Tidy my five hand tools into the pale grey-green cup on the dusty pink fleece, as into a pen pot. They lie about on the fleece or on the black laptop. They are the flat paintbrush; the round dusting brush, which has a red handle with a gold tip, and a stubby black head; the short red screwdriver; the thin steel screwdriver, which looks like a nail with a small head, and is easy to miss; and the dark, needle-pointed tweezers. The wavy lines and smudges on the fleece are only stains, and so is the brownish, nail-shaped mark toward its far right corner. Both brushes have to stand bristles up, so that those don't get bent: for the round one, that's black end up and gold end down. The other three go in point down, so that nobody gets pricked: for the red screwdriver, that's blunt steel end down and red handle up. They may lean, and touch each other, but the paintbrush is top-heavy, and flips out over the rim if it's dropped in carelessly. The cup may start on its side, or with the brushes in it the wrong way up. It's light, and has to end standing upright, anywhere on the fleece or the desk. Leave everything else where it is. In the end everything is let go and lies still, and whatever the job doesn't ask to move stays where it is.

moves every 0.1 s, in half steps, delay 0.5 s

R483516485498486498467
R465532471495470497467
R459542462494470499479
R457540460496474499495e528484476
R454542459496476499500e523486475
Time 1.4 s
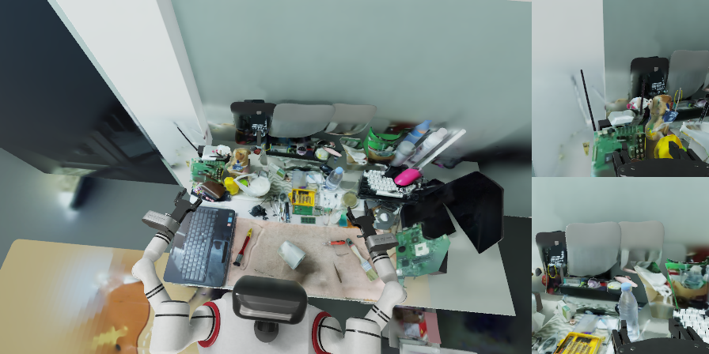C566 R593759333484528595599501516063e573749214 L429759348533528590594497466063e428749229

R480526474496488499500
R478526474496486501500
R464536465498478500500
R460540464496476501500
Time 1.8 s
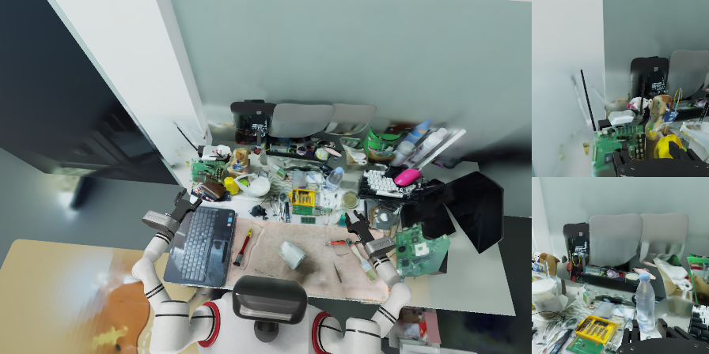C566 R585766327468531590594500534032e578747213 L429759348533528590594497466063e428749229

R458536464498476500500
R457538460498474498500
R462534465498478500500e523490503
R464532467498476500500e527490513
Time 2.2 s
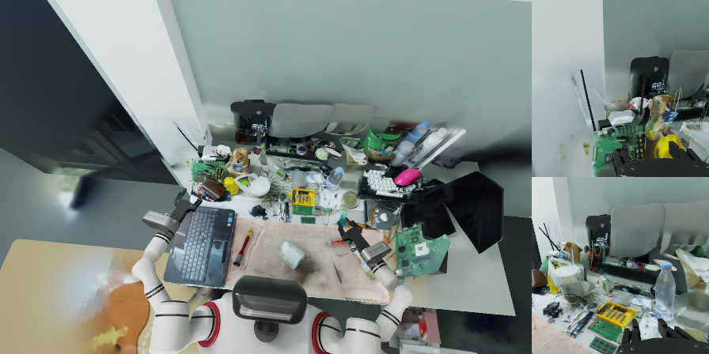C566 R579773321457533584589500546031e581745210 L429759348533528590594497466063e428749229

R465538462498472500500
R469528472500476500500
R470524474498478500500
R469526470500476500500
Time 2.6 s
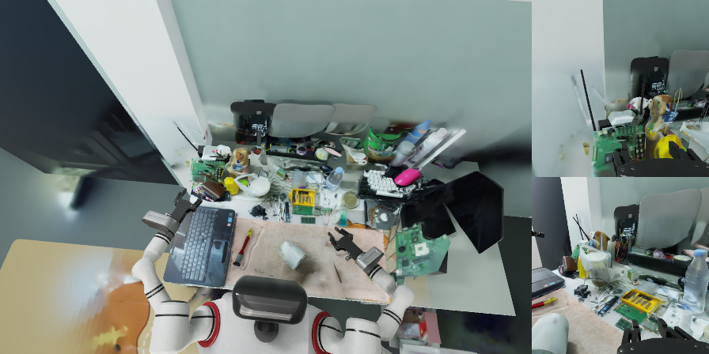C566 R569782312441534573578500563031e584744212 L429759348533528590594497466063e428749229

R471526471500476500500
R479520478498488502500
R484516483
R485516485
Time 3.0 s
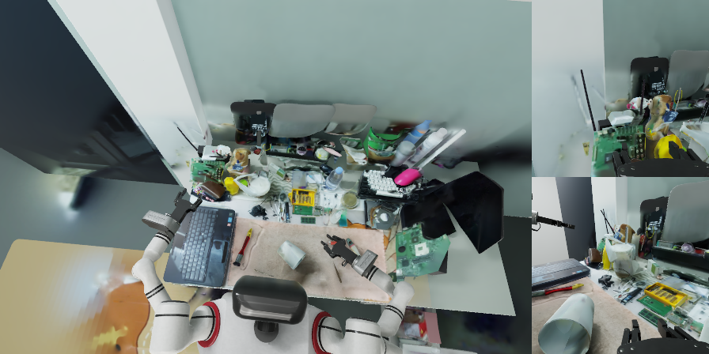C566 R563788306431535563567500574031e588743215 L429759348533528590594497466063e428749229

R487514486
R490512490
R492510490
R492510491
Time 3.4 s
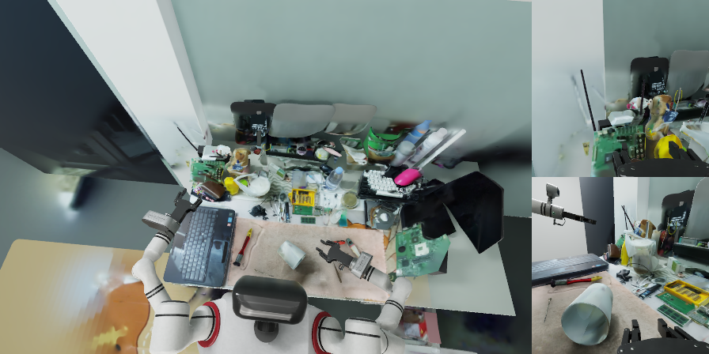C566 R558793301424535554558500581031e590743219 L429759348533528590594497466063e428749229

R492510491
R492510491
R494506493
R497502497
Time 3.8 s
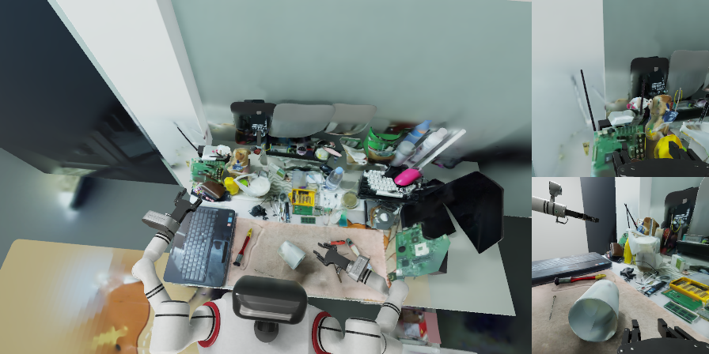C566 R556795299423534554558501581031e588744217 L429759348533528590594497466063e428749229

hold
hold
hold
R479502486500504500500
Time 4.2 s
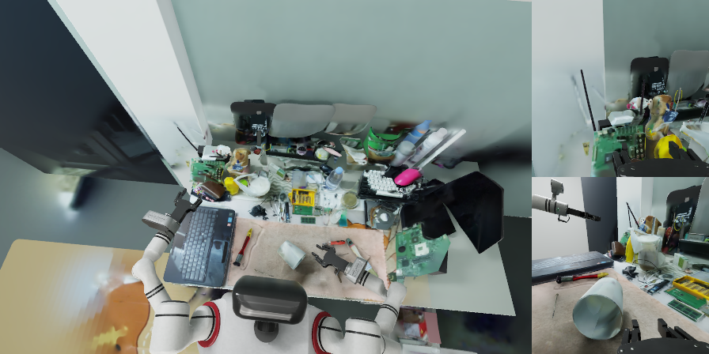C566 R555797297423534554558501581031e587744217 L429759348533528590594497466063e428749229

R462500475500506498500
R462502473498506500500
R472506492
R475508505
R477506509
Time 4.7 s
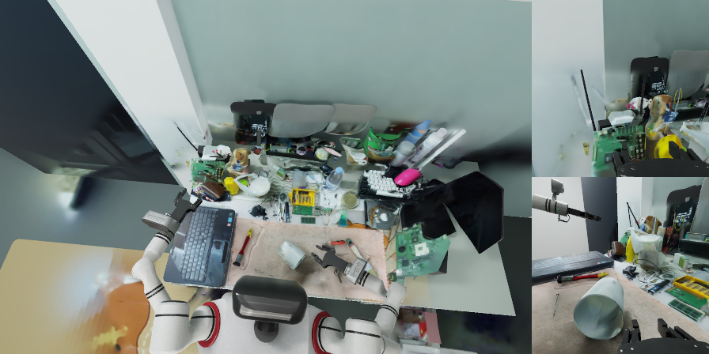C566 R554797297424535555558501581031e586744215 L429759348533528590594497466063e428749229

R483506506e503498495
R485506505e507496492
R497502505
R497502505
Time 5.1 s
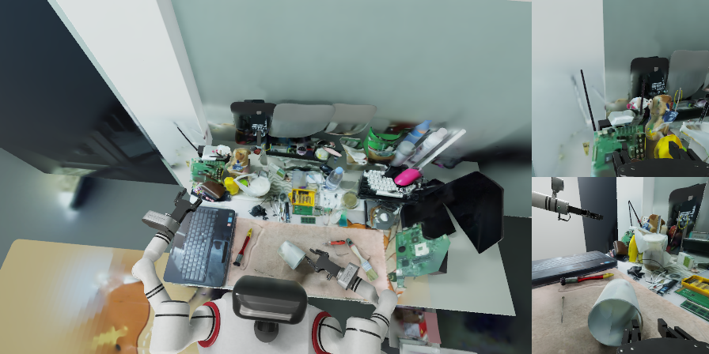C566 R547797293425535557561501579031e579746209 L429759348533528590594497466063e428749229

R493504506
R490506508
R491504508
R495502503502500500469e512496498
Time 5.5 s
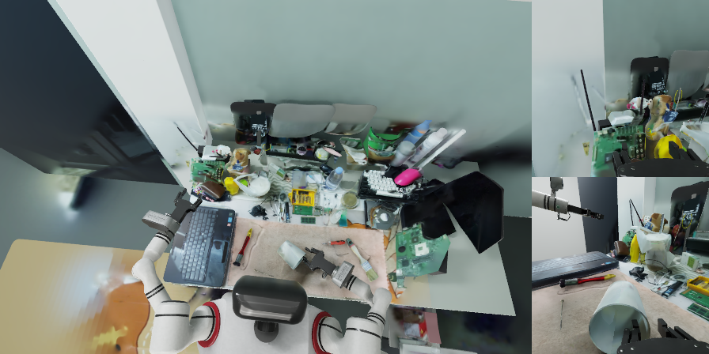C566 R543798295425535557561501579031e578746208 L429759348533528590594497466063e428749229

R498500500502500500469e511494496
R506500499500500500482
R504500501
hold
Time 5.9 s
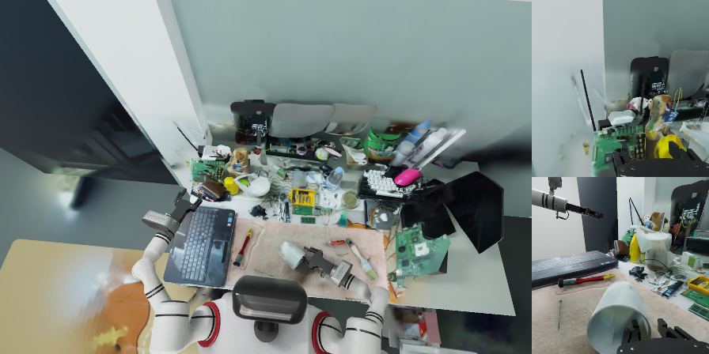C566 R541799296426535557561501579031e578746209 L429759348533528590594497466063e428749229

hold
hold
hold
hold
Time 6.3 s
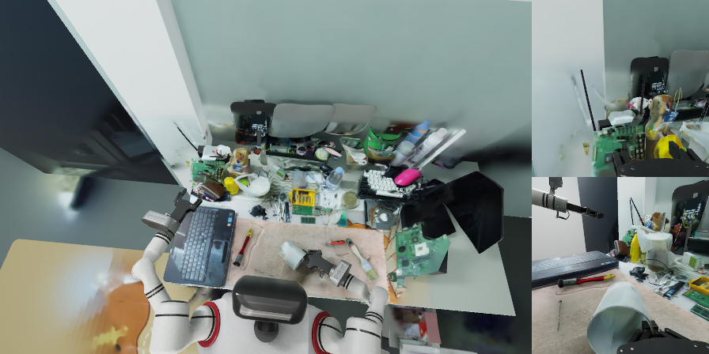C566 R541799296425535557561501579003e579745208 L429759348533528590594497466063e428749229

hold
R500486500 L509512484494508511460
R500472500 L520522469488518521460
R498480498487502495498 L527532455487522523472e455482473
R496492499472502492498 L530536449487520523491e462482463
R498498500480500492498 L522528459491514516500
R497498505481502490498 L524528460491514516500
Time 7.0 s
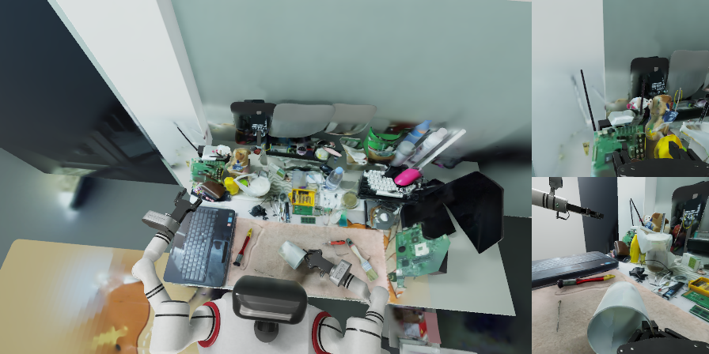C566 R541799296425534557561501579003e580745208 L429759347534529590594499465057e428749229

R487494507474504491498e534486505 L533534452489518517500
R490492508482500492498e535488511 L528528459491516514500e477484476
R495494507481502490498 L526526460491516514500e473482477
R490494508473504489498 L531530453492520518500
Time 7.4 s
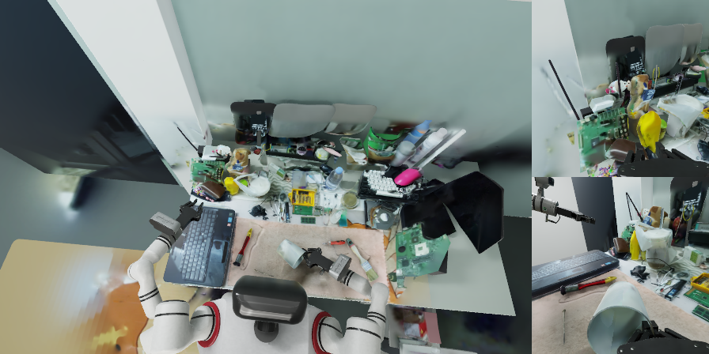C566 R540795297426542553561509578003e582744206 L435765339540542581587509452023e421746225

R490492508481500490498 L527526462493516514500
R491494506481502488498 L527526462493516514500
R489496504475506487498 L535530454491522516500
R490494508483500489498 L529524461492518512500e481488496
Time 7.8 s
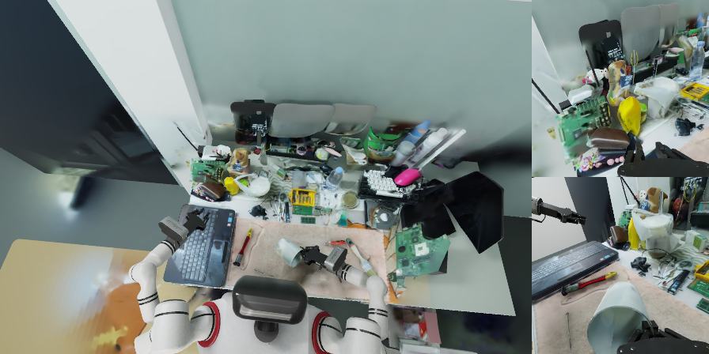C566 R537793297430555546564520574003e587742208 L441771330544551573580514442023e418744221

R491494508483502489498 L527522462492518512500e479488498
R489494506475508487498 L533528454491524516500
R489492506484502491498 L529522463492518512500
R491492508483502489498 L529520465494518509500
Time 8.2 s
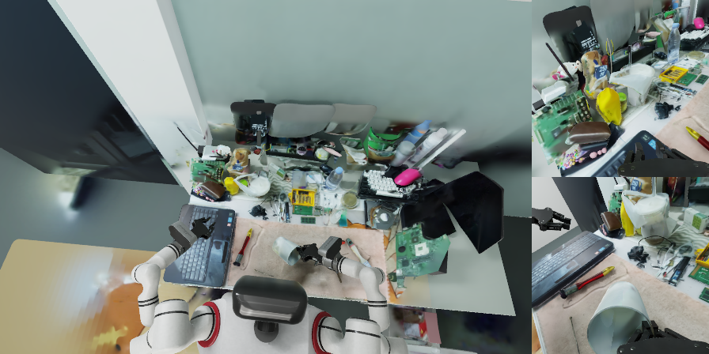C566 R534792299437568536569530565003e592741217 L449778320548562562567519429023e415742219

R491496506474510485498 L538526457492526512500
R490494508485504489498 L530518467494520509500
R489494506483504489498 L530518467494520511500
R489496504474510485498 L538524455490526512500
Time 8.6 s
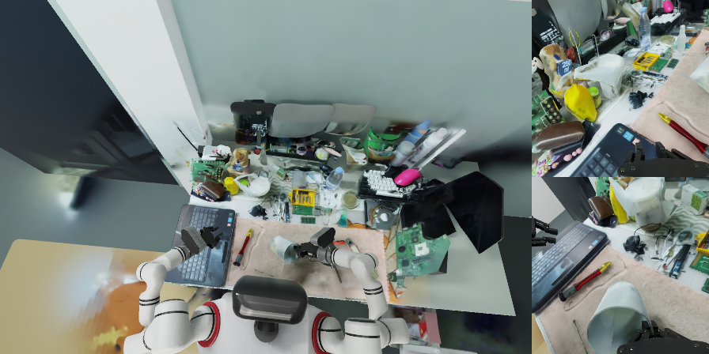C566 R532791300442576528573534559003e594741228 L454782313550568553557520420023e413741219

R488492509485504489498 L530516467493520508500
R489494506485504489498 L528516469496520509500
R489496504476510485498 L540524457492528510500
R487494505485506489498 L530516469493520506500
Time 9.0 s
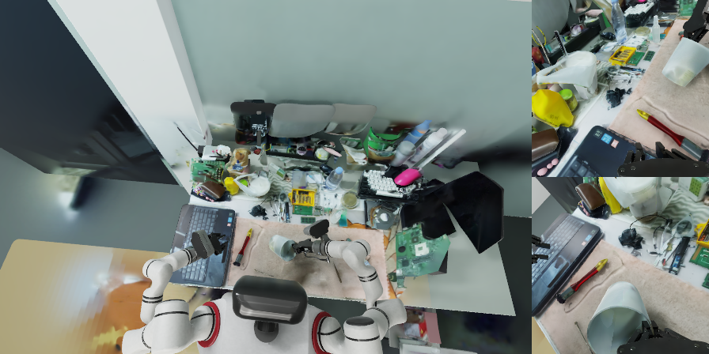C566 R531790300450584519579536549003e594739241 L461786305552574542543520412023e411741221

R489494504485506487498 L527516472493520508500
R490498502476512483498 L538524459492528510500
R487494507485506489498 L531514471495520505500
R490496502487506488498 L528512476495518503500
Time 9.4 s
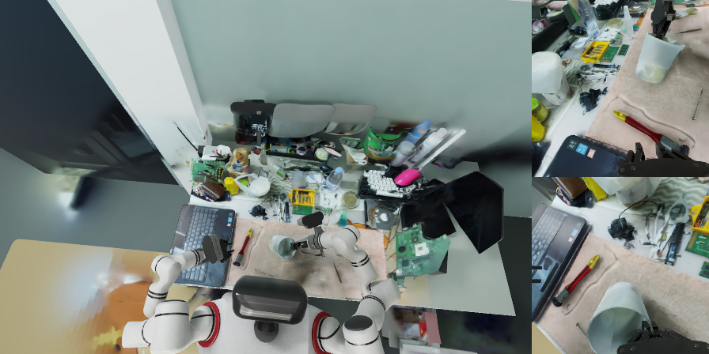C566 R530790301459591508586535538003e590735255 L468791297553580529526517405023e410741226

R492498500482510483498 L532516469491524506500
R488496502485506487498 L531514471493522504500
R491498504487506488498 L524510479495518503500
R494500501487508486498 L520510479495518503500
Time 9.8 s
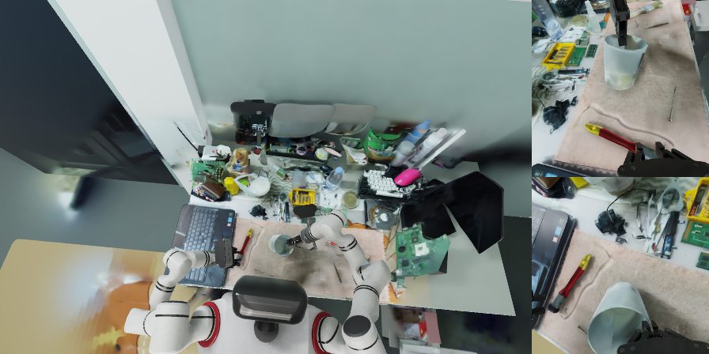C566 R528789302469595497591531527003e583730267 L475794290552584516509513401023e410742233

R494498499489506488498 L519508484496518501500
R494498499492504491498 L516506486496514501500
R496500501494504493498 L512504489496510501500
R498502500494504491498e487476517 L512502489496512501500
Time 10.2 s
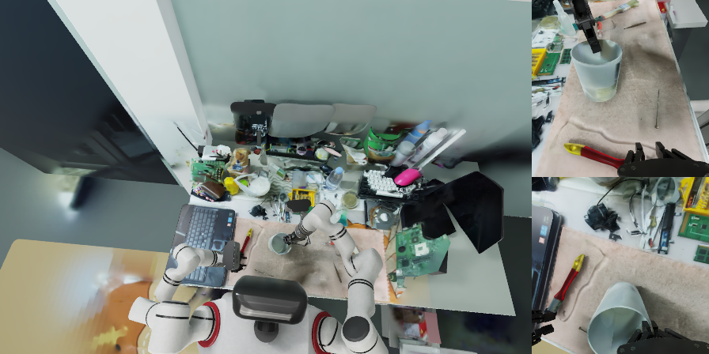C566 R527789302478597488595524518003e576726275 L481797284551586504494508400023e412743240

R498502498492506490498e480472521 L512504489494514501500
R497498505492508490498 L512504489494516501500
R497500503491506488498 L512502489496516501500
R496500499494504491498 L509502492496512501500
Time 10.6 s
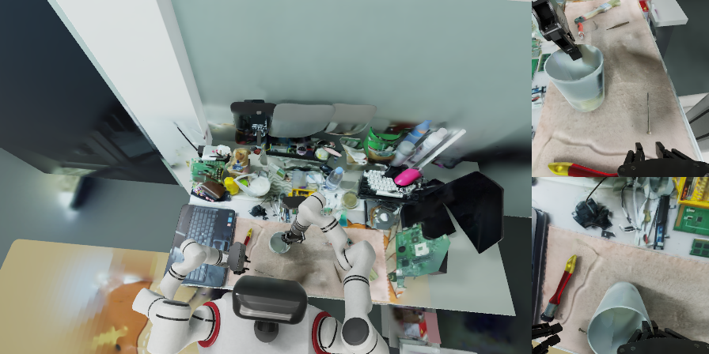C566 R526788303485597481598517512003e569721280 L485799281550587495483505402023e413743246

L505500495498506500500
hold
hold
hold
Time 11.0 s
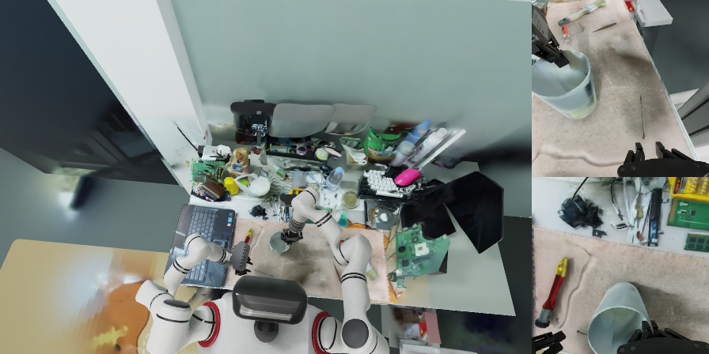C566 R526789303492597476599510506003e566717283 L486800279548587488474501404023e415743250

hold
R500504500
R500510500
R498512500
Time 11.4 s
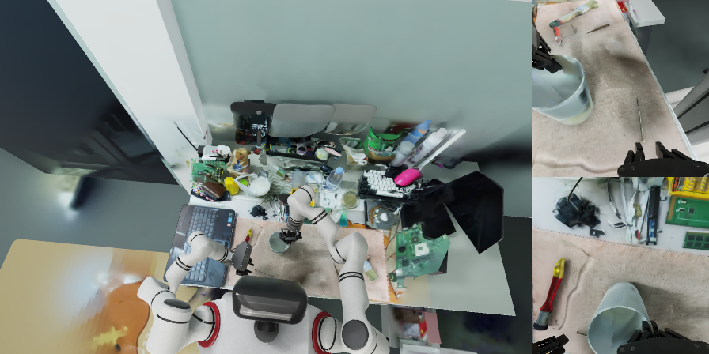C566 R526789302494596474600508505003e563715284 L487800279547587485470500405023e415743253

R500512500
R500512500
R500512500
R498512500
R500500500
R500500500
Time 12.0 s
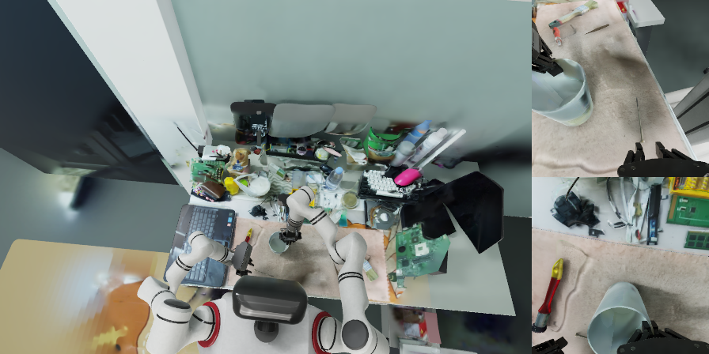C566 R526790302494596474600508505003e563716284 L487800278547587485470500405023e415743253

R500500500
hold
hold
R500500500498500500522
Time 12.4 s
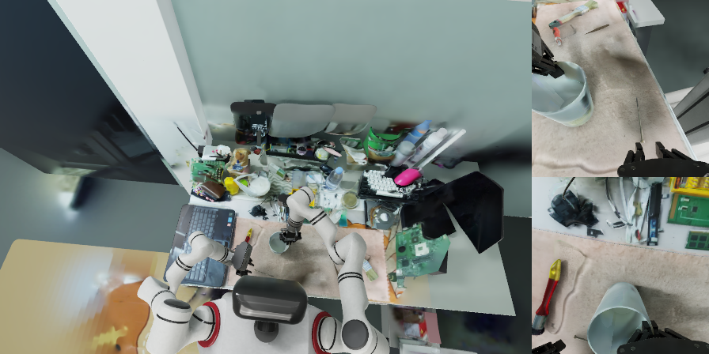C566 R526792302494596474600507505003e562716283 L487800278547587485470500405023e415743253

R500500500498500500522
R499490504500500500516
R501480504
R502454510
R504434511
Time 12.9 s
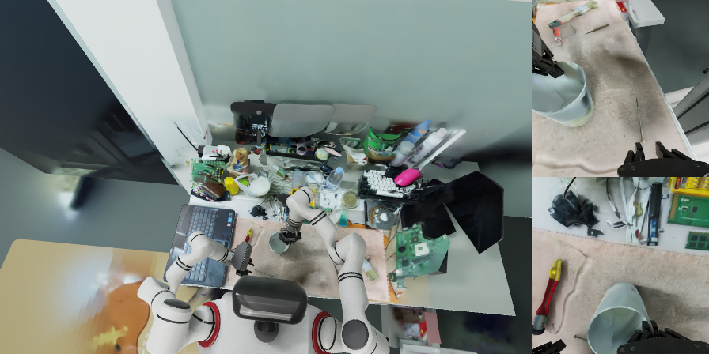C566 R526792302494596474600507505005e562716283 L487800278547587485470500405023e415743253

R523452512504486507517
R544478505507472513517
R566498500506474511511
R574504501506476509500e576496484
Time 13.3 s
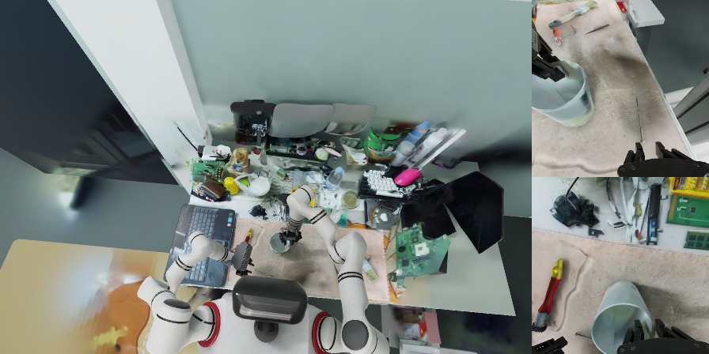C566 R526788303494596474600508505023e563715284 L487800278547587485470500405023e415743253

R563506499503482505500e565490486
R562508503506482507500
R566512504508476510500
R558512502504484507500
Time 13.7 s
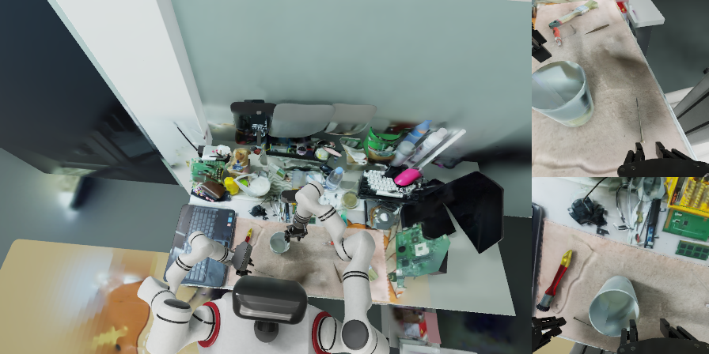C566 R532781304492597476597513520039e569712284 L487800278547587485470500405023e415743253

R556512502506484507500
R562514503508476509500
R549510502505486505500
R548510504506482507500
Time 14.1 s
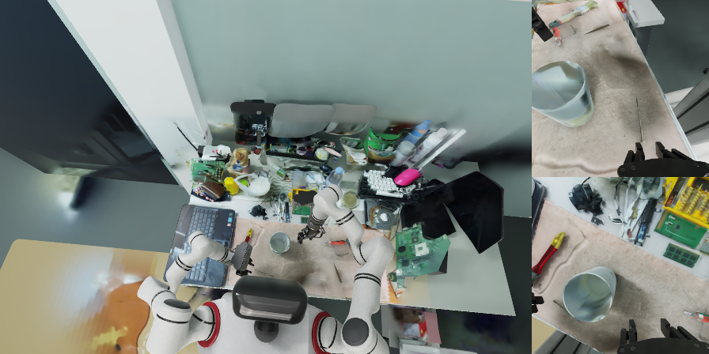C566 R547783304489597479590518541040e583712280 L487800278547587485470500405023e415743253

R559514506508470510500
R572518503510474508500
R566516502510472510500
R562516503510470510500
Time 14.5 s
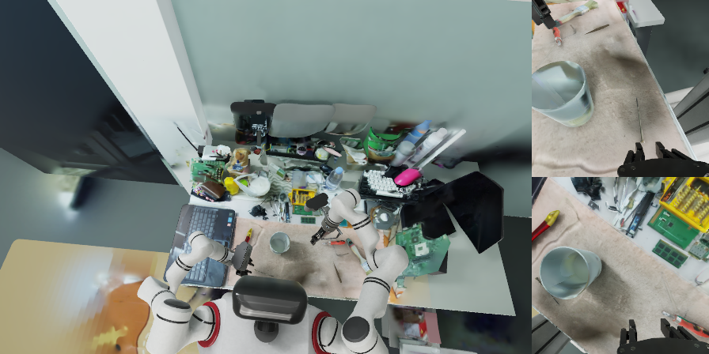C566 R557785304488597481583520552040e591713275 L487800278547587485470500405023e415743253

R558516504512472508500
R554516505512472508500
R552516503510472508500
R548514504512472508500
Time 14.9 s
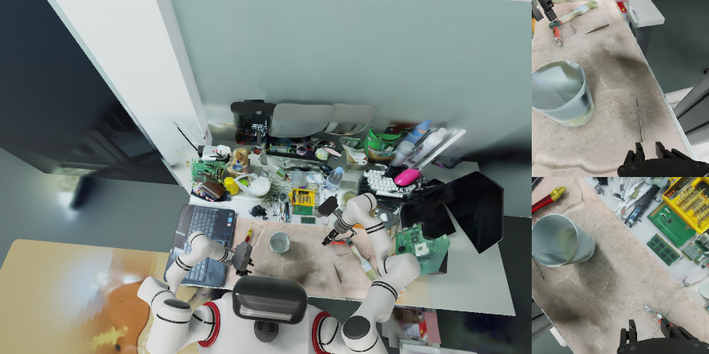C566 R570789305484598485564522573040e599713269 L487800278547587485470500405023e415743253

R542512505512474508500
R529506502507486505500
R523506503507488503500
R521506504509480504500
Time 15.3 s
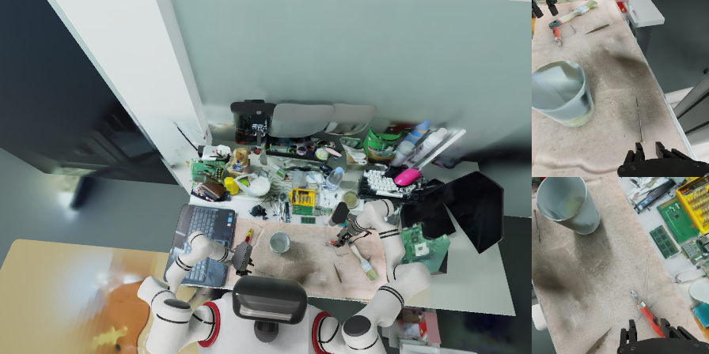C566 R579792305481598489546519587040e604713264 L487800278547587485470500405023e415743253

R523506503507484505500
R517504503505492503500
R513502503505490503500
R513504503507484503500
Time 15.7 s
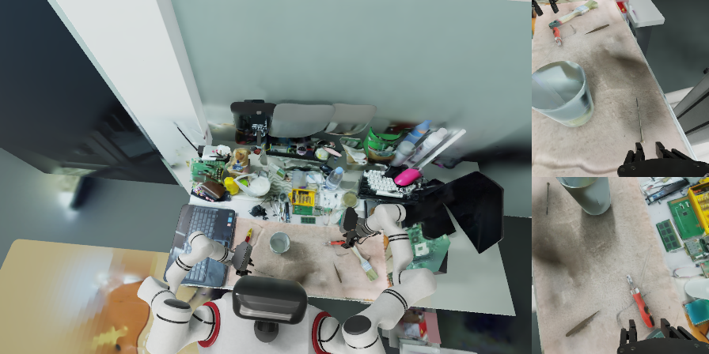C566 R586794306479597492529514595040e607712260 L487800278547587485470500405023e415743253

R515504503509484502500
R513502501507488503500
R513502501509482504500
R511502504513472505500
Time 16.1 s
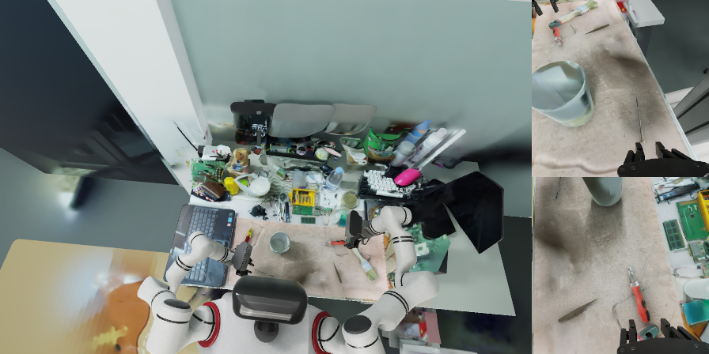C566 R590795306477597494517510598040e608712258 L487800278547587485470500405023e415743253

R511502502507484503500
R505500503
R501498504
hold
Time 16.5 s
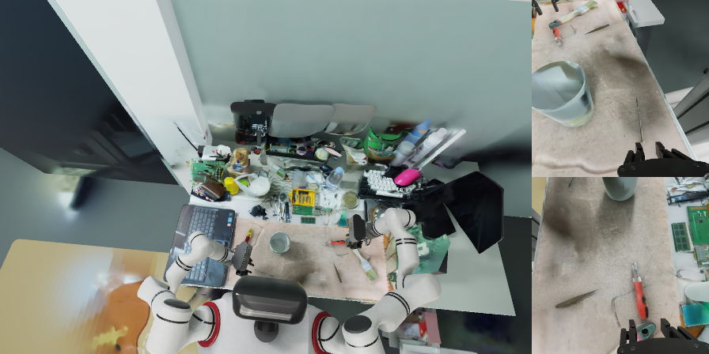C566 R592796306476597497504505600040e609712257 L487800278547587485470500405023e415743253

hold
R490518502
R482534502
R479538498
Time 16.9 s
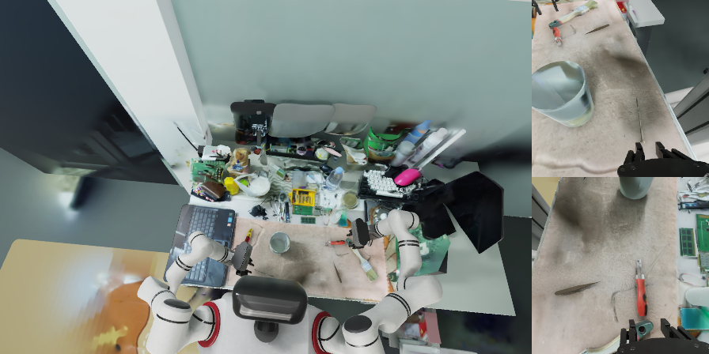C566 R593796306474597498494500600040e610713256 L487800278547587485470500405023e415743253

R483532497
R487526499
R491522498
R493518497
R495516497
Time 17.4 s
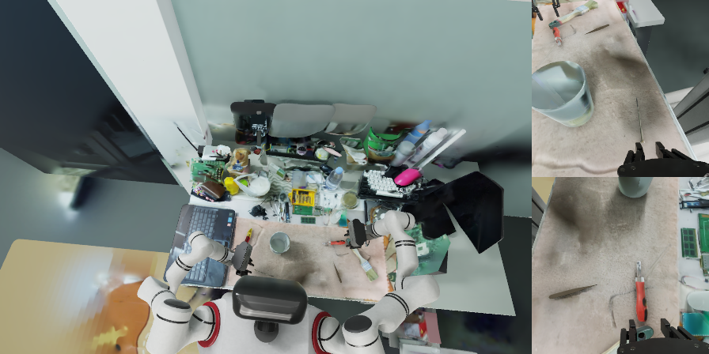C566 R591800307474597498494500600040e609714256 L487800278547587485470500405023e415743253

R495516497
R495518497
R498512498
R500508498500500500460
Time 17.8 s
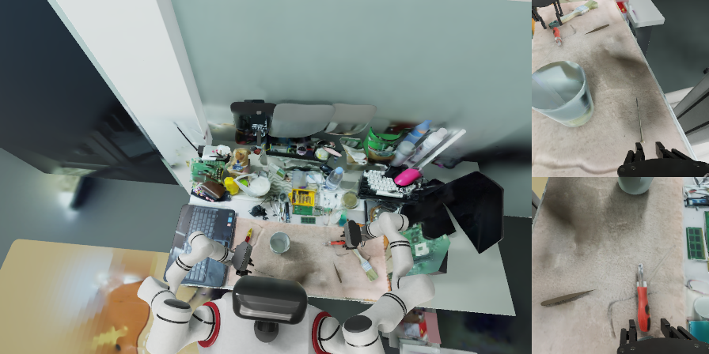C566 R589805307474597498494500600040e607717256 L487800278547587485470500405023e415743253

R500508498500500500460
R498506498500500500474
R500504498500500500487
R500504498500500500487
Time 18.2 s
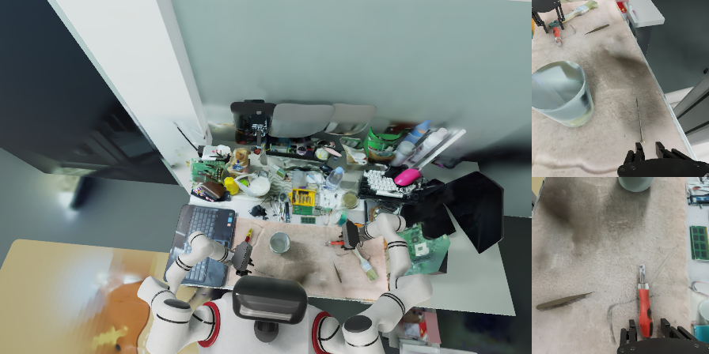C566 R588807307474597498494500600040e606718256 L487800278547587485470500405023e415743253

R500504498500500500487
R500504498
R500504498
R500504498
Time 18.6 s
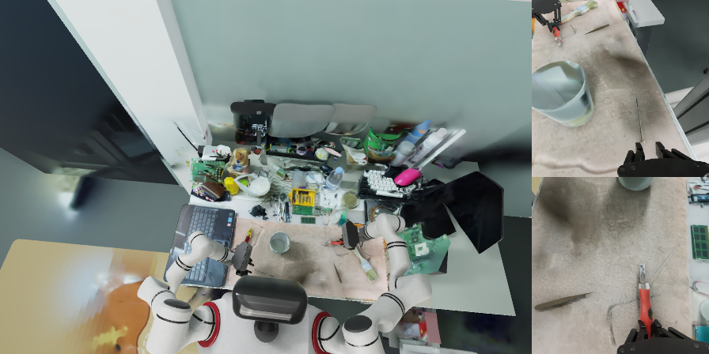C566 R588808307474597499494500600014e606719256 L487800278547587485470500405023e415743253

R500504498
R500492498
R500480498
R484472499507486505490
R467472501515472511490
R450468496517470513490
R440460496519472510490
R434458498519470510490
R438460499521470510490
R441460500521470510490
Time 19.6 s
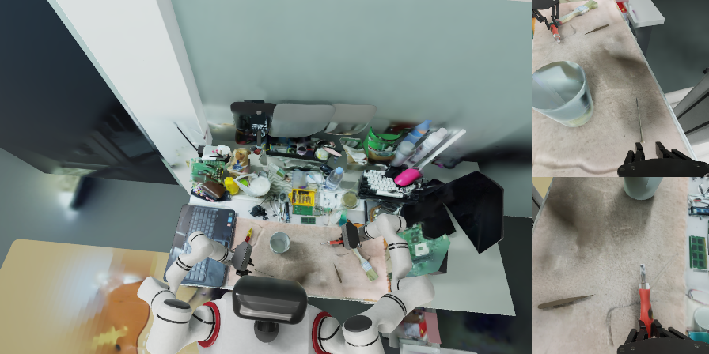C566 R585804307472596501486495599014e608718254 L487800278547587485470500405023e415743253

R441462500522470508490
R441462502524470507490
R443464500522472508490
R445464501524472507490
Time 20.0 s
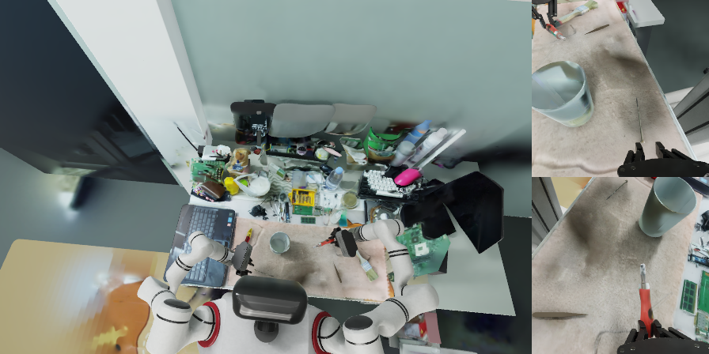C566 R570794307462592507462477590014e610719249 L487800278547587485470500405023e415743253

R445464501526472509490
R447468501524474507490
R447470501524474507490
R449468503528474506490
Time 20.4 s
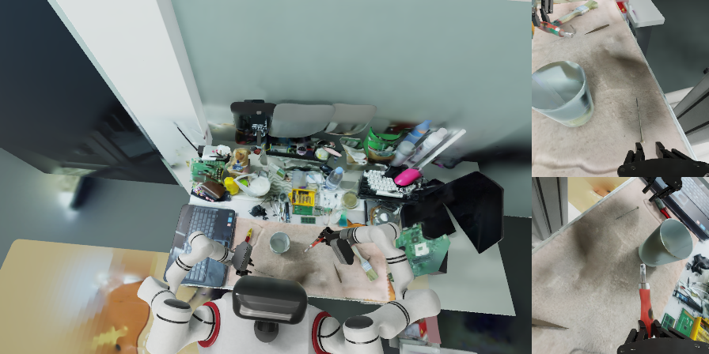C566 R559787307456589512447463576014e610720246 L487800278547587485470500405023e415743253

R453470500528474506490
R455472501528474504490
R455472501528476504490
R458472503529476504490
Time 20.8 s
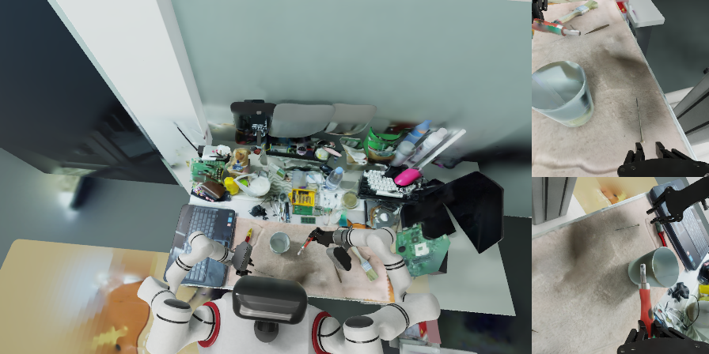C566 R547780307449584518435448555014e610721244 L487800278547587485470500405023e415743253

R462474502529478504490
R464476502529478504490
R464478502529478502490
R466478503531480502490
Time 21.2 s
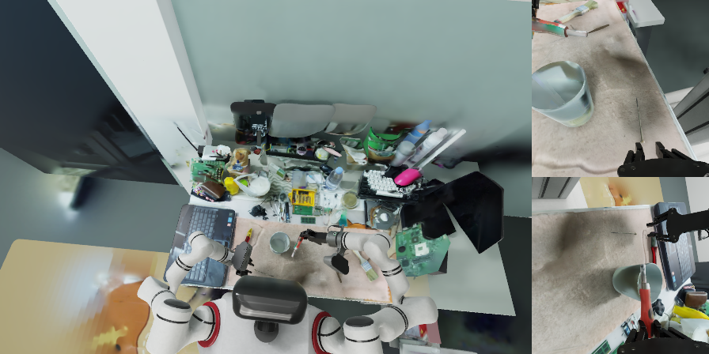C566 R538774307441578524428437529014e609724241 L487800278547587485470500405023e415743253

R468480503531480502490
R471482500531482502490
R471482500531482502490
R473484500531482500490
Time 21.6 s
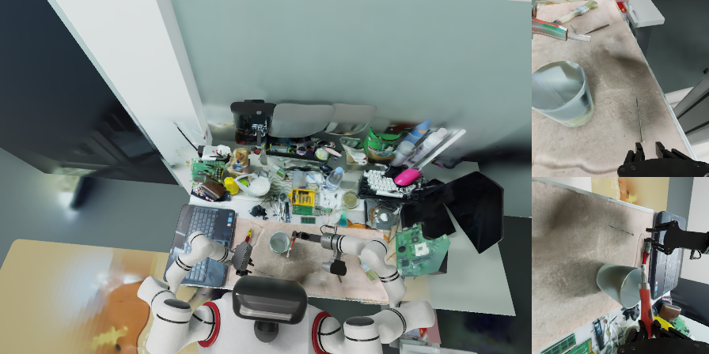C566 R529768307435570529426432500014e608727239 L487800278547587485470500405023e415743253

R476484501533482499490
R478486501533484501490
R480488500533484501490
R480488500533486499490
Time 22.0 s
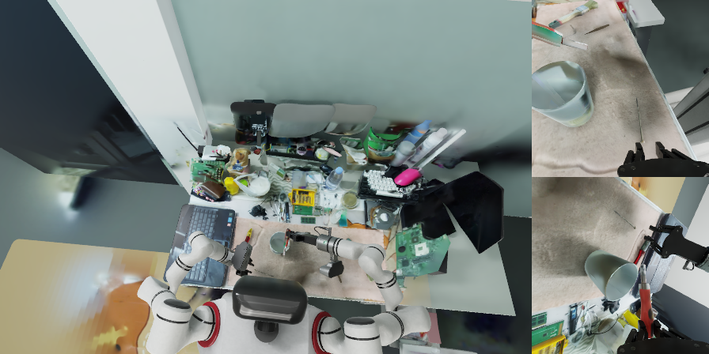C566 R523764308430563535429436472014e606730235 L487800278547587485470500405023e415743253

R482488502533488499490
R486490501533486499490
R488492501533488499490
R490494500534490497490e473520469
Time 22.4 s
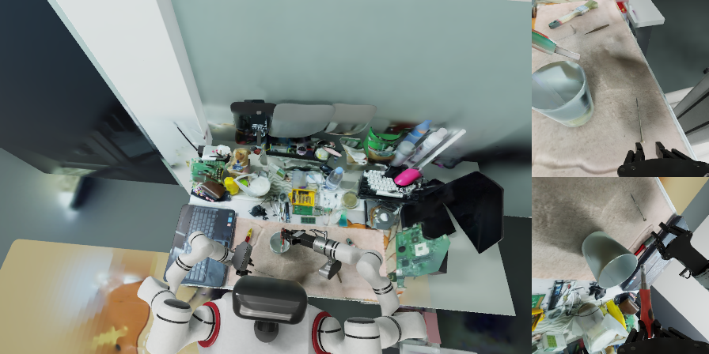C566 R518761308426554539434447447014e603733230 L487800278547587485470500405023e415743253

R492494500532490497490
R495496503533490499490
R498498502535492499490
R498498500516496501490
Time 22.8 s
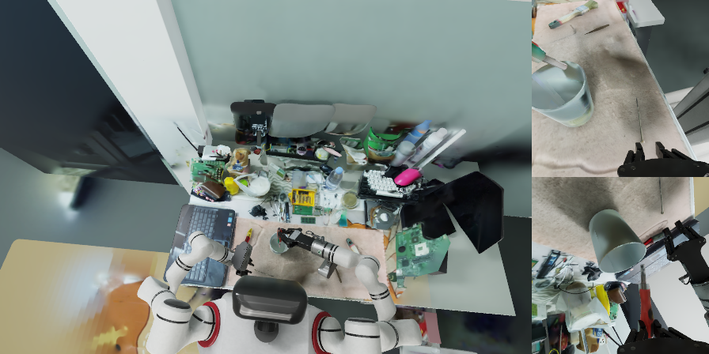C566 R515758308422545544440465428014e600736224 L487800278547587485470500405023e415743253

hold
hold
hold
hold
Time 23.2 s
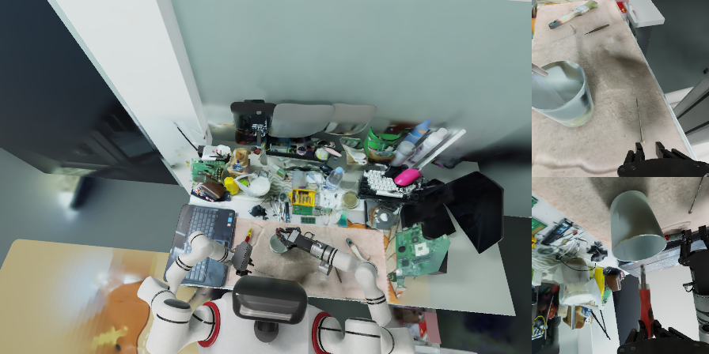C566 R513757308419535547446489416014e596739219 L487800278547587485470500405023e415743253

R502530500
R502560500
R500546498
R497540497
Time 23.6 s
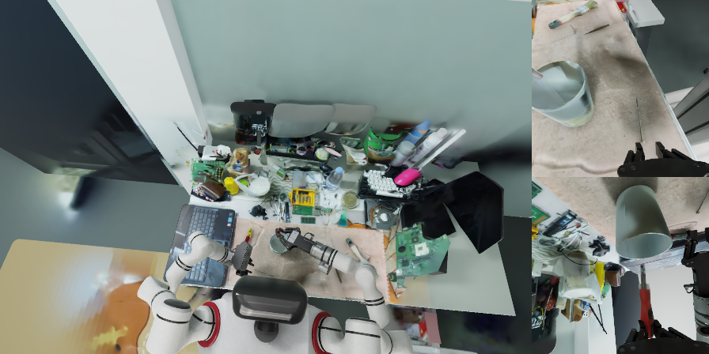C566 R513757308419533548447492415014e594740217 L487800278547587485470500405023e415743253

R498552498
R497544497
R496532499
R498534498
R497532497
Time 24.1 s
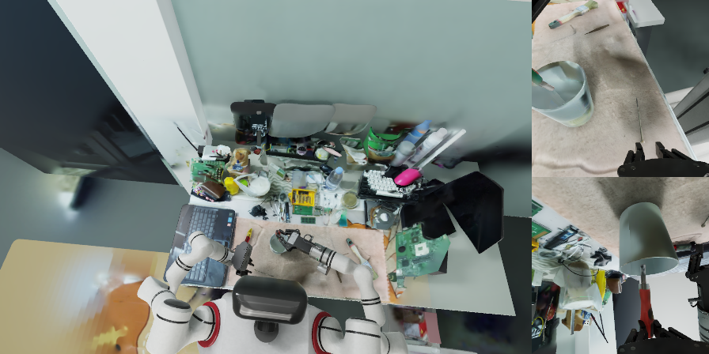C566 R514766308419533548447493415014e591742216 L487800278547587485470500405023e415743253

R497524497
R498518498
R498514498
R498512498
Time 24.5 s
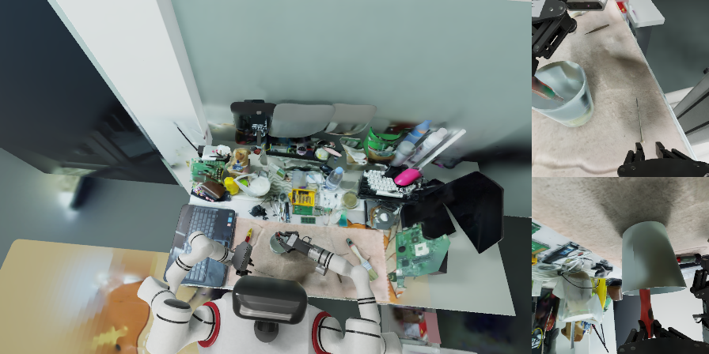C566 R514775308419533548447493415014e588744215 L487800278547587485470500405023e415743253

R498512498
R498512498
R498512498
R498508498
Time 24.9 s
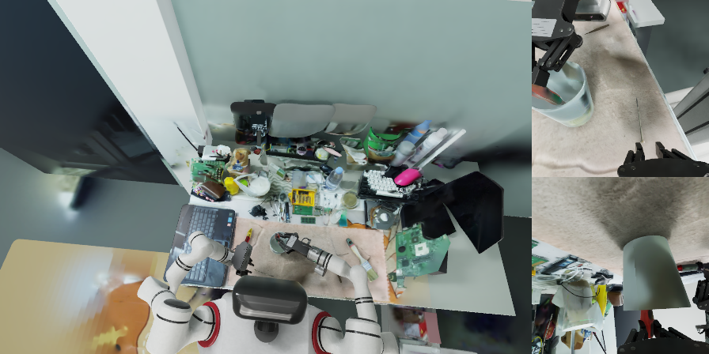C566 R514780308419533548447492416014e586745215 L487800278547587485470500405023e415743253

hold
Re508496500
Re508496500
hold
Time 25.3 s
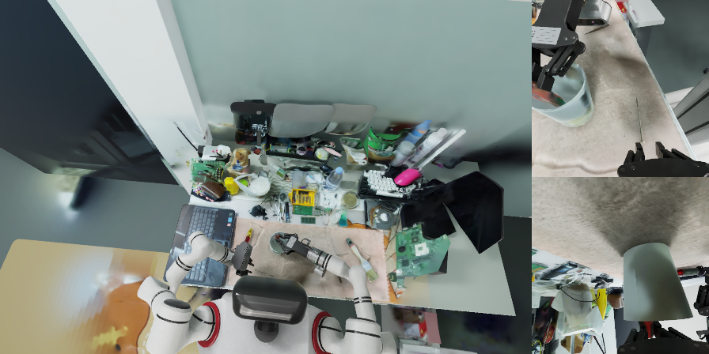C566 R514783308419533548447492416014e585745216 L487800278547587485470500405023e415743253

hold
hold
R500500502500500500517 L508514498
R500500502500500500518 L516526497500498500500
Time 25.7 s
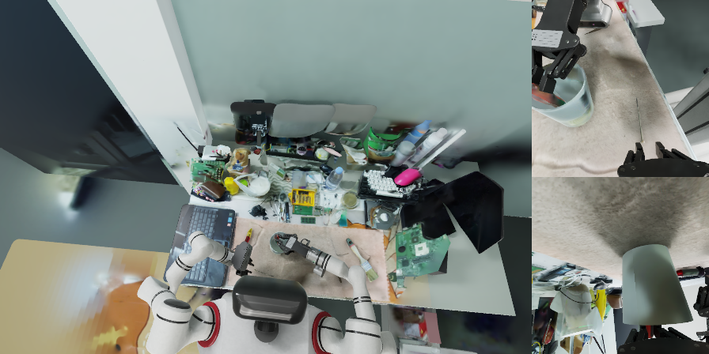C566 R514783307418533548447492415014e585745216 L487800278547587485470500405023e415743253

R505490497500500500514 L519532494
R510482492 L519532494500496498500
R518474488 L513522495
R522474487 L505512497
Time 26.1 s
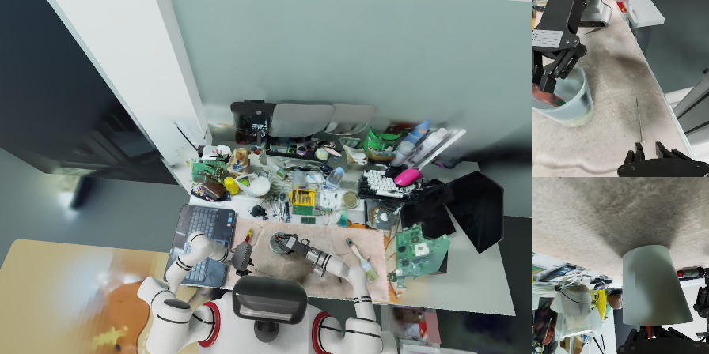C566 R514784307419533548447492415015e585745216 L488800278547587485470500405023e416743252

R520478490 L502508500e491494508
R511488494 L500506500e488492511
R509490494 L498504502
R511488494 L500504500
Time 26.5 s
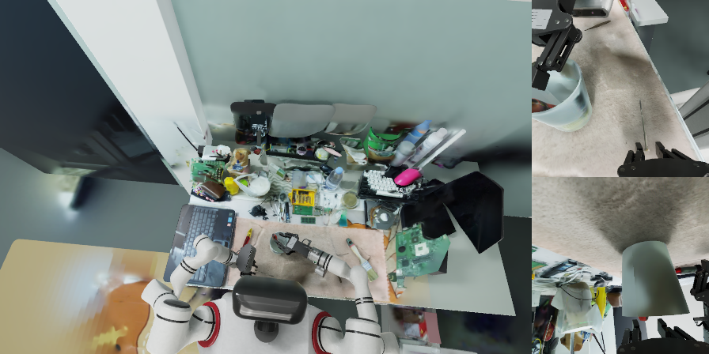C566 R515780306418533548447492415030e587744215 L491806277548586486472500404023e418745250

R511488494
R509488494 L500504500
R509488494 L500504500
R509490496 L502504500
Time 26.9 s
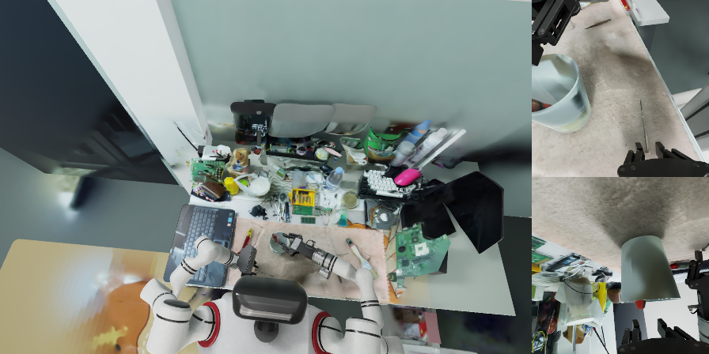C566 R518777305419533548447492415030e589742213 L492807277549586486472500404023e417744250

R507492496 L502504500e493494508
R505494497 Le491494508
L496504501
L496502501
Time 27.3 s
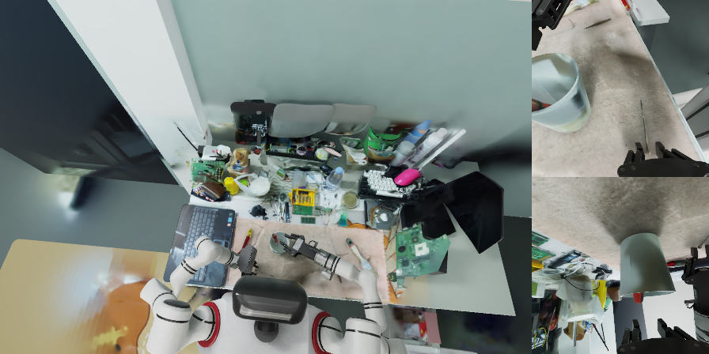C566 R520774304419533548447492415030e591741211 L492808277549586486472500404023e417744250

L496502501
L496502501
L496502501
L498502500
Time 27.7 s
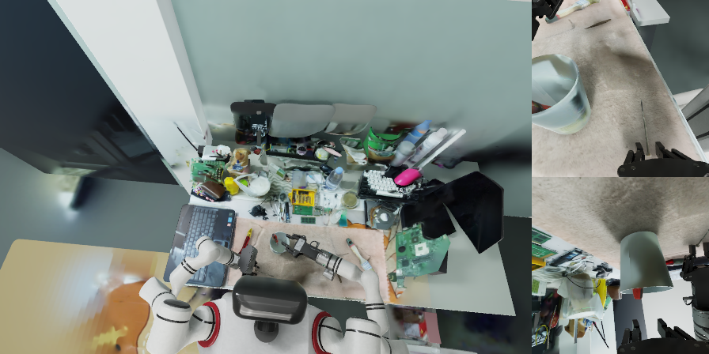C566 R521773303419533548447492415030e592740211 L493808277549586486472501404023e416744251

hold
L498504500500500502492
L500506498500500502492
L500506498498500502480
L499506496498500500484
L501504496500500500494
L501504496498500500495
L501504496498500500495
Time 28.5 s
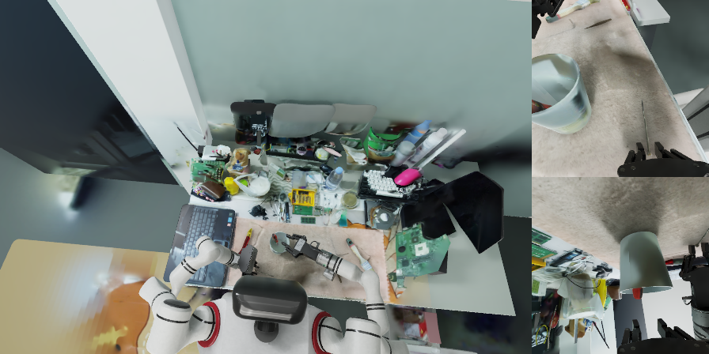C566 R521773303419533548447492415030e592740211 L493808277549586486472501404018e416743251

L501504496
L501504496
L501504496
L501504496
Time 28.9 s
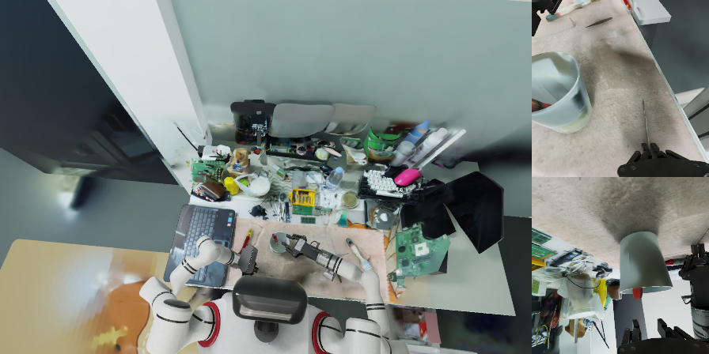C566 R521773303419533548447492415030e592740211 L493809277548586486472501404006e416744251

L501504496
R512506491510498490493 L501492496
R525512484520494479493 L499480496
R540522475521494473495 L505474505509514494495
R547524470521494473500 L514474516520526488495
R550526465521492475500 L517468523521528485495
R550524465519492475500 L520462526521528485495
R548524467517492476500 L520460528522526487495
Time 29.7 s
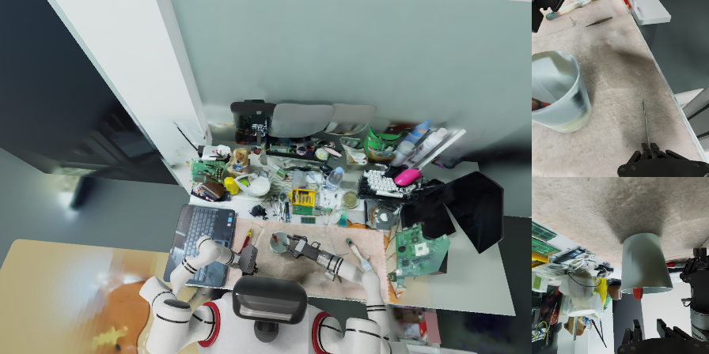C566 R522773302419534548448500414026e592739209 L492808277548587486472499404006e416743252

R548522467519490474500 L521460524524528487495
R547522470519490474500 L521460524524528487495
R545522470517490476500 L521460522522526487495
R543522470517490476500 L521462520524526487495
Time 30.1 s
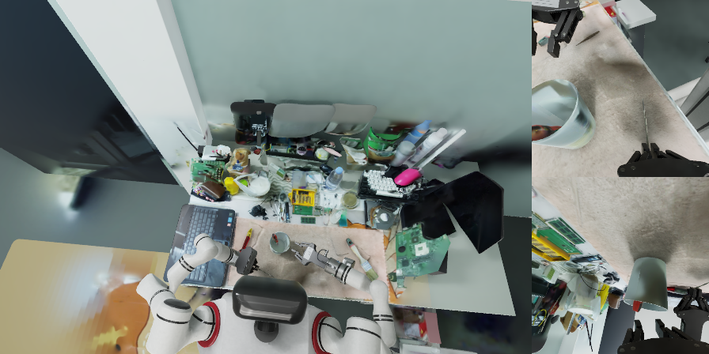C566 R532778296424541550456524414024e592736202 L494803280552585488456514411006e414742254

R543522470517490474500 L520462518526526486495
R541520471517488474500 L520462518524526487495
R541520471517486474500 L520462518524526489495
R539520473515488474500 L520464516526526488495
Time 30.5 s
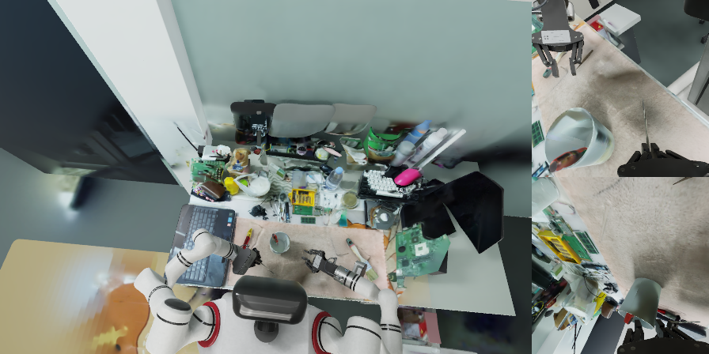C566 R542782290429548552469545416024e592733196 L497796285556582491441532426006e412739259

R537520474515488474500e486494483 L519464514526526488495
R535518474515486474500e486496484 L519466512526524488495
R534516476515486474500 L519466512526524488495
R534516476515486474500 L519466510526524488495
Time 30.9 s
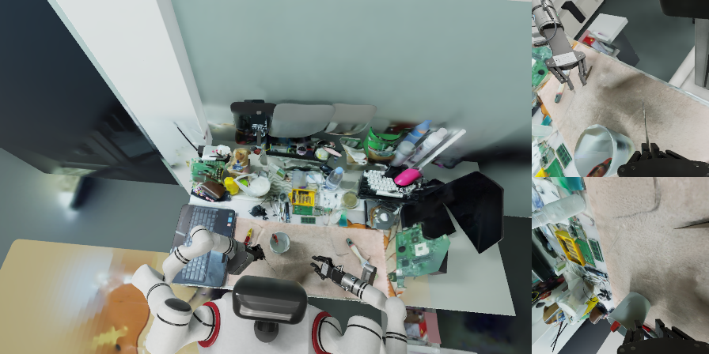C566 R550786284434554552487561422024e591730191 L500789289561579493431549446006e411737261

R532516477513486475500 L519466510529524490495
R530516479513484475500 L518468508529524490495
R530516479515484474500 L516470509529524490495
R530516479513484473500 L516470509527522490495
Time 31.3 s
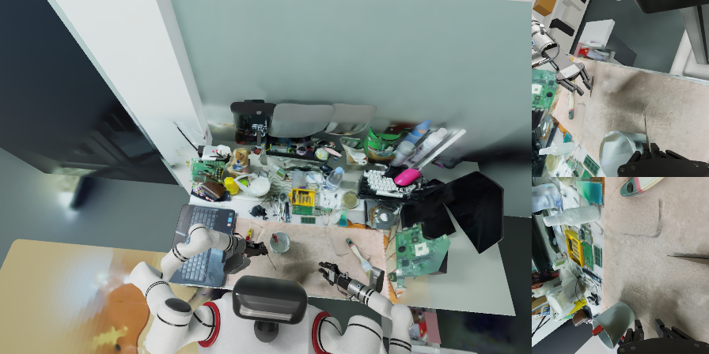C566 R558789279439560553508571430024e590728187 L503783293566575496427562471006e410735263

R528516480511484473500 L516470507527522490495
R527512484513482473500 L516470507529522490495
R529514484511484475500 L515472505531520491495
R527512484511484475500 L515474505531520491495
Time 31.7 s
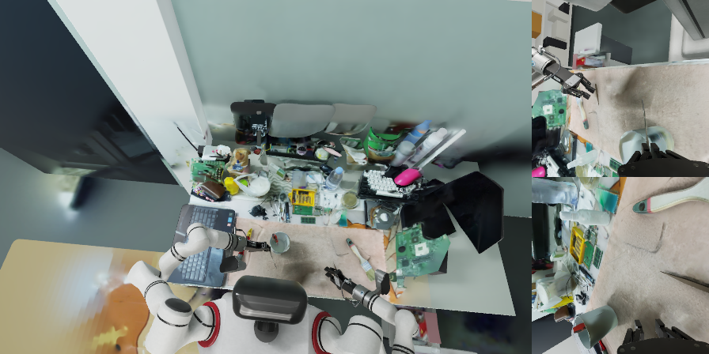C566 R565792274445565553530575441024e588726184 L506777295570571499429570499006e409734264

R525512484511482473500 L513476503529522492495
R524510487511482473500 L513476503529520492495
R522510487511482473500 L513476503529518492495
R520510488509482474500 L511478502531520493495
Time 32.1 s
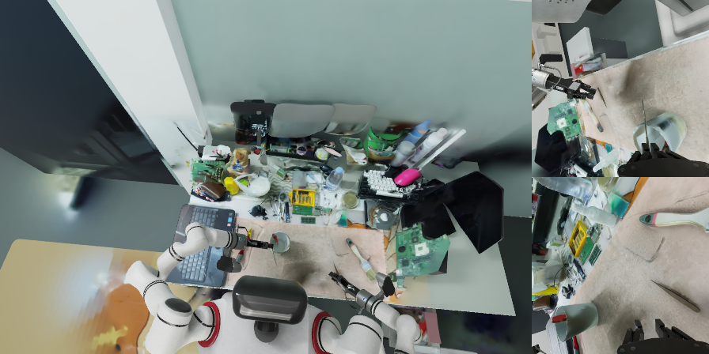C566 R570795270451570553552572453024e586724182 L508772297574567502435571526006e408733264

R518510490509480474500 L511480502531520493495
R518510490509480474500 L511480502529518492495
R516508490507480474500 L512480499531518493495
R514508491507480474500 L510482500531518493495
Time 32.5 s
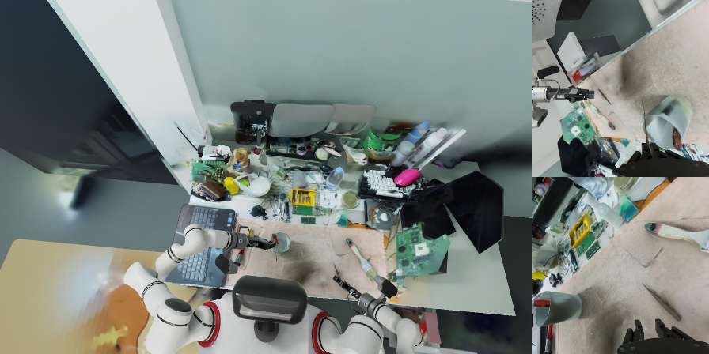C566 R575797267458574552571563468024e585723180 L511768298578563505444565551006e407733263

R512508491507480476500 L510482500531516493495
R507506494503488487500 L506490499515508495495
R505504497503488485500 L507488496518510496495
R507504496505480476500 L508486498530516496495
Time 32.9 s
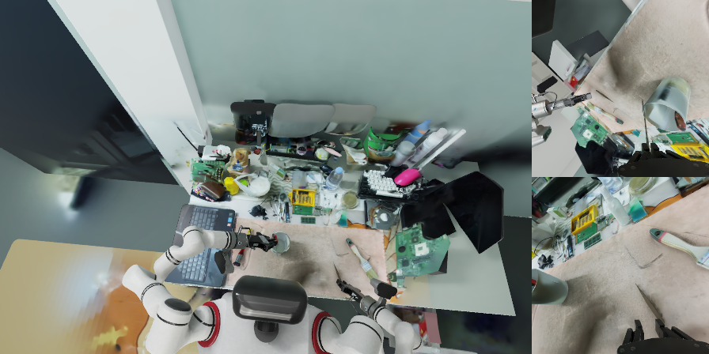C566 R579799265465579551586549483024e583721177 L512765299581558508456552573006e406733261

R507504494505478474500 L508484498534516495495
R507504496505478476500 L508486498531514493495
R507504496505478476500 L508488498531514493495
R505504497503478475500 L508490498532514495495
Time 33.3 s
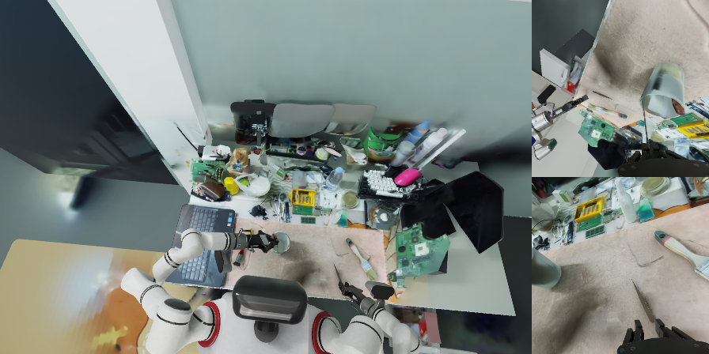C566 R582800263472582550594534498024e581720176 L513762300584554511466536587006e405734258

R502504500503478475500 L506492499532514495495
R502502502503476475500 L505490497532514495495
R500502502501486485500 L503494497516506497495
R500500502 L504494499
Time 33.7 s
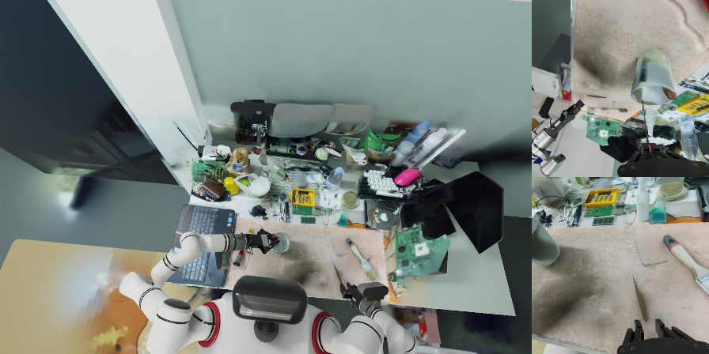C566 R584801262479584549598516516024e579719174 L514761300587548513478512597006e404735255

L506494499
L506492499
L503494497
L503494497
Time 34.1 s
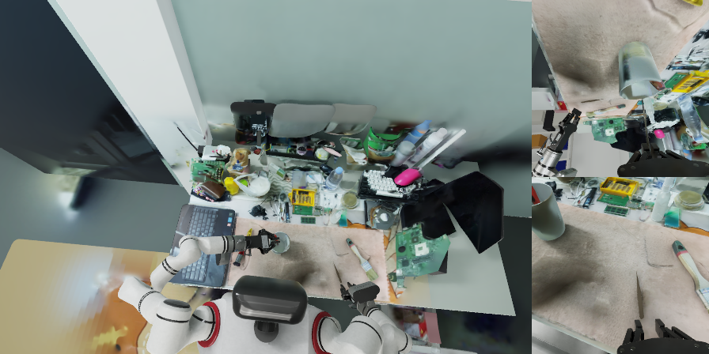C566 R584801262485587547596501529024e578718174 L514760300588545515486493599006e404735252

L503494497
L502496500
hold
hold
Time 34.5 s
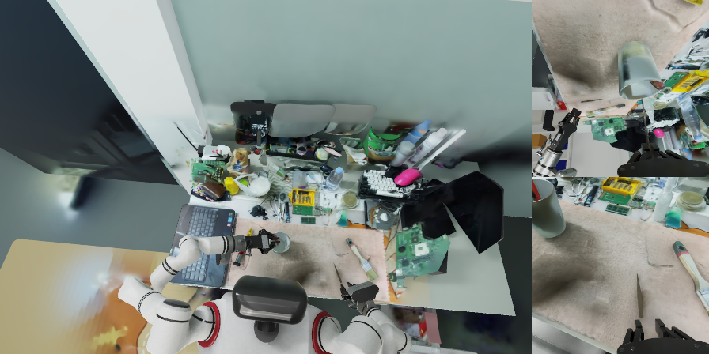C566 R584801261485587547595500530024e578718174 L515760300588544515486493599006e404736251

hold
L500530500
L500560500
L498572498
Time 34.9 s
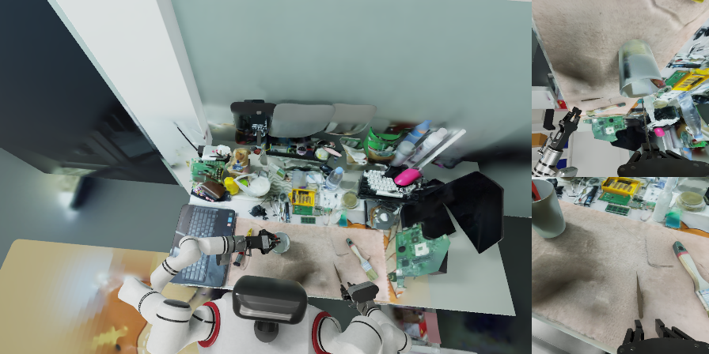C566 R584801262485587547595500530024e578718174 L515759300589544515487493599006e404736251

L500560500
L500550498
L500540498
L500532498
L500526498
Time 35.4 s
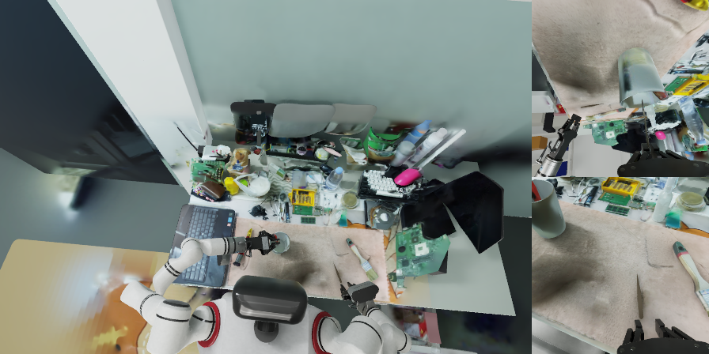C566 R584801262485587547595500530024e578718174 L515767300589544515487491599006e405738248

L500522498
L500518500
L502514498
L500514498
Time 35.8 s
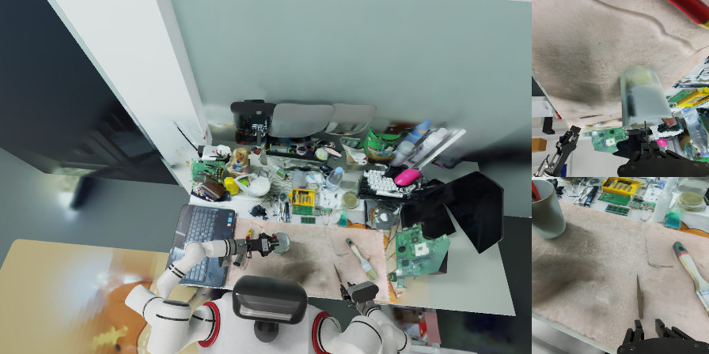C566 R584801262485587547595500530024e578718174 L515777300589544515487492599006e408740245

L500516498
L500518498
L500510498
L500504498
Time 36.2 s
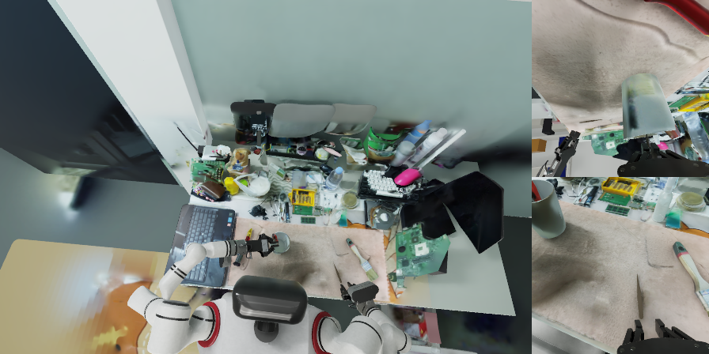C566 R584801262485587547595500530024e578718174 L515781301589543515487492599006e410741244

hold
hold
R494510511 L500502498500500500514
R490522522500502500500 L500502498500500500513
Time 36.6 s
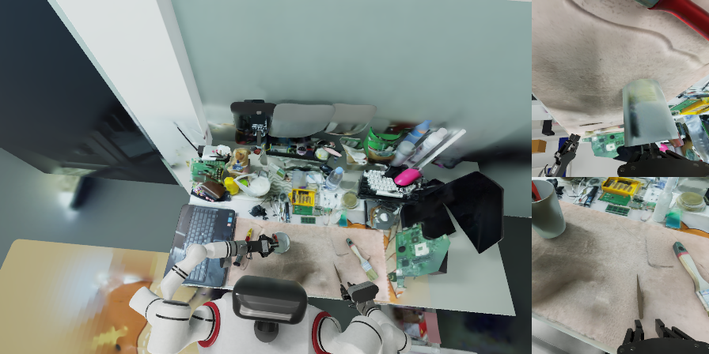C566 R584801262485587547595500530024e578718174 L515783300589543515487492599006e411742244

R489526527 L493492497500500500509
R489526527 L487482497
R494518518 L479472498
R497510507 L477472497
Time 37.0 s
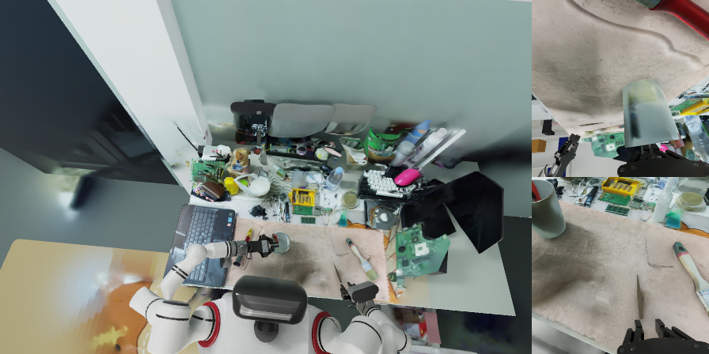C566 R584802262485587547595500530024e578719174 L515784300589543515487492599007e411742244

R500508500 L479476498
R502506500 L487488499
R502504500 L491490498
R500504500 L491486496
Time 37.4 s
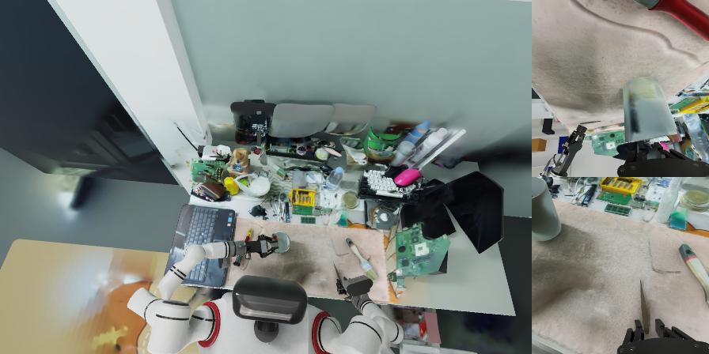C566 R582806268485587548596500529024e578725178 L513781300589543515486493599017e409741243

R500504500 L489486498
R502504500 L489488498
R502504502 L489488498
R500504502500502500500 L489488498
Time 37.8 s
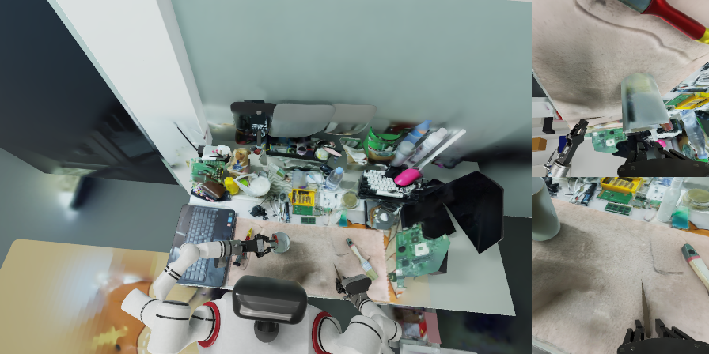C566 R582807268485587548596500529024e578726179 L510777300589543516486492599017e406739242

R500504500 L492490500
R502504498 L494496499
R501504496
R501502496
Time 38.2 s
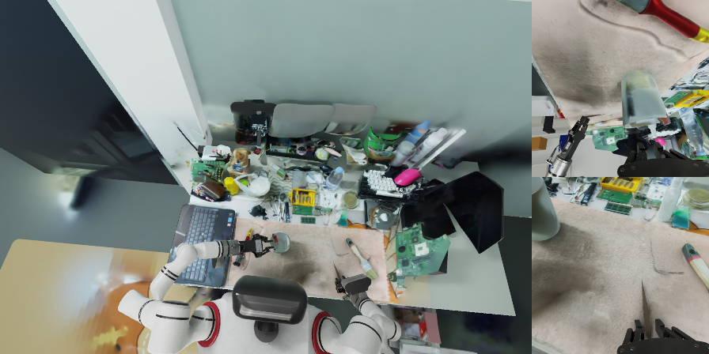C566 R581808268485587548596500529024e577726179 L508774299589543516486492599017e404738242

R501502496
R501504496
R501504496
R501502496
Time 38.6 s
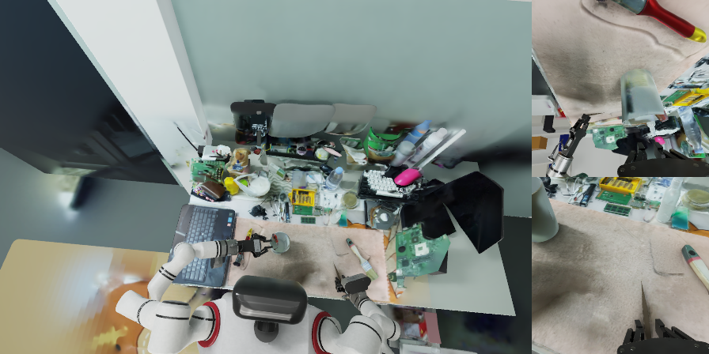C566 R581808269486586548596500529023e577727179 L507773299589543516486493599017e403737242

R501502496
R501504496500500500493
R501506496500500500493
R499506496498500500480
R497506497498500500483
R498504498498500500493
R498504500500500500495
R498504498500500500495
R500504498500500502495
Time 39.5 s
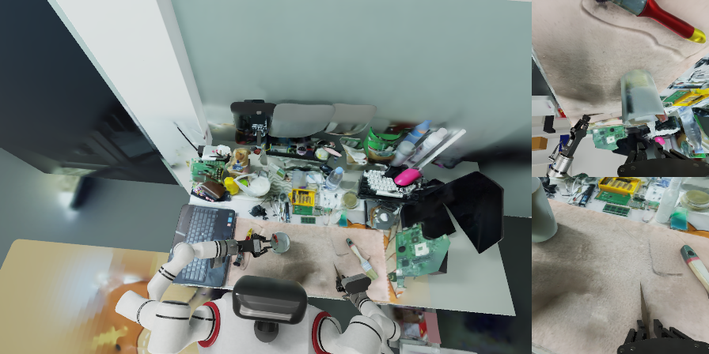C566 R582809269486586549596499529012e577727179 L507773299589543515486492599017e403737242

R500504498
R499504496
R499504496
R499502496
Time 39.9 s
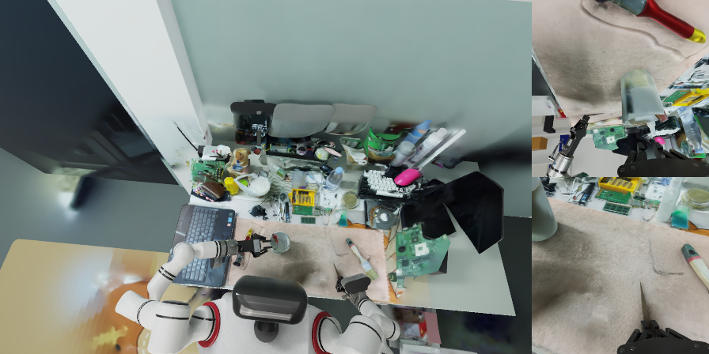C566 R582809269486586549596499529007e577727179 L507773299589543515486492599017e403737242

R499490496 L492506502510506510528
R499480496 L484514501523512520528
R495478515494510511495 L474522501526514525518
R491482533490520522495 L465528501524516526500
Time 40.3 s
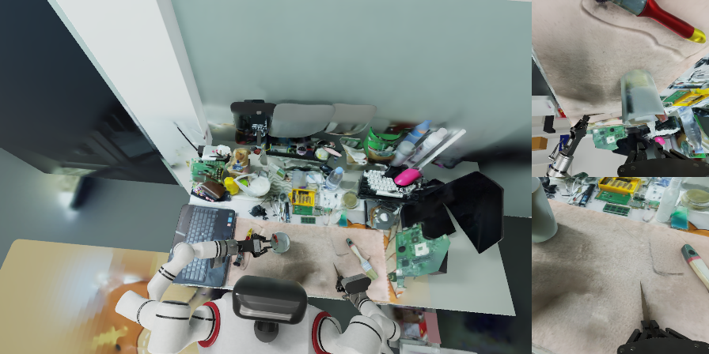C566 R582809269485586549596500529007e577727179 L507773299589543515486492599018e403737242

R476474550493518524495 L465528501524516526500
R466470552491516524495 L467526499521516524500
R472474541495508515495 L479516496514512516500
R471472535495510513495 L477516499514512516500
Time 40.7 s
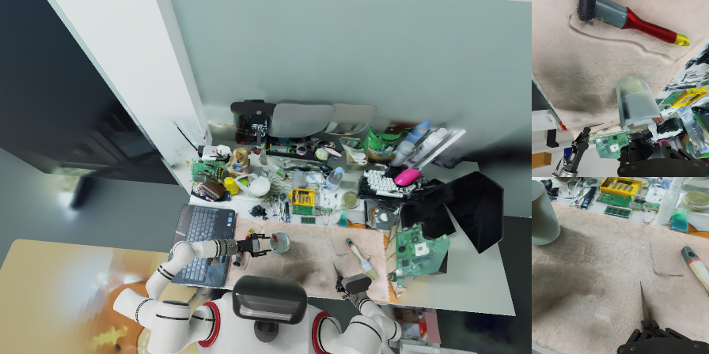C566 R581807269484586548596503526007e578727180 L505774299585550516493481598043e401735244

R460468535488518521495 L473520498519516521500
R470474531495510513495 L480516500514512516500
R467472529495510515495 L481514498514514516500
R457466530488518523495e528510553 L472518496517518521500
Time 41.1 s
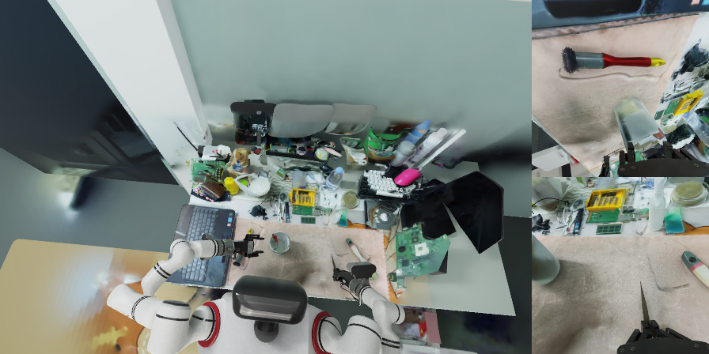C566 R576802278476586545597522511007e586732189 L498779299578561515508466594046e398732246

R467472525493508514495e523504540 L481514498512512516500
R468474521493508514495 L481514498512514516500
R456466524486518521495 L474518495517520521500
R447460530485520524495 L469518496518524525500
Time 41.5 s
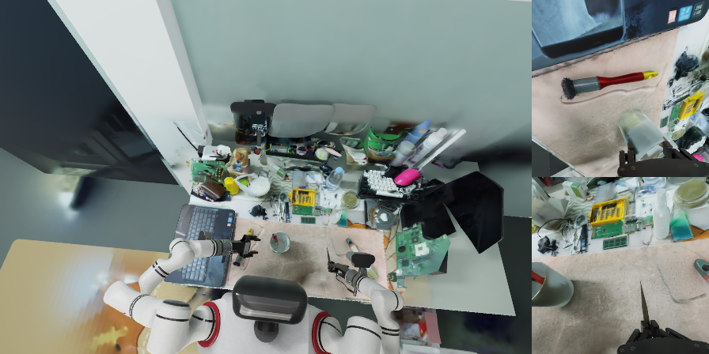C566 R569797284470586542594534499007e590736198 L493783299572568515521458588046e396729248

R444460526485518524495 L470518494516526525500
R446460524483518524495 L472516496516526525500
R447462521483518524495 L474516495516526525500
R449464519483516524495 L474514495516528525500
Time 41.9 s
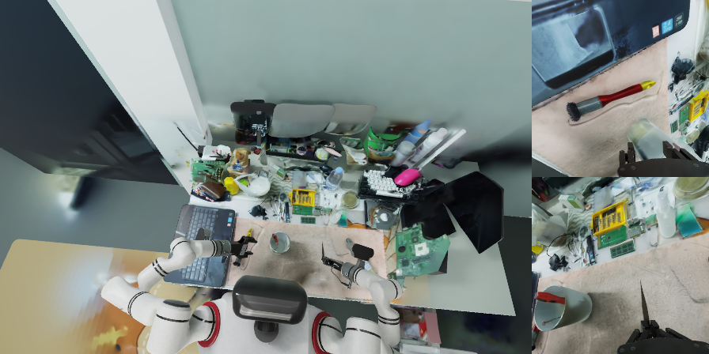C566 R561791288463584539587546484007e593738207 L489786298564576515537453580046e395726252

R448464517481518525495 L474512493514528526500
R448464517480518523495 L476512493511528524500
R450466515480516521495e500498547 L478512494511528524500
R452468512478516521495e501496543 L478510494511528524500
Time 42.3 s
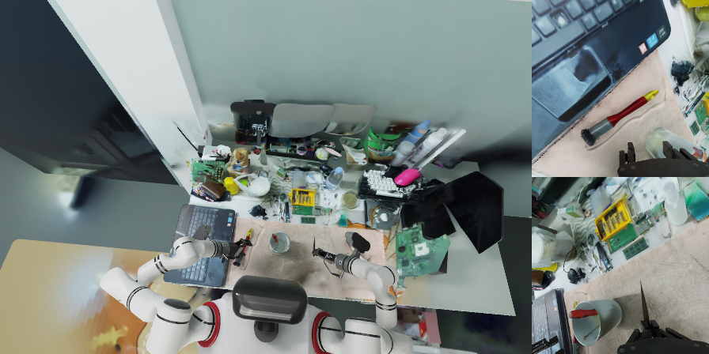C566 R550783293453582534573557463007e595740220 L482789297552585513559453566046e394723258

R455470511478516521495 L480508494509530525500
R455470510478516521495 L482506494507530523500
R455470510476516521495 L484506493507532523500
R457472507476516520495 L486506491505532523500
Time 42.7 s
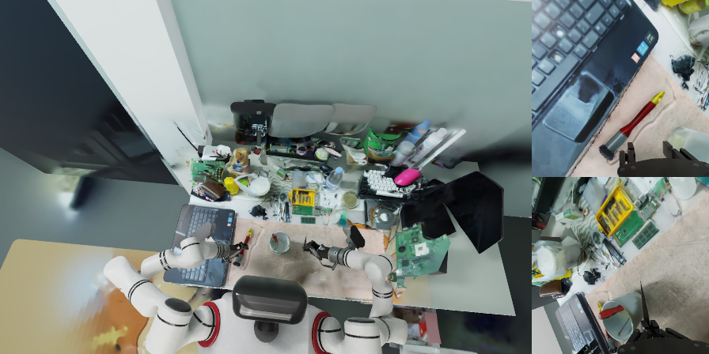C566 R539776296444578529555561443007e594741230 L477792295538592512579461548046e396720265

R457472507476516520495 L488504492505532523500
R458474507474516520495 L488504492503530522500
R460476506473514518495 L488504492501530522500
R476484503486506511495 L493502495501518514500
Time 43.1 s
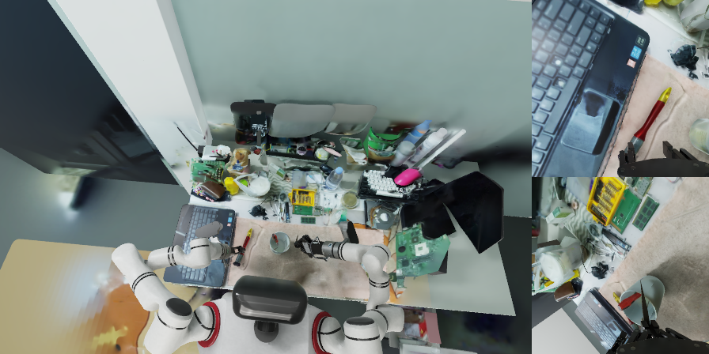C566 R530770298436573523537556426007e592741238 L472794293524596511593474527046e401717274

R478486503488506511495 L497500497501516512500
R476486503482510512495 L493502495499520515500
R476486503484508512495 L497502495499520513500
R480488504484508510495 L495502495497518513500
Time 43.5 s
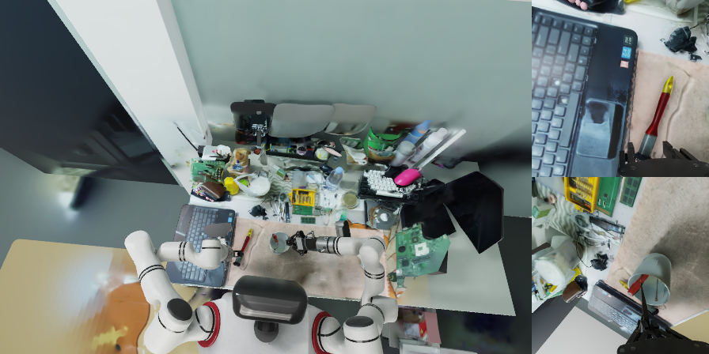C566 R522765300429568517519543412007e589741244 L469795291510599510599490504046e408714283

R482490504484508510495 L497500497497516513500
R484492501486506509495 L498500498499514513500
R486492501488506509495 L499500496498516511500
R486496503480510512495 L497500497497522515500
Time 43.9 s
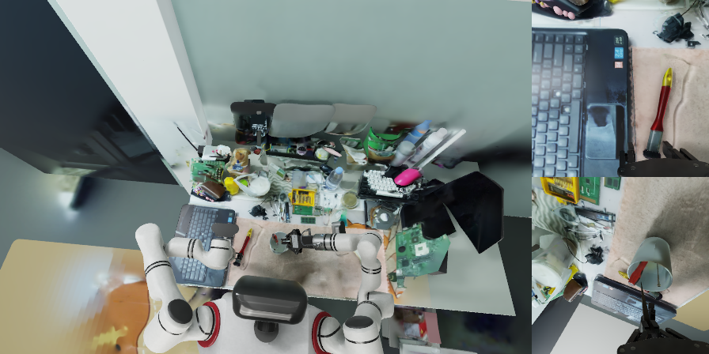C566 R517763300424564514510533406007e587741247 L468795290501600509600500490046e414712288

R486500503471512516495 L497500497494528520500
R492498502484508510495e506496501 L502500498497518513500
R497496503e510496500
R503498503
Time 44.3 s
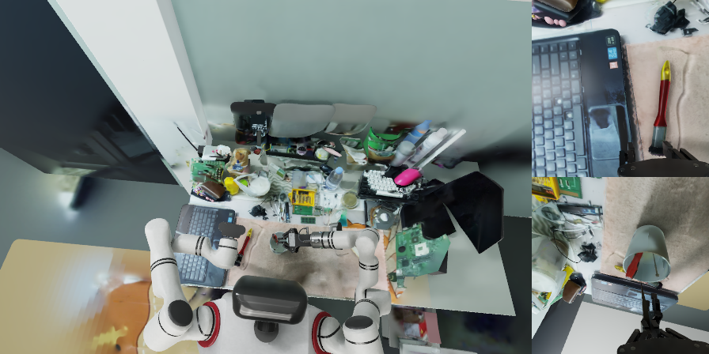C566 R513762300421560510503520402007e585741249 L467795289492599507597509477046e422711292

hold
hold
R502530502
R502560502
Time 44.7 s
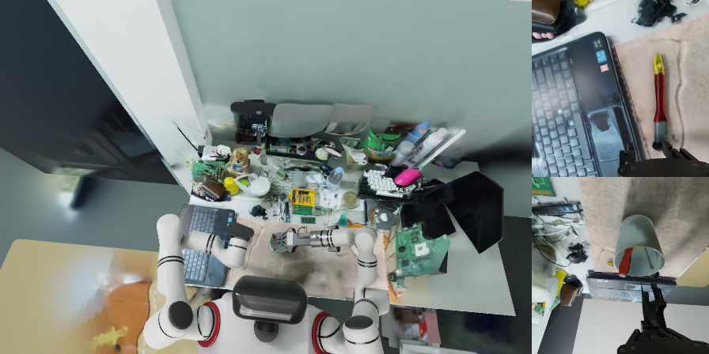C566 R511762300417556507496508400007e585742249 L466795289484599506592517465046e428710295

R500568498
R498556500
R498546500e504502489
R498538500e509498492
R502530502
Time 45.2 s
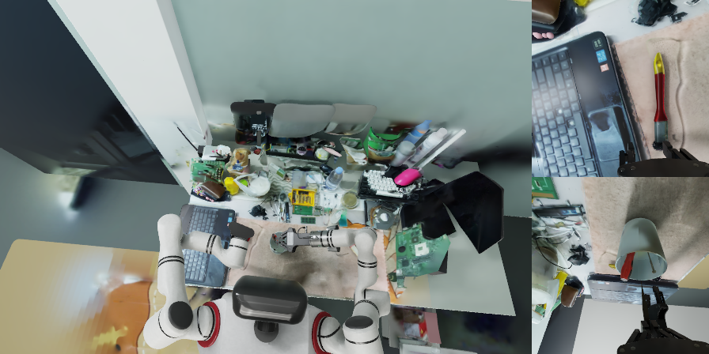C566 R512766300418556508497509400007e585742248 L466795289484598506592517465046e428710295

R502524500
R500520500
R498516500
R498514500e509496502
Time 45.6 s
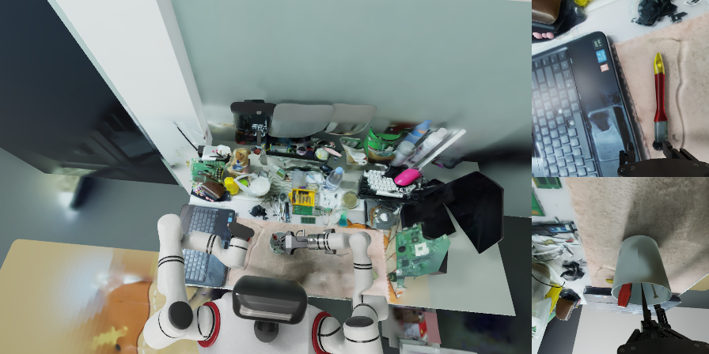C566 R511778300418556508496508400007e583744243 L466795289484598506592517465046e428710295

R500514500e513494501
R504514501
R502514502
R500508500
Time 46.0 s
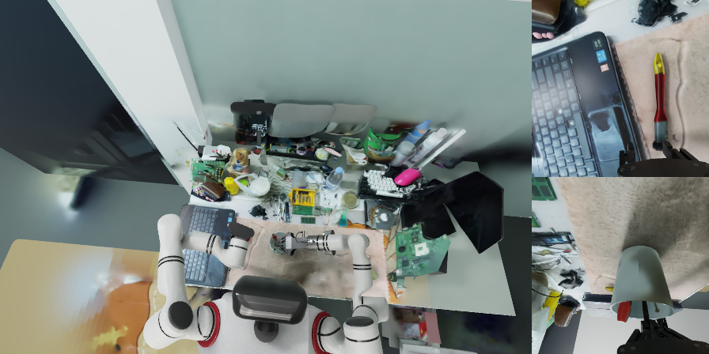C566 R512782300418556508496508400007e584744242 L466795289484598506592517465046e428710295

hold
hold
hold
hold
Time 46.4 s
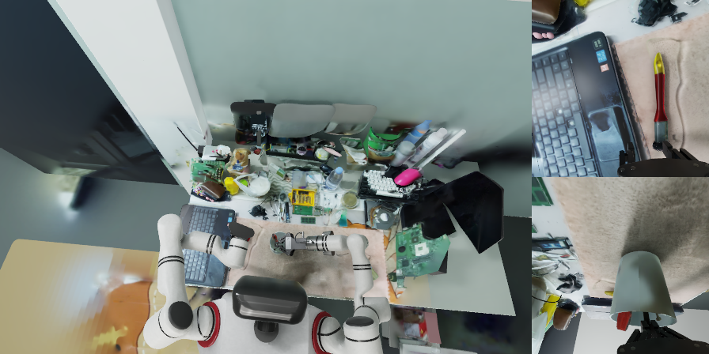C566 R512785300418556508496508400007e585744242 L466795289484598506592517465046e428710295

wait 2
R500500500498498500514 L502500500
R500500500498498500514 L502500502
R506486501500500500511 L504500501
R514478499 L506500499
R520468500 L506500499
R526462499 L504500499
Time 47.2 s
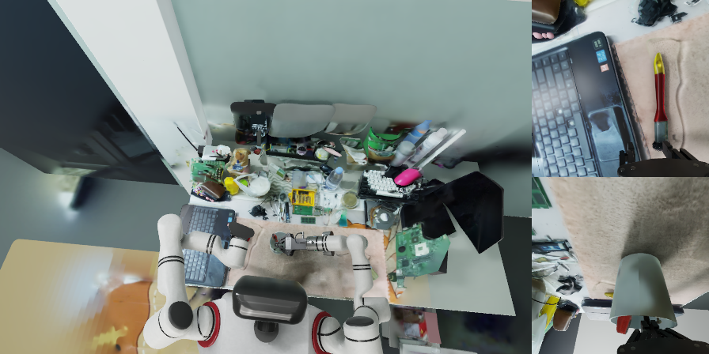C566 R512786300417556508496508400007e585744242 L466796289484598506592517465046e428710295

R543472493515492493539 L504500499
R559486488528486488539 L506500499
R570498483526488488527 L504500499
R572504483520490490508 L504500499
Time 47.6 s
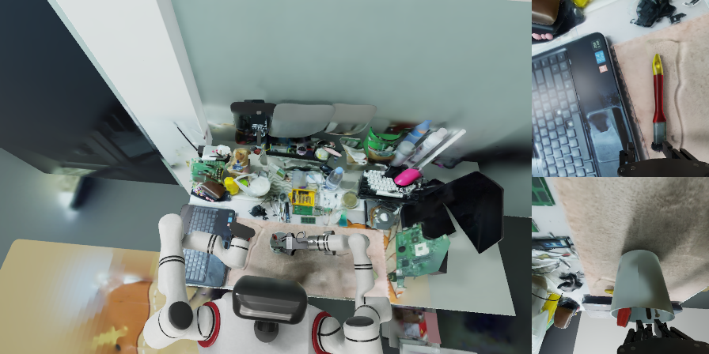C566 R513783300417556507496507400019e586743242 L467796289484598507592517465046e429710295

R574504482518490490500
R545502489509494494500
R547504488509494494500 L504498499
R560504483519490492500 L504498499
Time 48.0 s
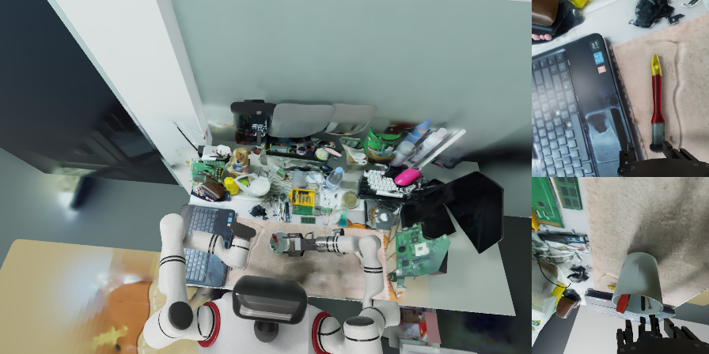C566 R522778298420559510503521402054e591741240 L468796289484598507592517465046e430710295

R572508483518492490500 L504500499
R568508482518490490500 L504500499
R570508483518488490500 L504500499
R564506484516490490500 L504500499
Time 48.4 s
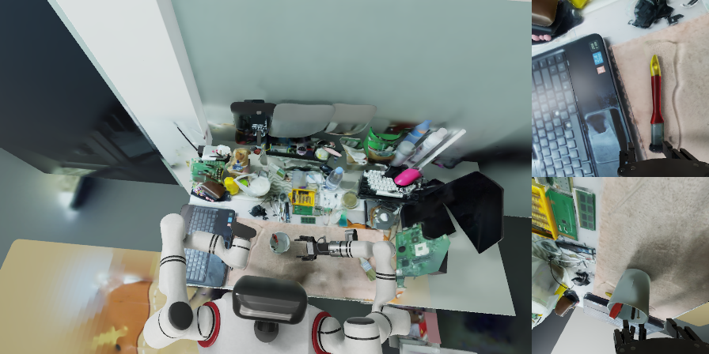C566 R534778295423562512512533406058e597738234 L468796289484598507592518465046e430710295

R564508484518490488500 L506500499
R568510482520488488500 L506500499
R558508486514490491500 L504500499
R556508486516488490500 L504500499
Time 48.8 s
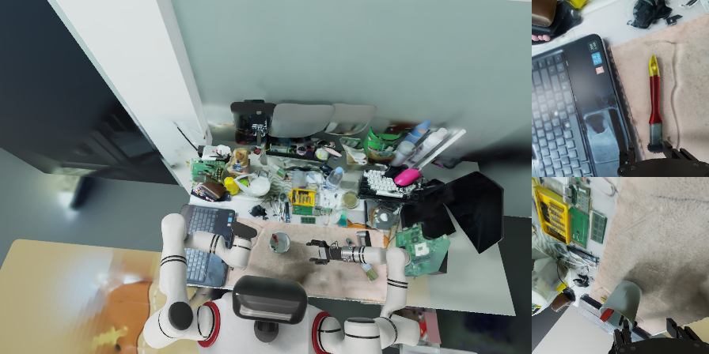C566 R547780292426565515522546414058e601736229 L469796289484598507592517465046e431710295

R564508484522486487500 L506500499
R552508487514492489500 L506500499
R552508487514490489500 L506500499
R562510485521482485500 L506498501
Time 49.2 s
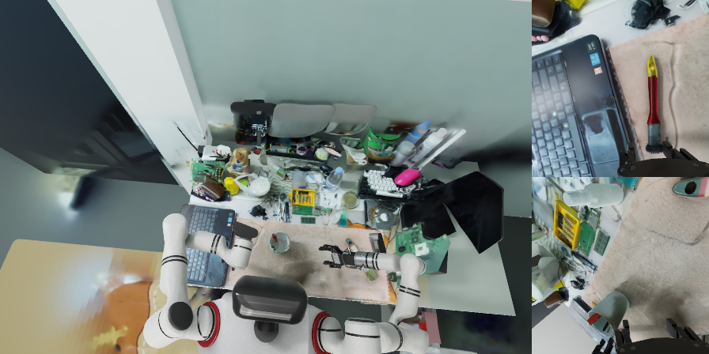C566 R560782289430569519534555424058e604733224 L470796289484598507592517465046e432710295

R547508488512490489500 L506498499
R545508489512490489500 L506500499
R559510488523482485500 L506500499
R567514486523482481500 L506500501
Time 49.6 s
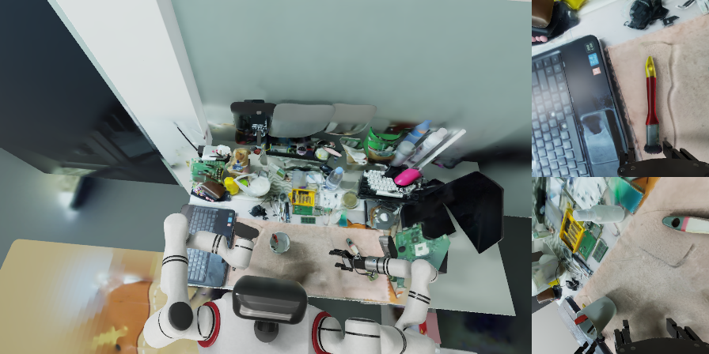C566 R571783286434572522546562436058e606730220 L470796289484598507592518465046e433711295

R563514487521482481500 L508500498
R559514488523480481500 L508500498
R557514488523480481500 L508500498
R551512491521480481500 L508500500
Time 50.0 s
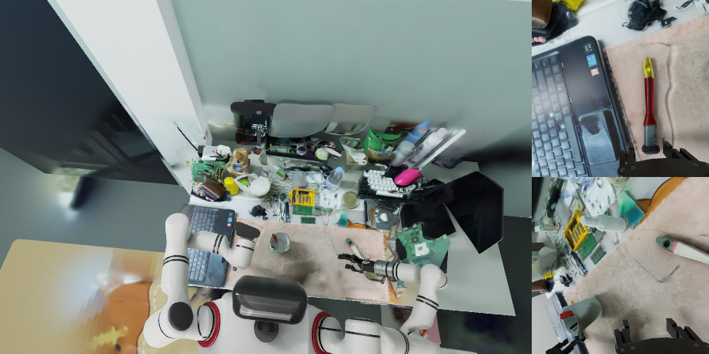C566 R582786283438575525559565452058e608727218 L471796289484598507592517465046e434711296

R549512492520480479500 L508500498
R545512492520480479500 L506500499
R543512491520480479500 L504500499
R540512494520480477500 L504498501
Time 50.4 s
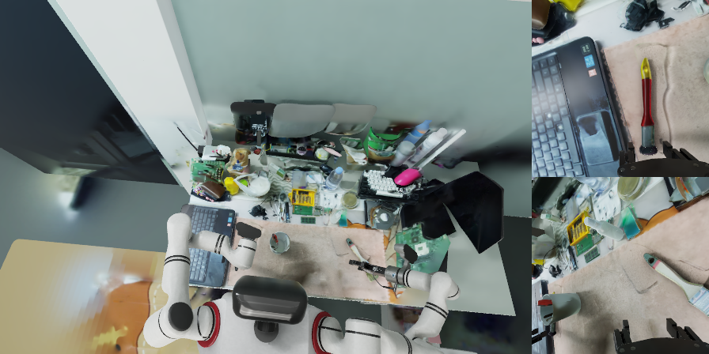C566 R594789280445578529575562475058e609725214 L473796288484598507592518465046e435711296

R536512494518480478500 L506498499
R518506498510488488500 L504500499
R516506499508490490500 L504500499
R518506498513484485500
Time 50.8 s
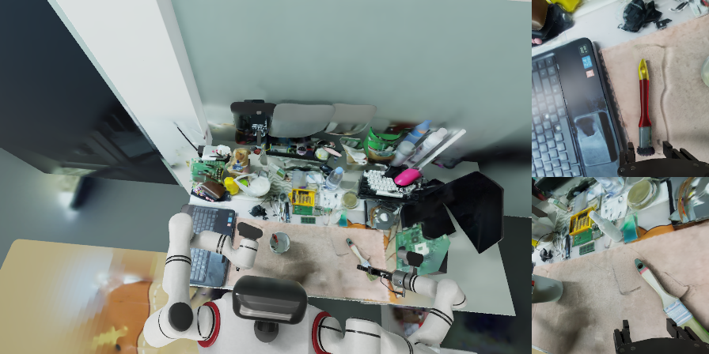C566 R604792278453582534587550502058e609724211 L474796288484598507592518465046e436711296

R516506497510488488500
R512506499510488488500 L504500499
R515506501511484485500 L506500499
R514506499511486485500 L504500499
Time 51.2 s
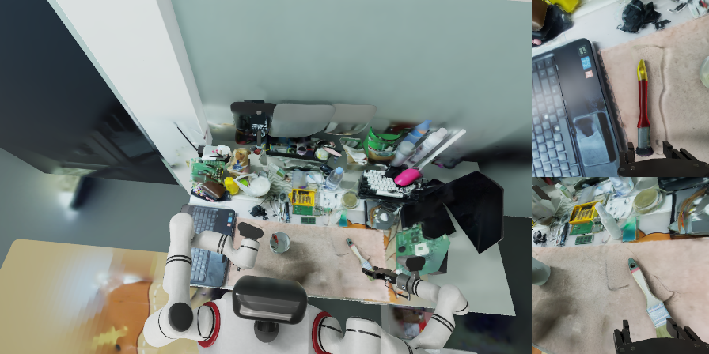C566 R609794277458584536591539515058e608724208 L474796288484598507592518465046e437711296

R512504499512482481500 L504500499
R510504500514478479500 L504500499
R506504501513476477500 L504500499
R504502499513476477500 L504500501
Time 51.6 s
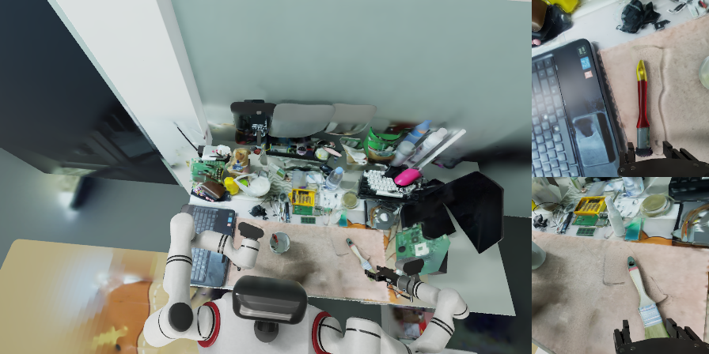C566 R612795276463585538592527529058e607724206 L475796288484598507592517465046e437711296

R502502500508488488500
hold
hold
hold
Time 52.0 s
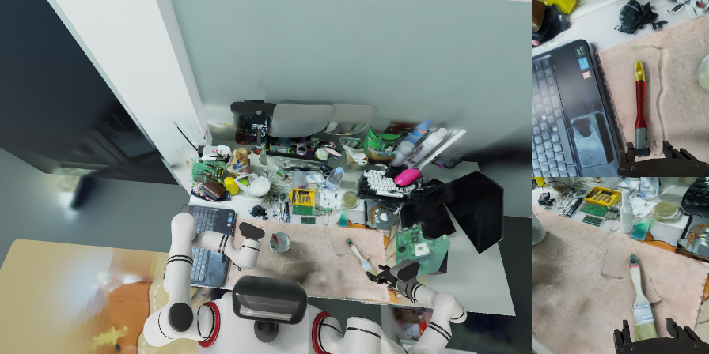C566 R615796276470586541589509545058e605725202 L476796288484598506592517465046e438711296

hold
L497520503
L493536504
L491538504
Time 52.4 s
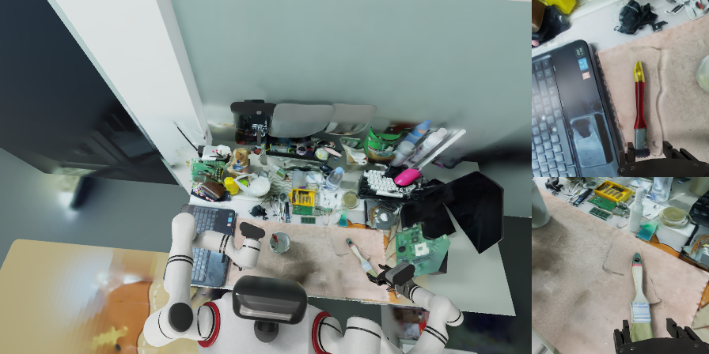C566 R615796276473586543585500553058e603725200 L476796288484598506592517465046e438711296

L495530503
L497524503
L496520501
L496516501
L496516501
L498516500
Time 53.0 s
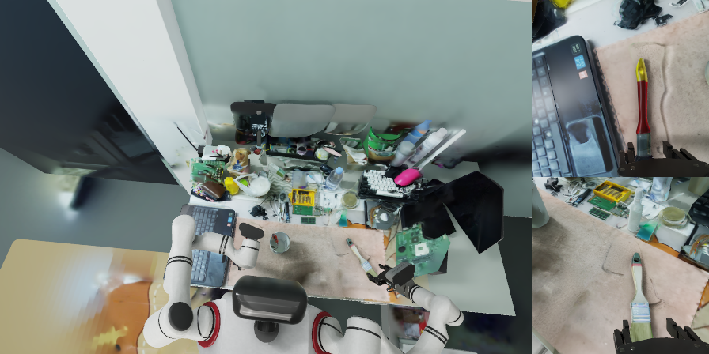C566 R615796276473586543585500552058e603725200 L475802289484598506592517465046e437713295

L498512500
L498508500500502500487
L498504500500502500487
L498504500500500500482
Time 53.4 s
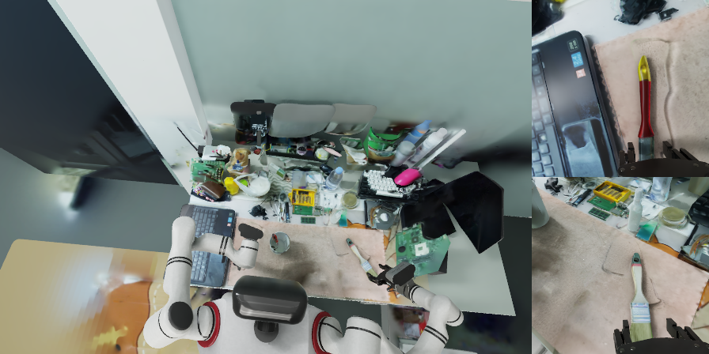C566 R615796276473586543585500552058e603725200 L474805290484598506592517465046e436715294

L498504500500500500489
L498504500500500500470
L500504500500500500475
L500504500500500500478
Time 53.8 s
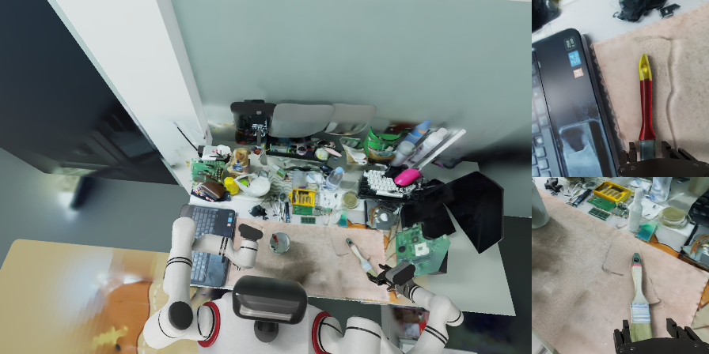C566 R615796276473586543585500552058e603725200 L474807290484598506592517464038e436716293

L500504500500500500478
L500504500500500500478
hold
hold
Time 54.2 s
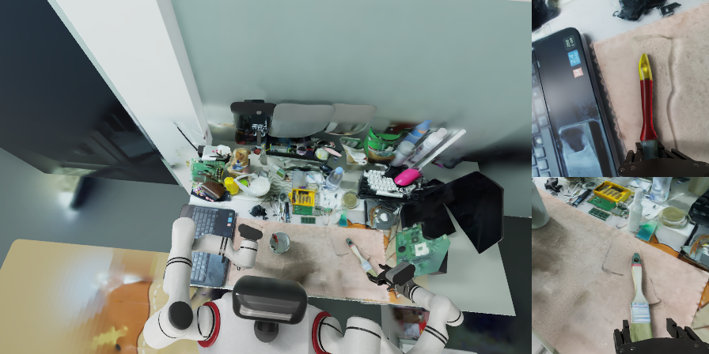C566 R615796276473586543585500552058e603725200 L474808290484598506592517464022e436716293

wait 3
L500492500
L500480500
L513466503499488488490
L528460504499478476490
L540450506498474472490
L552440503497472474490
L557438506495474475490
L552438505492476473490
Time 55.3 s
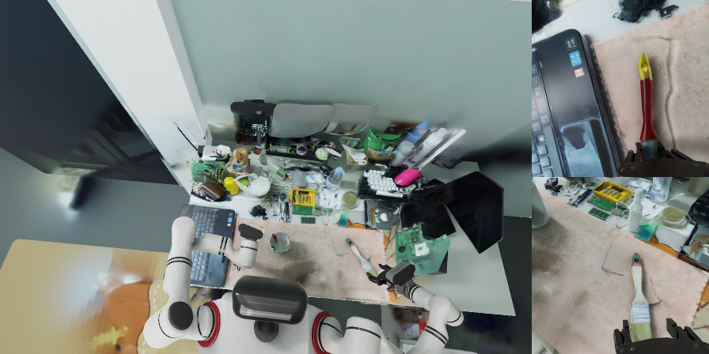C566 R615796276473586543585500552058e603725200 L475805289486599506593516466022e435715294

L550440506492474473490
L548442504490474473490
L546444503488474474490
L542446503489474476490
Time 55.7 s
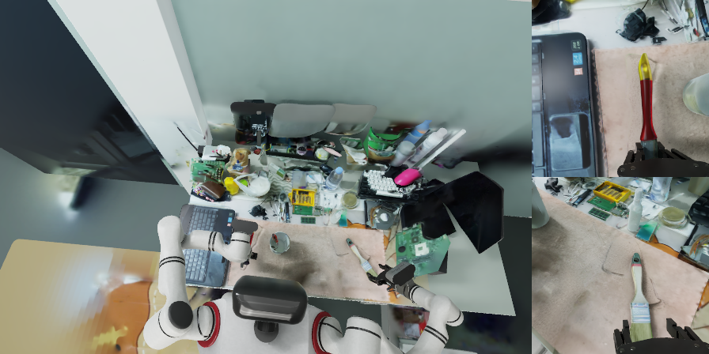C566 R615796276473586543585500552058e603725200 L484794290504600502599496484022e428712294

L542448503489476476490
L542450503486476474490
L537452502484476475490
L533454503482476475490
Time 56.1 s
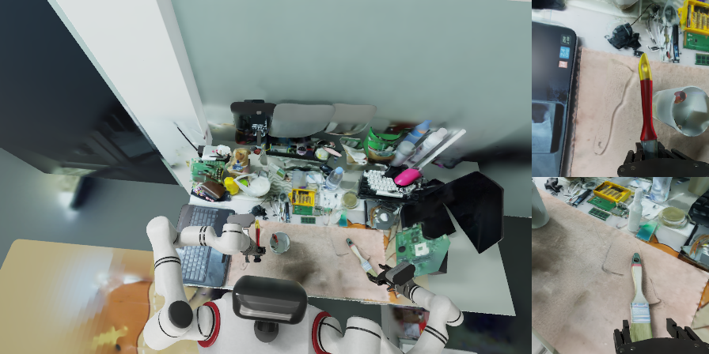C566 R615796276473586543585500552058e603725200 L496780291526597498596474507022e423710293

L531456504480478476490
L529458504480476476490
L529460504479476476490
L527462502479480476490
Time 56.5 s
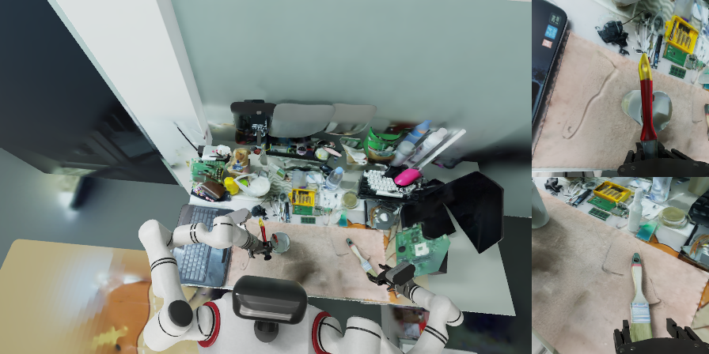C566 R615796276473586543585500552058e603725200 L504770292542591495589461524022e420711291

L525464503477480476490
L525466501477480476490
L523468501475482477490
L521470502473482477490
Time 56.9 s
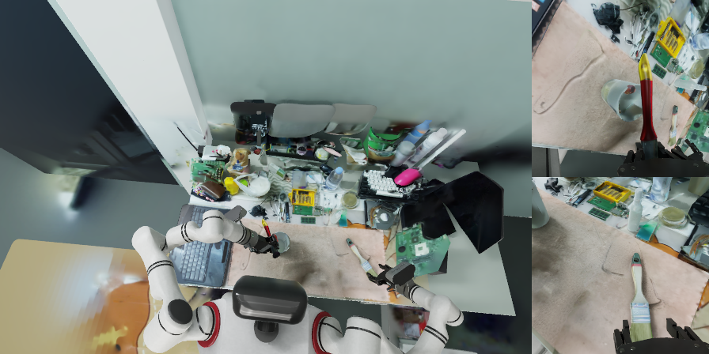C566 R615796276473586543585500552058e603725200 L511761293558581492575451545022e415714288

L519472502473482477490
L518474500473484477490
L515478503473486477490
L515480503471488478490
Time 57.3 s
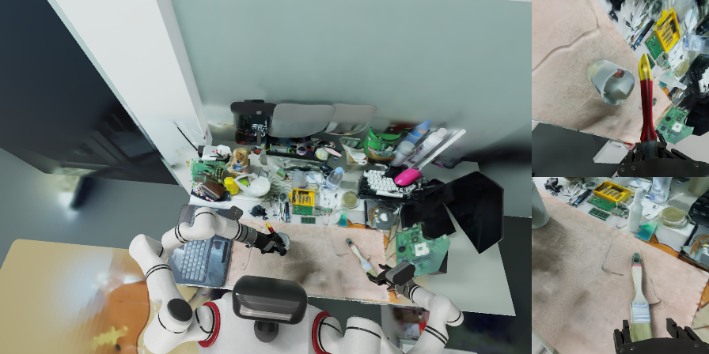C566 R615796276473586543585500552058e603725200 L517753293573568488558448562022e413720283

L515486501469488478490
L515490501471488478490
L508498500469490478490
L502502502468492476490
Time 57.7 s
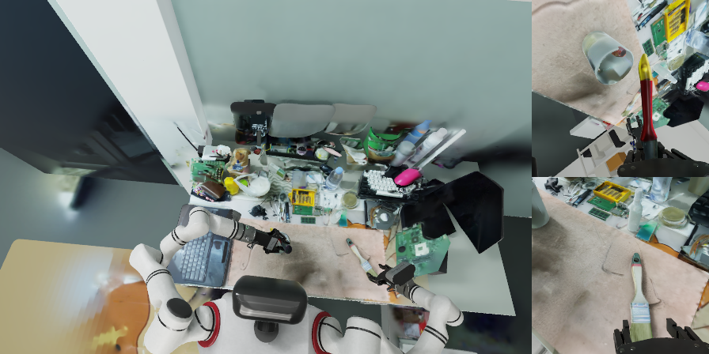C566 R615796276473586543585500552058e603725200 L521748293584552486542454578022e412726276

L500504500467492478490
L502500498467494478490
L502498498481498488490
L500500500493500497490
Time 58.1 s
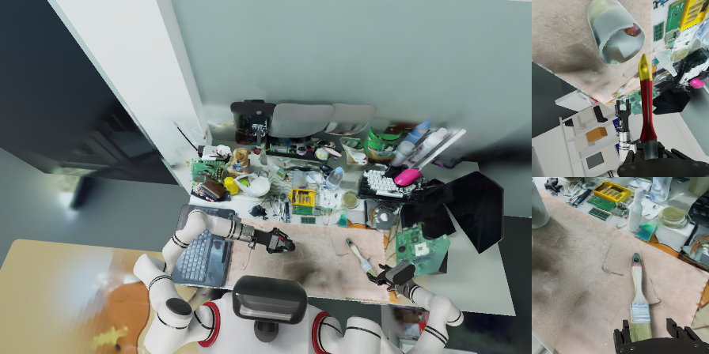C566 R615796276473586543585500552058e603725200 L524745294593532483527468591022e414735268

hold
hold
hold
hold
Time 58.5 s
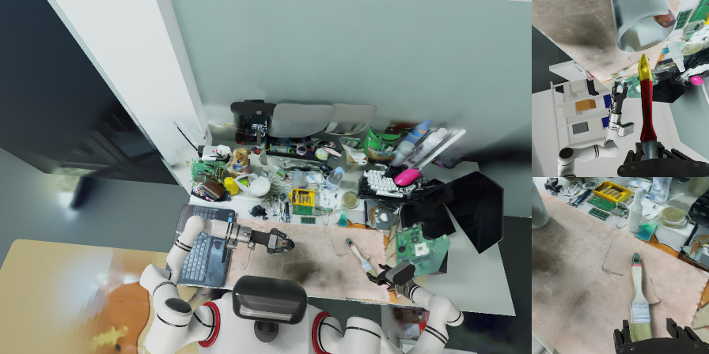C566 R615796276473586543585500552058e603725200 L524746294597517482521483596022e417740263

L500530500
L500560500
L502552498
L502548498
L502558498
L501550496
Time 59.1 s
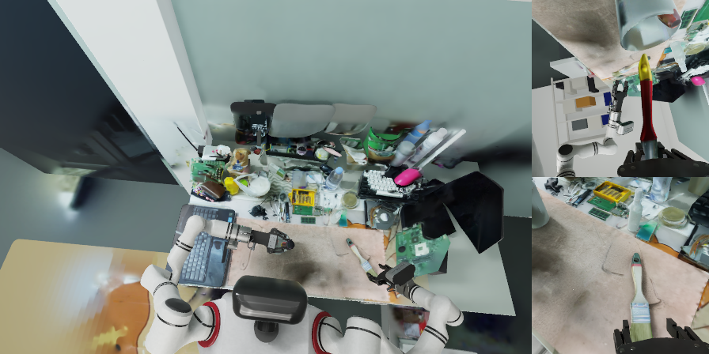C566 R615796276473586543585500552058e603725200 L524747294597515482521483596022e418740262

L502540498
L500538500
L502532498
L502526498
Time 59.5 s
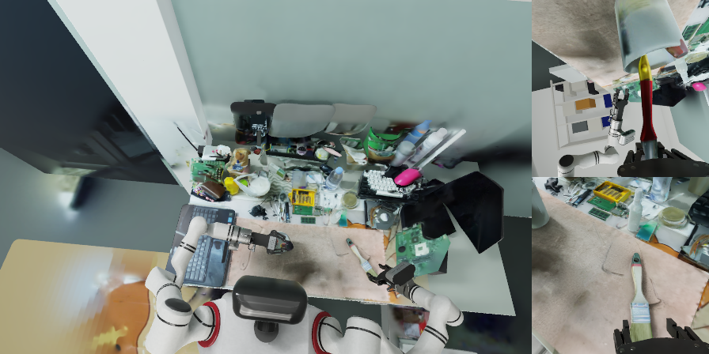C566 R615796276473586543585500552058e603725200 L524758294597516482521483596022e421742261

L502522498e495496505
L502516500e493494506
L498516502
L498516500
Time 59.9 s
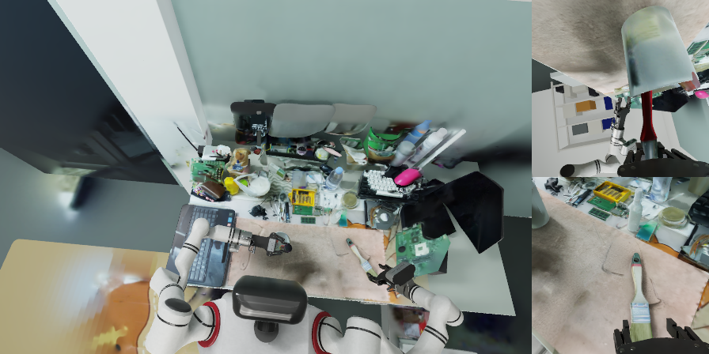C566 R615796276473586543585500552058e603725200 L524766294597516482521484596022e424743261

L502514498
L502514498
L502508498
hold
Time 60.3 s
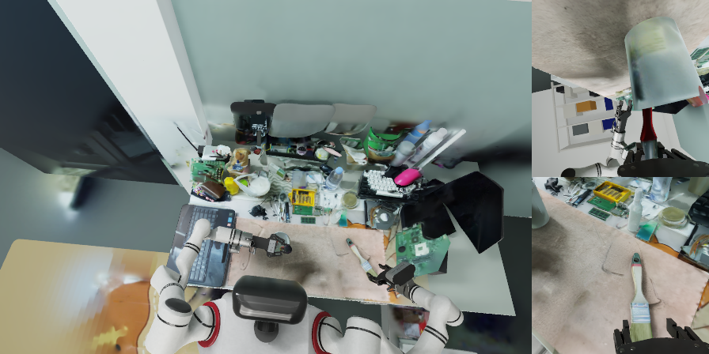C566 R615796276473586543585500552058e603725200 L524771294597516482521484596022e424743262

hold
hold
R495516505500502500500 L502500498500500500517
R492532512500504500500 L500500498500500500517
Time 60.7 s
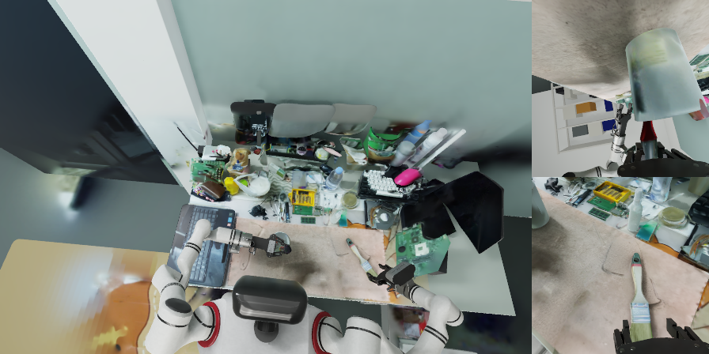C566 R615796276473586543585500552058e603726200 L524773294597516482521484597022e425743262

R489540515500504500500 L488500502500500500514
R489538517500504500500 L477498505
R490528512 L465496509
R493516508 L463496508
R497512505 L465498507
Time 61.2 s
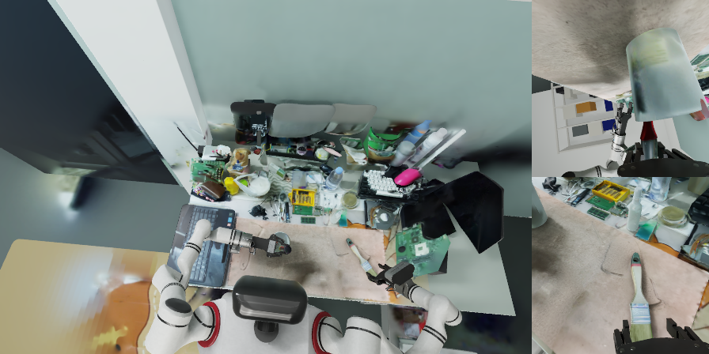C566 R614799277474586543586500551058e602727201 L524773294597516482521484596035e425743262

R497510505 L473496506
R498506502 L479498507
R498506502 L481498506
R498506502 L483498506
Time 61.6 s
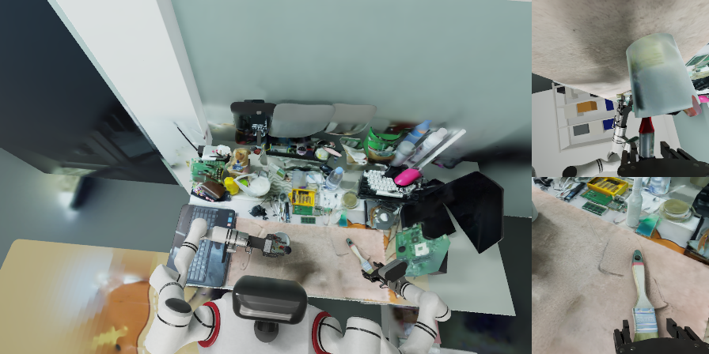C566 R613805279475586544587500550058e600730202 L519773294597515481521484596038e423742262

R498506502 L485498505
R498506502 L484498503
R498506502 L484498503
R498502500500500498460 L491500504
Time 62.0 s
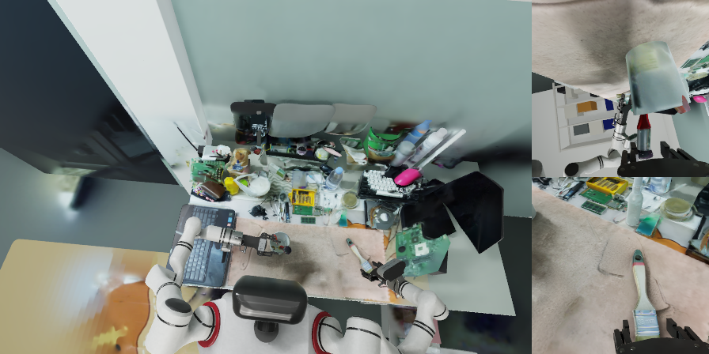C566 R612806280475586544587500549058e600731203 L514772295597516481521484596038e420741262

R500502500500500498460 L497502503
R500502498500500500460
R502502498500500500467
R502502498500502500467
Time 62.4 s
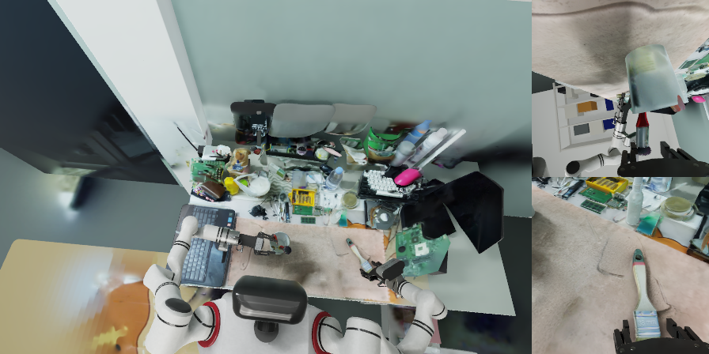C566 R612807281475586544587500549058e600731203 L511771296597516481521484596038e419741263

R502502498498502500467
hold
R499502496
R499502496
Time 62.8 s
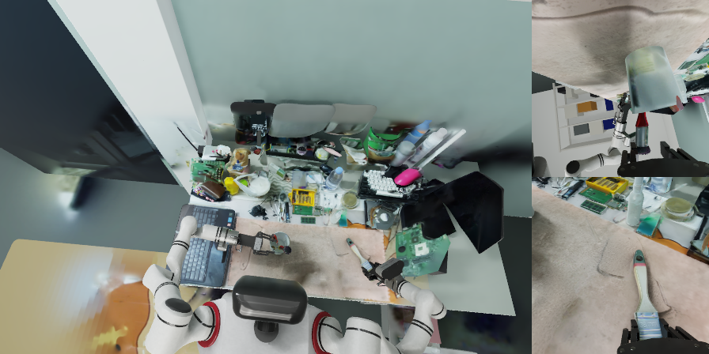C566 R612807281475586544587500550035e599731203 L511771296597516482521484596038e419740263

R501502496
R501502496
hold
hold
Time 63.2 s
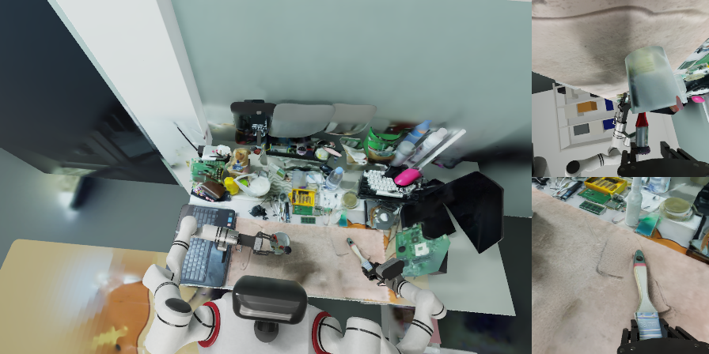C566 R612807281475586544587500549035e599731203 L511771296597516482521484596038e419740263

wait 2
R500490498 L496500501
R500478498 L492500502
R482466502498510511490 L492500500
R462462506494520522490 L492498500
R448458507492520522490 L492498500
R444454508494518520490 L492500500
R448458507497514517490 L493500497
R449460509495514517490 L496500499
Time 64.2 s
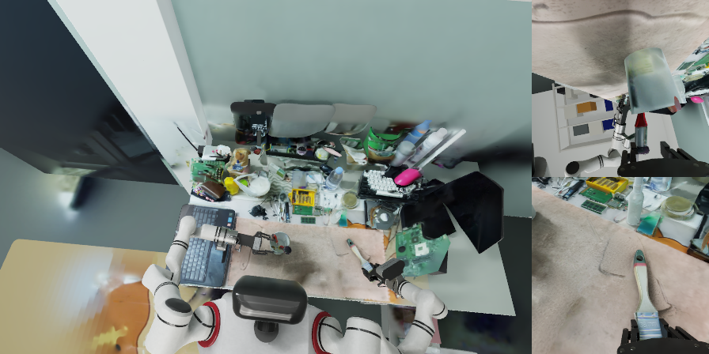C566 R611805280475587543588503547035e600730203 L510772296597516482521484597038e418740263

R443456512492516520490 L494500499
R450460513495512515490 L494500499
R450460517495514515490 L496498499
R444456516492518520490 L496498499
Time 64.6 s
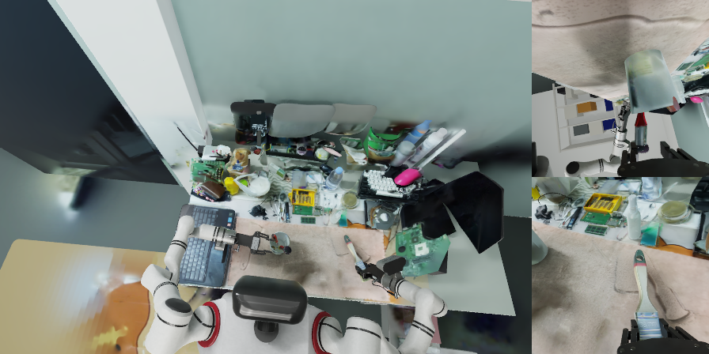C566 R599796280467585542593520532034e600730201 L508772297597516482521484597038e418740263

R452462516495510515490 L496498499
R452462516493512516490 L492500500
R446456517490518521490 L489500498
R457464517495510515490 L492500500
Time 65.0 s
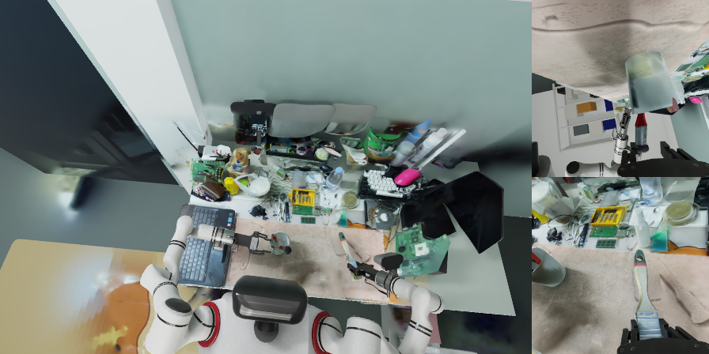C566 R589789281461583540592535517034e600730202 L507772297597516482521484597038e417740263

R459466517493510514490 L492498500
R447458519488518521490 L489498498
R459468517495510513490 L492498500
R459468517493510514490 L492500500
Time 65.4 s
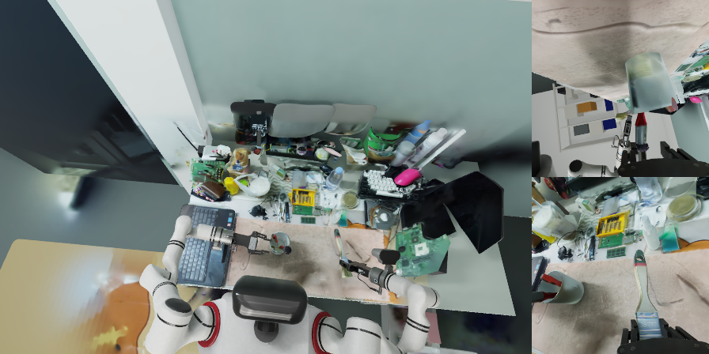C566 R580782283456581539589546504034e601730204 L505772297597516482521484597038e417739263

R447460519484516522490 L489500498
R463470516493506514490 L492500500
R464472516493508514490 L492500500
R451464519484518522490 L489498498
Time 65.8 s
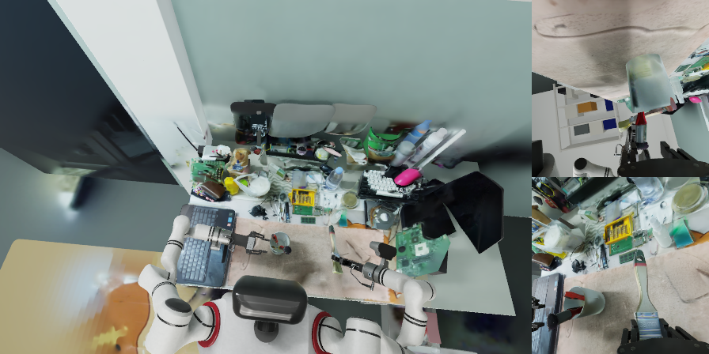C566 R571776286451578538582557490034e602731208 L503771297597516482521484597038e416739263

R441458523485516524490 L485498499
R446460524483516524490 L485500499
R448462525483516524490 L488498501
R450462525482516522490 L488498501
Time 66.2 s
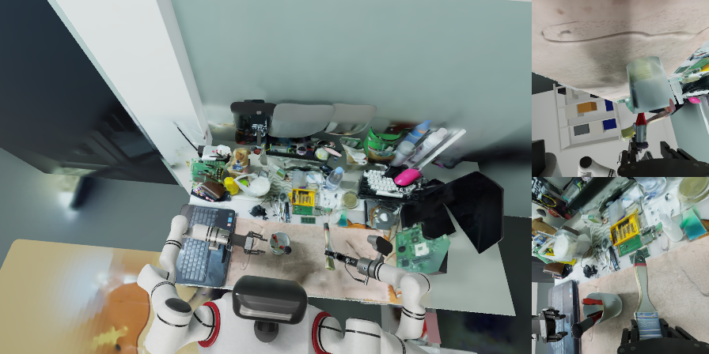C566 R563770289445576536573564477034e604731213 L502772297597516482520484597038e415738263

R452464524480516523490 L490500500
R454464524480514523490 L491500498
R456466524478514523490 L492498500
R458468523479516525490 L490498500
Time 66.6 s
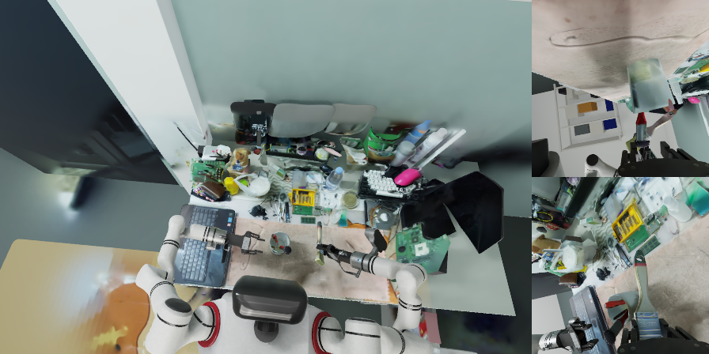C566 R553764293438571533557570456034e605731220 L499772297597516482521484597038e414738263

R459470521478516523490 L490498500
R461470520476514523490 L492498500
R463472520476512523490 L492498500
R465474520476512523490 L492498500
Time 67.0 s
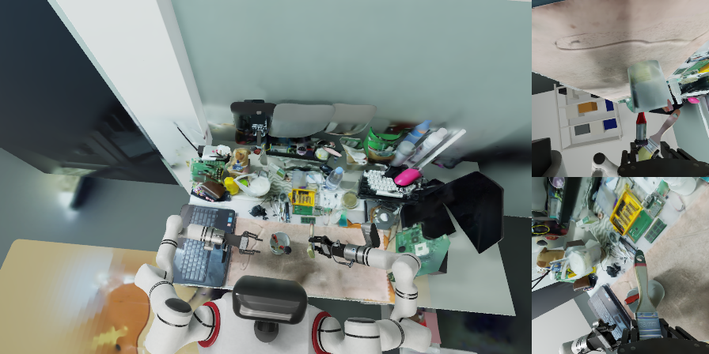C566 R543757298431566530536567435034e605731229 L496772297597516482520484597038e413737263

R467474517476512521490 L492498500
R469476517474514522490 L492498500
R471478516474512522490 L494500499
R473480516474510522490 L496500499
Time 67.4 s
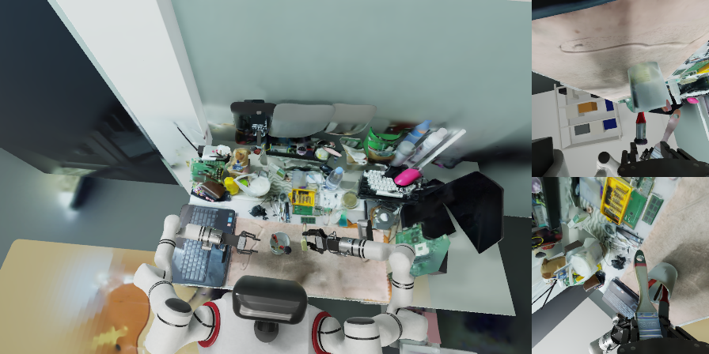C566 R537753301425560527519559421034e605731235 L495772297597516482520484597038e413737264

R482482510486506513490
R484484510486506513490 L498498498
R484484510479508517490 L498498498
R485486507484506514490 L498498500
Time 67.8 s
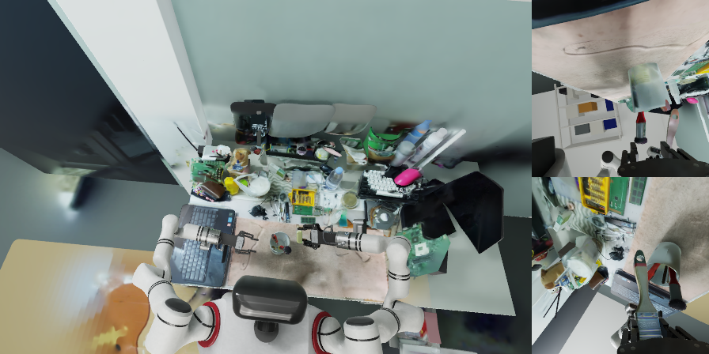C566 R532750304419554524502542409034e603732240 L493772297597516482520484597038e412736264

R485486507483506514490 L496498501
R484488510475508518490 L496498499
R487488507484504514490
R489488506483504514490 L498498498
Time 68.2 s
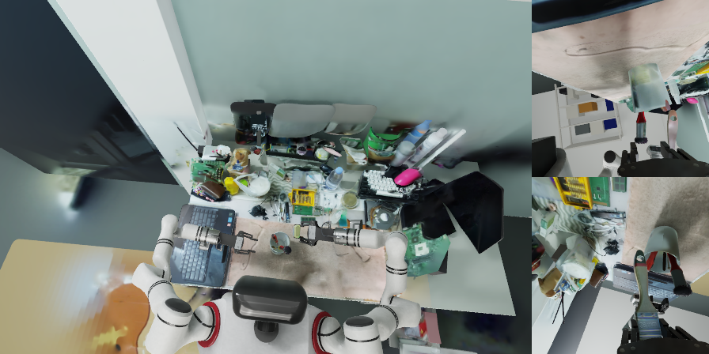C566 R529748306415549521492527404034e602732243 L492772297597516482521484597038e412736264

R489490506473508518490 L496498499
R488492502469508519490 L496500499
R492492500469506519490 L496500499
R494492501484502512490
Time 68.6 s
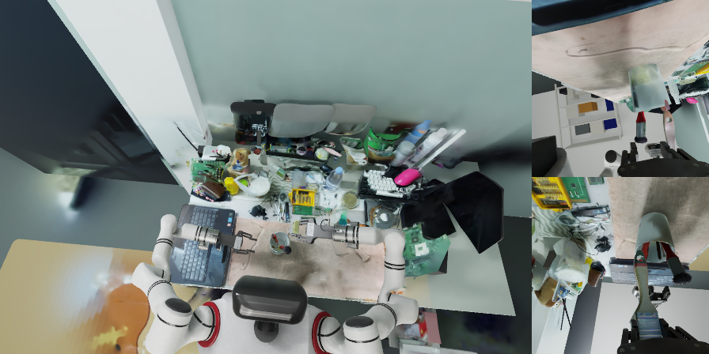C566 R527748308412544518485511402034e601732245 L491772297597516482521484597038e412736264

R494492501
R494490501
R496490501
R496490501
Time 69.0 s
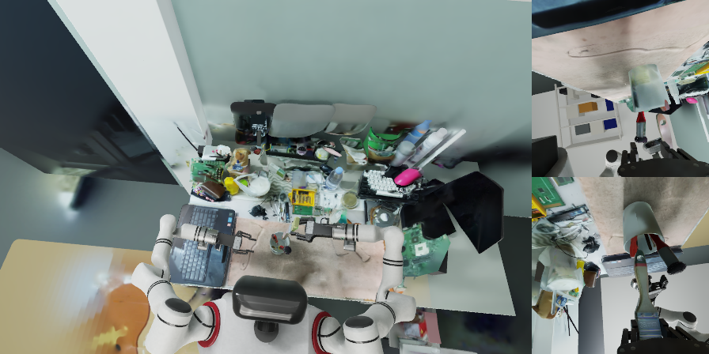C566 R526747308409538515479489403034e600733246 L491772297597516482520484597038e412736264

R496492501
R496494501
R498496502
R500496502
hold
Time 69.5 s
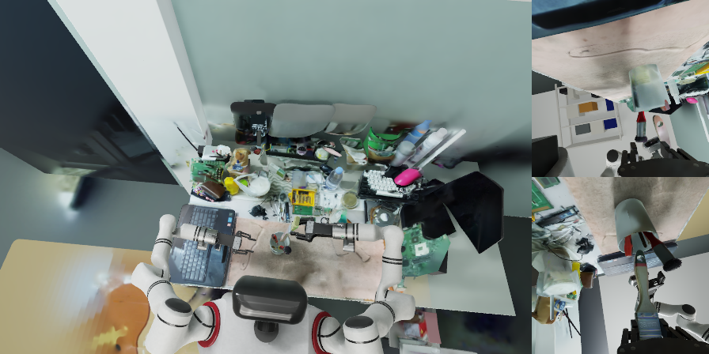C566 R526747308408536514479483404034e599733247 L490771297597516482521484597038e411736264

hold
hold
hold
R500530500
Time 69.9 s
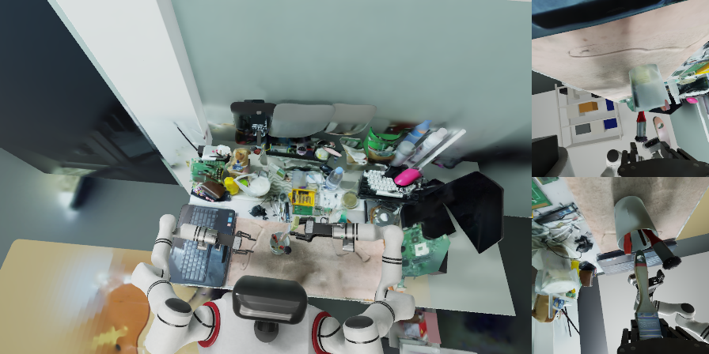C566 R525746308407535514479484404034e599733247 L490771297597516482521484597038e412736264

R498560500
R497554497
R497550497
R498560498
R497554497
R498542498
R500538498
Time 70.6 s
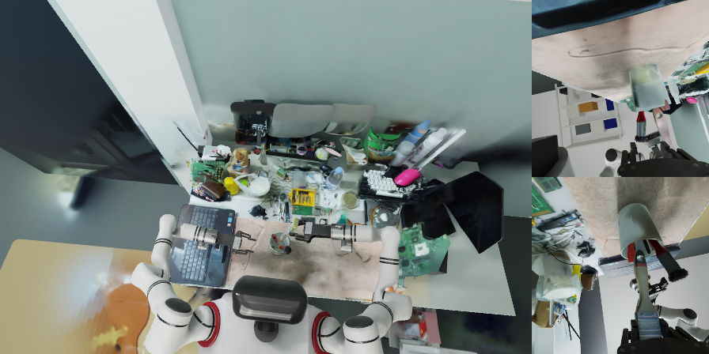C566 R525753309407535514479485403034e597735246 L490771297597516482521484597038e412736264

R497534497
R498528498
R498524498
R498520498
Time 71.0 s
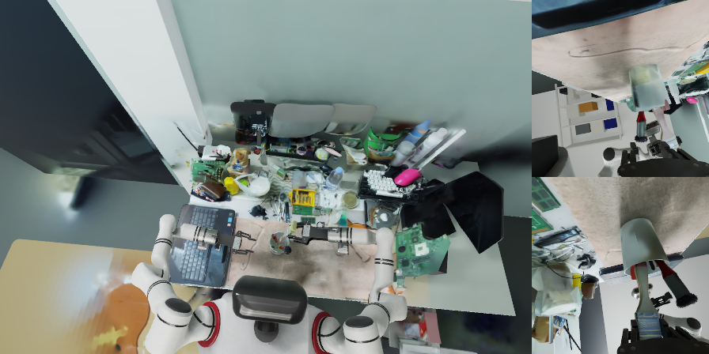C566 R525763309407535514479484403034e595737245 L490771297597516482521484597038e412736264

R497516497
R497516497
R498516498
R498516498
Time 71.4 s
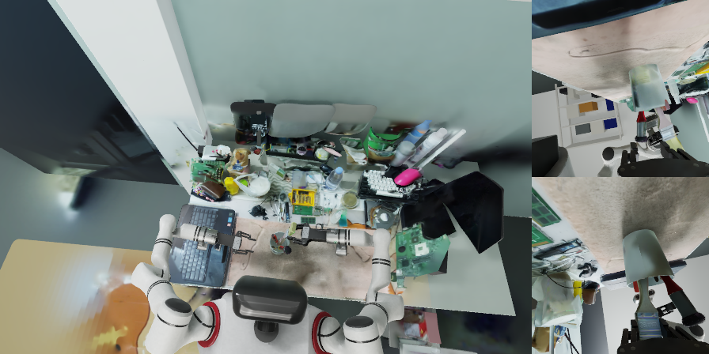C566 R525770309407535515479484404034e593738245 L490771297597516482521484597038e412736264

R498510498
R498506498
hold
hold
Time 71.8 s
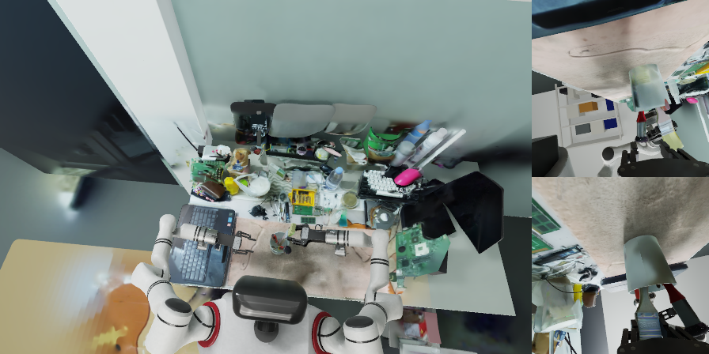C566 R525773309407535514479484404034e592739245 L490771297597516482521484597038e412736264

hold
hold
hold
R500500498500500500518
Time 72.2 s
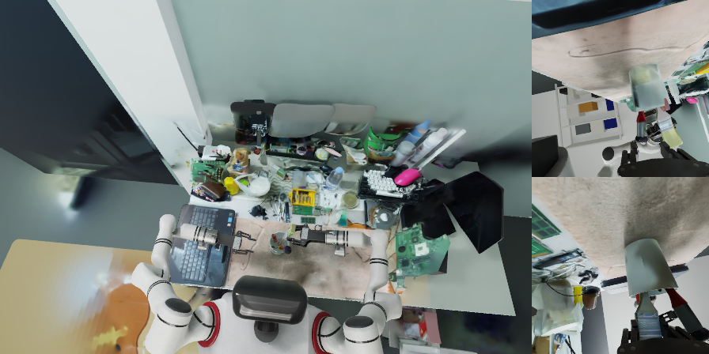C566 R525774309407535514479484404034e592739246 L490771297597516482521484597038e412736264

R500500498500500500518
R500500500500500500515
hold
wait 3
R512496498
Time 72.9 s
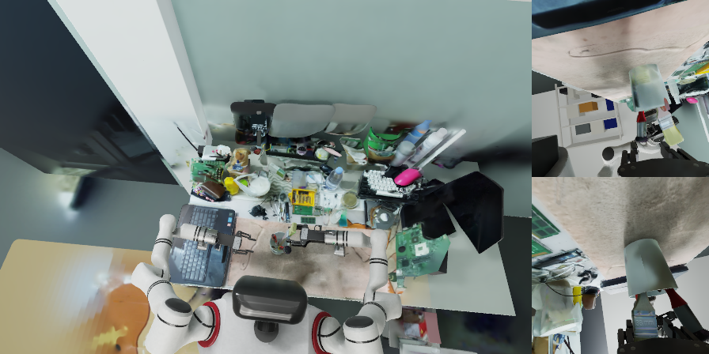C566 R525774308407535514479484403049e592739246 L490771297597516482521484597038e412736264

R522492495
R538486496
R548482494
R548482494
R542486493
R534488495
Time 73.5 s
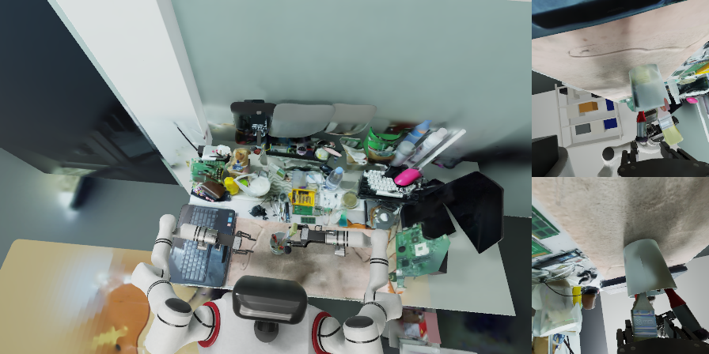C566 R526774308407535514479484403051e593738246 L490771297597516482521484597038e412736264

R520492498
R518494498
R518492498
R518492500
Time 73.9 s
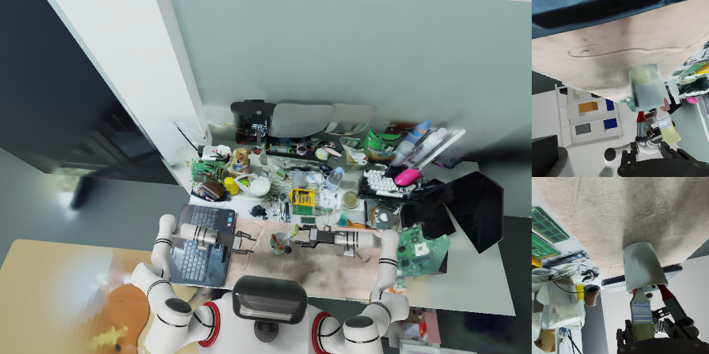C566 R535771307407535514479484403051e597735246 L490771297597516482521484597038e412736264

R516492499
R516492499
R516492499
R514494499
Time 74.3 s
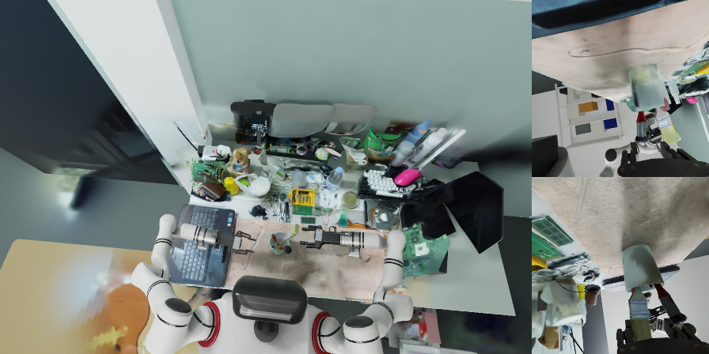C566 R538770306407535514479484404051e598734246 L490771297597516482521484597038e412736264

R508494500
R504496501
hold
hold
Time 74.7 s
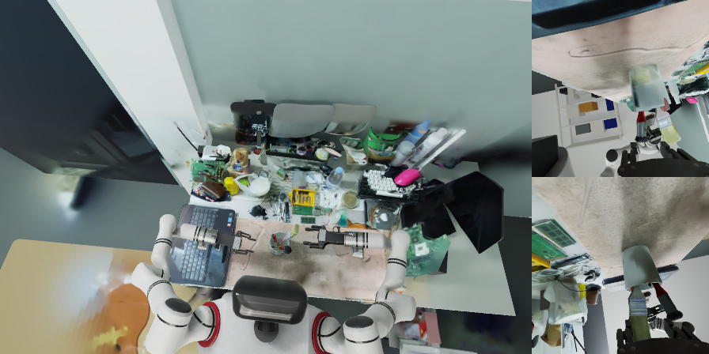C566 R541768306407535514479484404051e600733246 L490771297597516482521484597038e412736264

hold
hold
hold
hold
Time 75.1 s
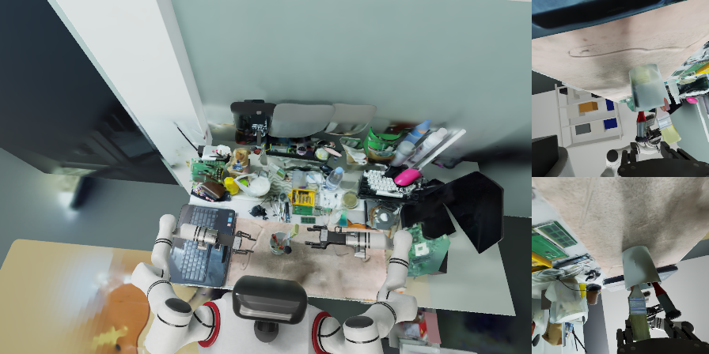C566 R542768306407535514479484404051e600732246 L490771297597516482521484597038e412736264

hold
hold
hold
hold
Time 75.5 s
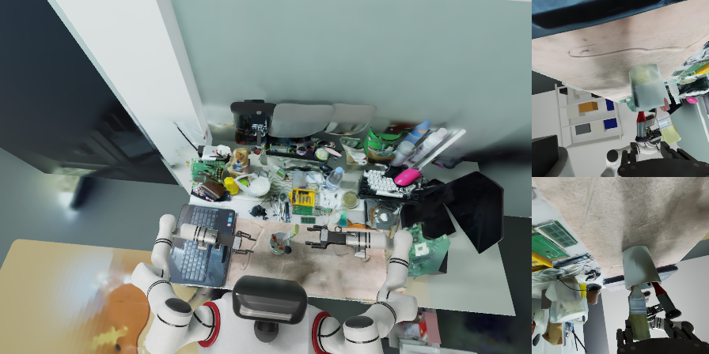C566 R543768306407535514479484404051e600732246 L490771297597516482521484597038e412736264

hold
hold
hold
hold
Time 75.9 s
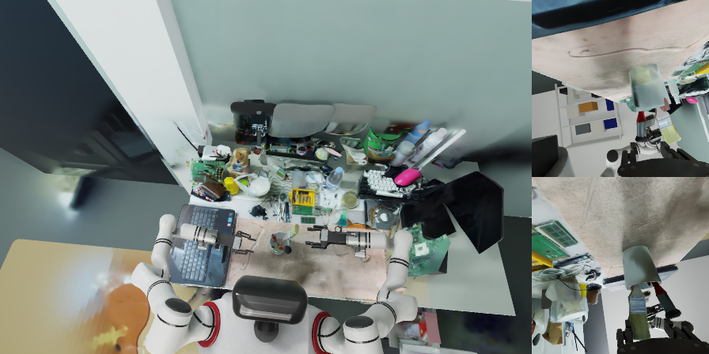C566 R543768306407535514479484404051e600732246 L490771297597516482521484597038e412736264

hold
hold
hold
hold
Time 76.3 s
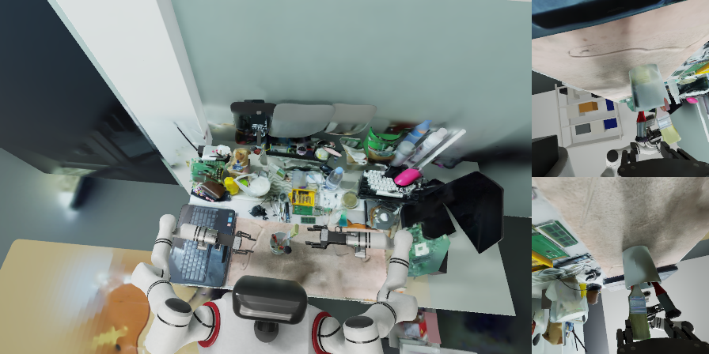C566 R543768306407535514479484404051e600732246 L490771297597516482521484597038e412736264

done
